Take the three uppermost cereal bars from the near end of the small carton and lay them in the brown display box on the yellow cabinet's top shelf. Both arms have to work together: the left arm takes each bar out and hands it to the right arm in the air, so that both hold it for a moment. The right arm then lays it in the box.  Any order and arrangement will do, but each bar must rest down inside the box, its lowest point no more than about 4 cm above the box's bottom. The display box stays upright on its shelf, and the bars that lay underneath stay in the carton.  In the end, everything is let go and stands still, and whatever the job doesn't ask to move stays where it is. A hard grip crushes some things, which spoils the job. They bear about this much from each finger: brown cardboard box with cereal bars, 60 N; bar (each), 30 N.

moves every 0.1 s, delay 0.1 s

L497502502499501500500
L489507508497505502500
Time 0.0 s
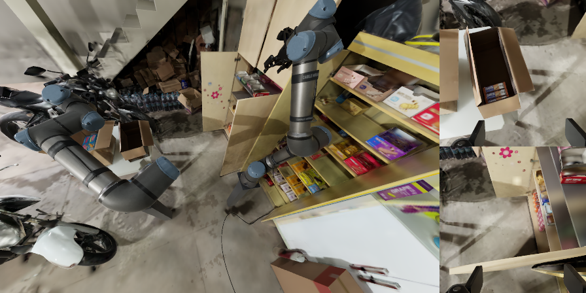C553 R583576448488588546597501523087 L346650395490588547598500521088

L477516517494512504500
L463527528490520506500
L451542540487528508500
L442559552483535509500
L437577563481542510500
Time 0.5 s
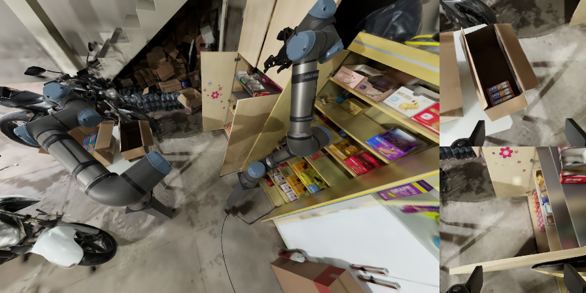C553 R583576448488588546597501523087 L339656401493590542600505506088

L436596571479548511500
L452579557484538508500
L456592559483541508500
L462604560483543507500
L472585548487534505500
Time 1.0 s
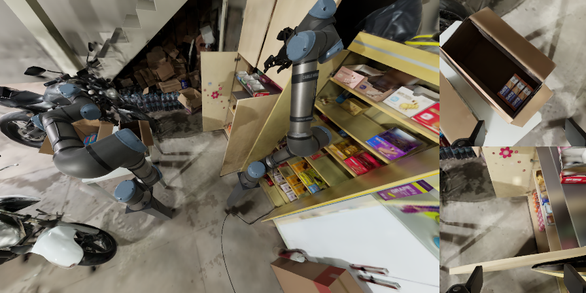C553 R583576448488588546597501523087 L322681419498597526592512462088

L476599550486537505500
L481607549485539505500
L485616548485541504500
L490592537488532503500
L495588532489530502500
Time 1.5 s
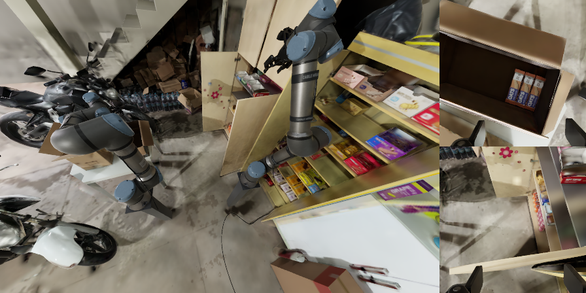C553 R583576448488588546597501523087 L314711434500599511569507428088

L498576526490525502500
L500561520492520501500
L500543514495514501500
L501526508497508501500
L500514504499505501500
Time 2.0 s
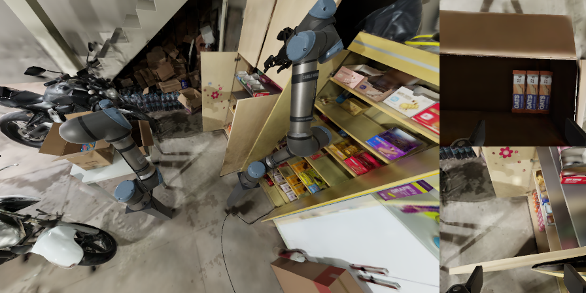C553 R583576448488588546597501523087 L313733442500600501549501413088

L500507502
L500503501
L500502500
L500502500
hold
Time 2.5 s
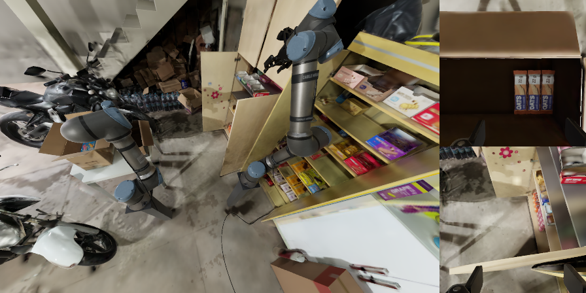C553 R583576448488588546597501523087 L313735442500600500546501411088

hold
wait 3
L497511501499499500500
L489544502498500500500
L479587500496500501500
L473629495495500502500
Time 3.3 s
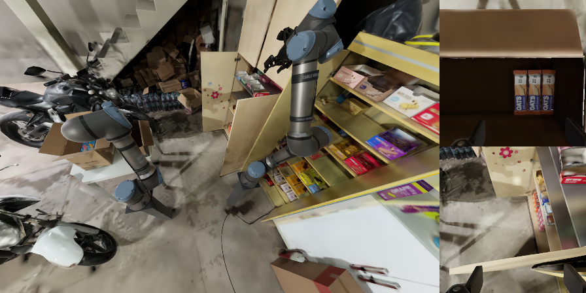C553 R583576448488588546597501523087 L312741443500600499546500411088

L477613493495500502500
L480627485495501503500
L485624479495501503500
L490609478496501502500
L494579482497500502500
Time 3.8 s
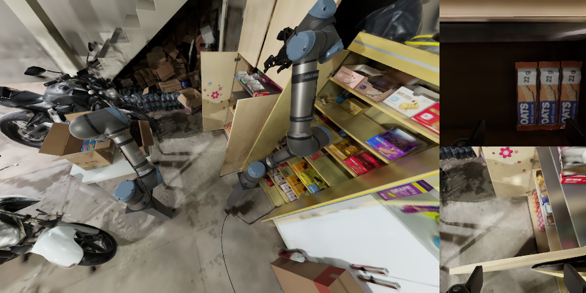C553 R583576448488588546597501523087 L306775440497600495546496411088

L497550488
L498526493
L499513496
L499506498
L499502499
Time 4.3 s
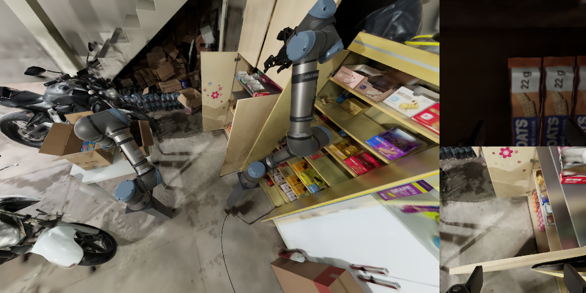C553 R583576448488588546597501523087 L305790437496600492546495411088

hold
hold
hold
hold
L500500500500500500460
L500502499500500500460
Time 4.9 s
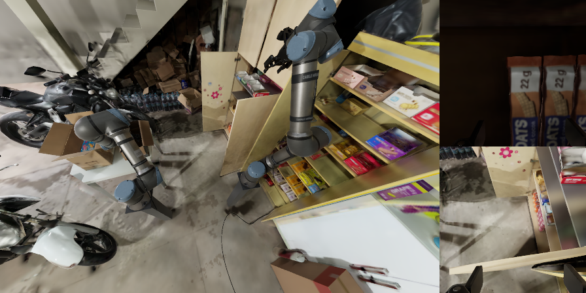C553 R583576448488588546597501523087 L305791436496600492546495411088

L501503499500500500460
L501505499
L501507499500500500469
L501508500500500500485
L500507500
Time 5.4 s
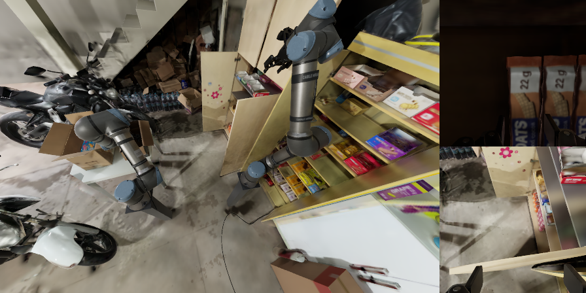C553 R583576448488588546597501523087 L305792436496600492546495411048

L500506500
L500504500
L500502501
L499501502
L498501503
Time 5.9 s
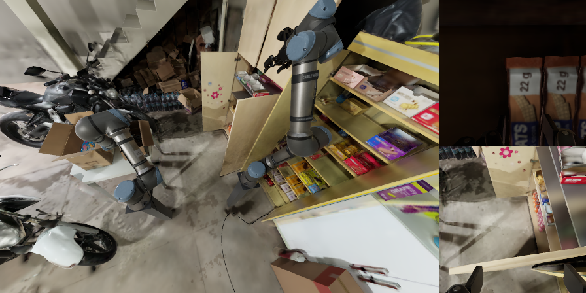C553 R583576448488588546597501523087 L305793436496600492546495411046

L498500504
L498500505
L498500505
L498500505
L499500505
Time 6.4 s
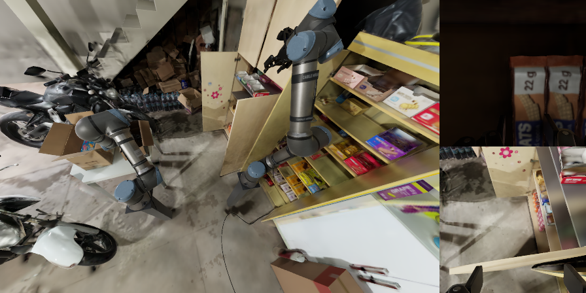C553 R583576448488588546597501523087 L304793437496600492546495411046

L499500505
L499500505501500500500
L499500504
L500501503502500501500
L500502503503500501500
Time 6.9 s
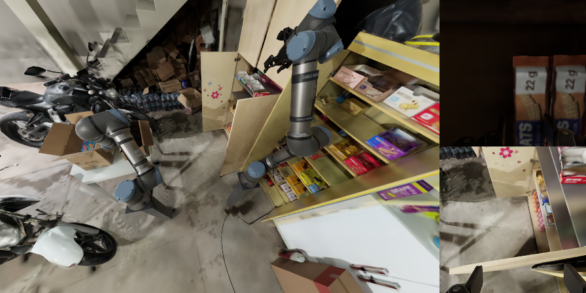C553 R583576448488588546597501523087 L303793438496600493546496411046

L500502502503500501500
L501504500
L501504500502500501500
L501504499
L501504499
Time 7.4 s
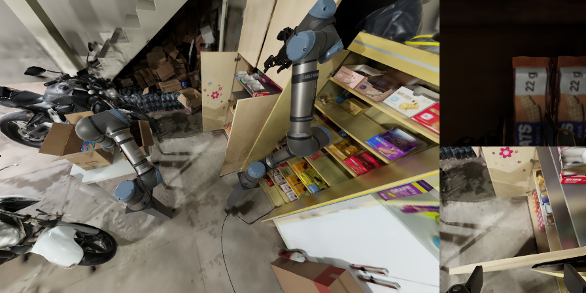C553 R583576448488588546597501523087 L303794439494600495546499411046

L501504499501500501500
L501503499
L501502499
hold
hold
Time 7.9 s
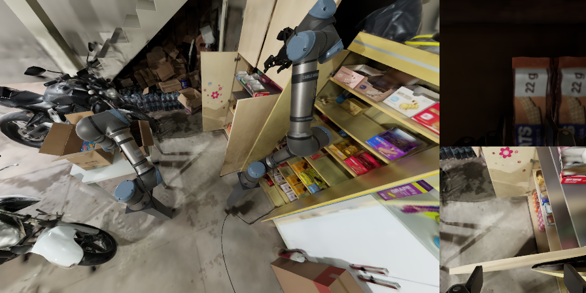C553 R583576448488588546597501523087 L303795439493600497546500411046

hold
hold
hold
L501500499500501499487
L501500498500501499487
L501500497500501499487
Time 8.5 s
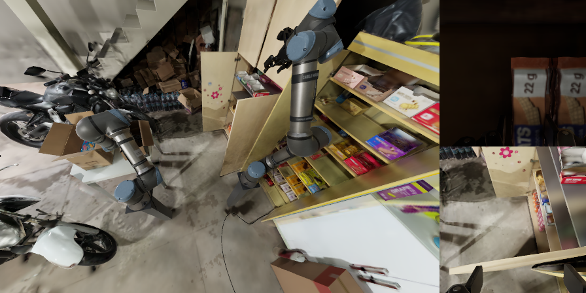C553 R583576448488588546597501523087 L304795439493600497546500411046

L501500497
L501499498
hold
hold
hold
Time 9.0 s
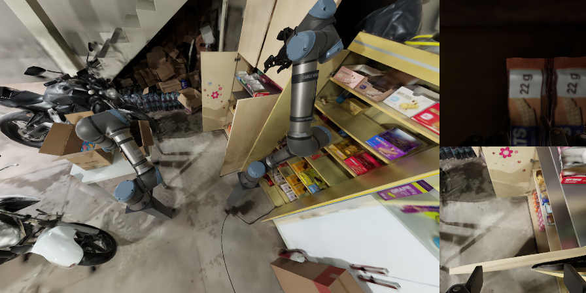C553 R583576448488588546597501523087 L304796438494600496545499411033

L499498501
L499498501
L499499501
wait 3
L499492503
L500471508
L502441515501500499500
L506408519502500498500
L513379521502500496500
L512398516502500497500
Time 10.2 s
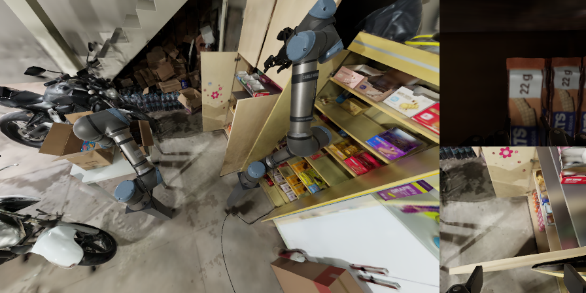C553 R583576448488588546597501523087 L304783441495600497546500411033

L518387511502500496500
L523386505502500496500
L526388501502500497500
L524406499501500497500
L518434498
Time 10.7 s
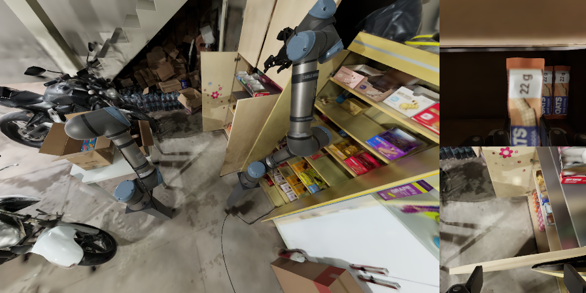C553 R583576448488588546597501523087 L309749444499600500546500411033

L512460498
L507479499
L504490499
L503496500
L502499500
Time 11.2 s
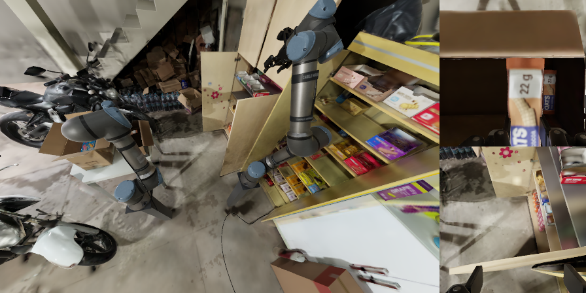C553 R583576448488588546597501523087 L313736444500600500546500411033

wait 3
L499502500
L499502500
L499502500
L499502500
hold
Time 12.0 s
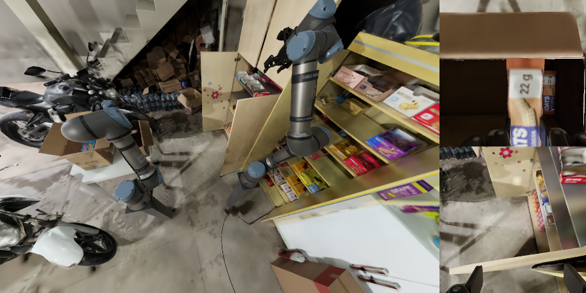C553 R583576448488588546597501523087 L313735444500600500546500411033

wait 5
L503499500
L510499502500501498500
L521498505500501496500
L536497509500502492500
L552494513499502489500
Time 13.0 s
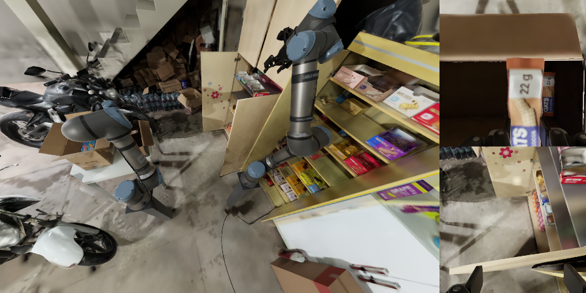C553 R583576448488588546597501523087 L315736444502600499545499411033

L567491516499503486500
L583487517498503482500
L599483516497503479500
L614478515495503476500
L627472511494503473500
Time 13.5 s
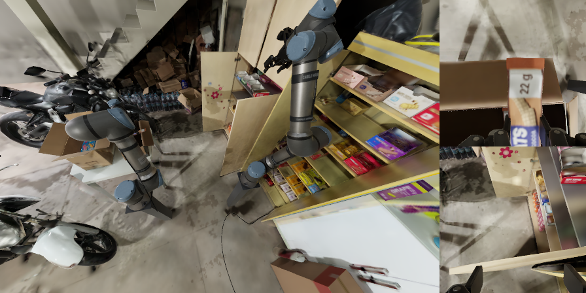C553 R583576448488588546597501523087 L335734448517598497542490410033

L601476508495502479500
L610470504493502478500
L619463499491501476500
L638453494488501472500
L612460494490500478500
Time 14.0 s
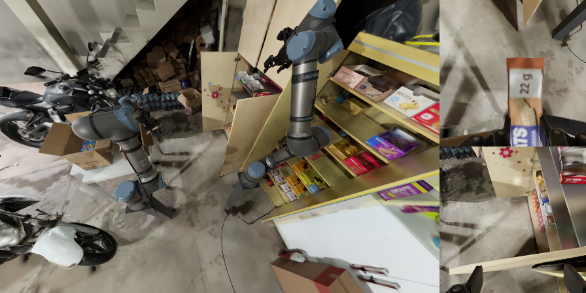C553 R583576448488588546597501523087 L370726451541591490535474410033

L622452488487499476500
L630443483484498475500
L605452485487499480500
L618441479484498477500
L627431473480497476500
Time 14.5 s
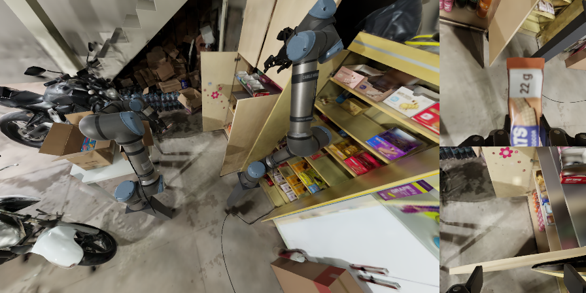C553 R583576448488588546597501523087 L406712447563575479527454415033

L603443477483497481500
L615432471479496479500
L622423466475495479500
L598436472480496483500
L609426466475495483500
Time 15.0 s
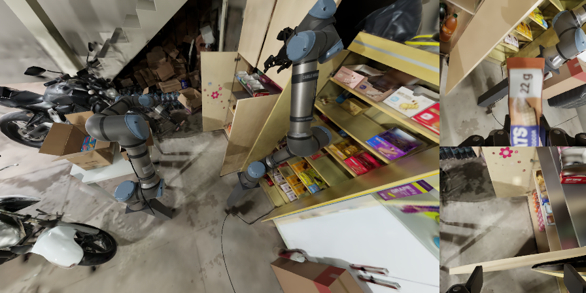C553 R583576448488588546597501523087 L444691438580551467516430430033

L615418461471493483500
L592433468476494487500
L600425463472493487500
L605420460469492488500
L584435467475494491500
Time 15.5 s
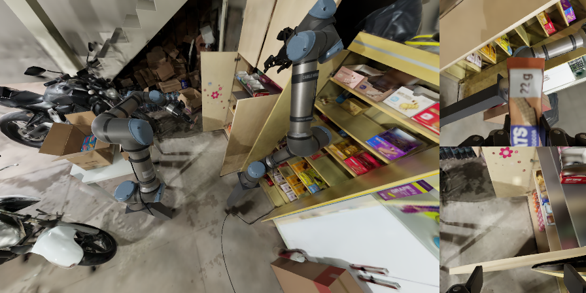C553 R583576448488588546597501523087 L472672430587530462508414450033

L591430462470492492500
L594427459467491493500
L602423453462489495500
L581439462470492497500
L582442459468491499500
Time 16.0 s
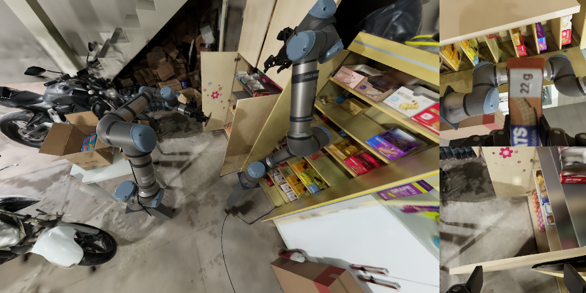C553 R583576448488588546597501523087 L500651418593509464503402481033

L580446456467490502500
L584447449464489504500
L585451444461488507500
L581457439461487510500
L575466437462487513500
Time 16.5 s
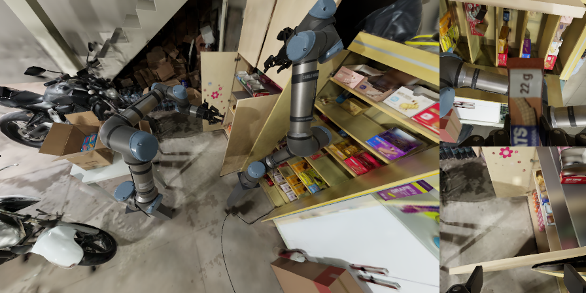C553 R583576448488588546597501523087 L528633403596499474505403522033

L566474434464487516500
L557482433467488518500
L548489431470488519500
L539495431473489520500
L530500432476489521500
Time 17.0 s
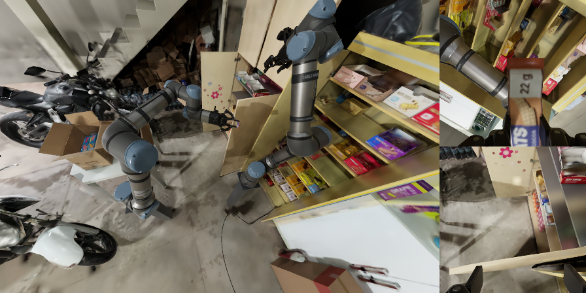C553 R583576448488588546597501523087 L545627386599507485514417554033

L522503434479490521500
L514506437481491520500
L508507440484492519500
L503507445486493518500
L499507450489494517500
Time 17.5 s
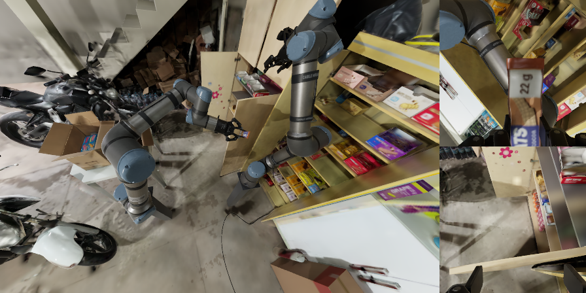C553 R583576448488588546597501523087 L552629367596525491523435572033

L496506457491494515500
L495505463493495513500
L495504471495496510500
L496502479497498507500
L497500486498499504500
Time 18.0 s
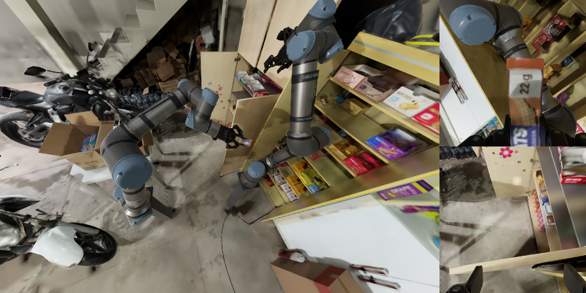C553 R583576448488588546597501523087 L552631355592538494528446580033

L498499491
L499499495
L499498497
L499498497
L499498498
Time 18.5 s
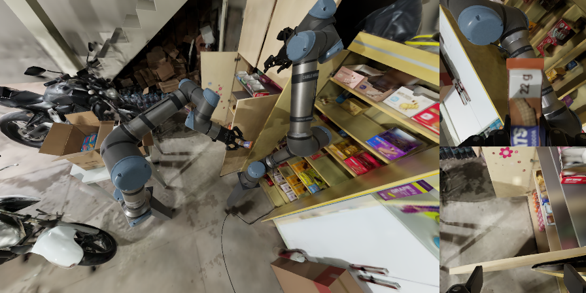C553 R583576448488588546597501523087 L551631353591541493529448581033

L499498498
hold
hold
hold
hold
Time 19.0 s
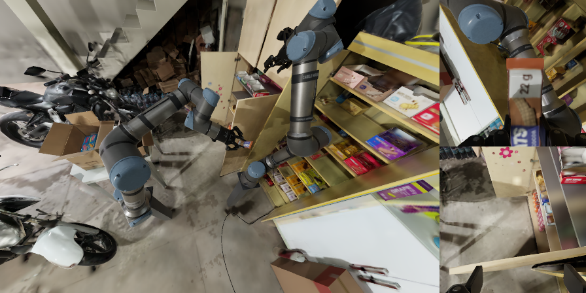C553 R583576448488588546597501523087 L551631352591541494529448581033

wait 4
R503501497499501500500
R512504489498503501500
R526509476495507503500
R541514458492512506500
R555521438489518509500
R563527416486523512500
R565533395484528515500
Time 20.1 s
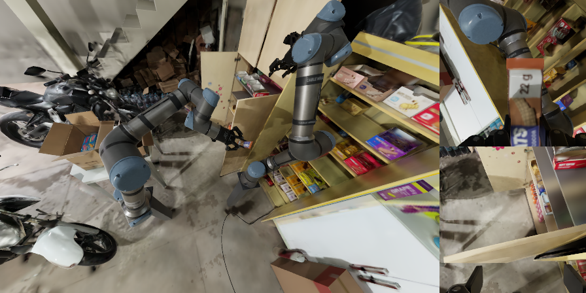C553 R592579439489590542599506514087 L551631352591541494529448581033

R549527413487523512500
R542531399486527514500
R532536386486530517500
R521542367484536521500
R512534392487530518500
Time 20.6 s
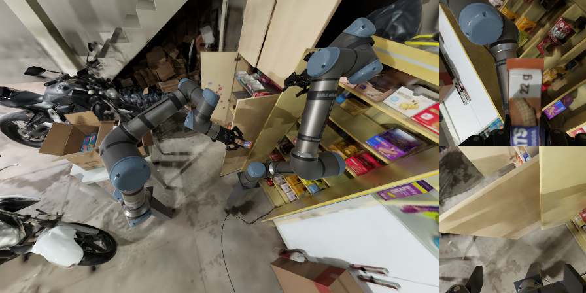C553 R609588409486594532597520485087 L551631352591541494529448581033

R496538385487534521500
R477540382488537524500
R477532407491530520500
R460536403491534523500
R443539407491538526500
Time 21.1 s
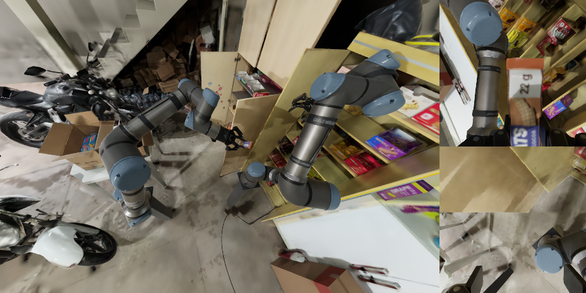C553 R608599374475593526579535449087 L551631352591541494529448581033

R424543410492543529500
R434535432494535524500
R424536444496536525500
R417535459498537526500
R409537470499540528500
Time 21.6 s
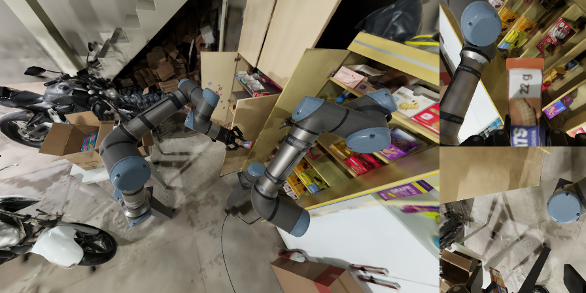C553 R589610350462587531543546422087 L551631352591541494529448581033

R406537483500541528500
R410535496502540527500
R420531508503537525500
R432526515504532521500
R447521517503526517500
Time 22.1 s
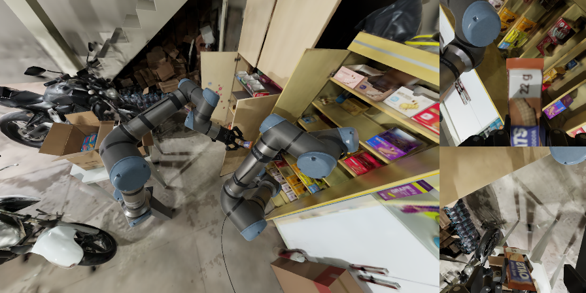C553 R563621344456575549495552415087 L551631352591541494529448581033

R463515515503519512500
R477510511502512508500
R487506507501507505500
R493503503501503503500
R496502501
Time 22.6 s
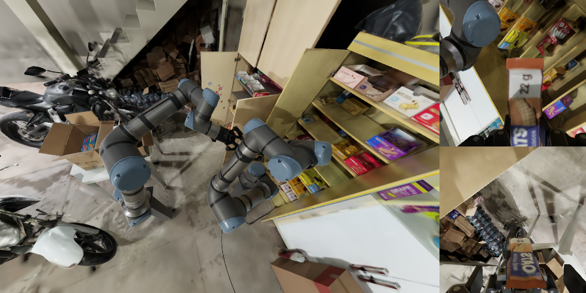C553 R552625348457568559472552419087 L551631352591541494529448581033

R498501500
hold
hold
hold
hold
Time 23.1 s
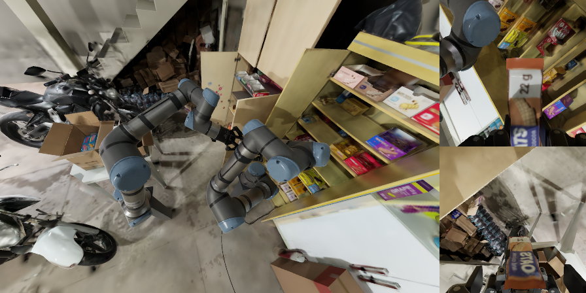C553 R551626348456567560471552420087 L551631352591541494529448581033

hold
R500500500500500499460
R500500500500500499460
R500501500500500499460
hold
R500500500499500500460
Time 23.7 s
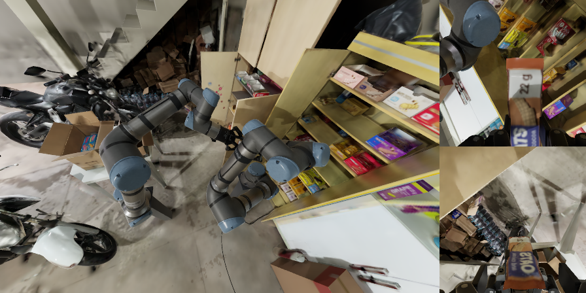C553 R551626348457568560471552420071 L551631352591541494529448581033

R500500500499500500470
R500500500500500500484
R500500501500500501486
R500500501500500501490
hold
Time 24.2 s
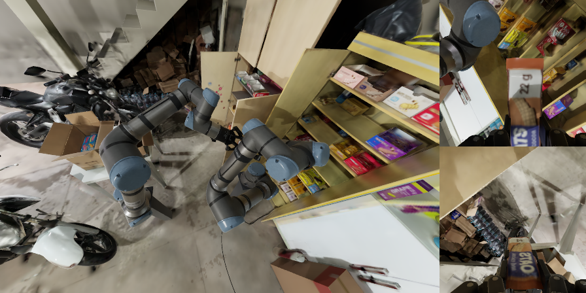C553 R551626348457568559472552420035 L551631352591541494529448581033

hold
hold
hold
L500500501500500500513
L500500500500500500513
L500500500500500500513
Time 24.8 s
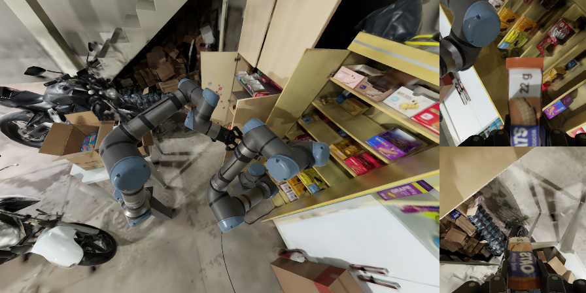C553 R551626348456568559471552420034 L551631352591541494529448581033

L500500500500500500513
hold
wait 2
R503501499500500498500
R511502497499498495500
R524503495497496490500
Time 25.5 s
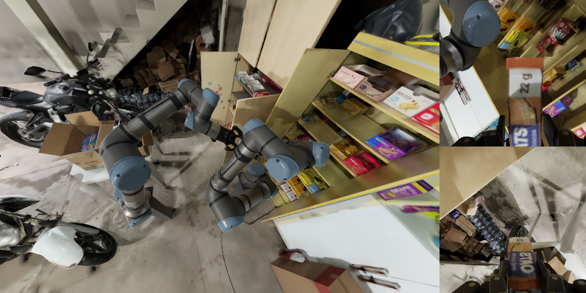C553 R552626348457568559471552419034 L551631352591541494529448581046

R541504493495493484500
R561503492494490477500
R582501493492487470500
R603498497491485463500
R623491502491484458500
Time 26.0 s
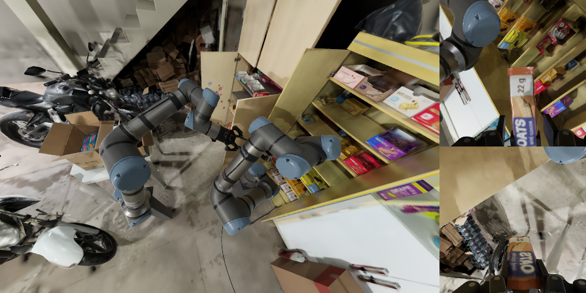C553 R565627346466578552488551415034 L551631352591541494529448581046

R641483510491484453500
R614484511493488463500
R624474519494489460500
R633463529494490457500
R607468525496492465500
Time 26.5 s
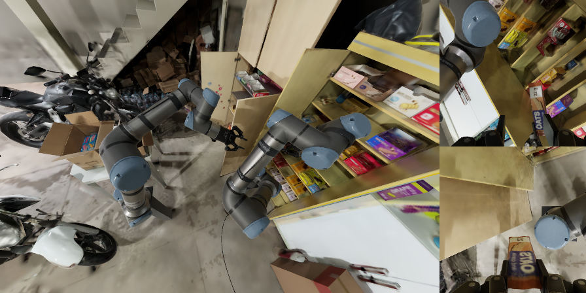C553 R602623349495591542521542412034 L551631352591541494529448581046

R621456535496493461500
R629443543497495457500
R604452536498496466500
R613438546499498462500
R615426553501499459500
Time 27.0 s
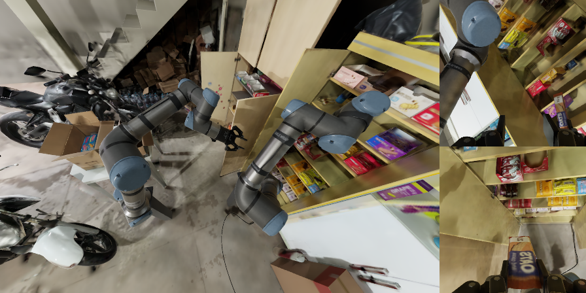C553 R638610359529587539542525413034 L551631352591541494529448581046

R590439544501500467500
R593427550503502465500
R590420554504504464500
R570435543504503472500
R569428546505505470500
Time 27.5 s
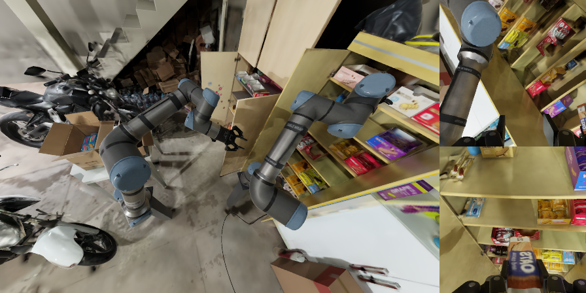C553 R668590374560570540548509413034 L551631352591541494529448581046

R564425545506507471500
R561421546507508470500
R554422544508510471500
R545429539509510474500
R535439532508509479500
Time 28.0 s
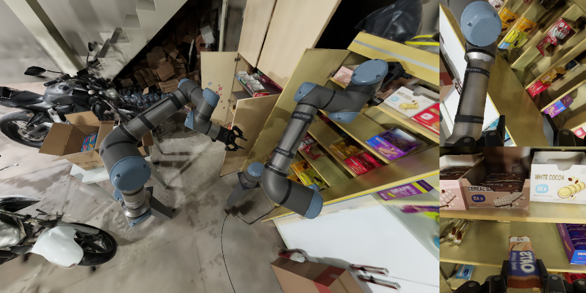C553 R688567388580546538543500410034 L551631352591541494529448581046

R525452524507508484500
R517466517505506489500
R510478510504504493500
R505487505502502496500
R502493502
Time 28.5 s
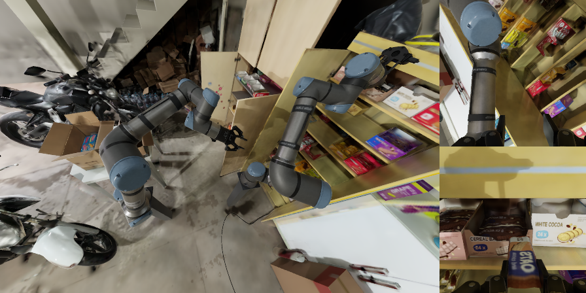C553 R695554395589529534536500407034 L551631352591541494529448581046

R501496500
R500498500
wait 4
R506500510
R522501535499499502500
R548505567498497504500
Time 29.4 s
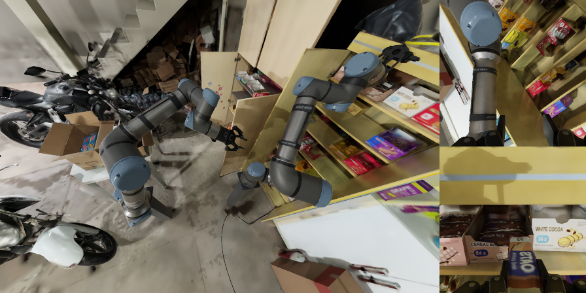C553 R696553396590528534536500407034 L551631352591541494529448581046

R576513590498495506500
R568513577498496505500
R580519575498496505500
R572520558499496504500
R555516540499497502500
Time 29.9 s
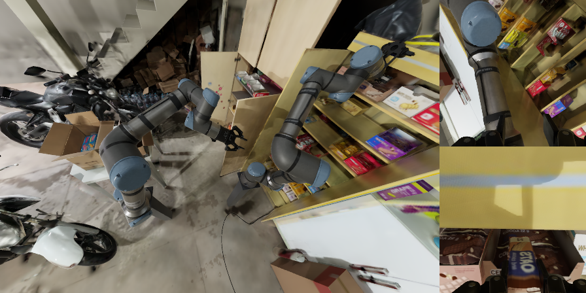C553 R714555418587533537539500408034 L551631352591541494529448581046

R537512525
R521507513
R510504506
R505502503
R502501501
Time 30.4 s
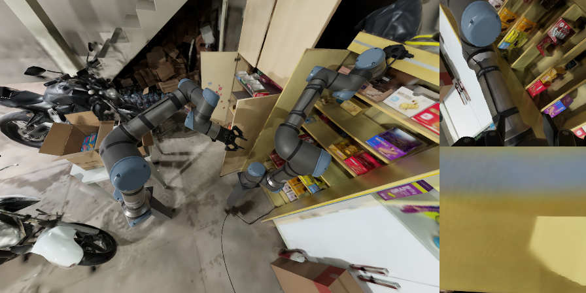C553 R725558426586534538541500409034 L551631352591541494529448581046

hold
hold
hold
R500500499500500501506
R500500499500500501506
R500500499500500501506
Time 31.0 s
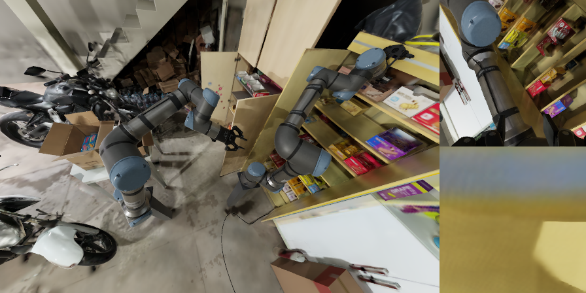C553 R725558426586534539541500409034 L551631352591541494529448581046

R500500499500500500506
hold
hold
hold
hold
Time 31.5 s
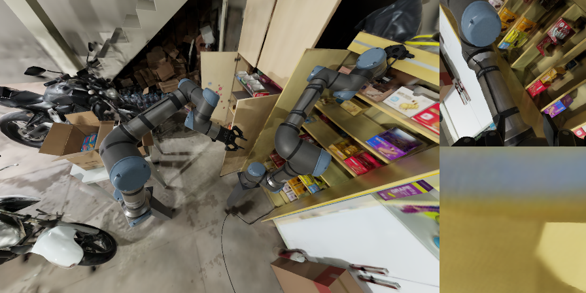C553 R725559426585535539541500409040 L551631352591541494529448581046

R496497497500501501500
R486493491500502503500
R472487481499503505500
R458481470498504507500
R450478461497504508500
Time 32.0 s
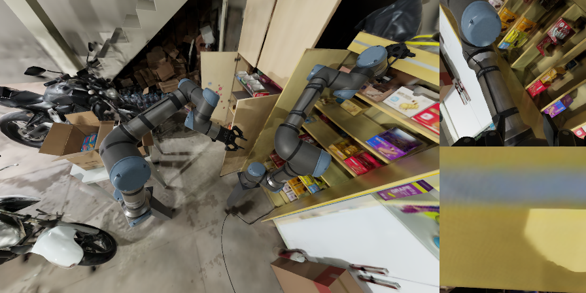C553 R722557424585536537540500408040 L551631352591541494529448581046

R449479457496504508500
R458483462497503506500
R471489472498502504500
R482493483499502502500
R491496491
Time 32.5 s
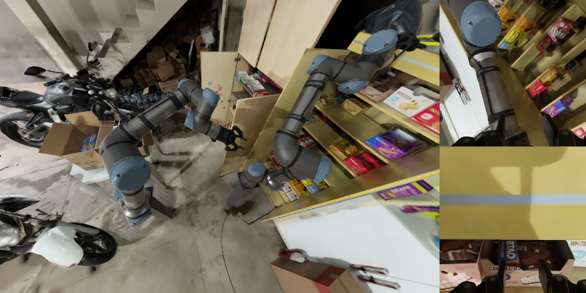C553 R709552414584543533537500407040 L551631352591541494529448581046

R495498496
R498499498
hold
hold
hold
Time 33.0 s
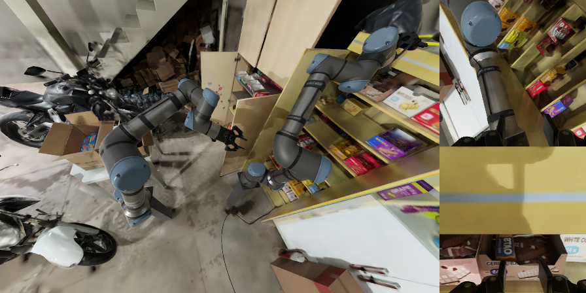C553 R707551412584544532536500407040 L551631352591541494529448581046

hold
L500500501
L500499504501500499500
L501498510502501497500
L503496516503502494500
L504495523505503491500
L504494530506504489500
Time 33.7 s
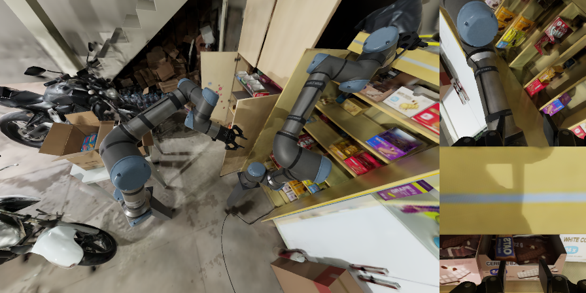C553 R707551412584544532536500407040 L551630354592539494528446580046

L502493536508505487500
L500492542510506485500
L496492548513507483500
L492493553515508481500
L486494557518509480500
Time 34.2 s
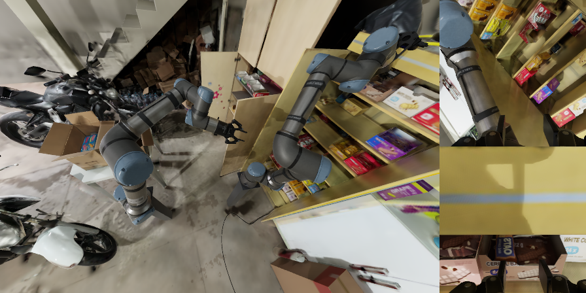C553 R707551412584544532536500407040 L552628365596526492524436573046

L479496560521510480500
L471499561524510480500
L462503562527511480500
L453509562529511481500
L444515561532512483500
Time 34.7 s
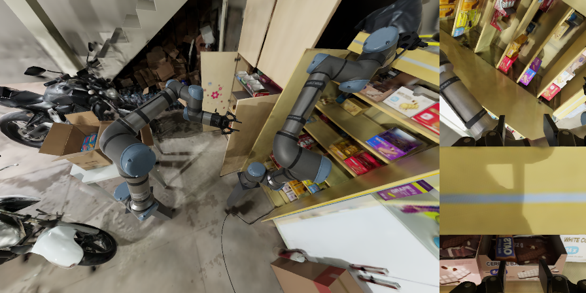C553 R708551412584544532536500407040 L545626383599508485515417554046

L435523560535513484500
L426531558538513487500
L417542556540513489500
L409553554542513492500
L401563552543513495500
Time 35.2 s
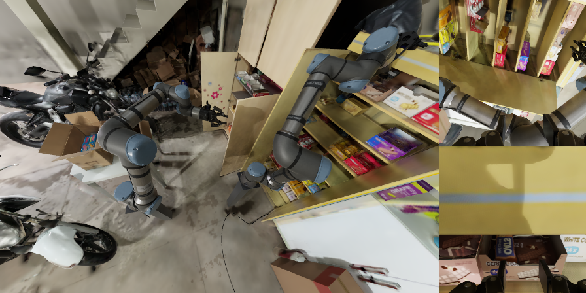C553 R708551412584544532536500407040 L525633402596499474505402519046

L422552539534510498500
L416560538534510501500
L409568538535510504500
L395580541539510507500
L415565532531508506500
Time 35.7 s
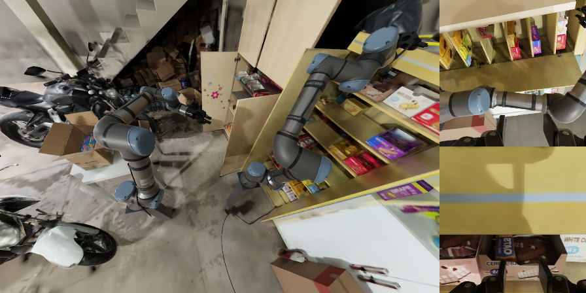C553 R708551412584544532536500407040 L499651415593509464502402480046

L405573534533508509500
L396580536534508512500
L415565528527507511500
L401574532529507514500
L389580533529507518500
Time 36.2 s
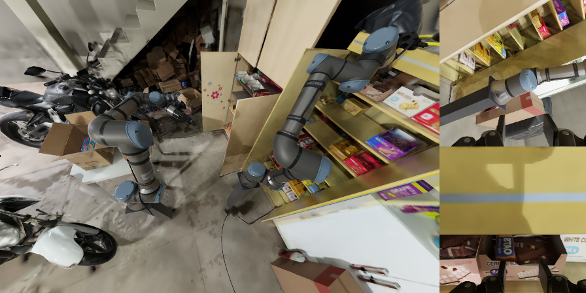C553 R708551412584544532536500407040 L470673425588531463508415448046

L409565527523505515500
L394572529525505518500
L382577530525505521500
L404561524520504518500
L389566524521504521500
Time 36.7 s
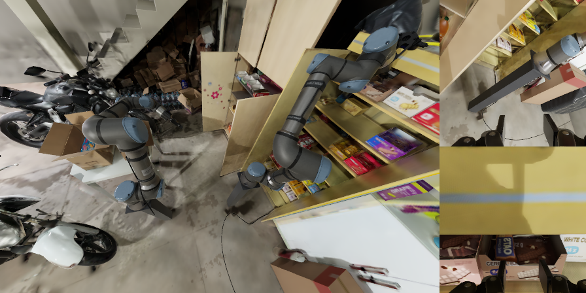C553 R708551412584544532536500407040 L440694434578555470517435426046

L377568523521504524500
L400554518516503520500
L386557517516502523500
L377556514516501525500
L401544510512501521500
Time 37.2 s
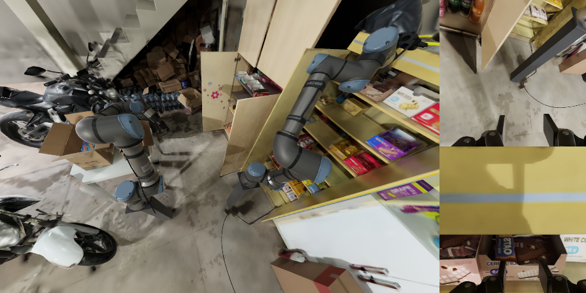C553 R708551412584544532536500407040 L407712441562576480527456414046

L389544508512500523500
L382542504511500525500
L371541500511499528500
L397531498508499522500
L396528495507499523500
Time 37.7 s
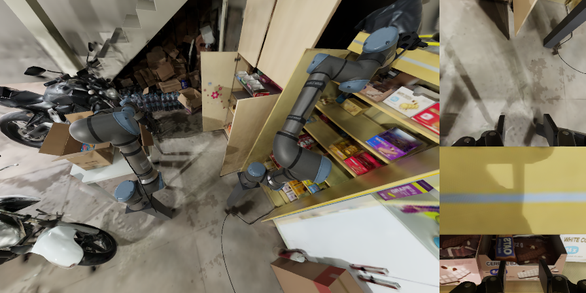C553 R708551412584544532536500407040 L372726443541591491536475410046

L398524491506498522500
L395522487505498523500
L396519484504497523500
L403516482503497522500
L415512481502497520500
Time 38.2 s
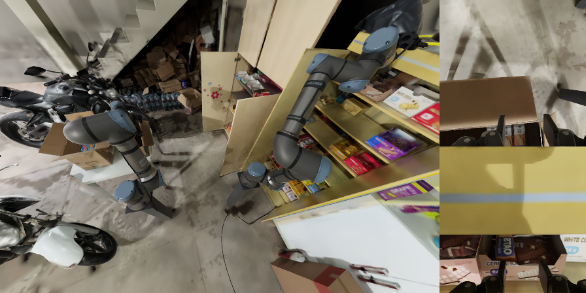C553 R708551412584544532536500407040 L341733440519598498541490409046

L428509482501497517500
L444506485501497513500
L460504488500498509500
L475503492500499506500
L486502495500499503500
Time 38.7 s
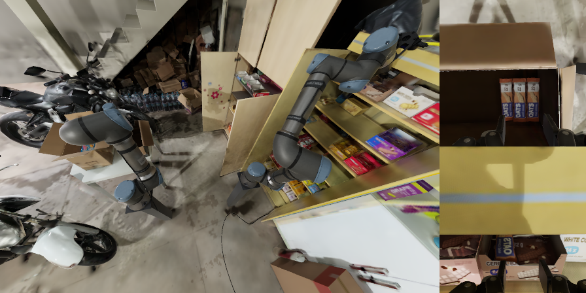C553 R708551412584544532536500407040 L320735436502600500545499411046

L493502497
L496502498
L498501499
hold
hold
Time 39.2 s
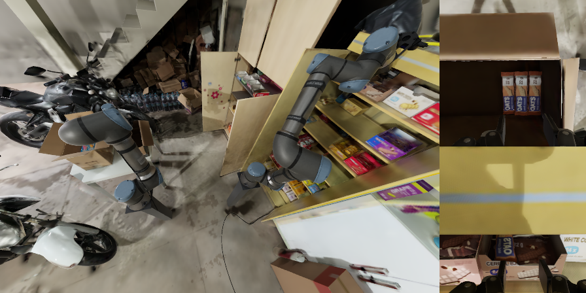C553 R708551412584544532536500407040 L318735435500600500546500411046

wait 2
L497513501
L488544501497501500500
L479587499495501501500
L473628493492501501500
L478612493493501501500
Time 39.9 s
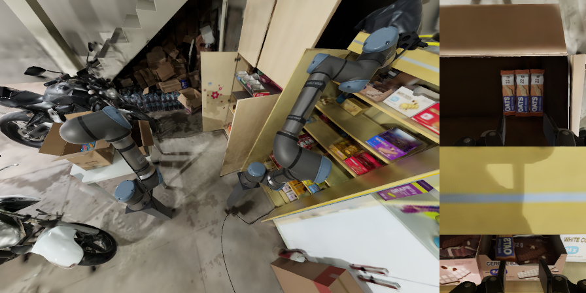C553 R708551412584544532536500407040 L315745435500600498545498411046

L481627485492501501500
L487625479492501500500
L491609478493501500500
L495580482495501500500
L498550488497501500500
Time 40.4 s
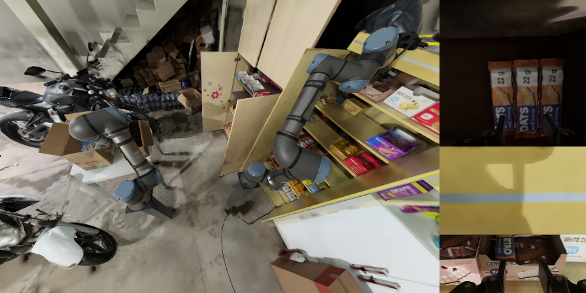C553 R708551412584544532536500407040 L309782431499599490544491411046

L500527493
L500513497
L500506499
L500502500
hold
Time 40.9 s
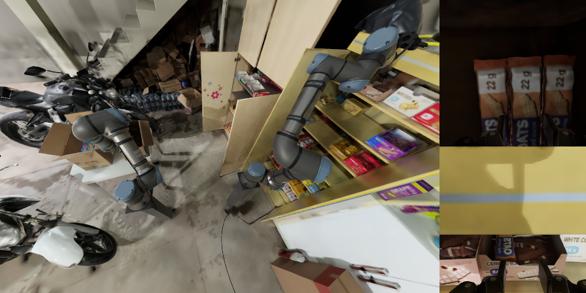C553 R708551412584544532536500407040 L309791428499599488544489411046

hold
hold
hold
R500500500500500500528 L500501500
R500500500500500500528 L501504499
R500500500500500500528 L501506499
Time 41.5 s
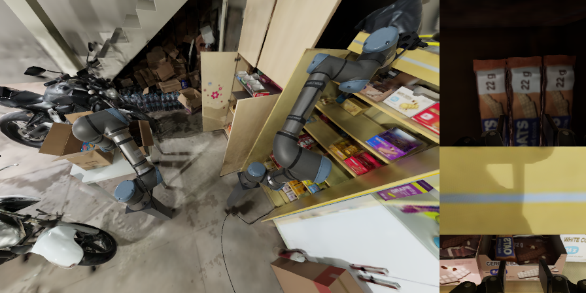C553 R708551412584544532536500407040 L309792428499599488544489411046

R500500500500500500528 L501507499
R500500500500500500519 L501507499
L501506499
L500504500
L500503500
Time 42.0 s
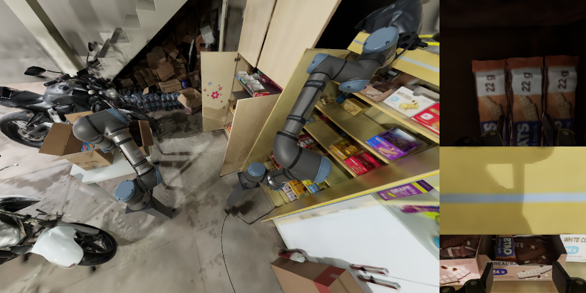C553 R708551412584544532536500407067 L309793428499599488544490411046

L500502501
L499501503
L498500504
L498500505
L498500505
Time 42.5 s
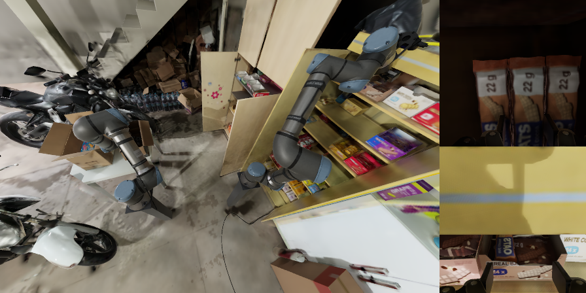C553 R708551412584544532536500407067 L309794428499599488544490411046

L498500505
L499501504
L499500503501499500500
L499500503502499501500
L499500504
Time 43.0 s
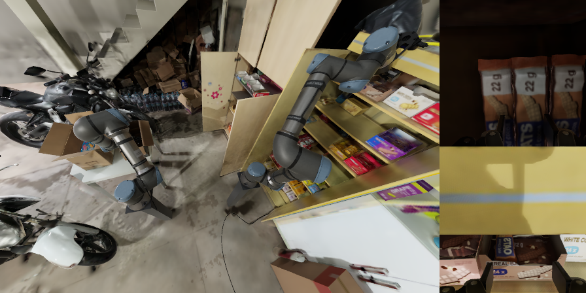C553 R708551412584544532536500407067 L308794430499599488544490411046

L499500504503500501500
L500501503504500502500
L500502502506500503500
L500503501506500503500
L500503500506500503500
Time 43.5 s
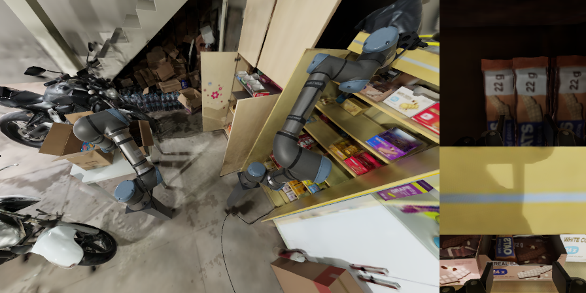C553 R708551412584544532536500407067 L308794431497600492544494411046

L500503500505500502500
L501503499504500502500
L501502500503500501500
hold
hold
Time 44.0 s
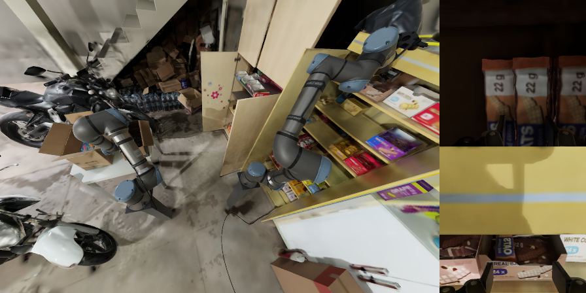C553 R708551412584544532536500407067 L308795431495600496544499410046

hold
hold
hold
hold
hold
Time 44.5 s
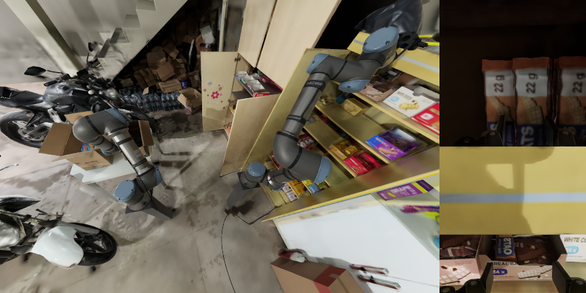C553 R708551412584544532536500407067 L308795431495600497544500410046

L500501498500500500487
L501501498500500500487
L501501497500500500487
L501501497
L500501498500500500495
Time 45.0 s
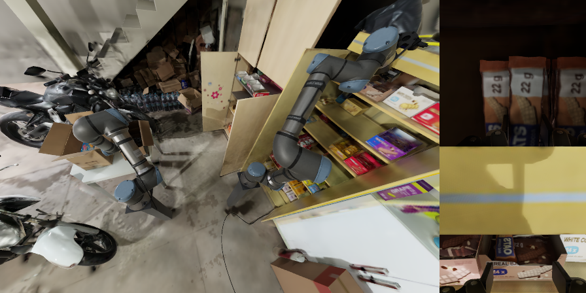C553 R708551412584544532536500407067 L308795430495600497544500410033

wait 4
L500492502
L500471508
L501440515501500499500
L503405522502500498500
L509375523502500497500
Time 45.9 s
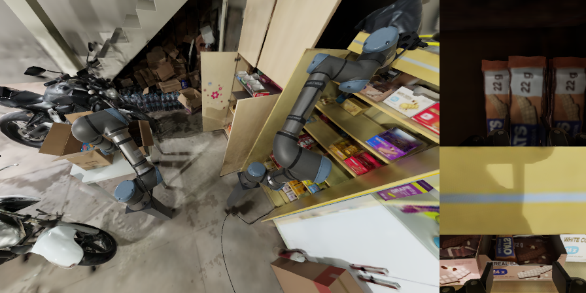C553 R708551412584544532536500407067 L309790431496600497544499410033

L509394518502500498500
L516383513502500497500
L522381507502500497500
L525383503502500497500
L523401500
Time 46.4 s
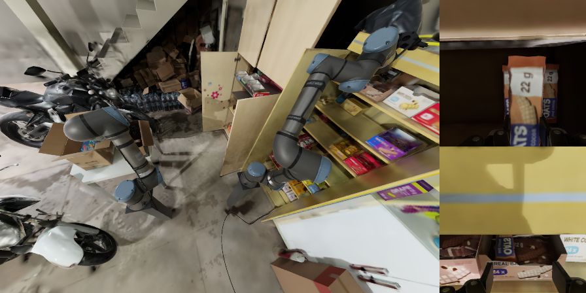C553 R708551412584544532536500407067 L312757436499600499544499410033

L518430499
L512456499
L507476500
L503487501
L501493501
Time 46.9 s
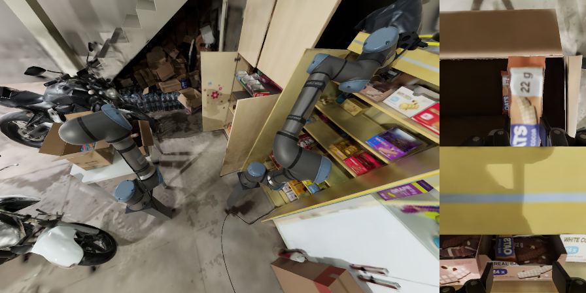C553 R708551412584544532536500407067 L317737435500600500545500410033

L500498501
L499501501
L499503501
L499504501
L499504501
L499504500
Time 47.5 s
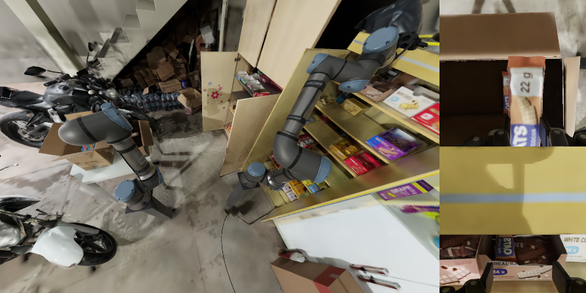C553 R708551412584544532536500407067 L317735436500600500544500410033

L499503500
L500502499
hold
hold
hold
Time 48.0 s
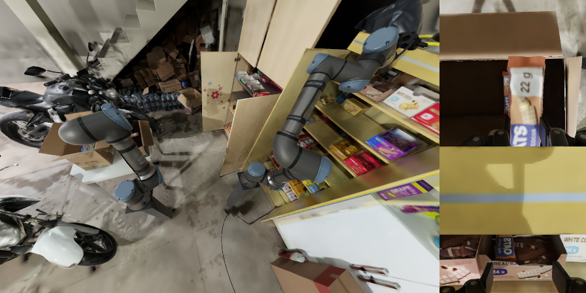C553 R708551412584544532536500407067 L317736436500600500544500410033

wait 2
L502499500
L508498502500501498500
L519498506500501496500
L533496510500502492500
L549494515499502489500
L564491517499503486500
L580488519498503482500
L595485519497503479500
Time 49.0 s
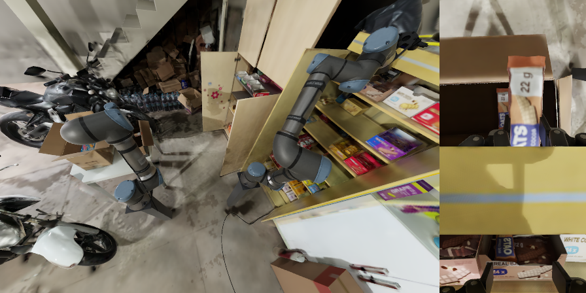C553 R708551412584544532536500407067 L328735438509600499542495410033

L609479518496503476500
L622473515494503473500
L633466510492502471500
L605471507493501477500
L612465502491501476500
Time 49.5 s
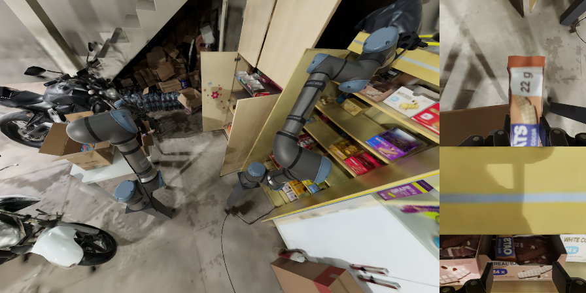C553 R708551412584544532536500407067 L361729443534594493537480409033

L621457498489500475500
L597464497491500480500
L612454492488499477500
L623445487485498475500
L600453489487499480500
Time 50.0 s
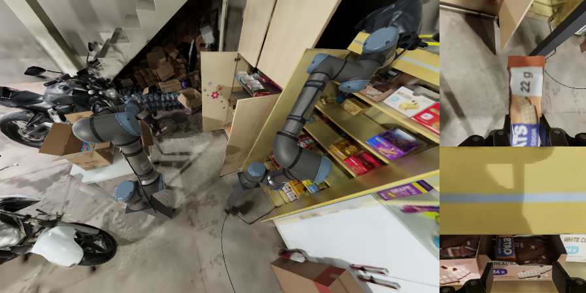C553 R708551412584544532536500407067 L393719442555582484530463412033

L613443483484498478500
L623432478480497476500
L599444481483497481500
L612432476479496479500
L619423471475495479500
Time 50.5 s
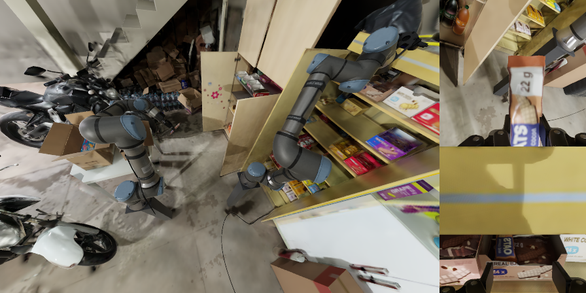C553 R708551412584544532536500407067 L427702437573563473520442421033

L596436476480496483500
L606426471475494483500
L612419466471493483500
L590434472476494487500
L598425468472493487500
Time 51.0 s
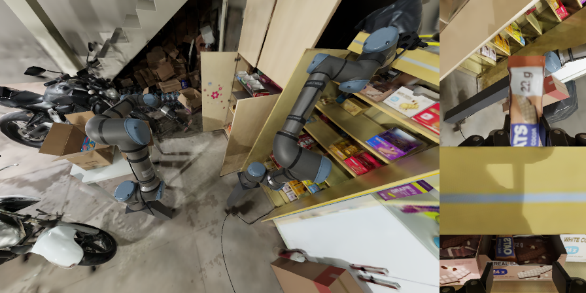C553 R708551412584544532536500407067 L459681429585539464511422439033

L603420465469492488500
L582436471474494490500
L589430467470492491500
L593428464467491493500
L601424459462489495500
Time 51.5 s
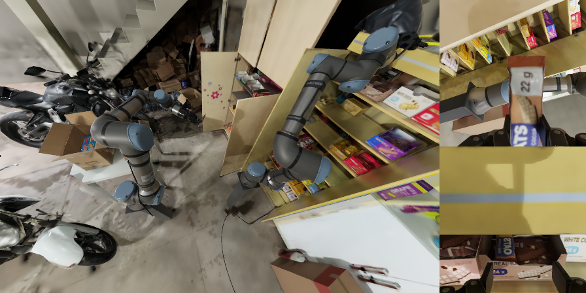C553 R708551412584544532536500407067 L487660419591518462504406465033

L581440466469492497500
L581442463467491499500
L580446460466490502500
L584448455463489505500
L586452450461488508500
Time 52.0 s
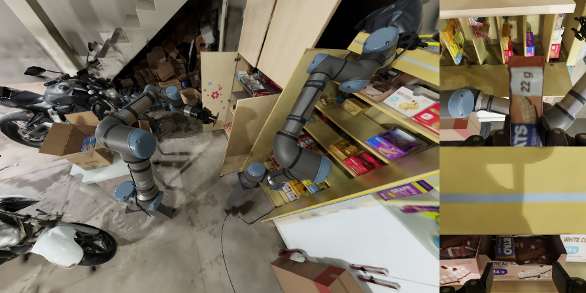C553 R708551412584544532536500407067 L514640408595502468502400501033

L582458445461487510500
L576467442462487513500
L568476439464487515500
L559482437467488517500
L550489436469488519500
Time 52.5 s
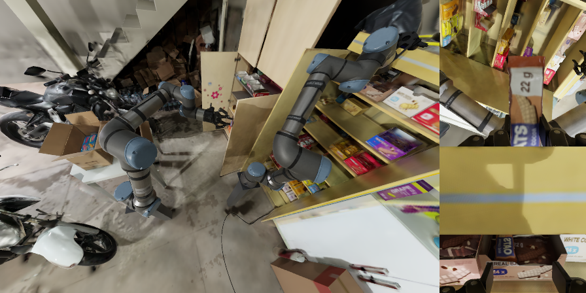C553 R708551412584544532536500407067 L538629392598502481510409541033

L541495435472489520500
L532500435475489521500
L524504437478490521500
L516506439481491520500
L510507443484492519500
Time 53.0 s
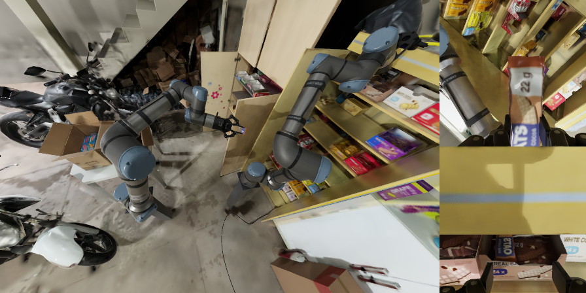C553 R708551412584544532536500407067 L550628374598518489520428567033

L504507447487493518500
L501507452489494517500
L498506458491494515500
L497505465493495513500
L496504472495496510500
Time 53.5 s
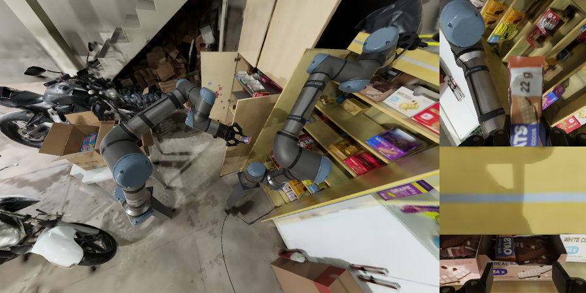C553 R708551412584544532536500407067 L552630358594534493527443578033

L497502480496497507500
L498501487498499504500
L499500492
L499499496
L500499498
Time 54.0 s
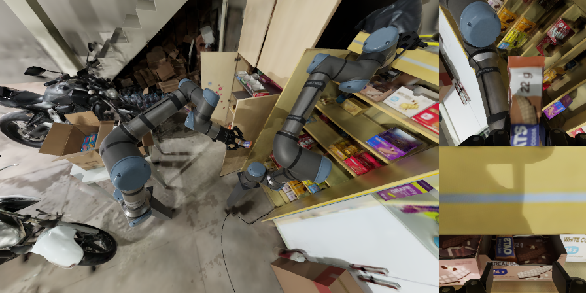C553 R708551412584544532536500407067 L551631353591541494529448581033

L500498499
L500498499
hold
hold
hold
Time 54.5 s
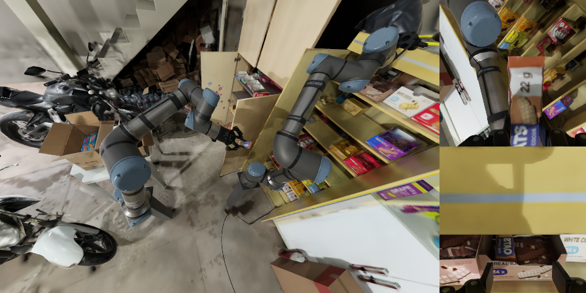C553 R708551412584544532536500407067 L551631352591541493529448580033

hold
R498502498500499501500
R492509492499498504500
R482520483498496508500
R468534470497494514500
R452549457497493520500
R433564444497492526500
R412578432497491533500
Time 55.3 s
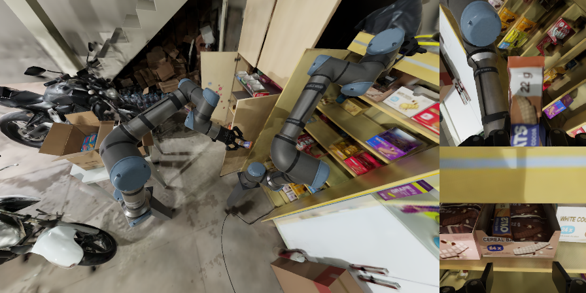C553 R701558406577553535540502408067 L551631352591541494529448580033

R426564445498493527500
R409572438499494532500
R390579431499495536500
R409564444500496530500
R386573435501497536500
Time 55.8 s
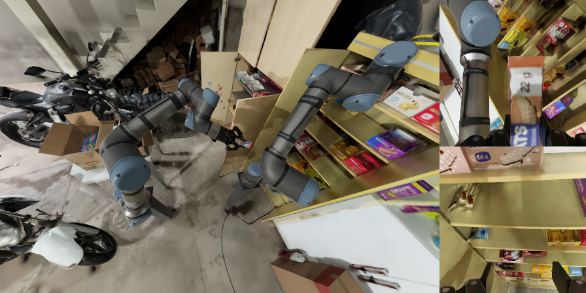C553 R675580387554575539545514412067 L551631352591541494529448580033

R413554452501499527500
R388563444502500534500
R413547458501501526500
R385556450502502534500
R410542463502502527500
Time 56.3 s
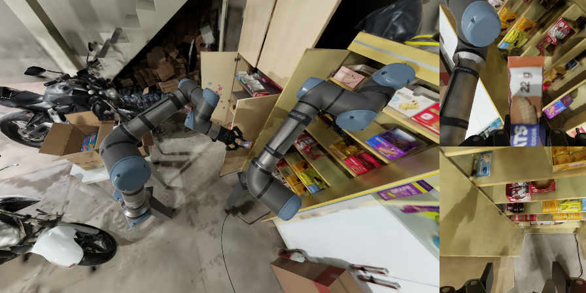C553 R645598370527588540539528412067 L551631352591541494529448580033

R383549456504504535500
R409537467503503527500
R384542462504506534500
R366543462506508540500
R389534470505507533500
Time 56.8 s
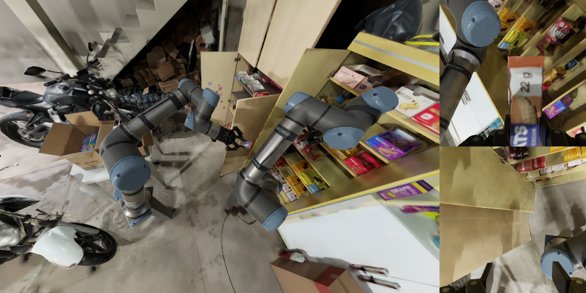C553 R614611358499591542525541412067 L551631352591541494529448580033

R378533474506509537500
R377529478507511538500
R375527482508512540500
R381523488508513540500
R396518493507513536500
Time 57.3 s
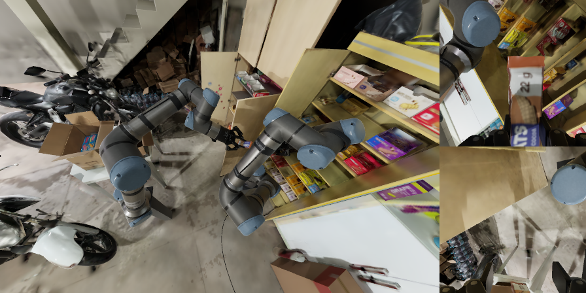C553 R577622350469581550498552414067 L551631352591541494529448580033

R417512497506511530500
R440508500505509522500
R462504501503506515500
R479502501502504509500
R489501500501502505500
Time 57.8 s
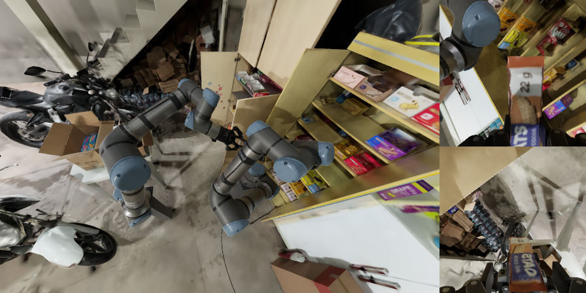C553 R553625348453566558474552419067 L551631352591541494529448580033

R495501500
R497501500
hold
hold
hold
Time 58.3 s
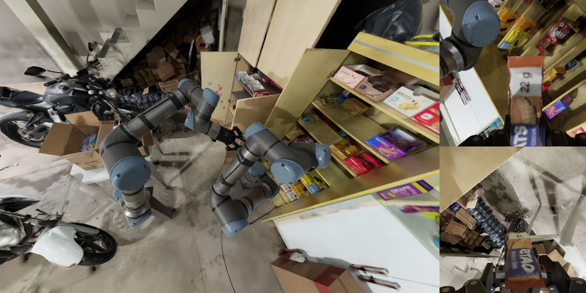C553 R551626348452565559471552420067 L551631352591541494529448580033

hold
hold
R500500500500500499467
R500501500500500499467
R500501500500500499467
hold
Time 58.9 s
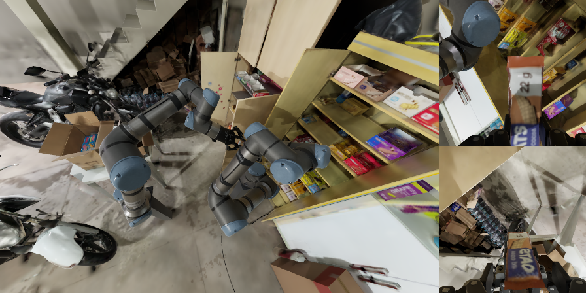C553 R551626348452565559471552420063 L551631352591541494529448580033

R500500500500500500475
R500500500500500500490
hold
hold
L500500500500500500513
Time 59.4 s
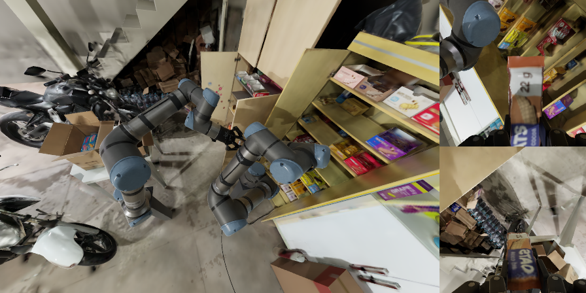C553 R551626348452565559471552420034 L551631352591541493529448580033

L499500500500500500513
L499500500500500500513
L499500500500500500513
hold
hold
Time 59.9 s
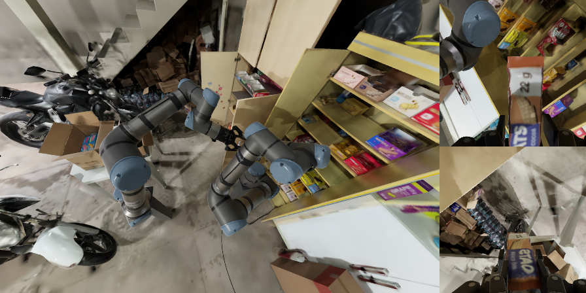C553 R551626348452565559471552420034 L551631352591541494529448580046

hold
R502500500500500499500
R509501498499498496500
R520503497498496492500
R535505495496493486500
R552505494495490479500
R570505495494488473500
R588503497493487467500
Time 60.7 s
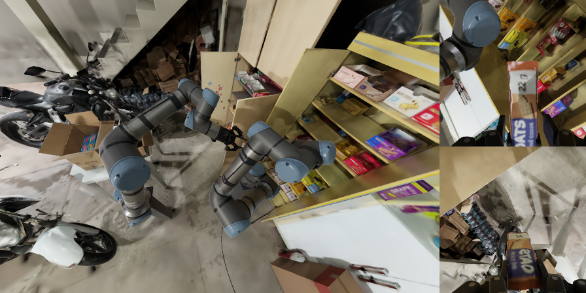C553 R558627347456571555481552417034 L551631352591541493529448580046

R606499501492486461500
R622493508492485457500
R637485516492485453500
R609485515494489463500
R618476522495490461500
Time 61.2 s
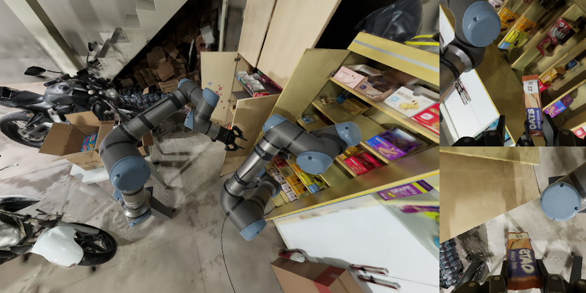C553 R590627348481588544514546413034 L551631352591541493529448580046

R626466530496491458500
R601470526497493467500
R613459536498494462500
R621447544499495459500
R597455537499497467500
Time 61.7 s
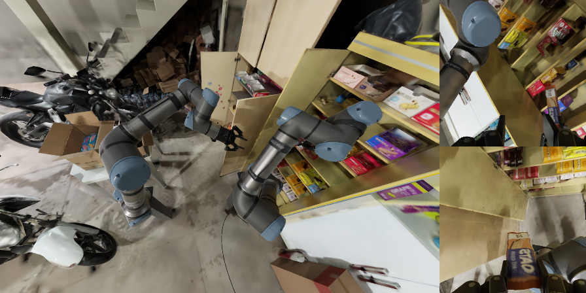C553 R627617357516590540539531413034 L551631352591541494529448580046

R606443545500498463500
R608432551501500461500
R586443542501500469500
R589432548503502466500
R588423551504503465500
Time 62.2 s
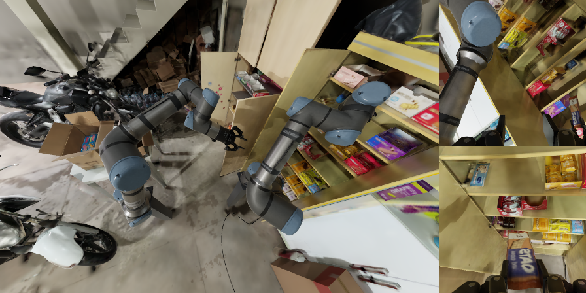C553 R655602369545580540549516414034 L551631352591541494529448580046

R589414555506505463500
R568430544505505470500
R562428543506507471500
R555429541507508473500
R551427540508509473500
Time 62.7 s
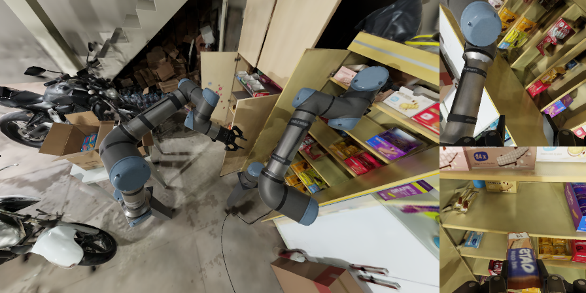C553 R679580384570558541548503412034 L551631352591541494529448580046

R546429537508510475500
R538435532508510478500
R529445526507509481500
R521456520506508485500
R514469514505506490500
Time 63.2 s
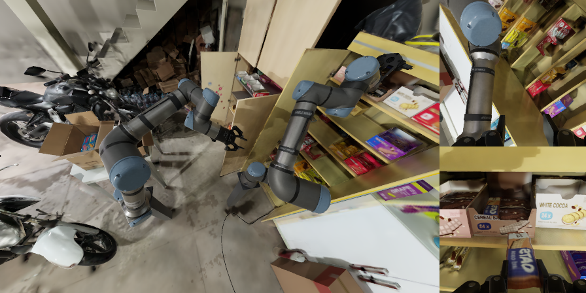C553 R692560394586535537540499408034 L551631352591541494529448580046

R509480508503504494500
R505488504502502496500
R503493502
R501496500
R501498500
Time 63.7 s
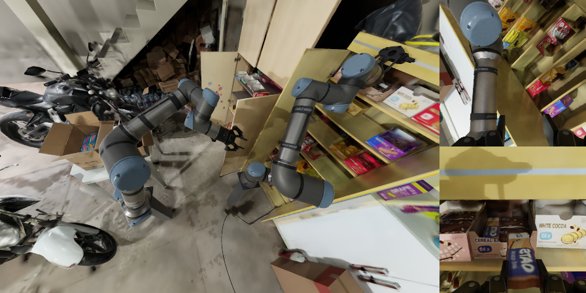C553 R694554397589528535536500407034 L551631352591541494529448580046

hold
hold
hold
R506501508500500501500
R524503528499501503500
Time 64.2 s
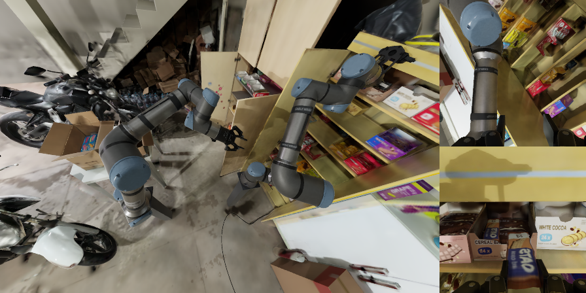C553 R695554397590527535536500407034 L551631352591541494529448580046

R553509551498500505500
R586516565498500506500
R608524565498500506500
R592521548499500505500
R581520532499500503500
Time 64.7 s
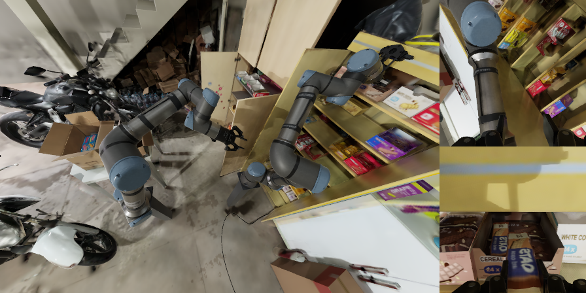C553 R711557412588532534536499407034 L551631352591541494529448580046

R553514517
R533509509
R517504504
R508501502
R503500501
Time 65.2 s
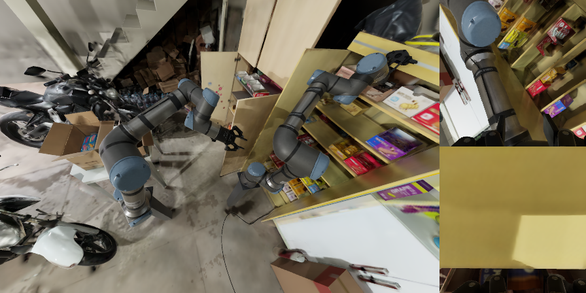C553 R727561418588534533536499407034 L551631352591541494529448580046

hold
hold
hold
R499499500501500500506
R499498500500500500506
R499499500500500500506
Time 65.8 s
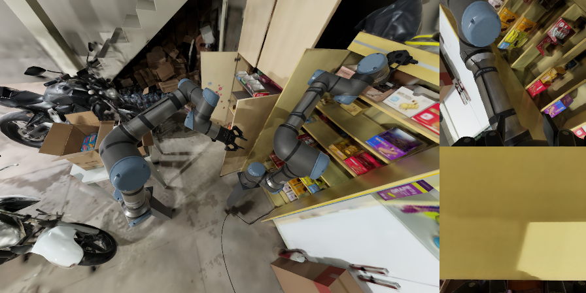C553 R728561418588534534536500407034 L551631352591541494529448580046

R499499499500500500506
R500500500
hold
hold
R496498499
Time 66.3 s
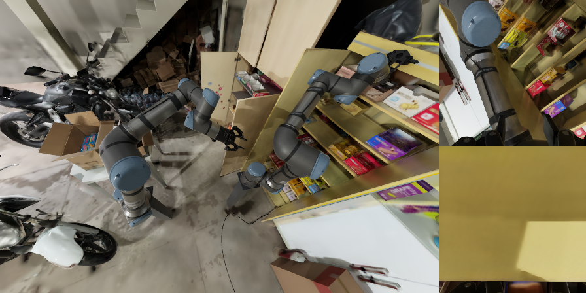C553 R728561418588534534536500407040 L551631352591541494529448580046

R484491495499500503500
R469483489499500505500
R455475481498500507500
R446472474497500508500
R445472470497500508500
R454478473497500506500
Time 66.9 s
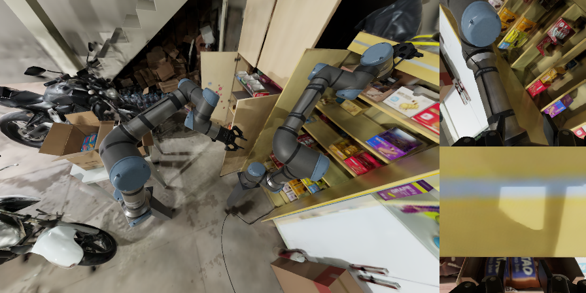C553 R719556415586539533536500407040 L551631352591541494529448580046

R468485480498500504500
R481491487
R490495493
R495497496
R498499498
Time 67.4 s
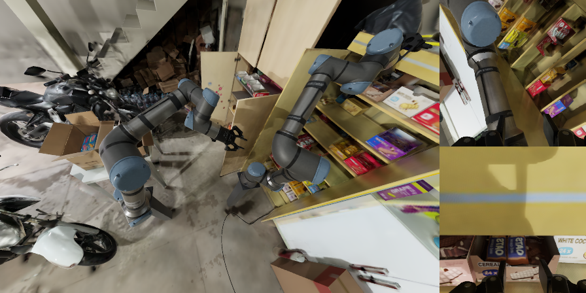C553 R709551409584544532536500407040 L551631352591541494529448580046

hold
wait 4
L500501503499499500500
L498504511497496501500
L495509525494493503500
L490516542490488504500
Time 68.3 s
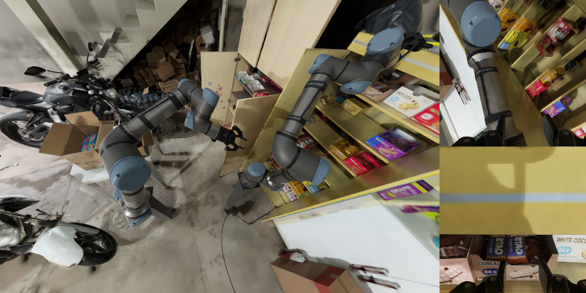C553 R709551409584544532536500407040 L551631353591541494528449581046

L484524560486483506500
L476530577482477507500
L468538593478472508500
L457545608474466509500
L446552620470461509500
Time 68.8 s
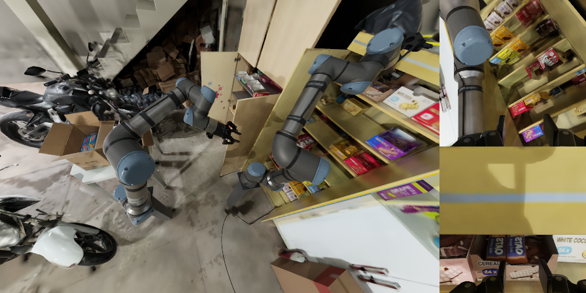C553 R709551409584544532536500407040 L545638372589546505514463592046

L454542595476469507500
L444546601474465506500
L431550607471461505500
L442541585477468504500
L426548596473462504500
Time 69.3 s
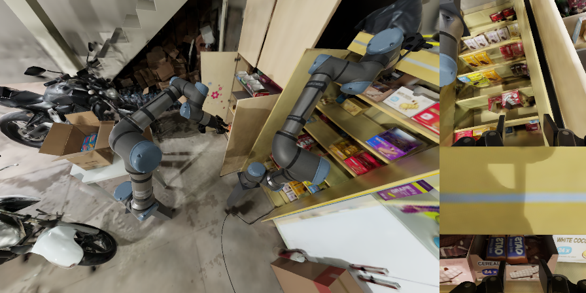C553 R709551409584544532536500407040 L529652403580556522480490598046

L409554602470457503500
L424544582475464502500
L405551590472458501500
L428538565479468501500
L406547574475460500500
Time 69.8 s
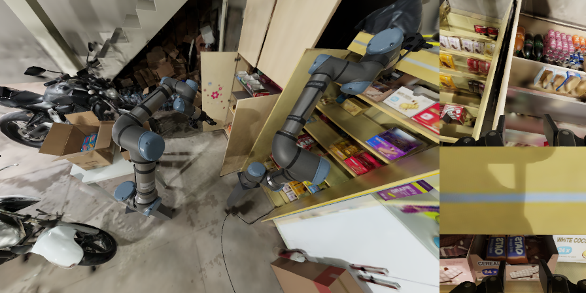C553 R709551409584544532536500407040 L506666431567566534444515581046

L384555580471452499500
L402546564476460499500
L380553567473453498500
L410539547480465498500
L387547549477457497500
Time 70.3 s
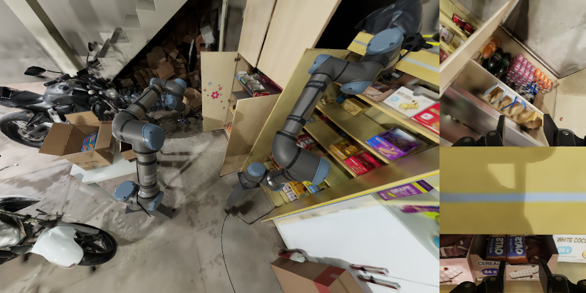C553 R709551409584544532536500407040 L476680452551576541416532544046

L365554548474449496500
L387544537479457497500
L367550534476450496500
L401537522483463497500
L381544519480455496500
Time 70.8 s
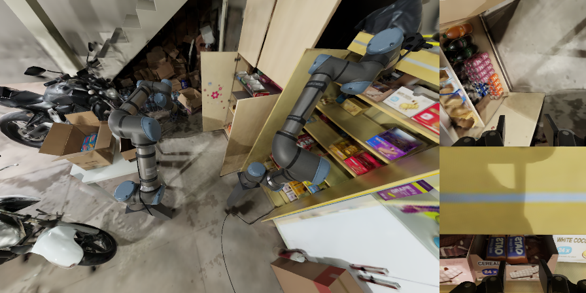C553 R709551409584544532536500407040 L441694465534584542409540494046

L363549512478448496500
L387540508482457496500
L371545500480450496500
L363547491479446495500
L390538490483457496500
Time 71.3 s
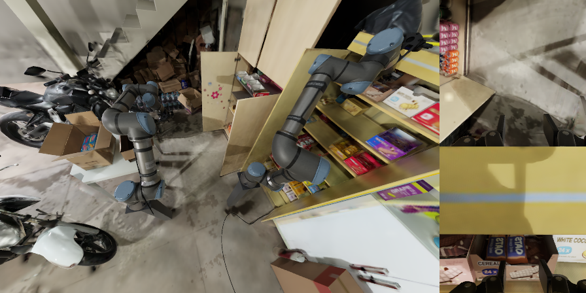C553 R709551409584544532536500407040 L405707469519591536425537445046

L380540481482452496500
L376541473482450496500
L402532476486460497500
L396534468485456497500
L395534461485455497500
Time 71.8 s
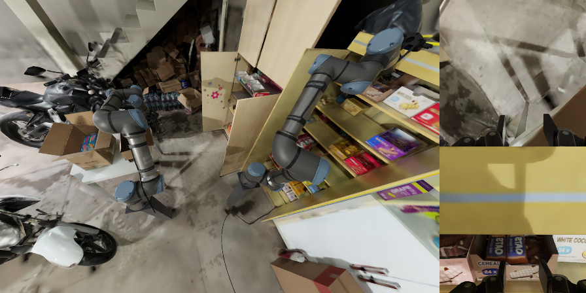C553 R709551409584544532536500407040 L369719464507596525464526411046

L391536454484452497500
L391536448484451497500
L398533445485453498500
L409530446486456498500
L423525449488462498500
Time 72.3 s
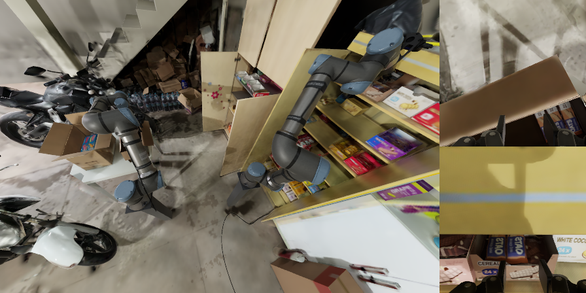C553 R709551409584544532536500407040 L337729451501599512511512401046

L437521455490468499500
L451516463492475499500
L466512473494482499500
L478508483496488500500
L488505490497493500500
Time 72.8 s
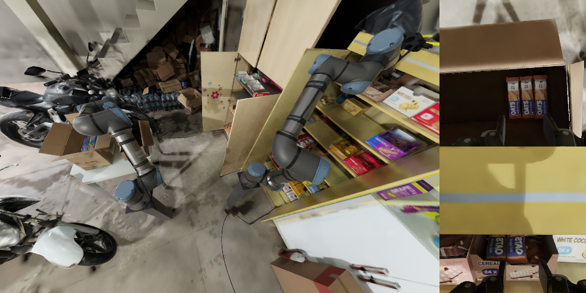C553 R709551409584544532536500407040 L319735438500600502541502409046

L494503494498496500500
L497501497
L498501499
hold
hold
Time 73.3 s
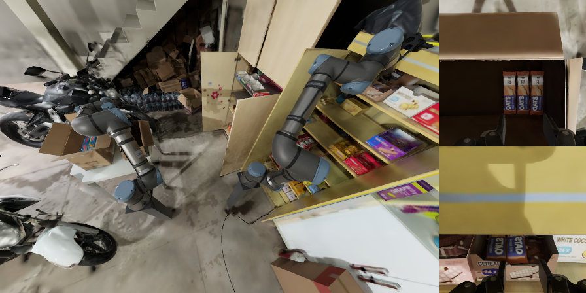C553 R709551409584544532536500407040 L317736436500600500546500411046

L500501503502501500500
L503503513506505499500
L506505527513510499500
L510506545521516499500
L513504563530523500500
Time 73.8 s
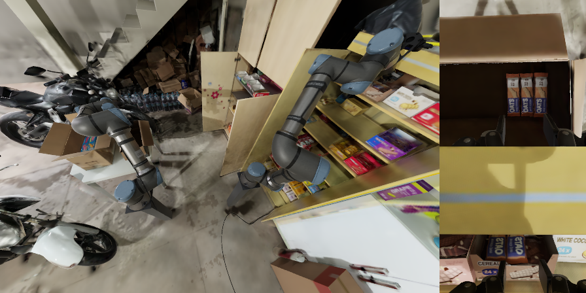C553 R709551409584544532536500407040 L317737439500600504543503410046

L517499580537530502500
L521491592544536505500
L524480599549542510500
L529467601553546514500
L533454598556549520500
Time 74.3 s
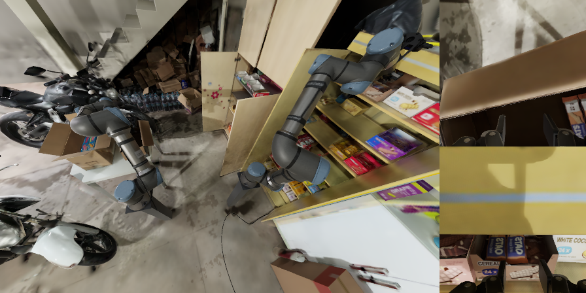C553 R709551409584544532536500407040 L322737463505591541513540409046

L538443590558551524500
L543435578558551528500
L546431563556549531500
L547432547553545533500
L546436533549540532500
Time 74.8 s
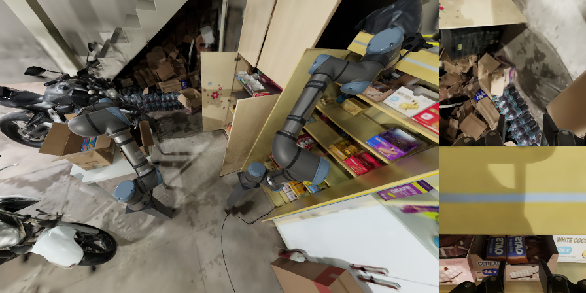C553 R709551409584544532536500407040 L333721489519557580460579453046

L543444521543534530500
L537455512535528525500
L529467506526520519500
L520478502517513513500
L513486500510508507500
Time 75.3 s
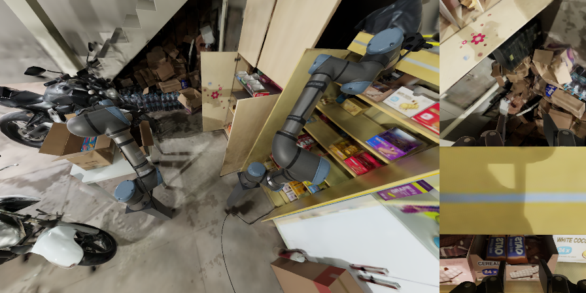C553 R709551409584544532536500407040 L343706496536529589431572505046

L508492499505504504500
L505495499503503502500
L503497499
L503497500
L502498500
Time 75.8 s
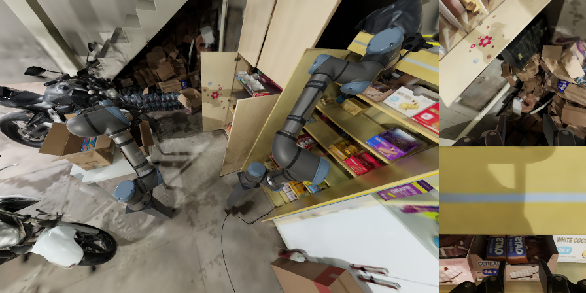C553 R709551409584544532536500407040 L346704496539525588428568513046

hold
L502497500502501501500
L507492500506504505500
L514485499513509510500
L524478496521515517500
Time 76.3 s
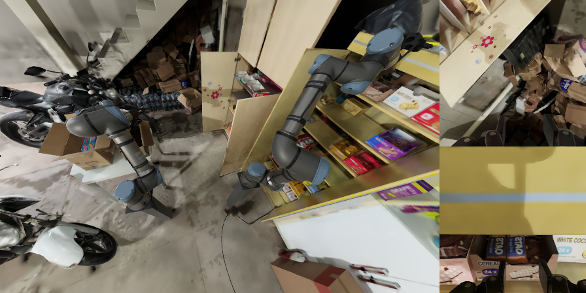C553 R709551409584544532536500407040 L347703496541524588427566516046

L534471491530522524500
L543467483539527531500
L550466474546532537500
L555470463552535543500
L557477453557538547500
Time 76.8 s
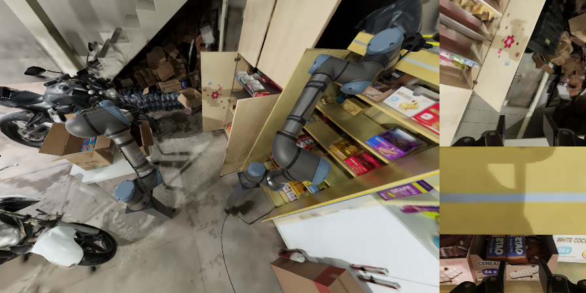C553 R709551409584544532536500407040 L357694493557508582421535551046

L557488443560539549500
L552500436562540550500
L546513432561540550500
L537524431559539548500
L527532434555537545500
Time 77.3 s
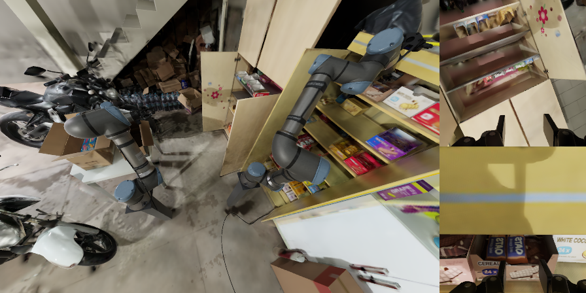C553 R709551409584544532536500407040 L374690477584501554452457576046

L517537441550535541500
L509538449543531536500
L503534460534525529500
L500527471525519521500
L499518482515512513500
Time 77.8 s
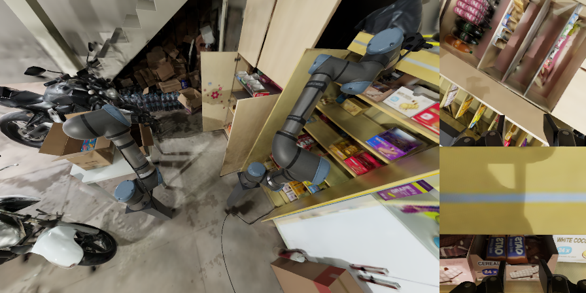C553 R709551409584544532536500407040 L379700459594519527503414550046

L499511490509507507500
L499506495504503504500
L500503498
hold
hold
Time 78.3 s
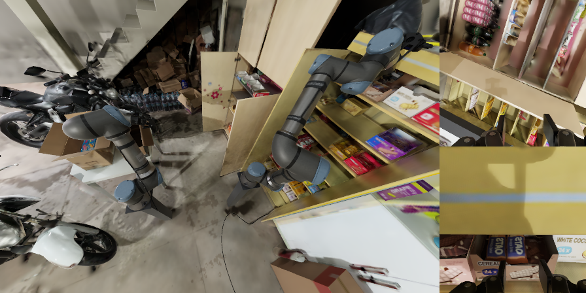C553 R709551409584544532536500407040 L379703456594525521515410540046

hold
L500502499501501501500
L499507494506505504500
L496515487512510510500
L492526479520517517500
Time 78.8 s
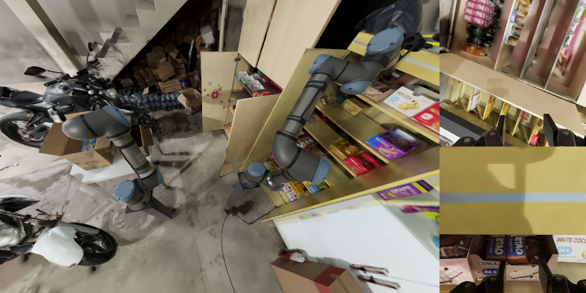C553 R709551409584544532536500407040 L379704455594526521517409539046

L485537472527524525500
L476547466533531532500
L464556464538537538500
L451562465540542542500
L436564468541546546500
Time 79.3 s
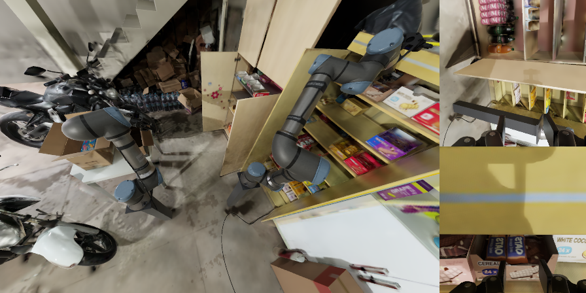C553 R709551409584544532536500407040 L374715447588547507547412504046

L422562472539549549500
L410555478536551551500
L400545483531550551500
L396533488526548550500
L396520492520545548500
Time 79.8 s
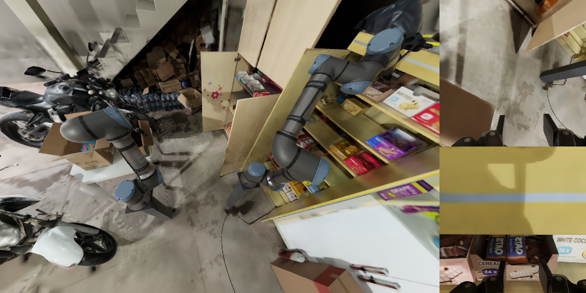C553 R709551409584544532536500407040 L351734438554584497569454444046

L402509495515539545500
L413500496510533540500
L428494497507526533500
L447492498504519524500
L467494499502512515500
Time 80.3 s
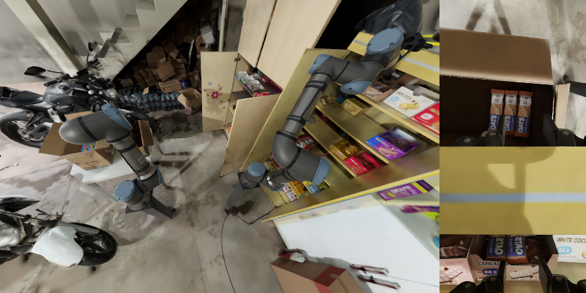C553 R709551409584544532536500407040 L323737436510599499552494415046

L481496499501507509500
L491498500500504504500
L496499500
hold
hold
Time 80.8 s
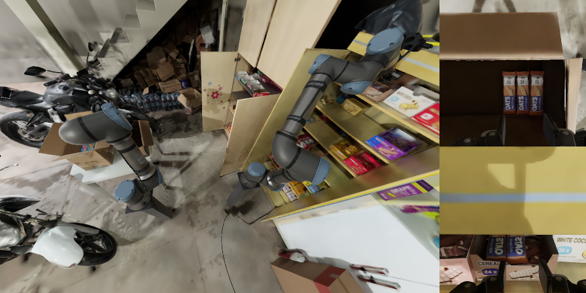C553 R709551409584544532536500407040 L317736436500600500546500411046

hold
hold
hold
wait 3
L501514501500500498500
L504546505500500493500
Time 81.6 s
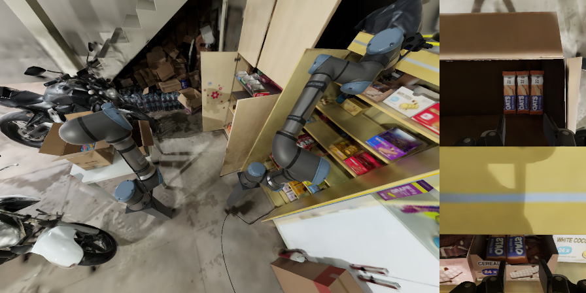C553 R709551409584544532536500407040 L317736436500600499545499411046

L510589507500499485500
L519631505501499478500
L517614503501499481500
L525627497501498479500
L529622492501498479500
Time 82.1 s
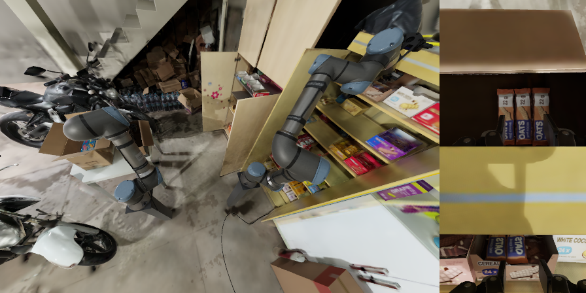C553 R709551409584544532536500407040 L320761438515599500545493411046

L528605491501498482500
L522576492501498487500
L515547494501499492500
L508525496501499495500
L504512497
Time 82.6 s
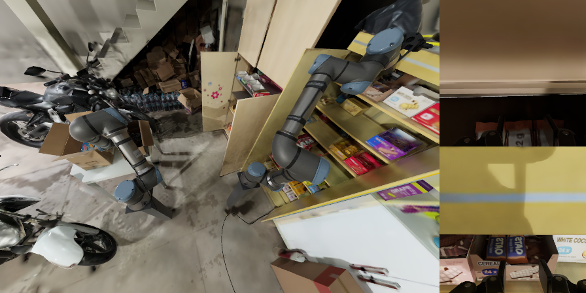C553 R709551409584544532536500407040 L327788436531595501545487412046

L502506498
L501503499
hold
hold
hold
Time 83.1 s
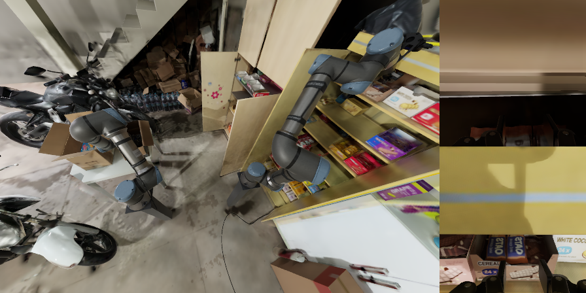C553 R709551409584544532536500407040 L328791436533595502545486412046

hold
hold
R500500500500500500528 L499503500
R500500500500500500528 L499507499
R500500500500500500528 L498509499501500499500
R500500500500500500528 L498511499
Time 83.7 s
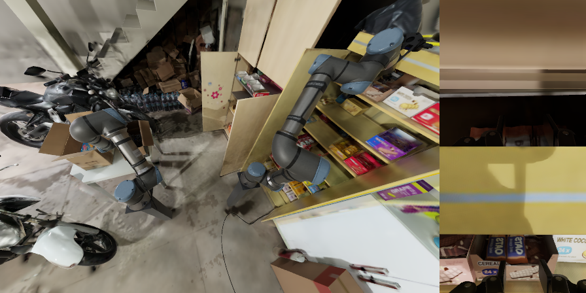C553 R709551409584544532536500407044 L328792436533595502545486412046

R500500500500500500519 L495508498501500500500
L493506497500500503500
L490503496500500505500
L487502495500501507500
L484501496501501508500
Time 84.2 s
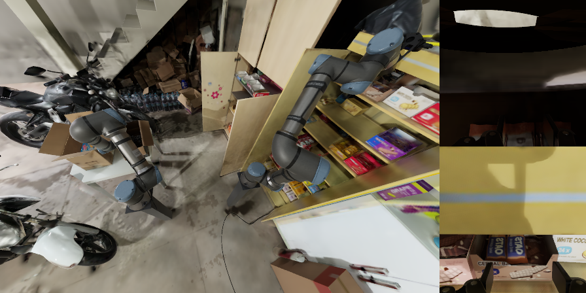C553 R709551409584544532536500407067 L326794435531595502545487412046

L482499497501501509500
L481498498502501510500
L481498499502501511500
L484498501502500509500
L487498502502500508500
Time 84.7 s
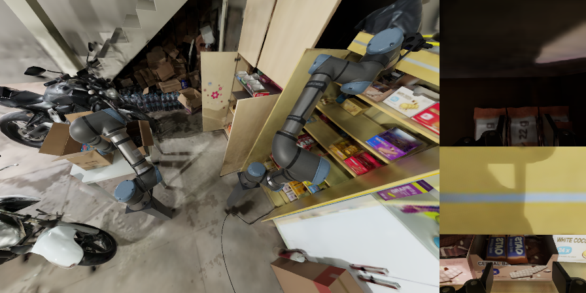C553 R709551409584544532536500407067 L322794434523597503545493411046

L489498506502500506500
L490497509502500505500
L490497512503500505500
L490497514503500504500
L488498515502500504500
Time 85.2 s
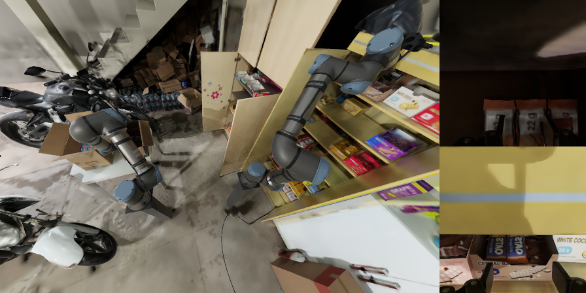C553 R709551409584544532536500407067 L318794436516598506546497411046

L488499515501500503500
L487500515500500503500
L486500515499500503500
L485500514498500504500
L485500514498500504500
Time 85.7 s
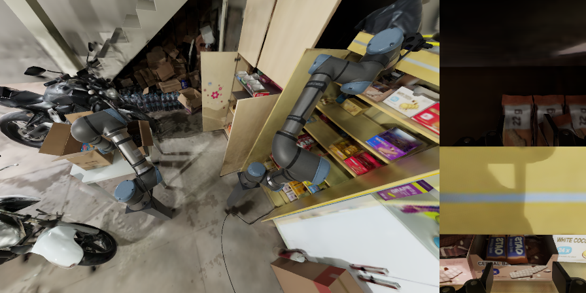C553 R709551409584544532536500407067 L314793440513599507546500411046

L483500513498500504500
L482500513497500505500
L486500512498500503500
L491500511499500501500
L497497509
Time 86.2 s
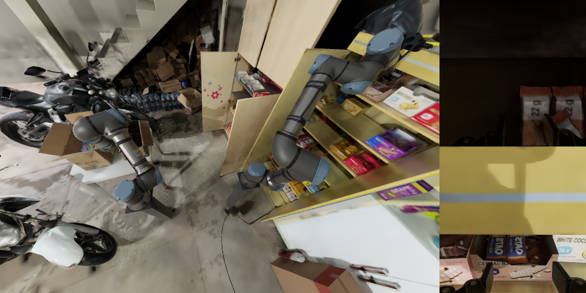C553 R709551409584544532536500407067 L310793444509599505546500411046

L501495508
L503490506500501501500
L504486504499501502500
L503487497498494503500
L501489490498487504500
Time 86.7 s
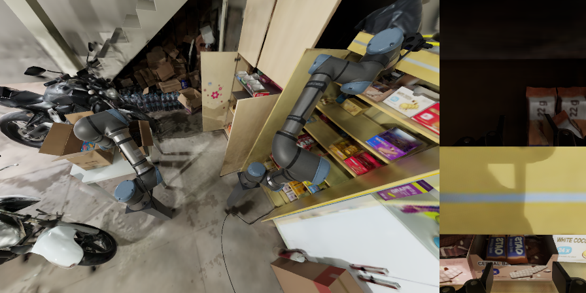C553 R709551409584544532536500407067 L309792446509600504546500411046

L501494488498486503500
L500496486498483504500
L499498485498482504500
L499498485498483503500
L498499485498483503500
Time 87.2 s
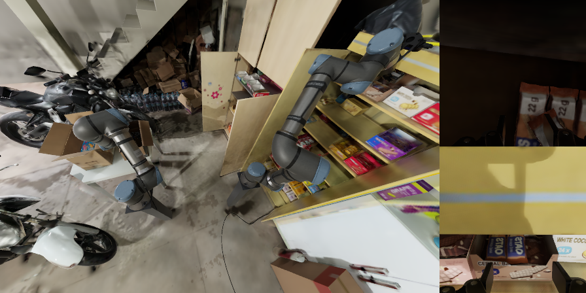C553 R709551409584544532536500407067 L310790442505600503558500419046

L498499485498483503500
L498499486499484503500
L498499487499485503500
L498499488499487502500
L498499489499488502500
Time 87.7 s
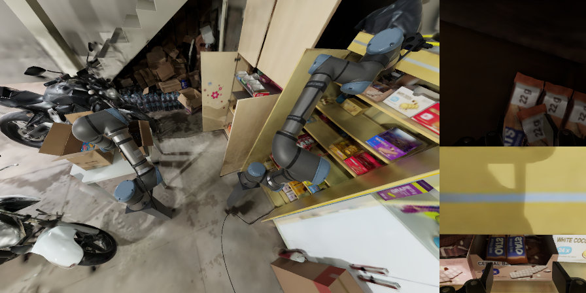C553 R709551409584544532536500407067 L310790438502600501571500430046

L498499490499489502500
L498498491499490502500
L499498492499491502500
L499498493499491502500
L499499494499493501500
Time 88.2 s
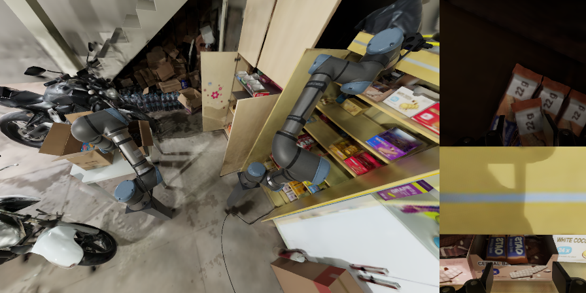C553 R709551409584544532536500407067 L309790434500600500579500438046

L499499494500493501500
L499499495500494501500
L499498495500494501500
L499498496500495501500
L498498496500495501500
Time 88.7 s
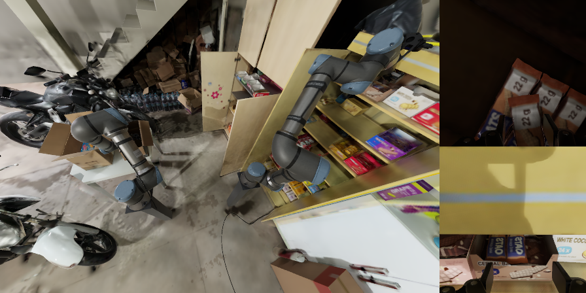C553 R709551409584544532536500407067 L309791433499600500583501444046

L498498496500495501500
L498499496499495501500
L499499496499495501500
L499499496499496501500
L499499496499496501500
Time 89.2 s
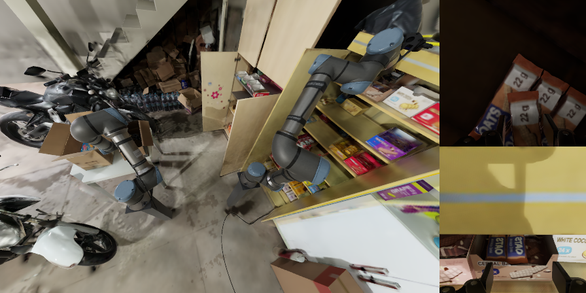C553 R709551409584544532536500407067 L309791431498600499586501448046

L499498496500496501500
L499498497500495501500
L499498497500496501500
L499498498500497501500
L499498499
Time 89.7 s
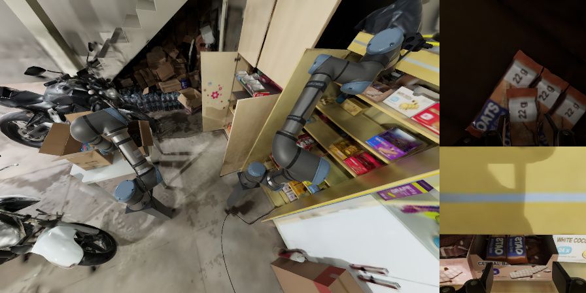C553 R709551409584544532536500407067 L309791430498600498588501452046

hold
hold
hold
hold
hold
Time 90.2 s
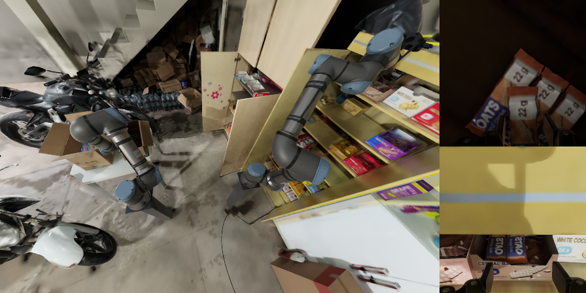C553 R709551409584544532536500407067 L309790430497600498588502453046

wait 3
L500502499500498500500
L499504497501496499500
L499505496501494499500
L499506495501493498500
L500507496501495498500
L500507497500496499500
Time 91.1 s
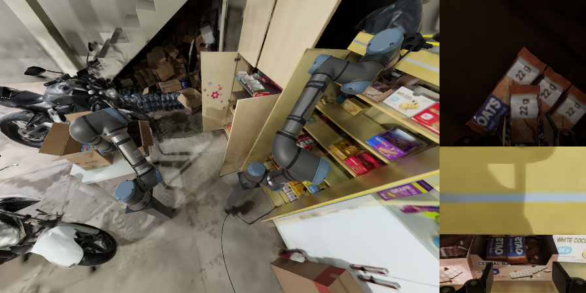C553 R709551409584544532536500407067 L308790429497600499590502457046

L500507498
L500507499
L500507499
L500506499
L500505499
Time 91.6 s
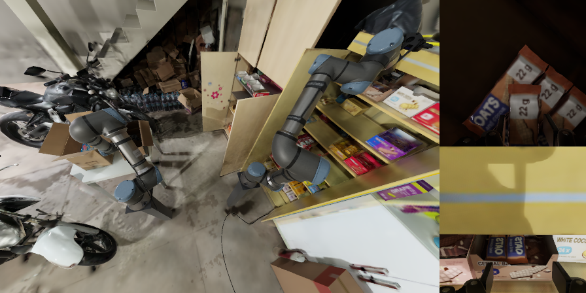C553 R709551409584544532536500407067 L309792429498600499591501459046

L500505500
L500505500
L500506500
L500506500
L500506500
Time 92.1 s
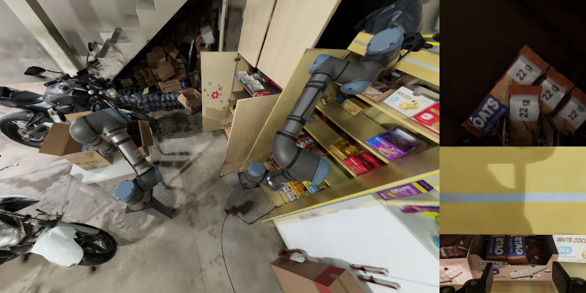C553 R709551409584544532536500407067 L308793429498600499591501459046

L500506500
L500506500
L500505500
L500504500
L500503499
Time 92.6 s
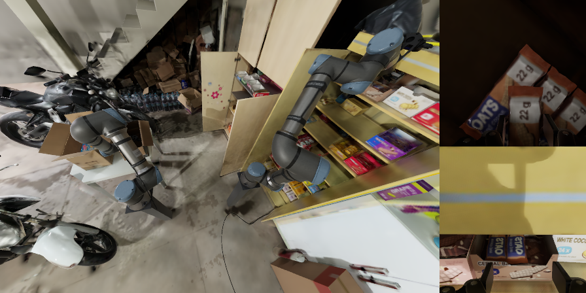C553 R709551409584544532536500407067 L308794429498600499591501459046

L500502499
hold
hold
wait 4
L500500500500500500487
L499500501500500500487
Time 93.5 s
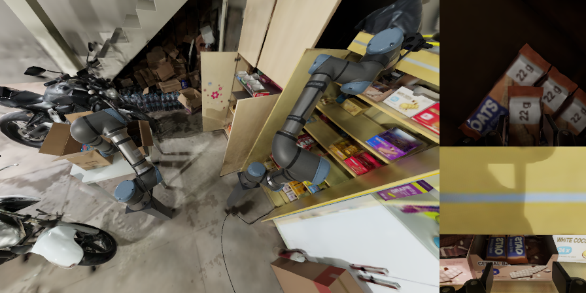C553 R709551409584544532536500407067 L308795429498600499591501459046

L499500501500500500487
hold
L500500501500500500495
hold
hold
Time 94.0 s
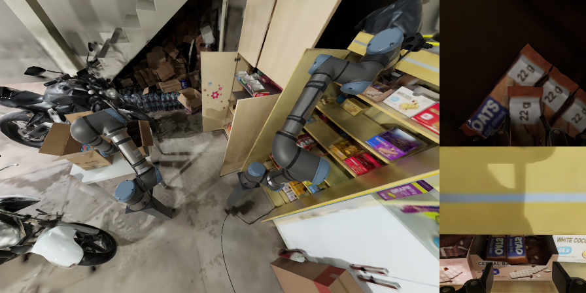C553 R709551409584544532536500407067 L308795429498600499591501459033

hold
L501493502500501499500
L502472509501501498500
L505442516502500496500
L510406524503500495500
L518377526504500494500
L516396520503500495500
L523385516503500494500
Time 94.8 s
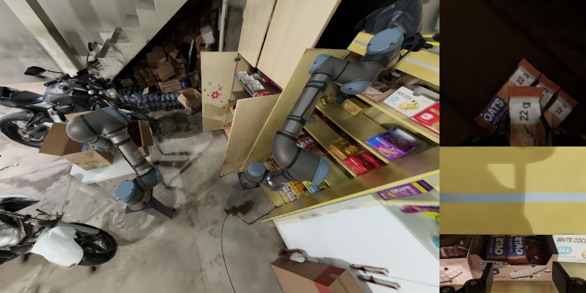C553 R709551409584544532536500407067 L310776434502600501591498459033

L529383510503500494500
L532384505503500494500
L530402502503500495500
L522431500502500497500
L515457499
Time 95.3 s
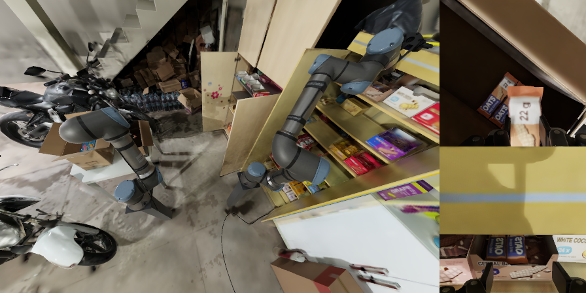C553 R709551409584544532536500407067 L318744437508600503591494459033

L508477499
L504488500
L502493500
L501496501
L501497501
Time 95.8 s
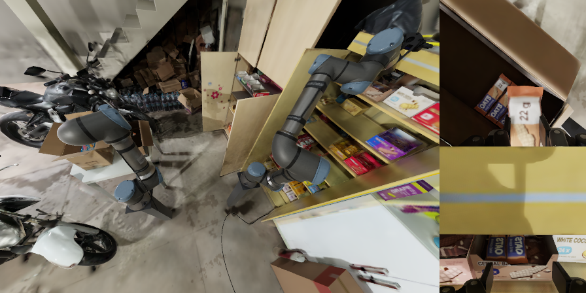C553 R709551409584544532536500407067 L320736436509599504591493459033

hold
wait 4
L502501500
L509500502500501498500
L520499505500502495500
L534497509500503492500
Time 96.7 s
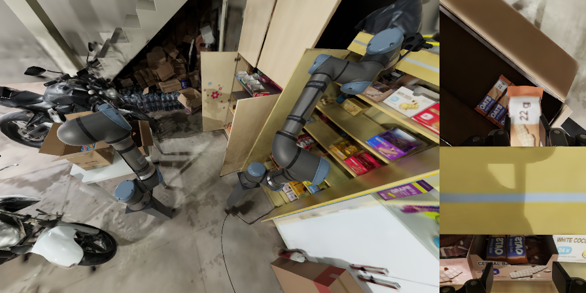C553 R709551409584544532536500407067 L321735437510599504591493459033

L549494512499504488500
L565491514499506485500
L580487516498506482500
L596483515497507479500
L609477514496508476500
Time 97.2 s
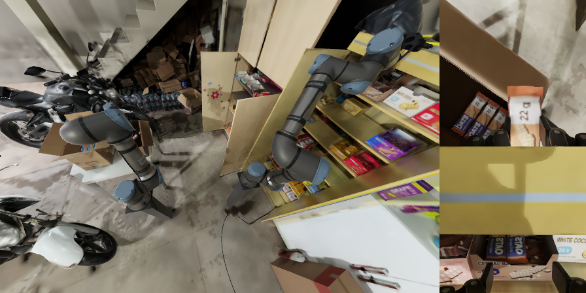C553 R709551409584544532536500407067 L337733441522597503587481455033

L622470511495508473500
L633463507493508470500
L605469504494506477500
L611462500492505475500
L619455495491505474500
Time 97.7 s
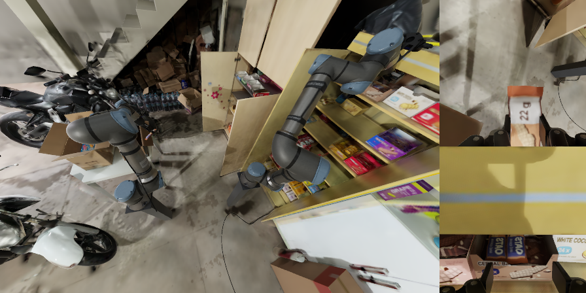C553 R709551409584544532536500407067 L372725444548588495575457450033

L595462495492504479500
L609453491490504476500
L620444486487503474500
L597453487489502479500
L610443482486502477500
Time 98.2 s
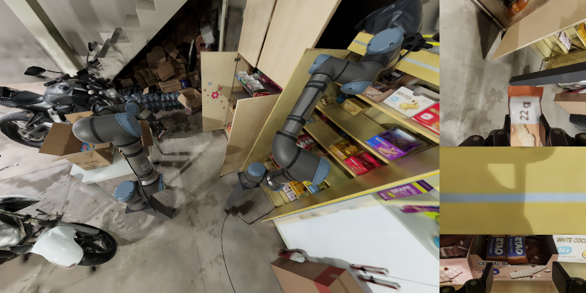C553 R709551409584544532536500407067 L404712442567572485559435452033

L619433477483501475500
L596444481486501480500
L607434476483500479500
L614425472480499478500
L591439476483499483500
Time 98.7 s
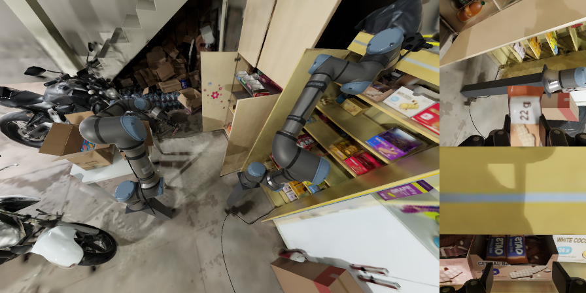C553 R709551409584544532536500407067 L437694437582552475541417463033

L601430472480497481500
L607423468476496481500
L585438474480497485500
L594431470477496485500
L598428466474494487500
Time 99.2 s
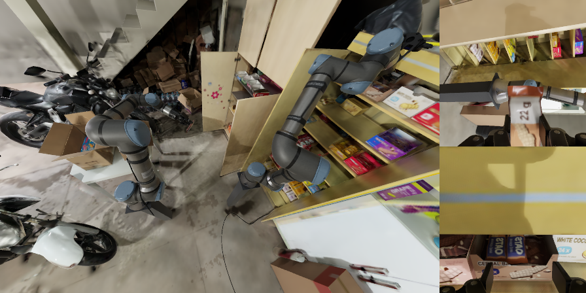C553 R709551409584544532536500407067 L467673428591528468524404483033

L607422461470493487500
L585438469475494491500
L587438466473493493500
L587441463472492495500
L592441458469491497500
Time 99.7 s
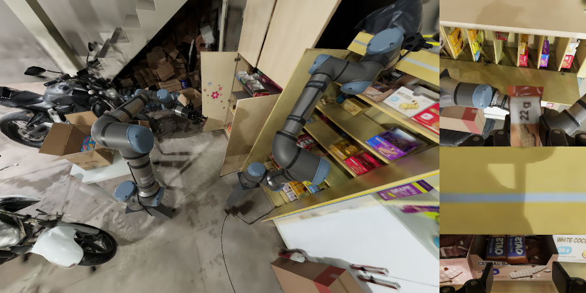C553 R709551409584544532536500407067 L496653419595508469512401510033

L595444452467489500500
L593450448467489503500
L588458444468488507500
L580468441469489510500
L572477439471489513500
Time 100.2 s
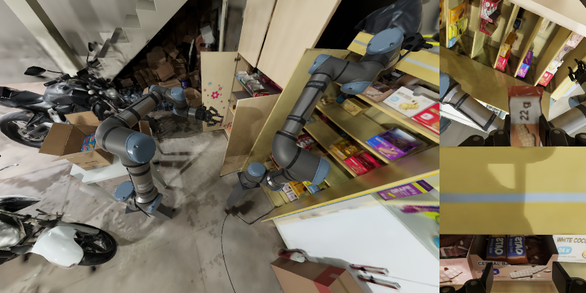C553 R709551409584544532536500407067 L524636405598499479509410543033

L563485437473489515500
L554492435475490517500
L545498434478490519500
L536502434481491520500
L528505435483492520500
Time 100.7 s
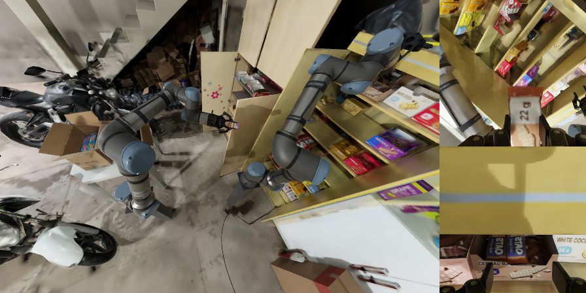C553 R709551409584544532536500407067 L543631386599510489515428568033

L520508438486493520500
L513509441488494519500
L508509445490495518500
L504509450492496517500
L500508456494497515500
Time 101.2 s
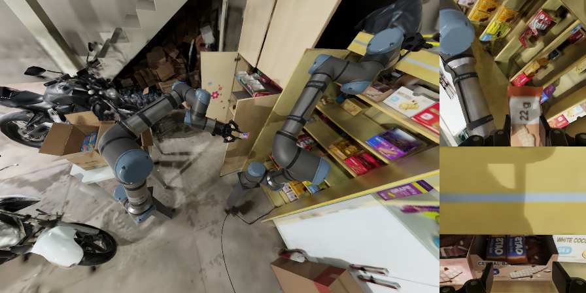C553 R709551409584544532536500407067 L549634368596528493523443579033

L498507463495497513500
L498507471496498510500
L498505480497498507500
L498503487498499504500
L499502493
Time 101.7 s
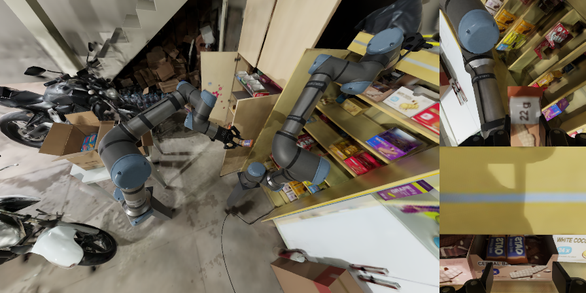C553 R709551409584544532536500407067 L549636358592539494527450582033

L499501496
L499500498
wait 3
R498502498500500501500
R493508493499499503500
R485517486498497507500
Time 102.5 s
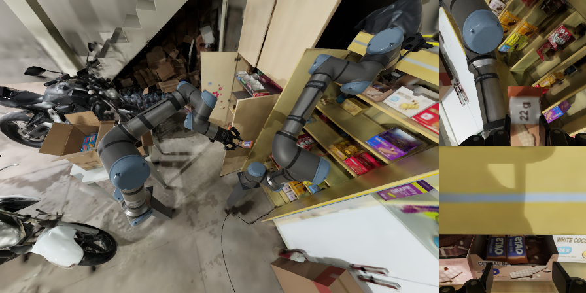C553 R709551409584544532536500407067 L549636356591541494527451583033

R473530476497496512500
R460543465496494517500
R445557455495493523500
R428570444495492528500
R410581435495492533500
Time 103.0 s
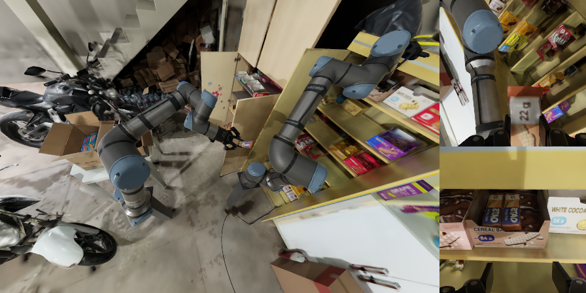C553 R700561401575556534541502409067 L549636356591541494527451583033

R426565447497494527500
R411571442497495531500
R395576437498496535500
R413561449499497528500
R392568442500499534500
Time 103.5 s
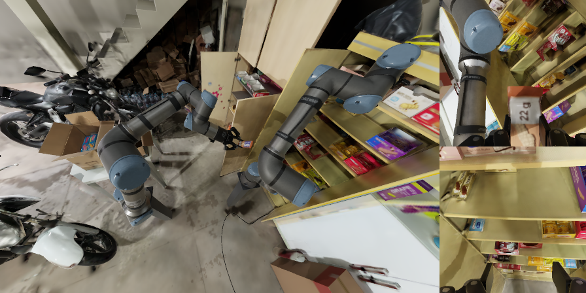C553 R674583383551578536545512411067 L549636356591541494527451583033

R418550458500500525500
R396558451501501531500
R374563446502502537500
R394551456502502531500
R374554453503504537500
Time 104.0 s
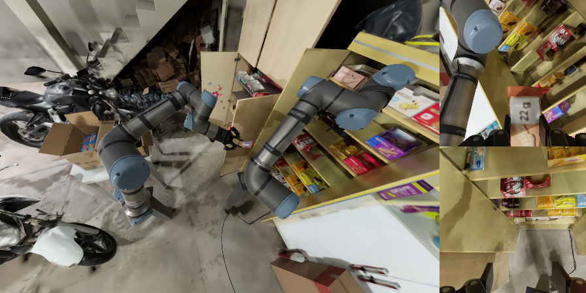C553 R644601367524590537539526412067 L549636356591541494527451583033

R406538467502504528500
R387541465503506533500
R372541466505508538500
R395532473504507531500
R384531475505509534500
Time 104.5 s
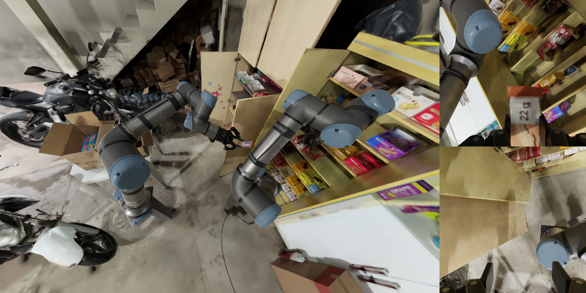C553 R610614355494592539523539411067 L549636356591541494527451583033

R381528479506511536500
R376526484507512538500
R379522489508514539500
R390517494507514536500
R407512498507513532500
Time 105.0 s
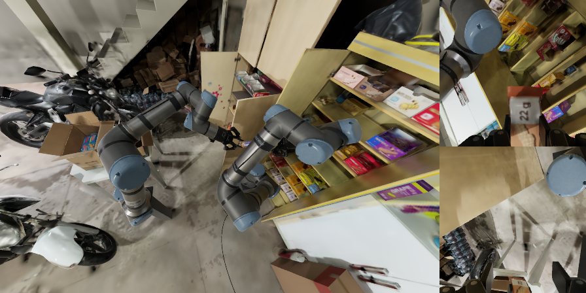C553 R574623349465581547496549413067 L549636356591541494527451583033

R427508501505511526500
R448505502504508519500
R468503502503506512500
R482502502502503507500
R491501501501502503500
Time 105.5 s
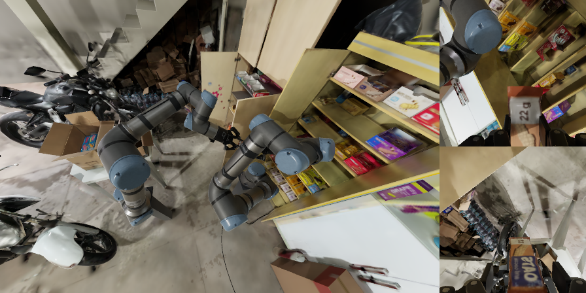C553 R553625349452568555475550417067 L549636356591541494527451583033

R496501501
R498501500
hold
hold
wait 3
R500497498498503495480
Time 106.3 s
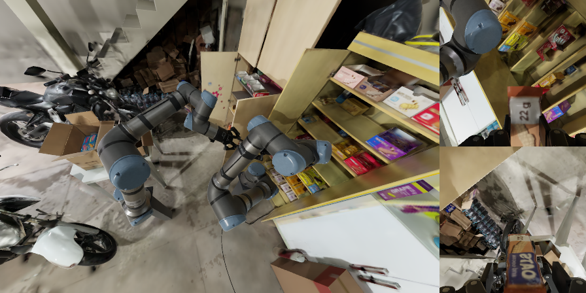C553 R552626349451567556473550417067 L549636356591541494527451583033

R501495496496506490480
R501495496496506490480
R501495497497505492490
R501497498498503495488
R501498499499502497500
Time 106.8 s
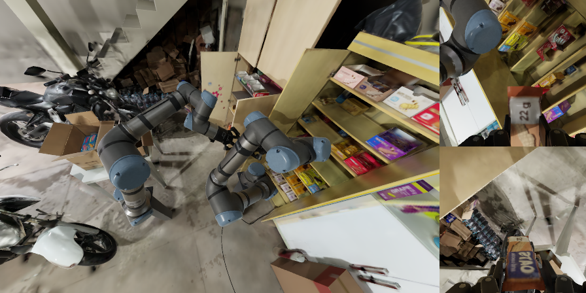C553 R552625348459571556473549417047 L549636356591541494527451583033

hold
hold
hold
hold
hold
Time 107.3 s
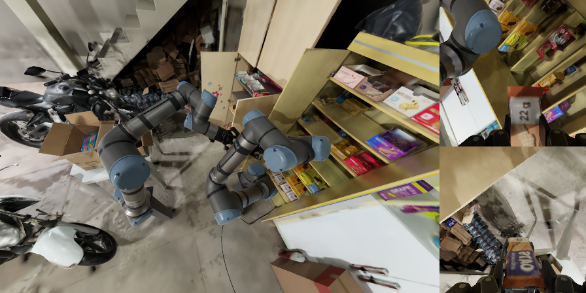C553 R552624348461573557472549418047 L549636356591541494527451583033

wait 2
R499501501
R498501501
R498502502
R497502502
R497502503
R497502503
R498502502
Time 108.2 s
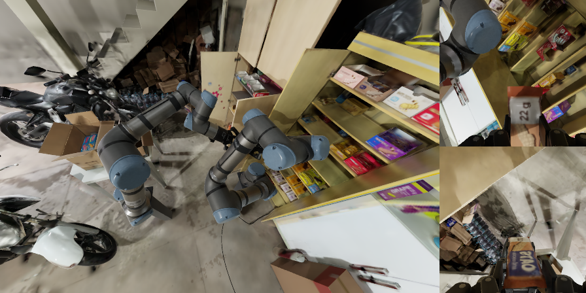C553 R551625348461573557473550418047 L549636356591541494527451583033

R498502501
R499502501
hold
hold
hold
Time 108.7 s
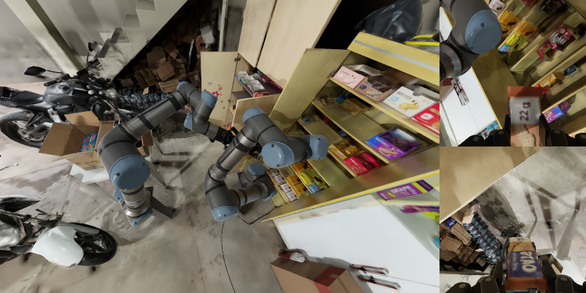C553 R551625349461573557473550418047 L549636356591541494527451583033

hold
hold
R500500499500500501487
R499501499500500500487
R499501499500500500487
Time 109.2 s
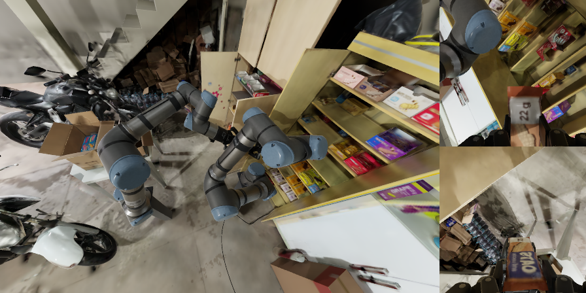C553 R551625349461573556472549417047 L549636356591541494527451583033

hold
R499500500500500500494
hold
hold
L500500500500500500513
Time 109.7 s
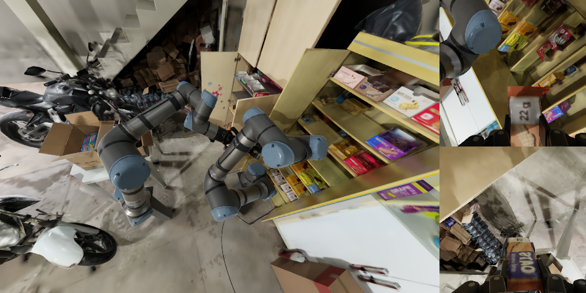C553 R551626349460573556472549417034 L549636356591541494527451583033

L499500500500500500513
L499500500500500500513
L499500500500500500513
L499500500500500500505
hold
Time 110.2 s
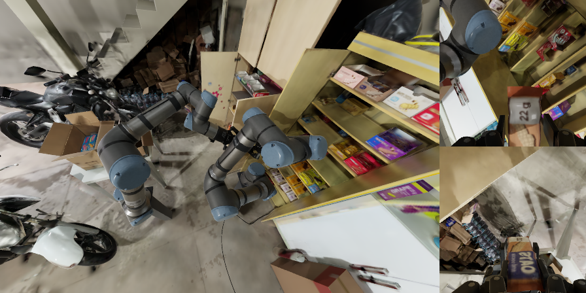C553 R550626349460573556472549417034 L549636356591541494527451583046

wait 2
R503501499500499499500
R510502496499497496500
R522503492497495492500
R537505487494492487500
R555506483492489482500
R573505481490486476500
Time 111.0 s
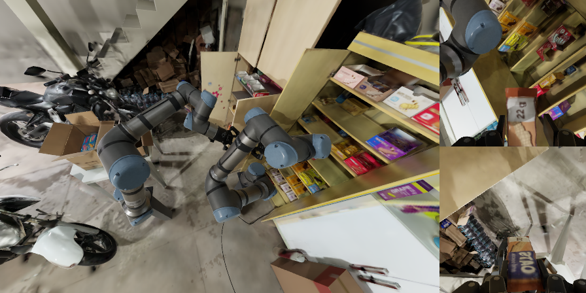C553 R555626347463576553478548415034 L549636356591541494527451583046

R592503481489484471500
R611498485488482465500
R629492491487481461500
R604491496490486469500
R615484504491486466500
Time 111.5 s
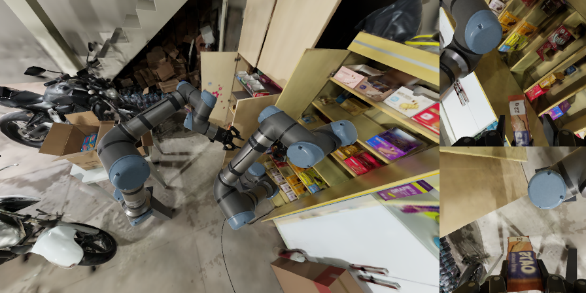C553 R583627342481590538507540409034 L549636356591541494527451583046

R625475514492487463500
R601478514494490470500
R616468524494490465500
R626456535495490461500
R601462530497492468500
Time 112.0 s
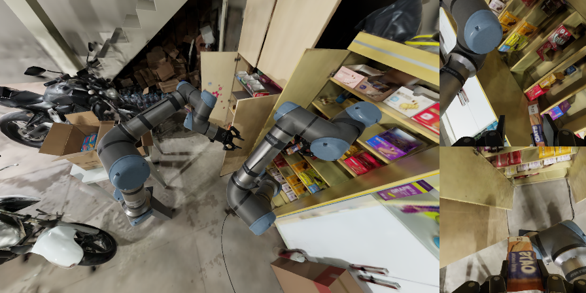C553 R617621345509595530530526408034 L549636356591541494527451583046

R612450541498493464500
R616438551500494461500
R592448543500496469500
R597436553502497466500
R595427561504499464500
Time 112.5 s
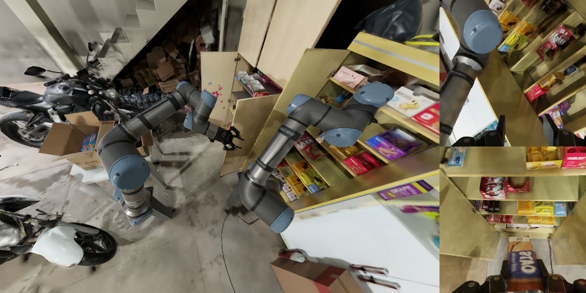C553 R651606357542586529544509411034 L549636356591541494527451583046

R574440550504499472500
R574431557506501469500
R569425560508502469500
R567417564510503468500
R561414565512505468500
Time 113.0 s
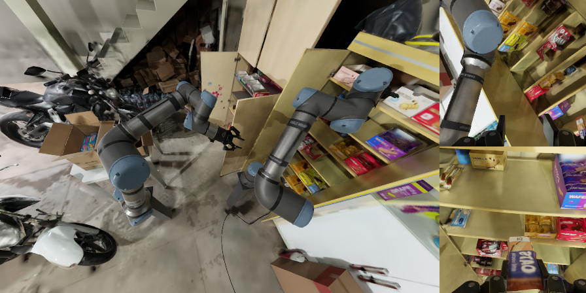C553 R675586374567566533546498411034 L549636356591541494527451583046

R551416562513506470500
R540424555513506474500
R530433547512506478500
R521445538511506482500
R515457529509505487500
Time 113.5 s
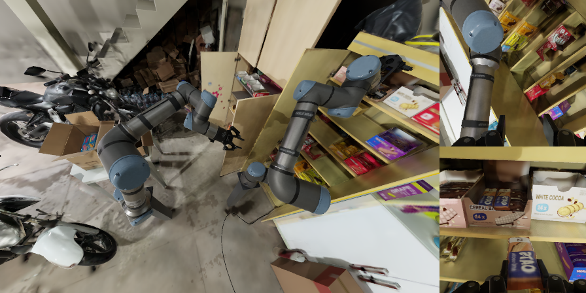C553 R690562392585539535540497408034 L549636356591541494527451583046

R509470520507504491500
R505481512505502494500
R502489506503501497500
R501494503
R500497501
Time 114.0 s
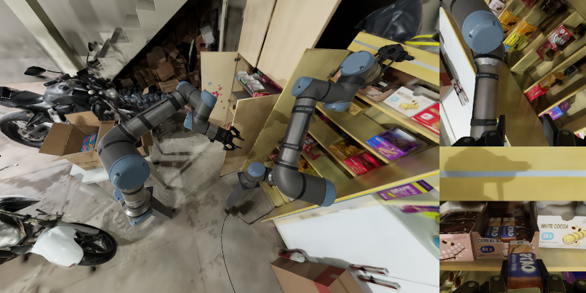C553 R693553398589529535536500407034 L549636356591541494527451583046

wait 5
R505500504
R520501516499502502500
R544503530498503504500
R575507539498504505500
R602513539498504506500
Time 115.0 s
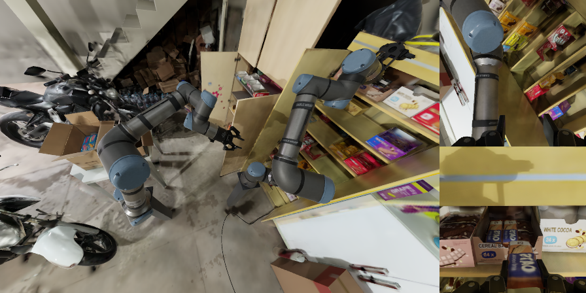C553 R697553402590529534535500406034 L549636356591541494527451583046

R616517530499504505500
R606518518499503503500
R579514508499502502500
R550510502
R528506500
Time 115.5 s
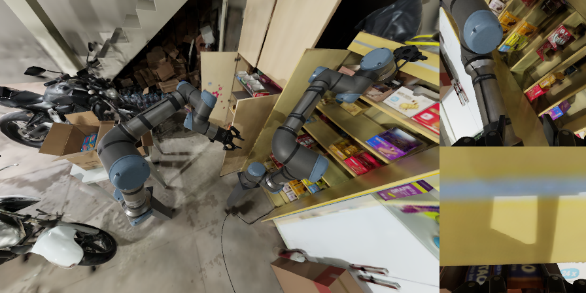C553 R726556411589534530532500405034 L549636356591541494527451583046

R514504499
R506502499
R503502500
hold
hold
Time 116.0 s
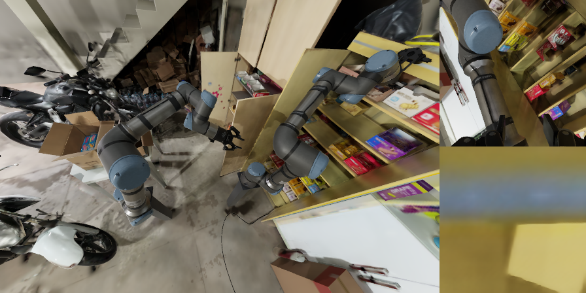C553 R731558411589534529531500405034 L549636356591541494527451583046

hold
R499499500500500500506
R499499501500500500506
R499499501500500500506
R499499501500500500506
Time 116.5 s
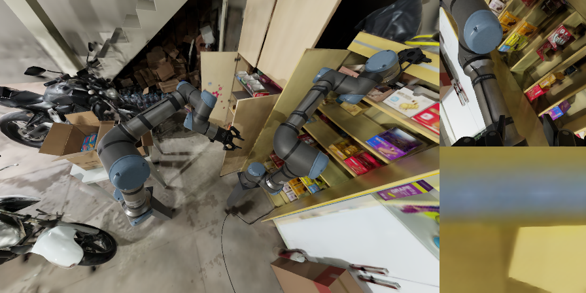C553 R731558411589534529531500405036 L549636356591541494527451583046

hold
hold
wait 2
R489496499
R462489496500499502500
R430480488500497503500
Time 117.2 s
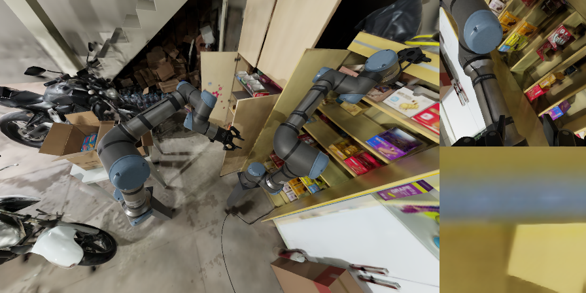C553 R730557411589535529531500405040 L549636356591541494527451583046

R405474476500496503500
R399474466499495503500
R415480464499496502500
R442488471499497501500
R466494480
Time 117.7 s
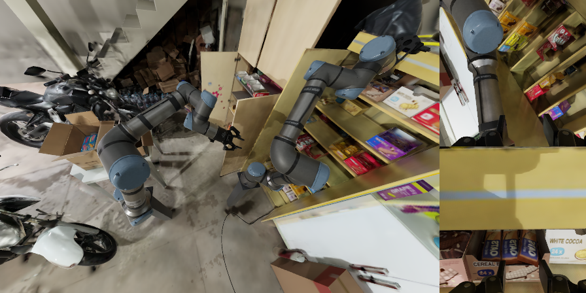C553 R705550405587537532535500406040 L549636356591541494527451583046

R483498489
R492499494
R497500497
hold
hold
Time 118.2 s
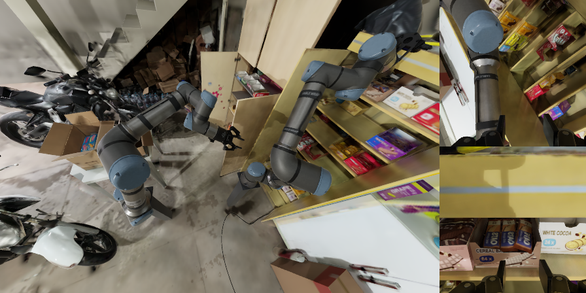C553 R699549401587537533536500407040 L549636356591541494527451583046

hold
hold
hold
hold
hold
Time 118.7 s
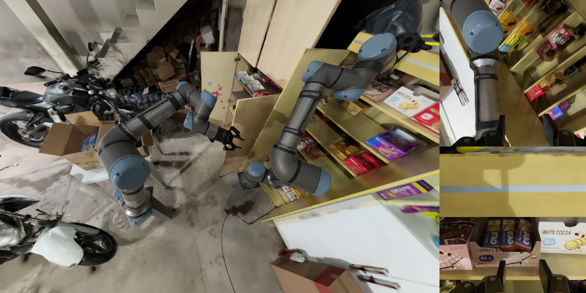C553 R699549400587537533536500407040 L549636356591541494527451583046

hold
hold
hold
hold
hold
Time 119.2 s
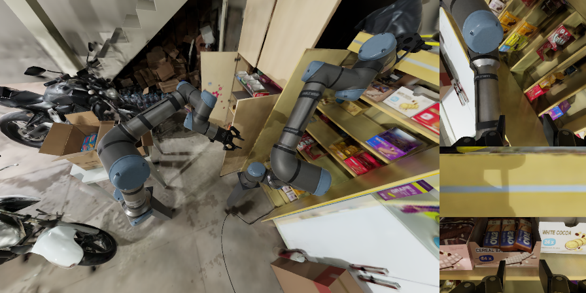C553 R699549401587537533536500407040 L549636356591541494527451583046

hold
hold
hold
hold
hold
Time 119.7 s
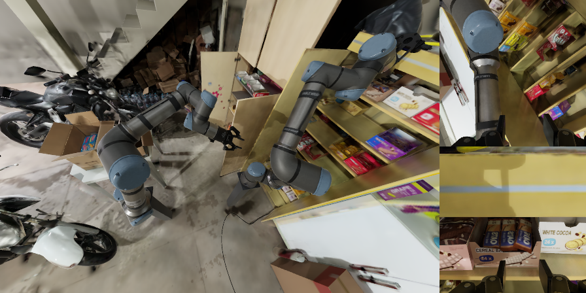C553 R699549401587537533536500407040 L549636356591541494527451583046

done
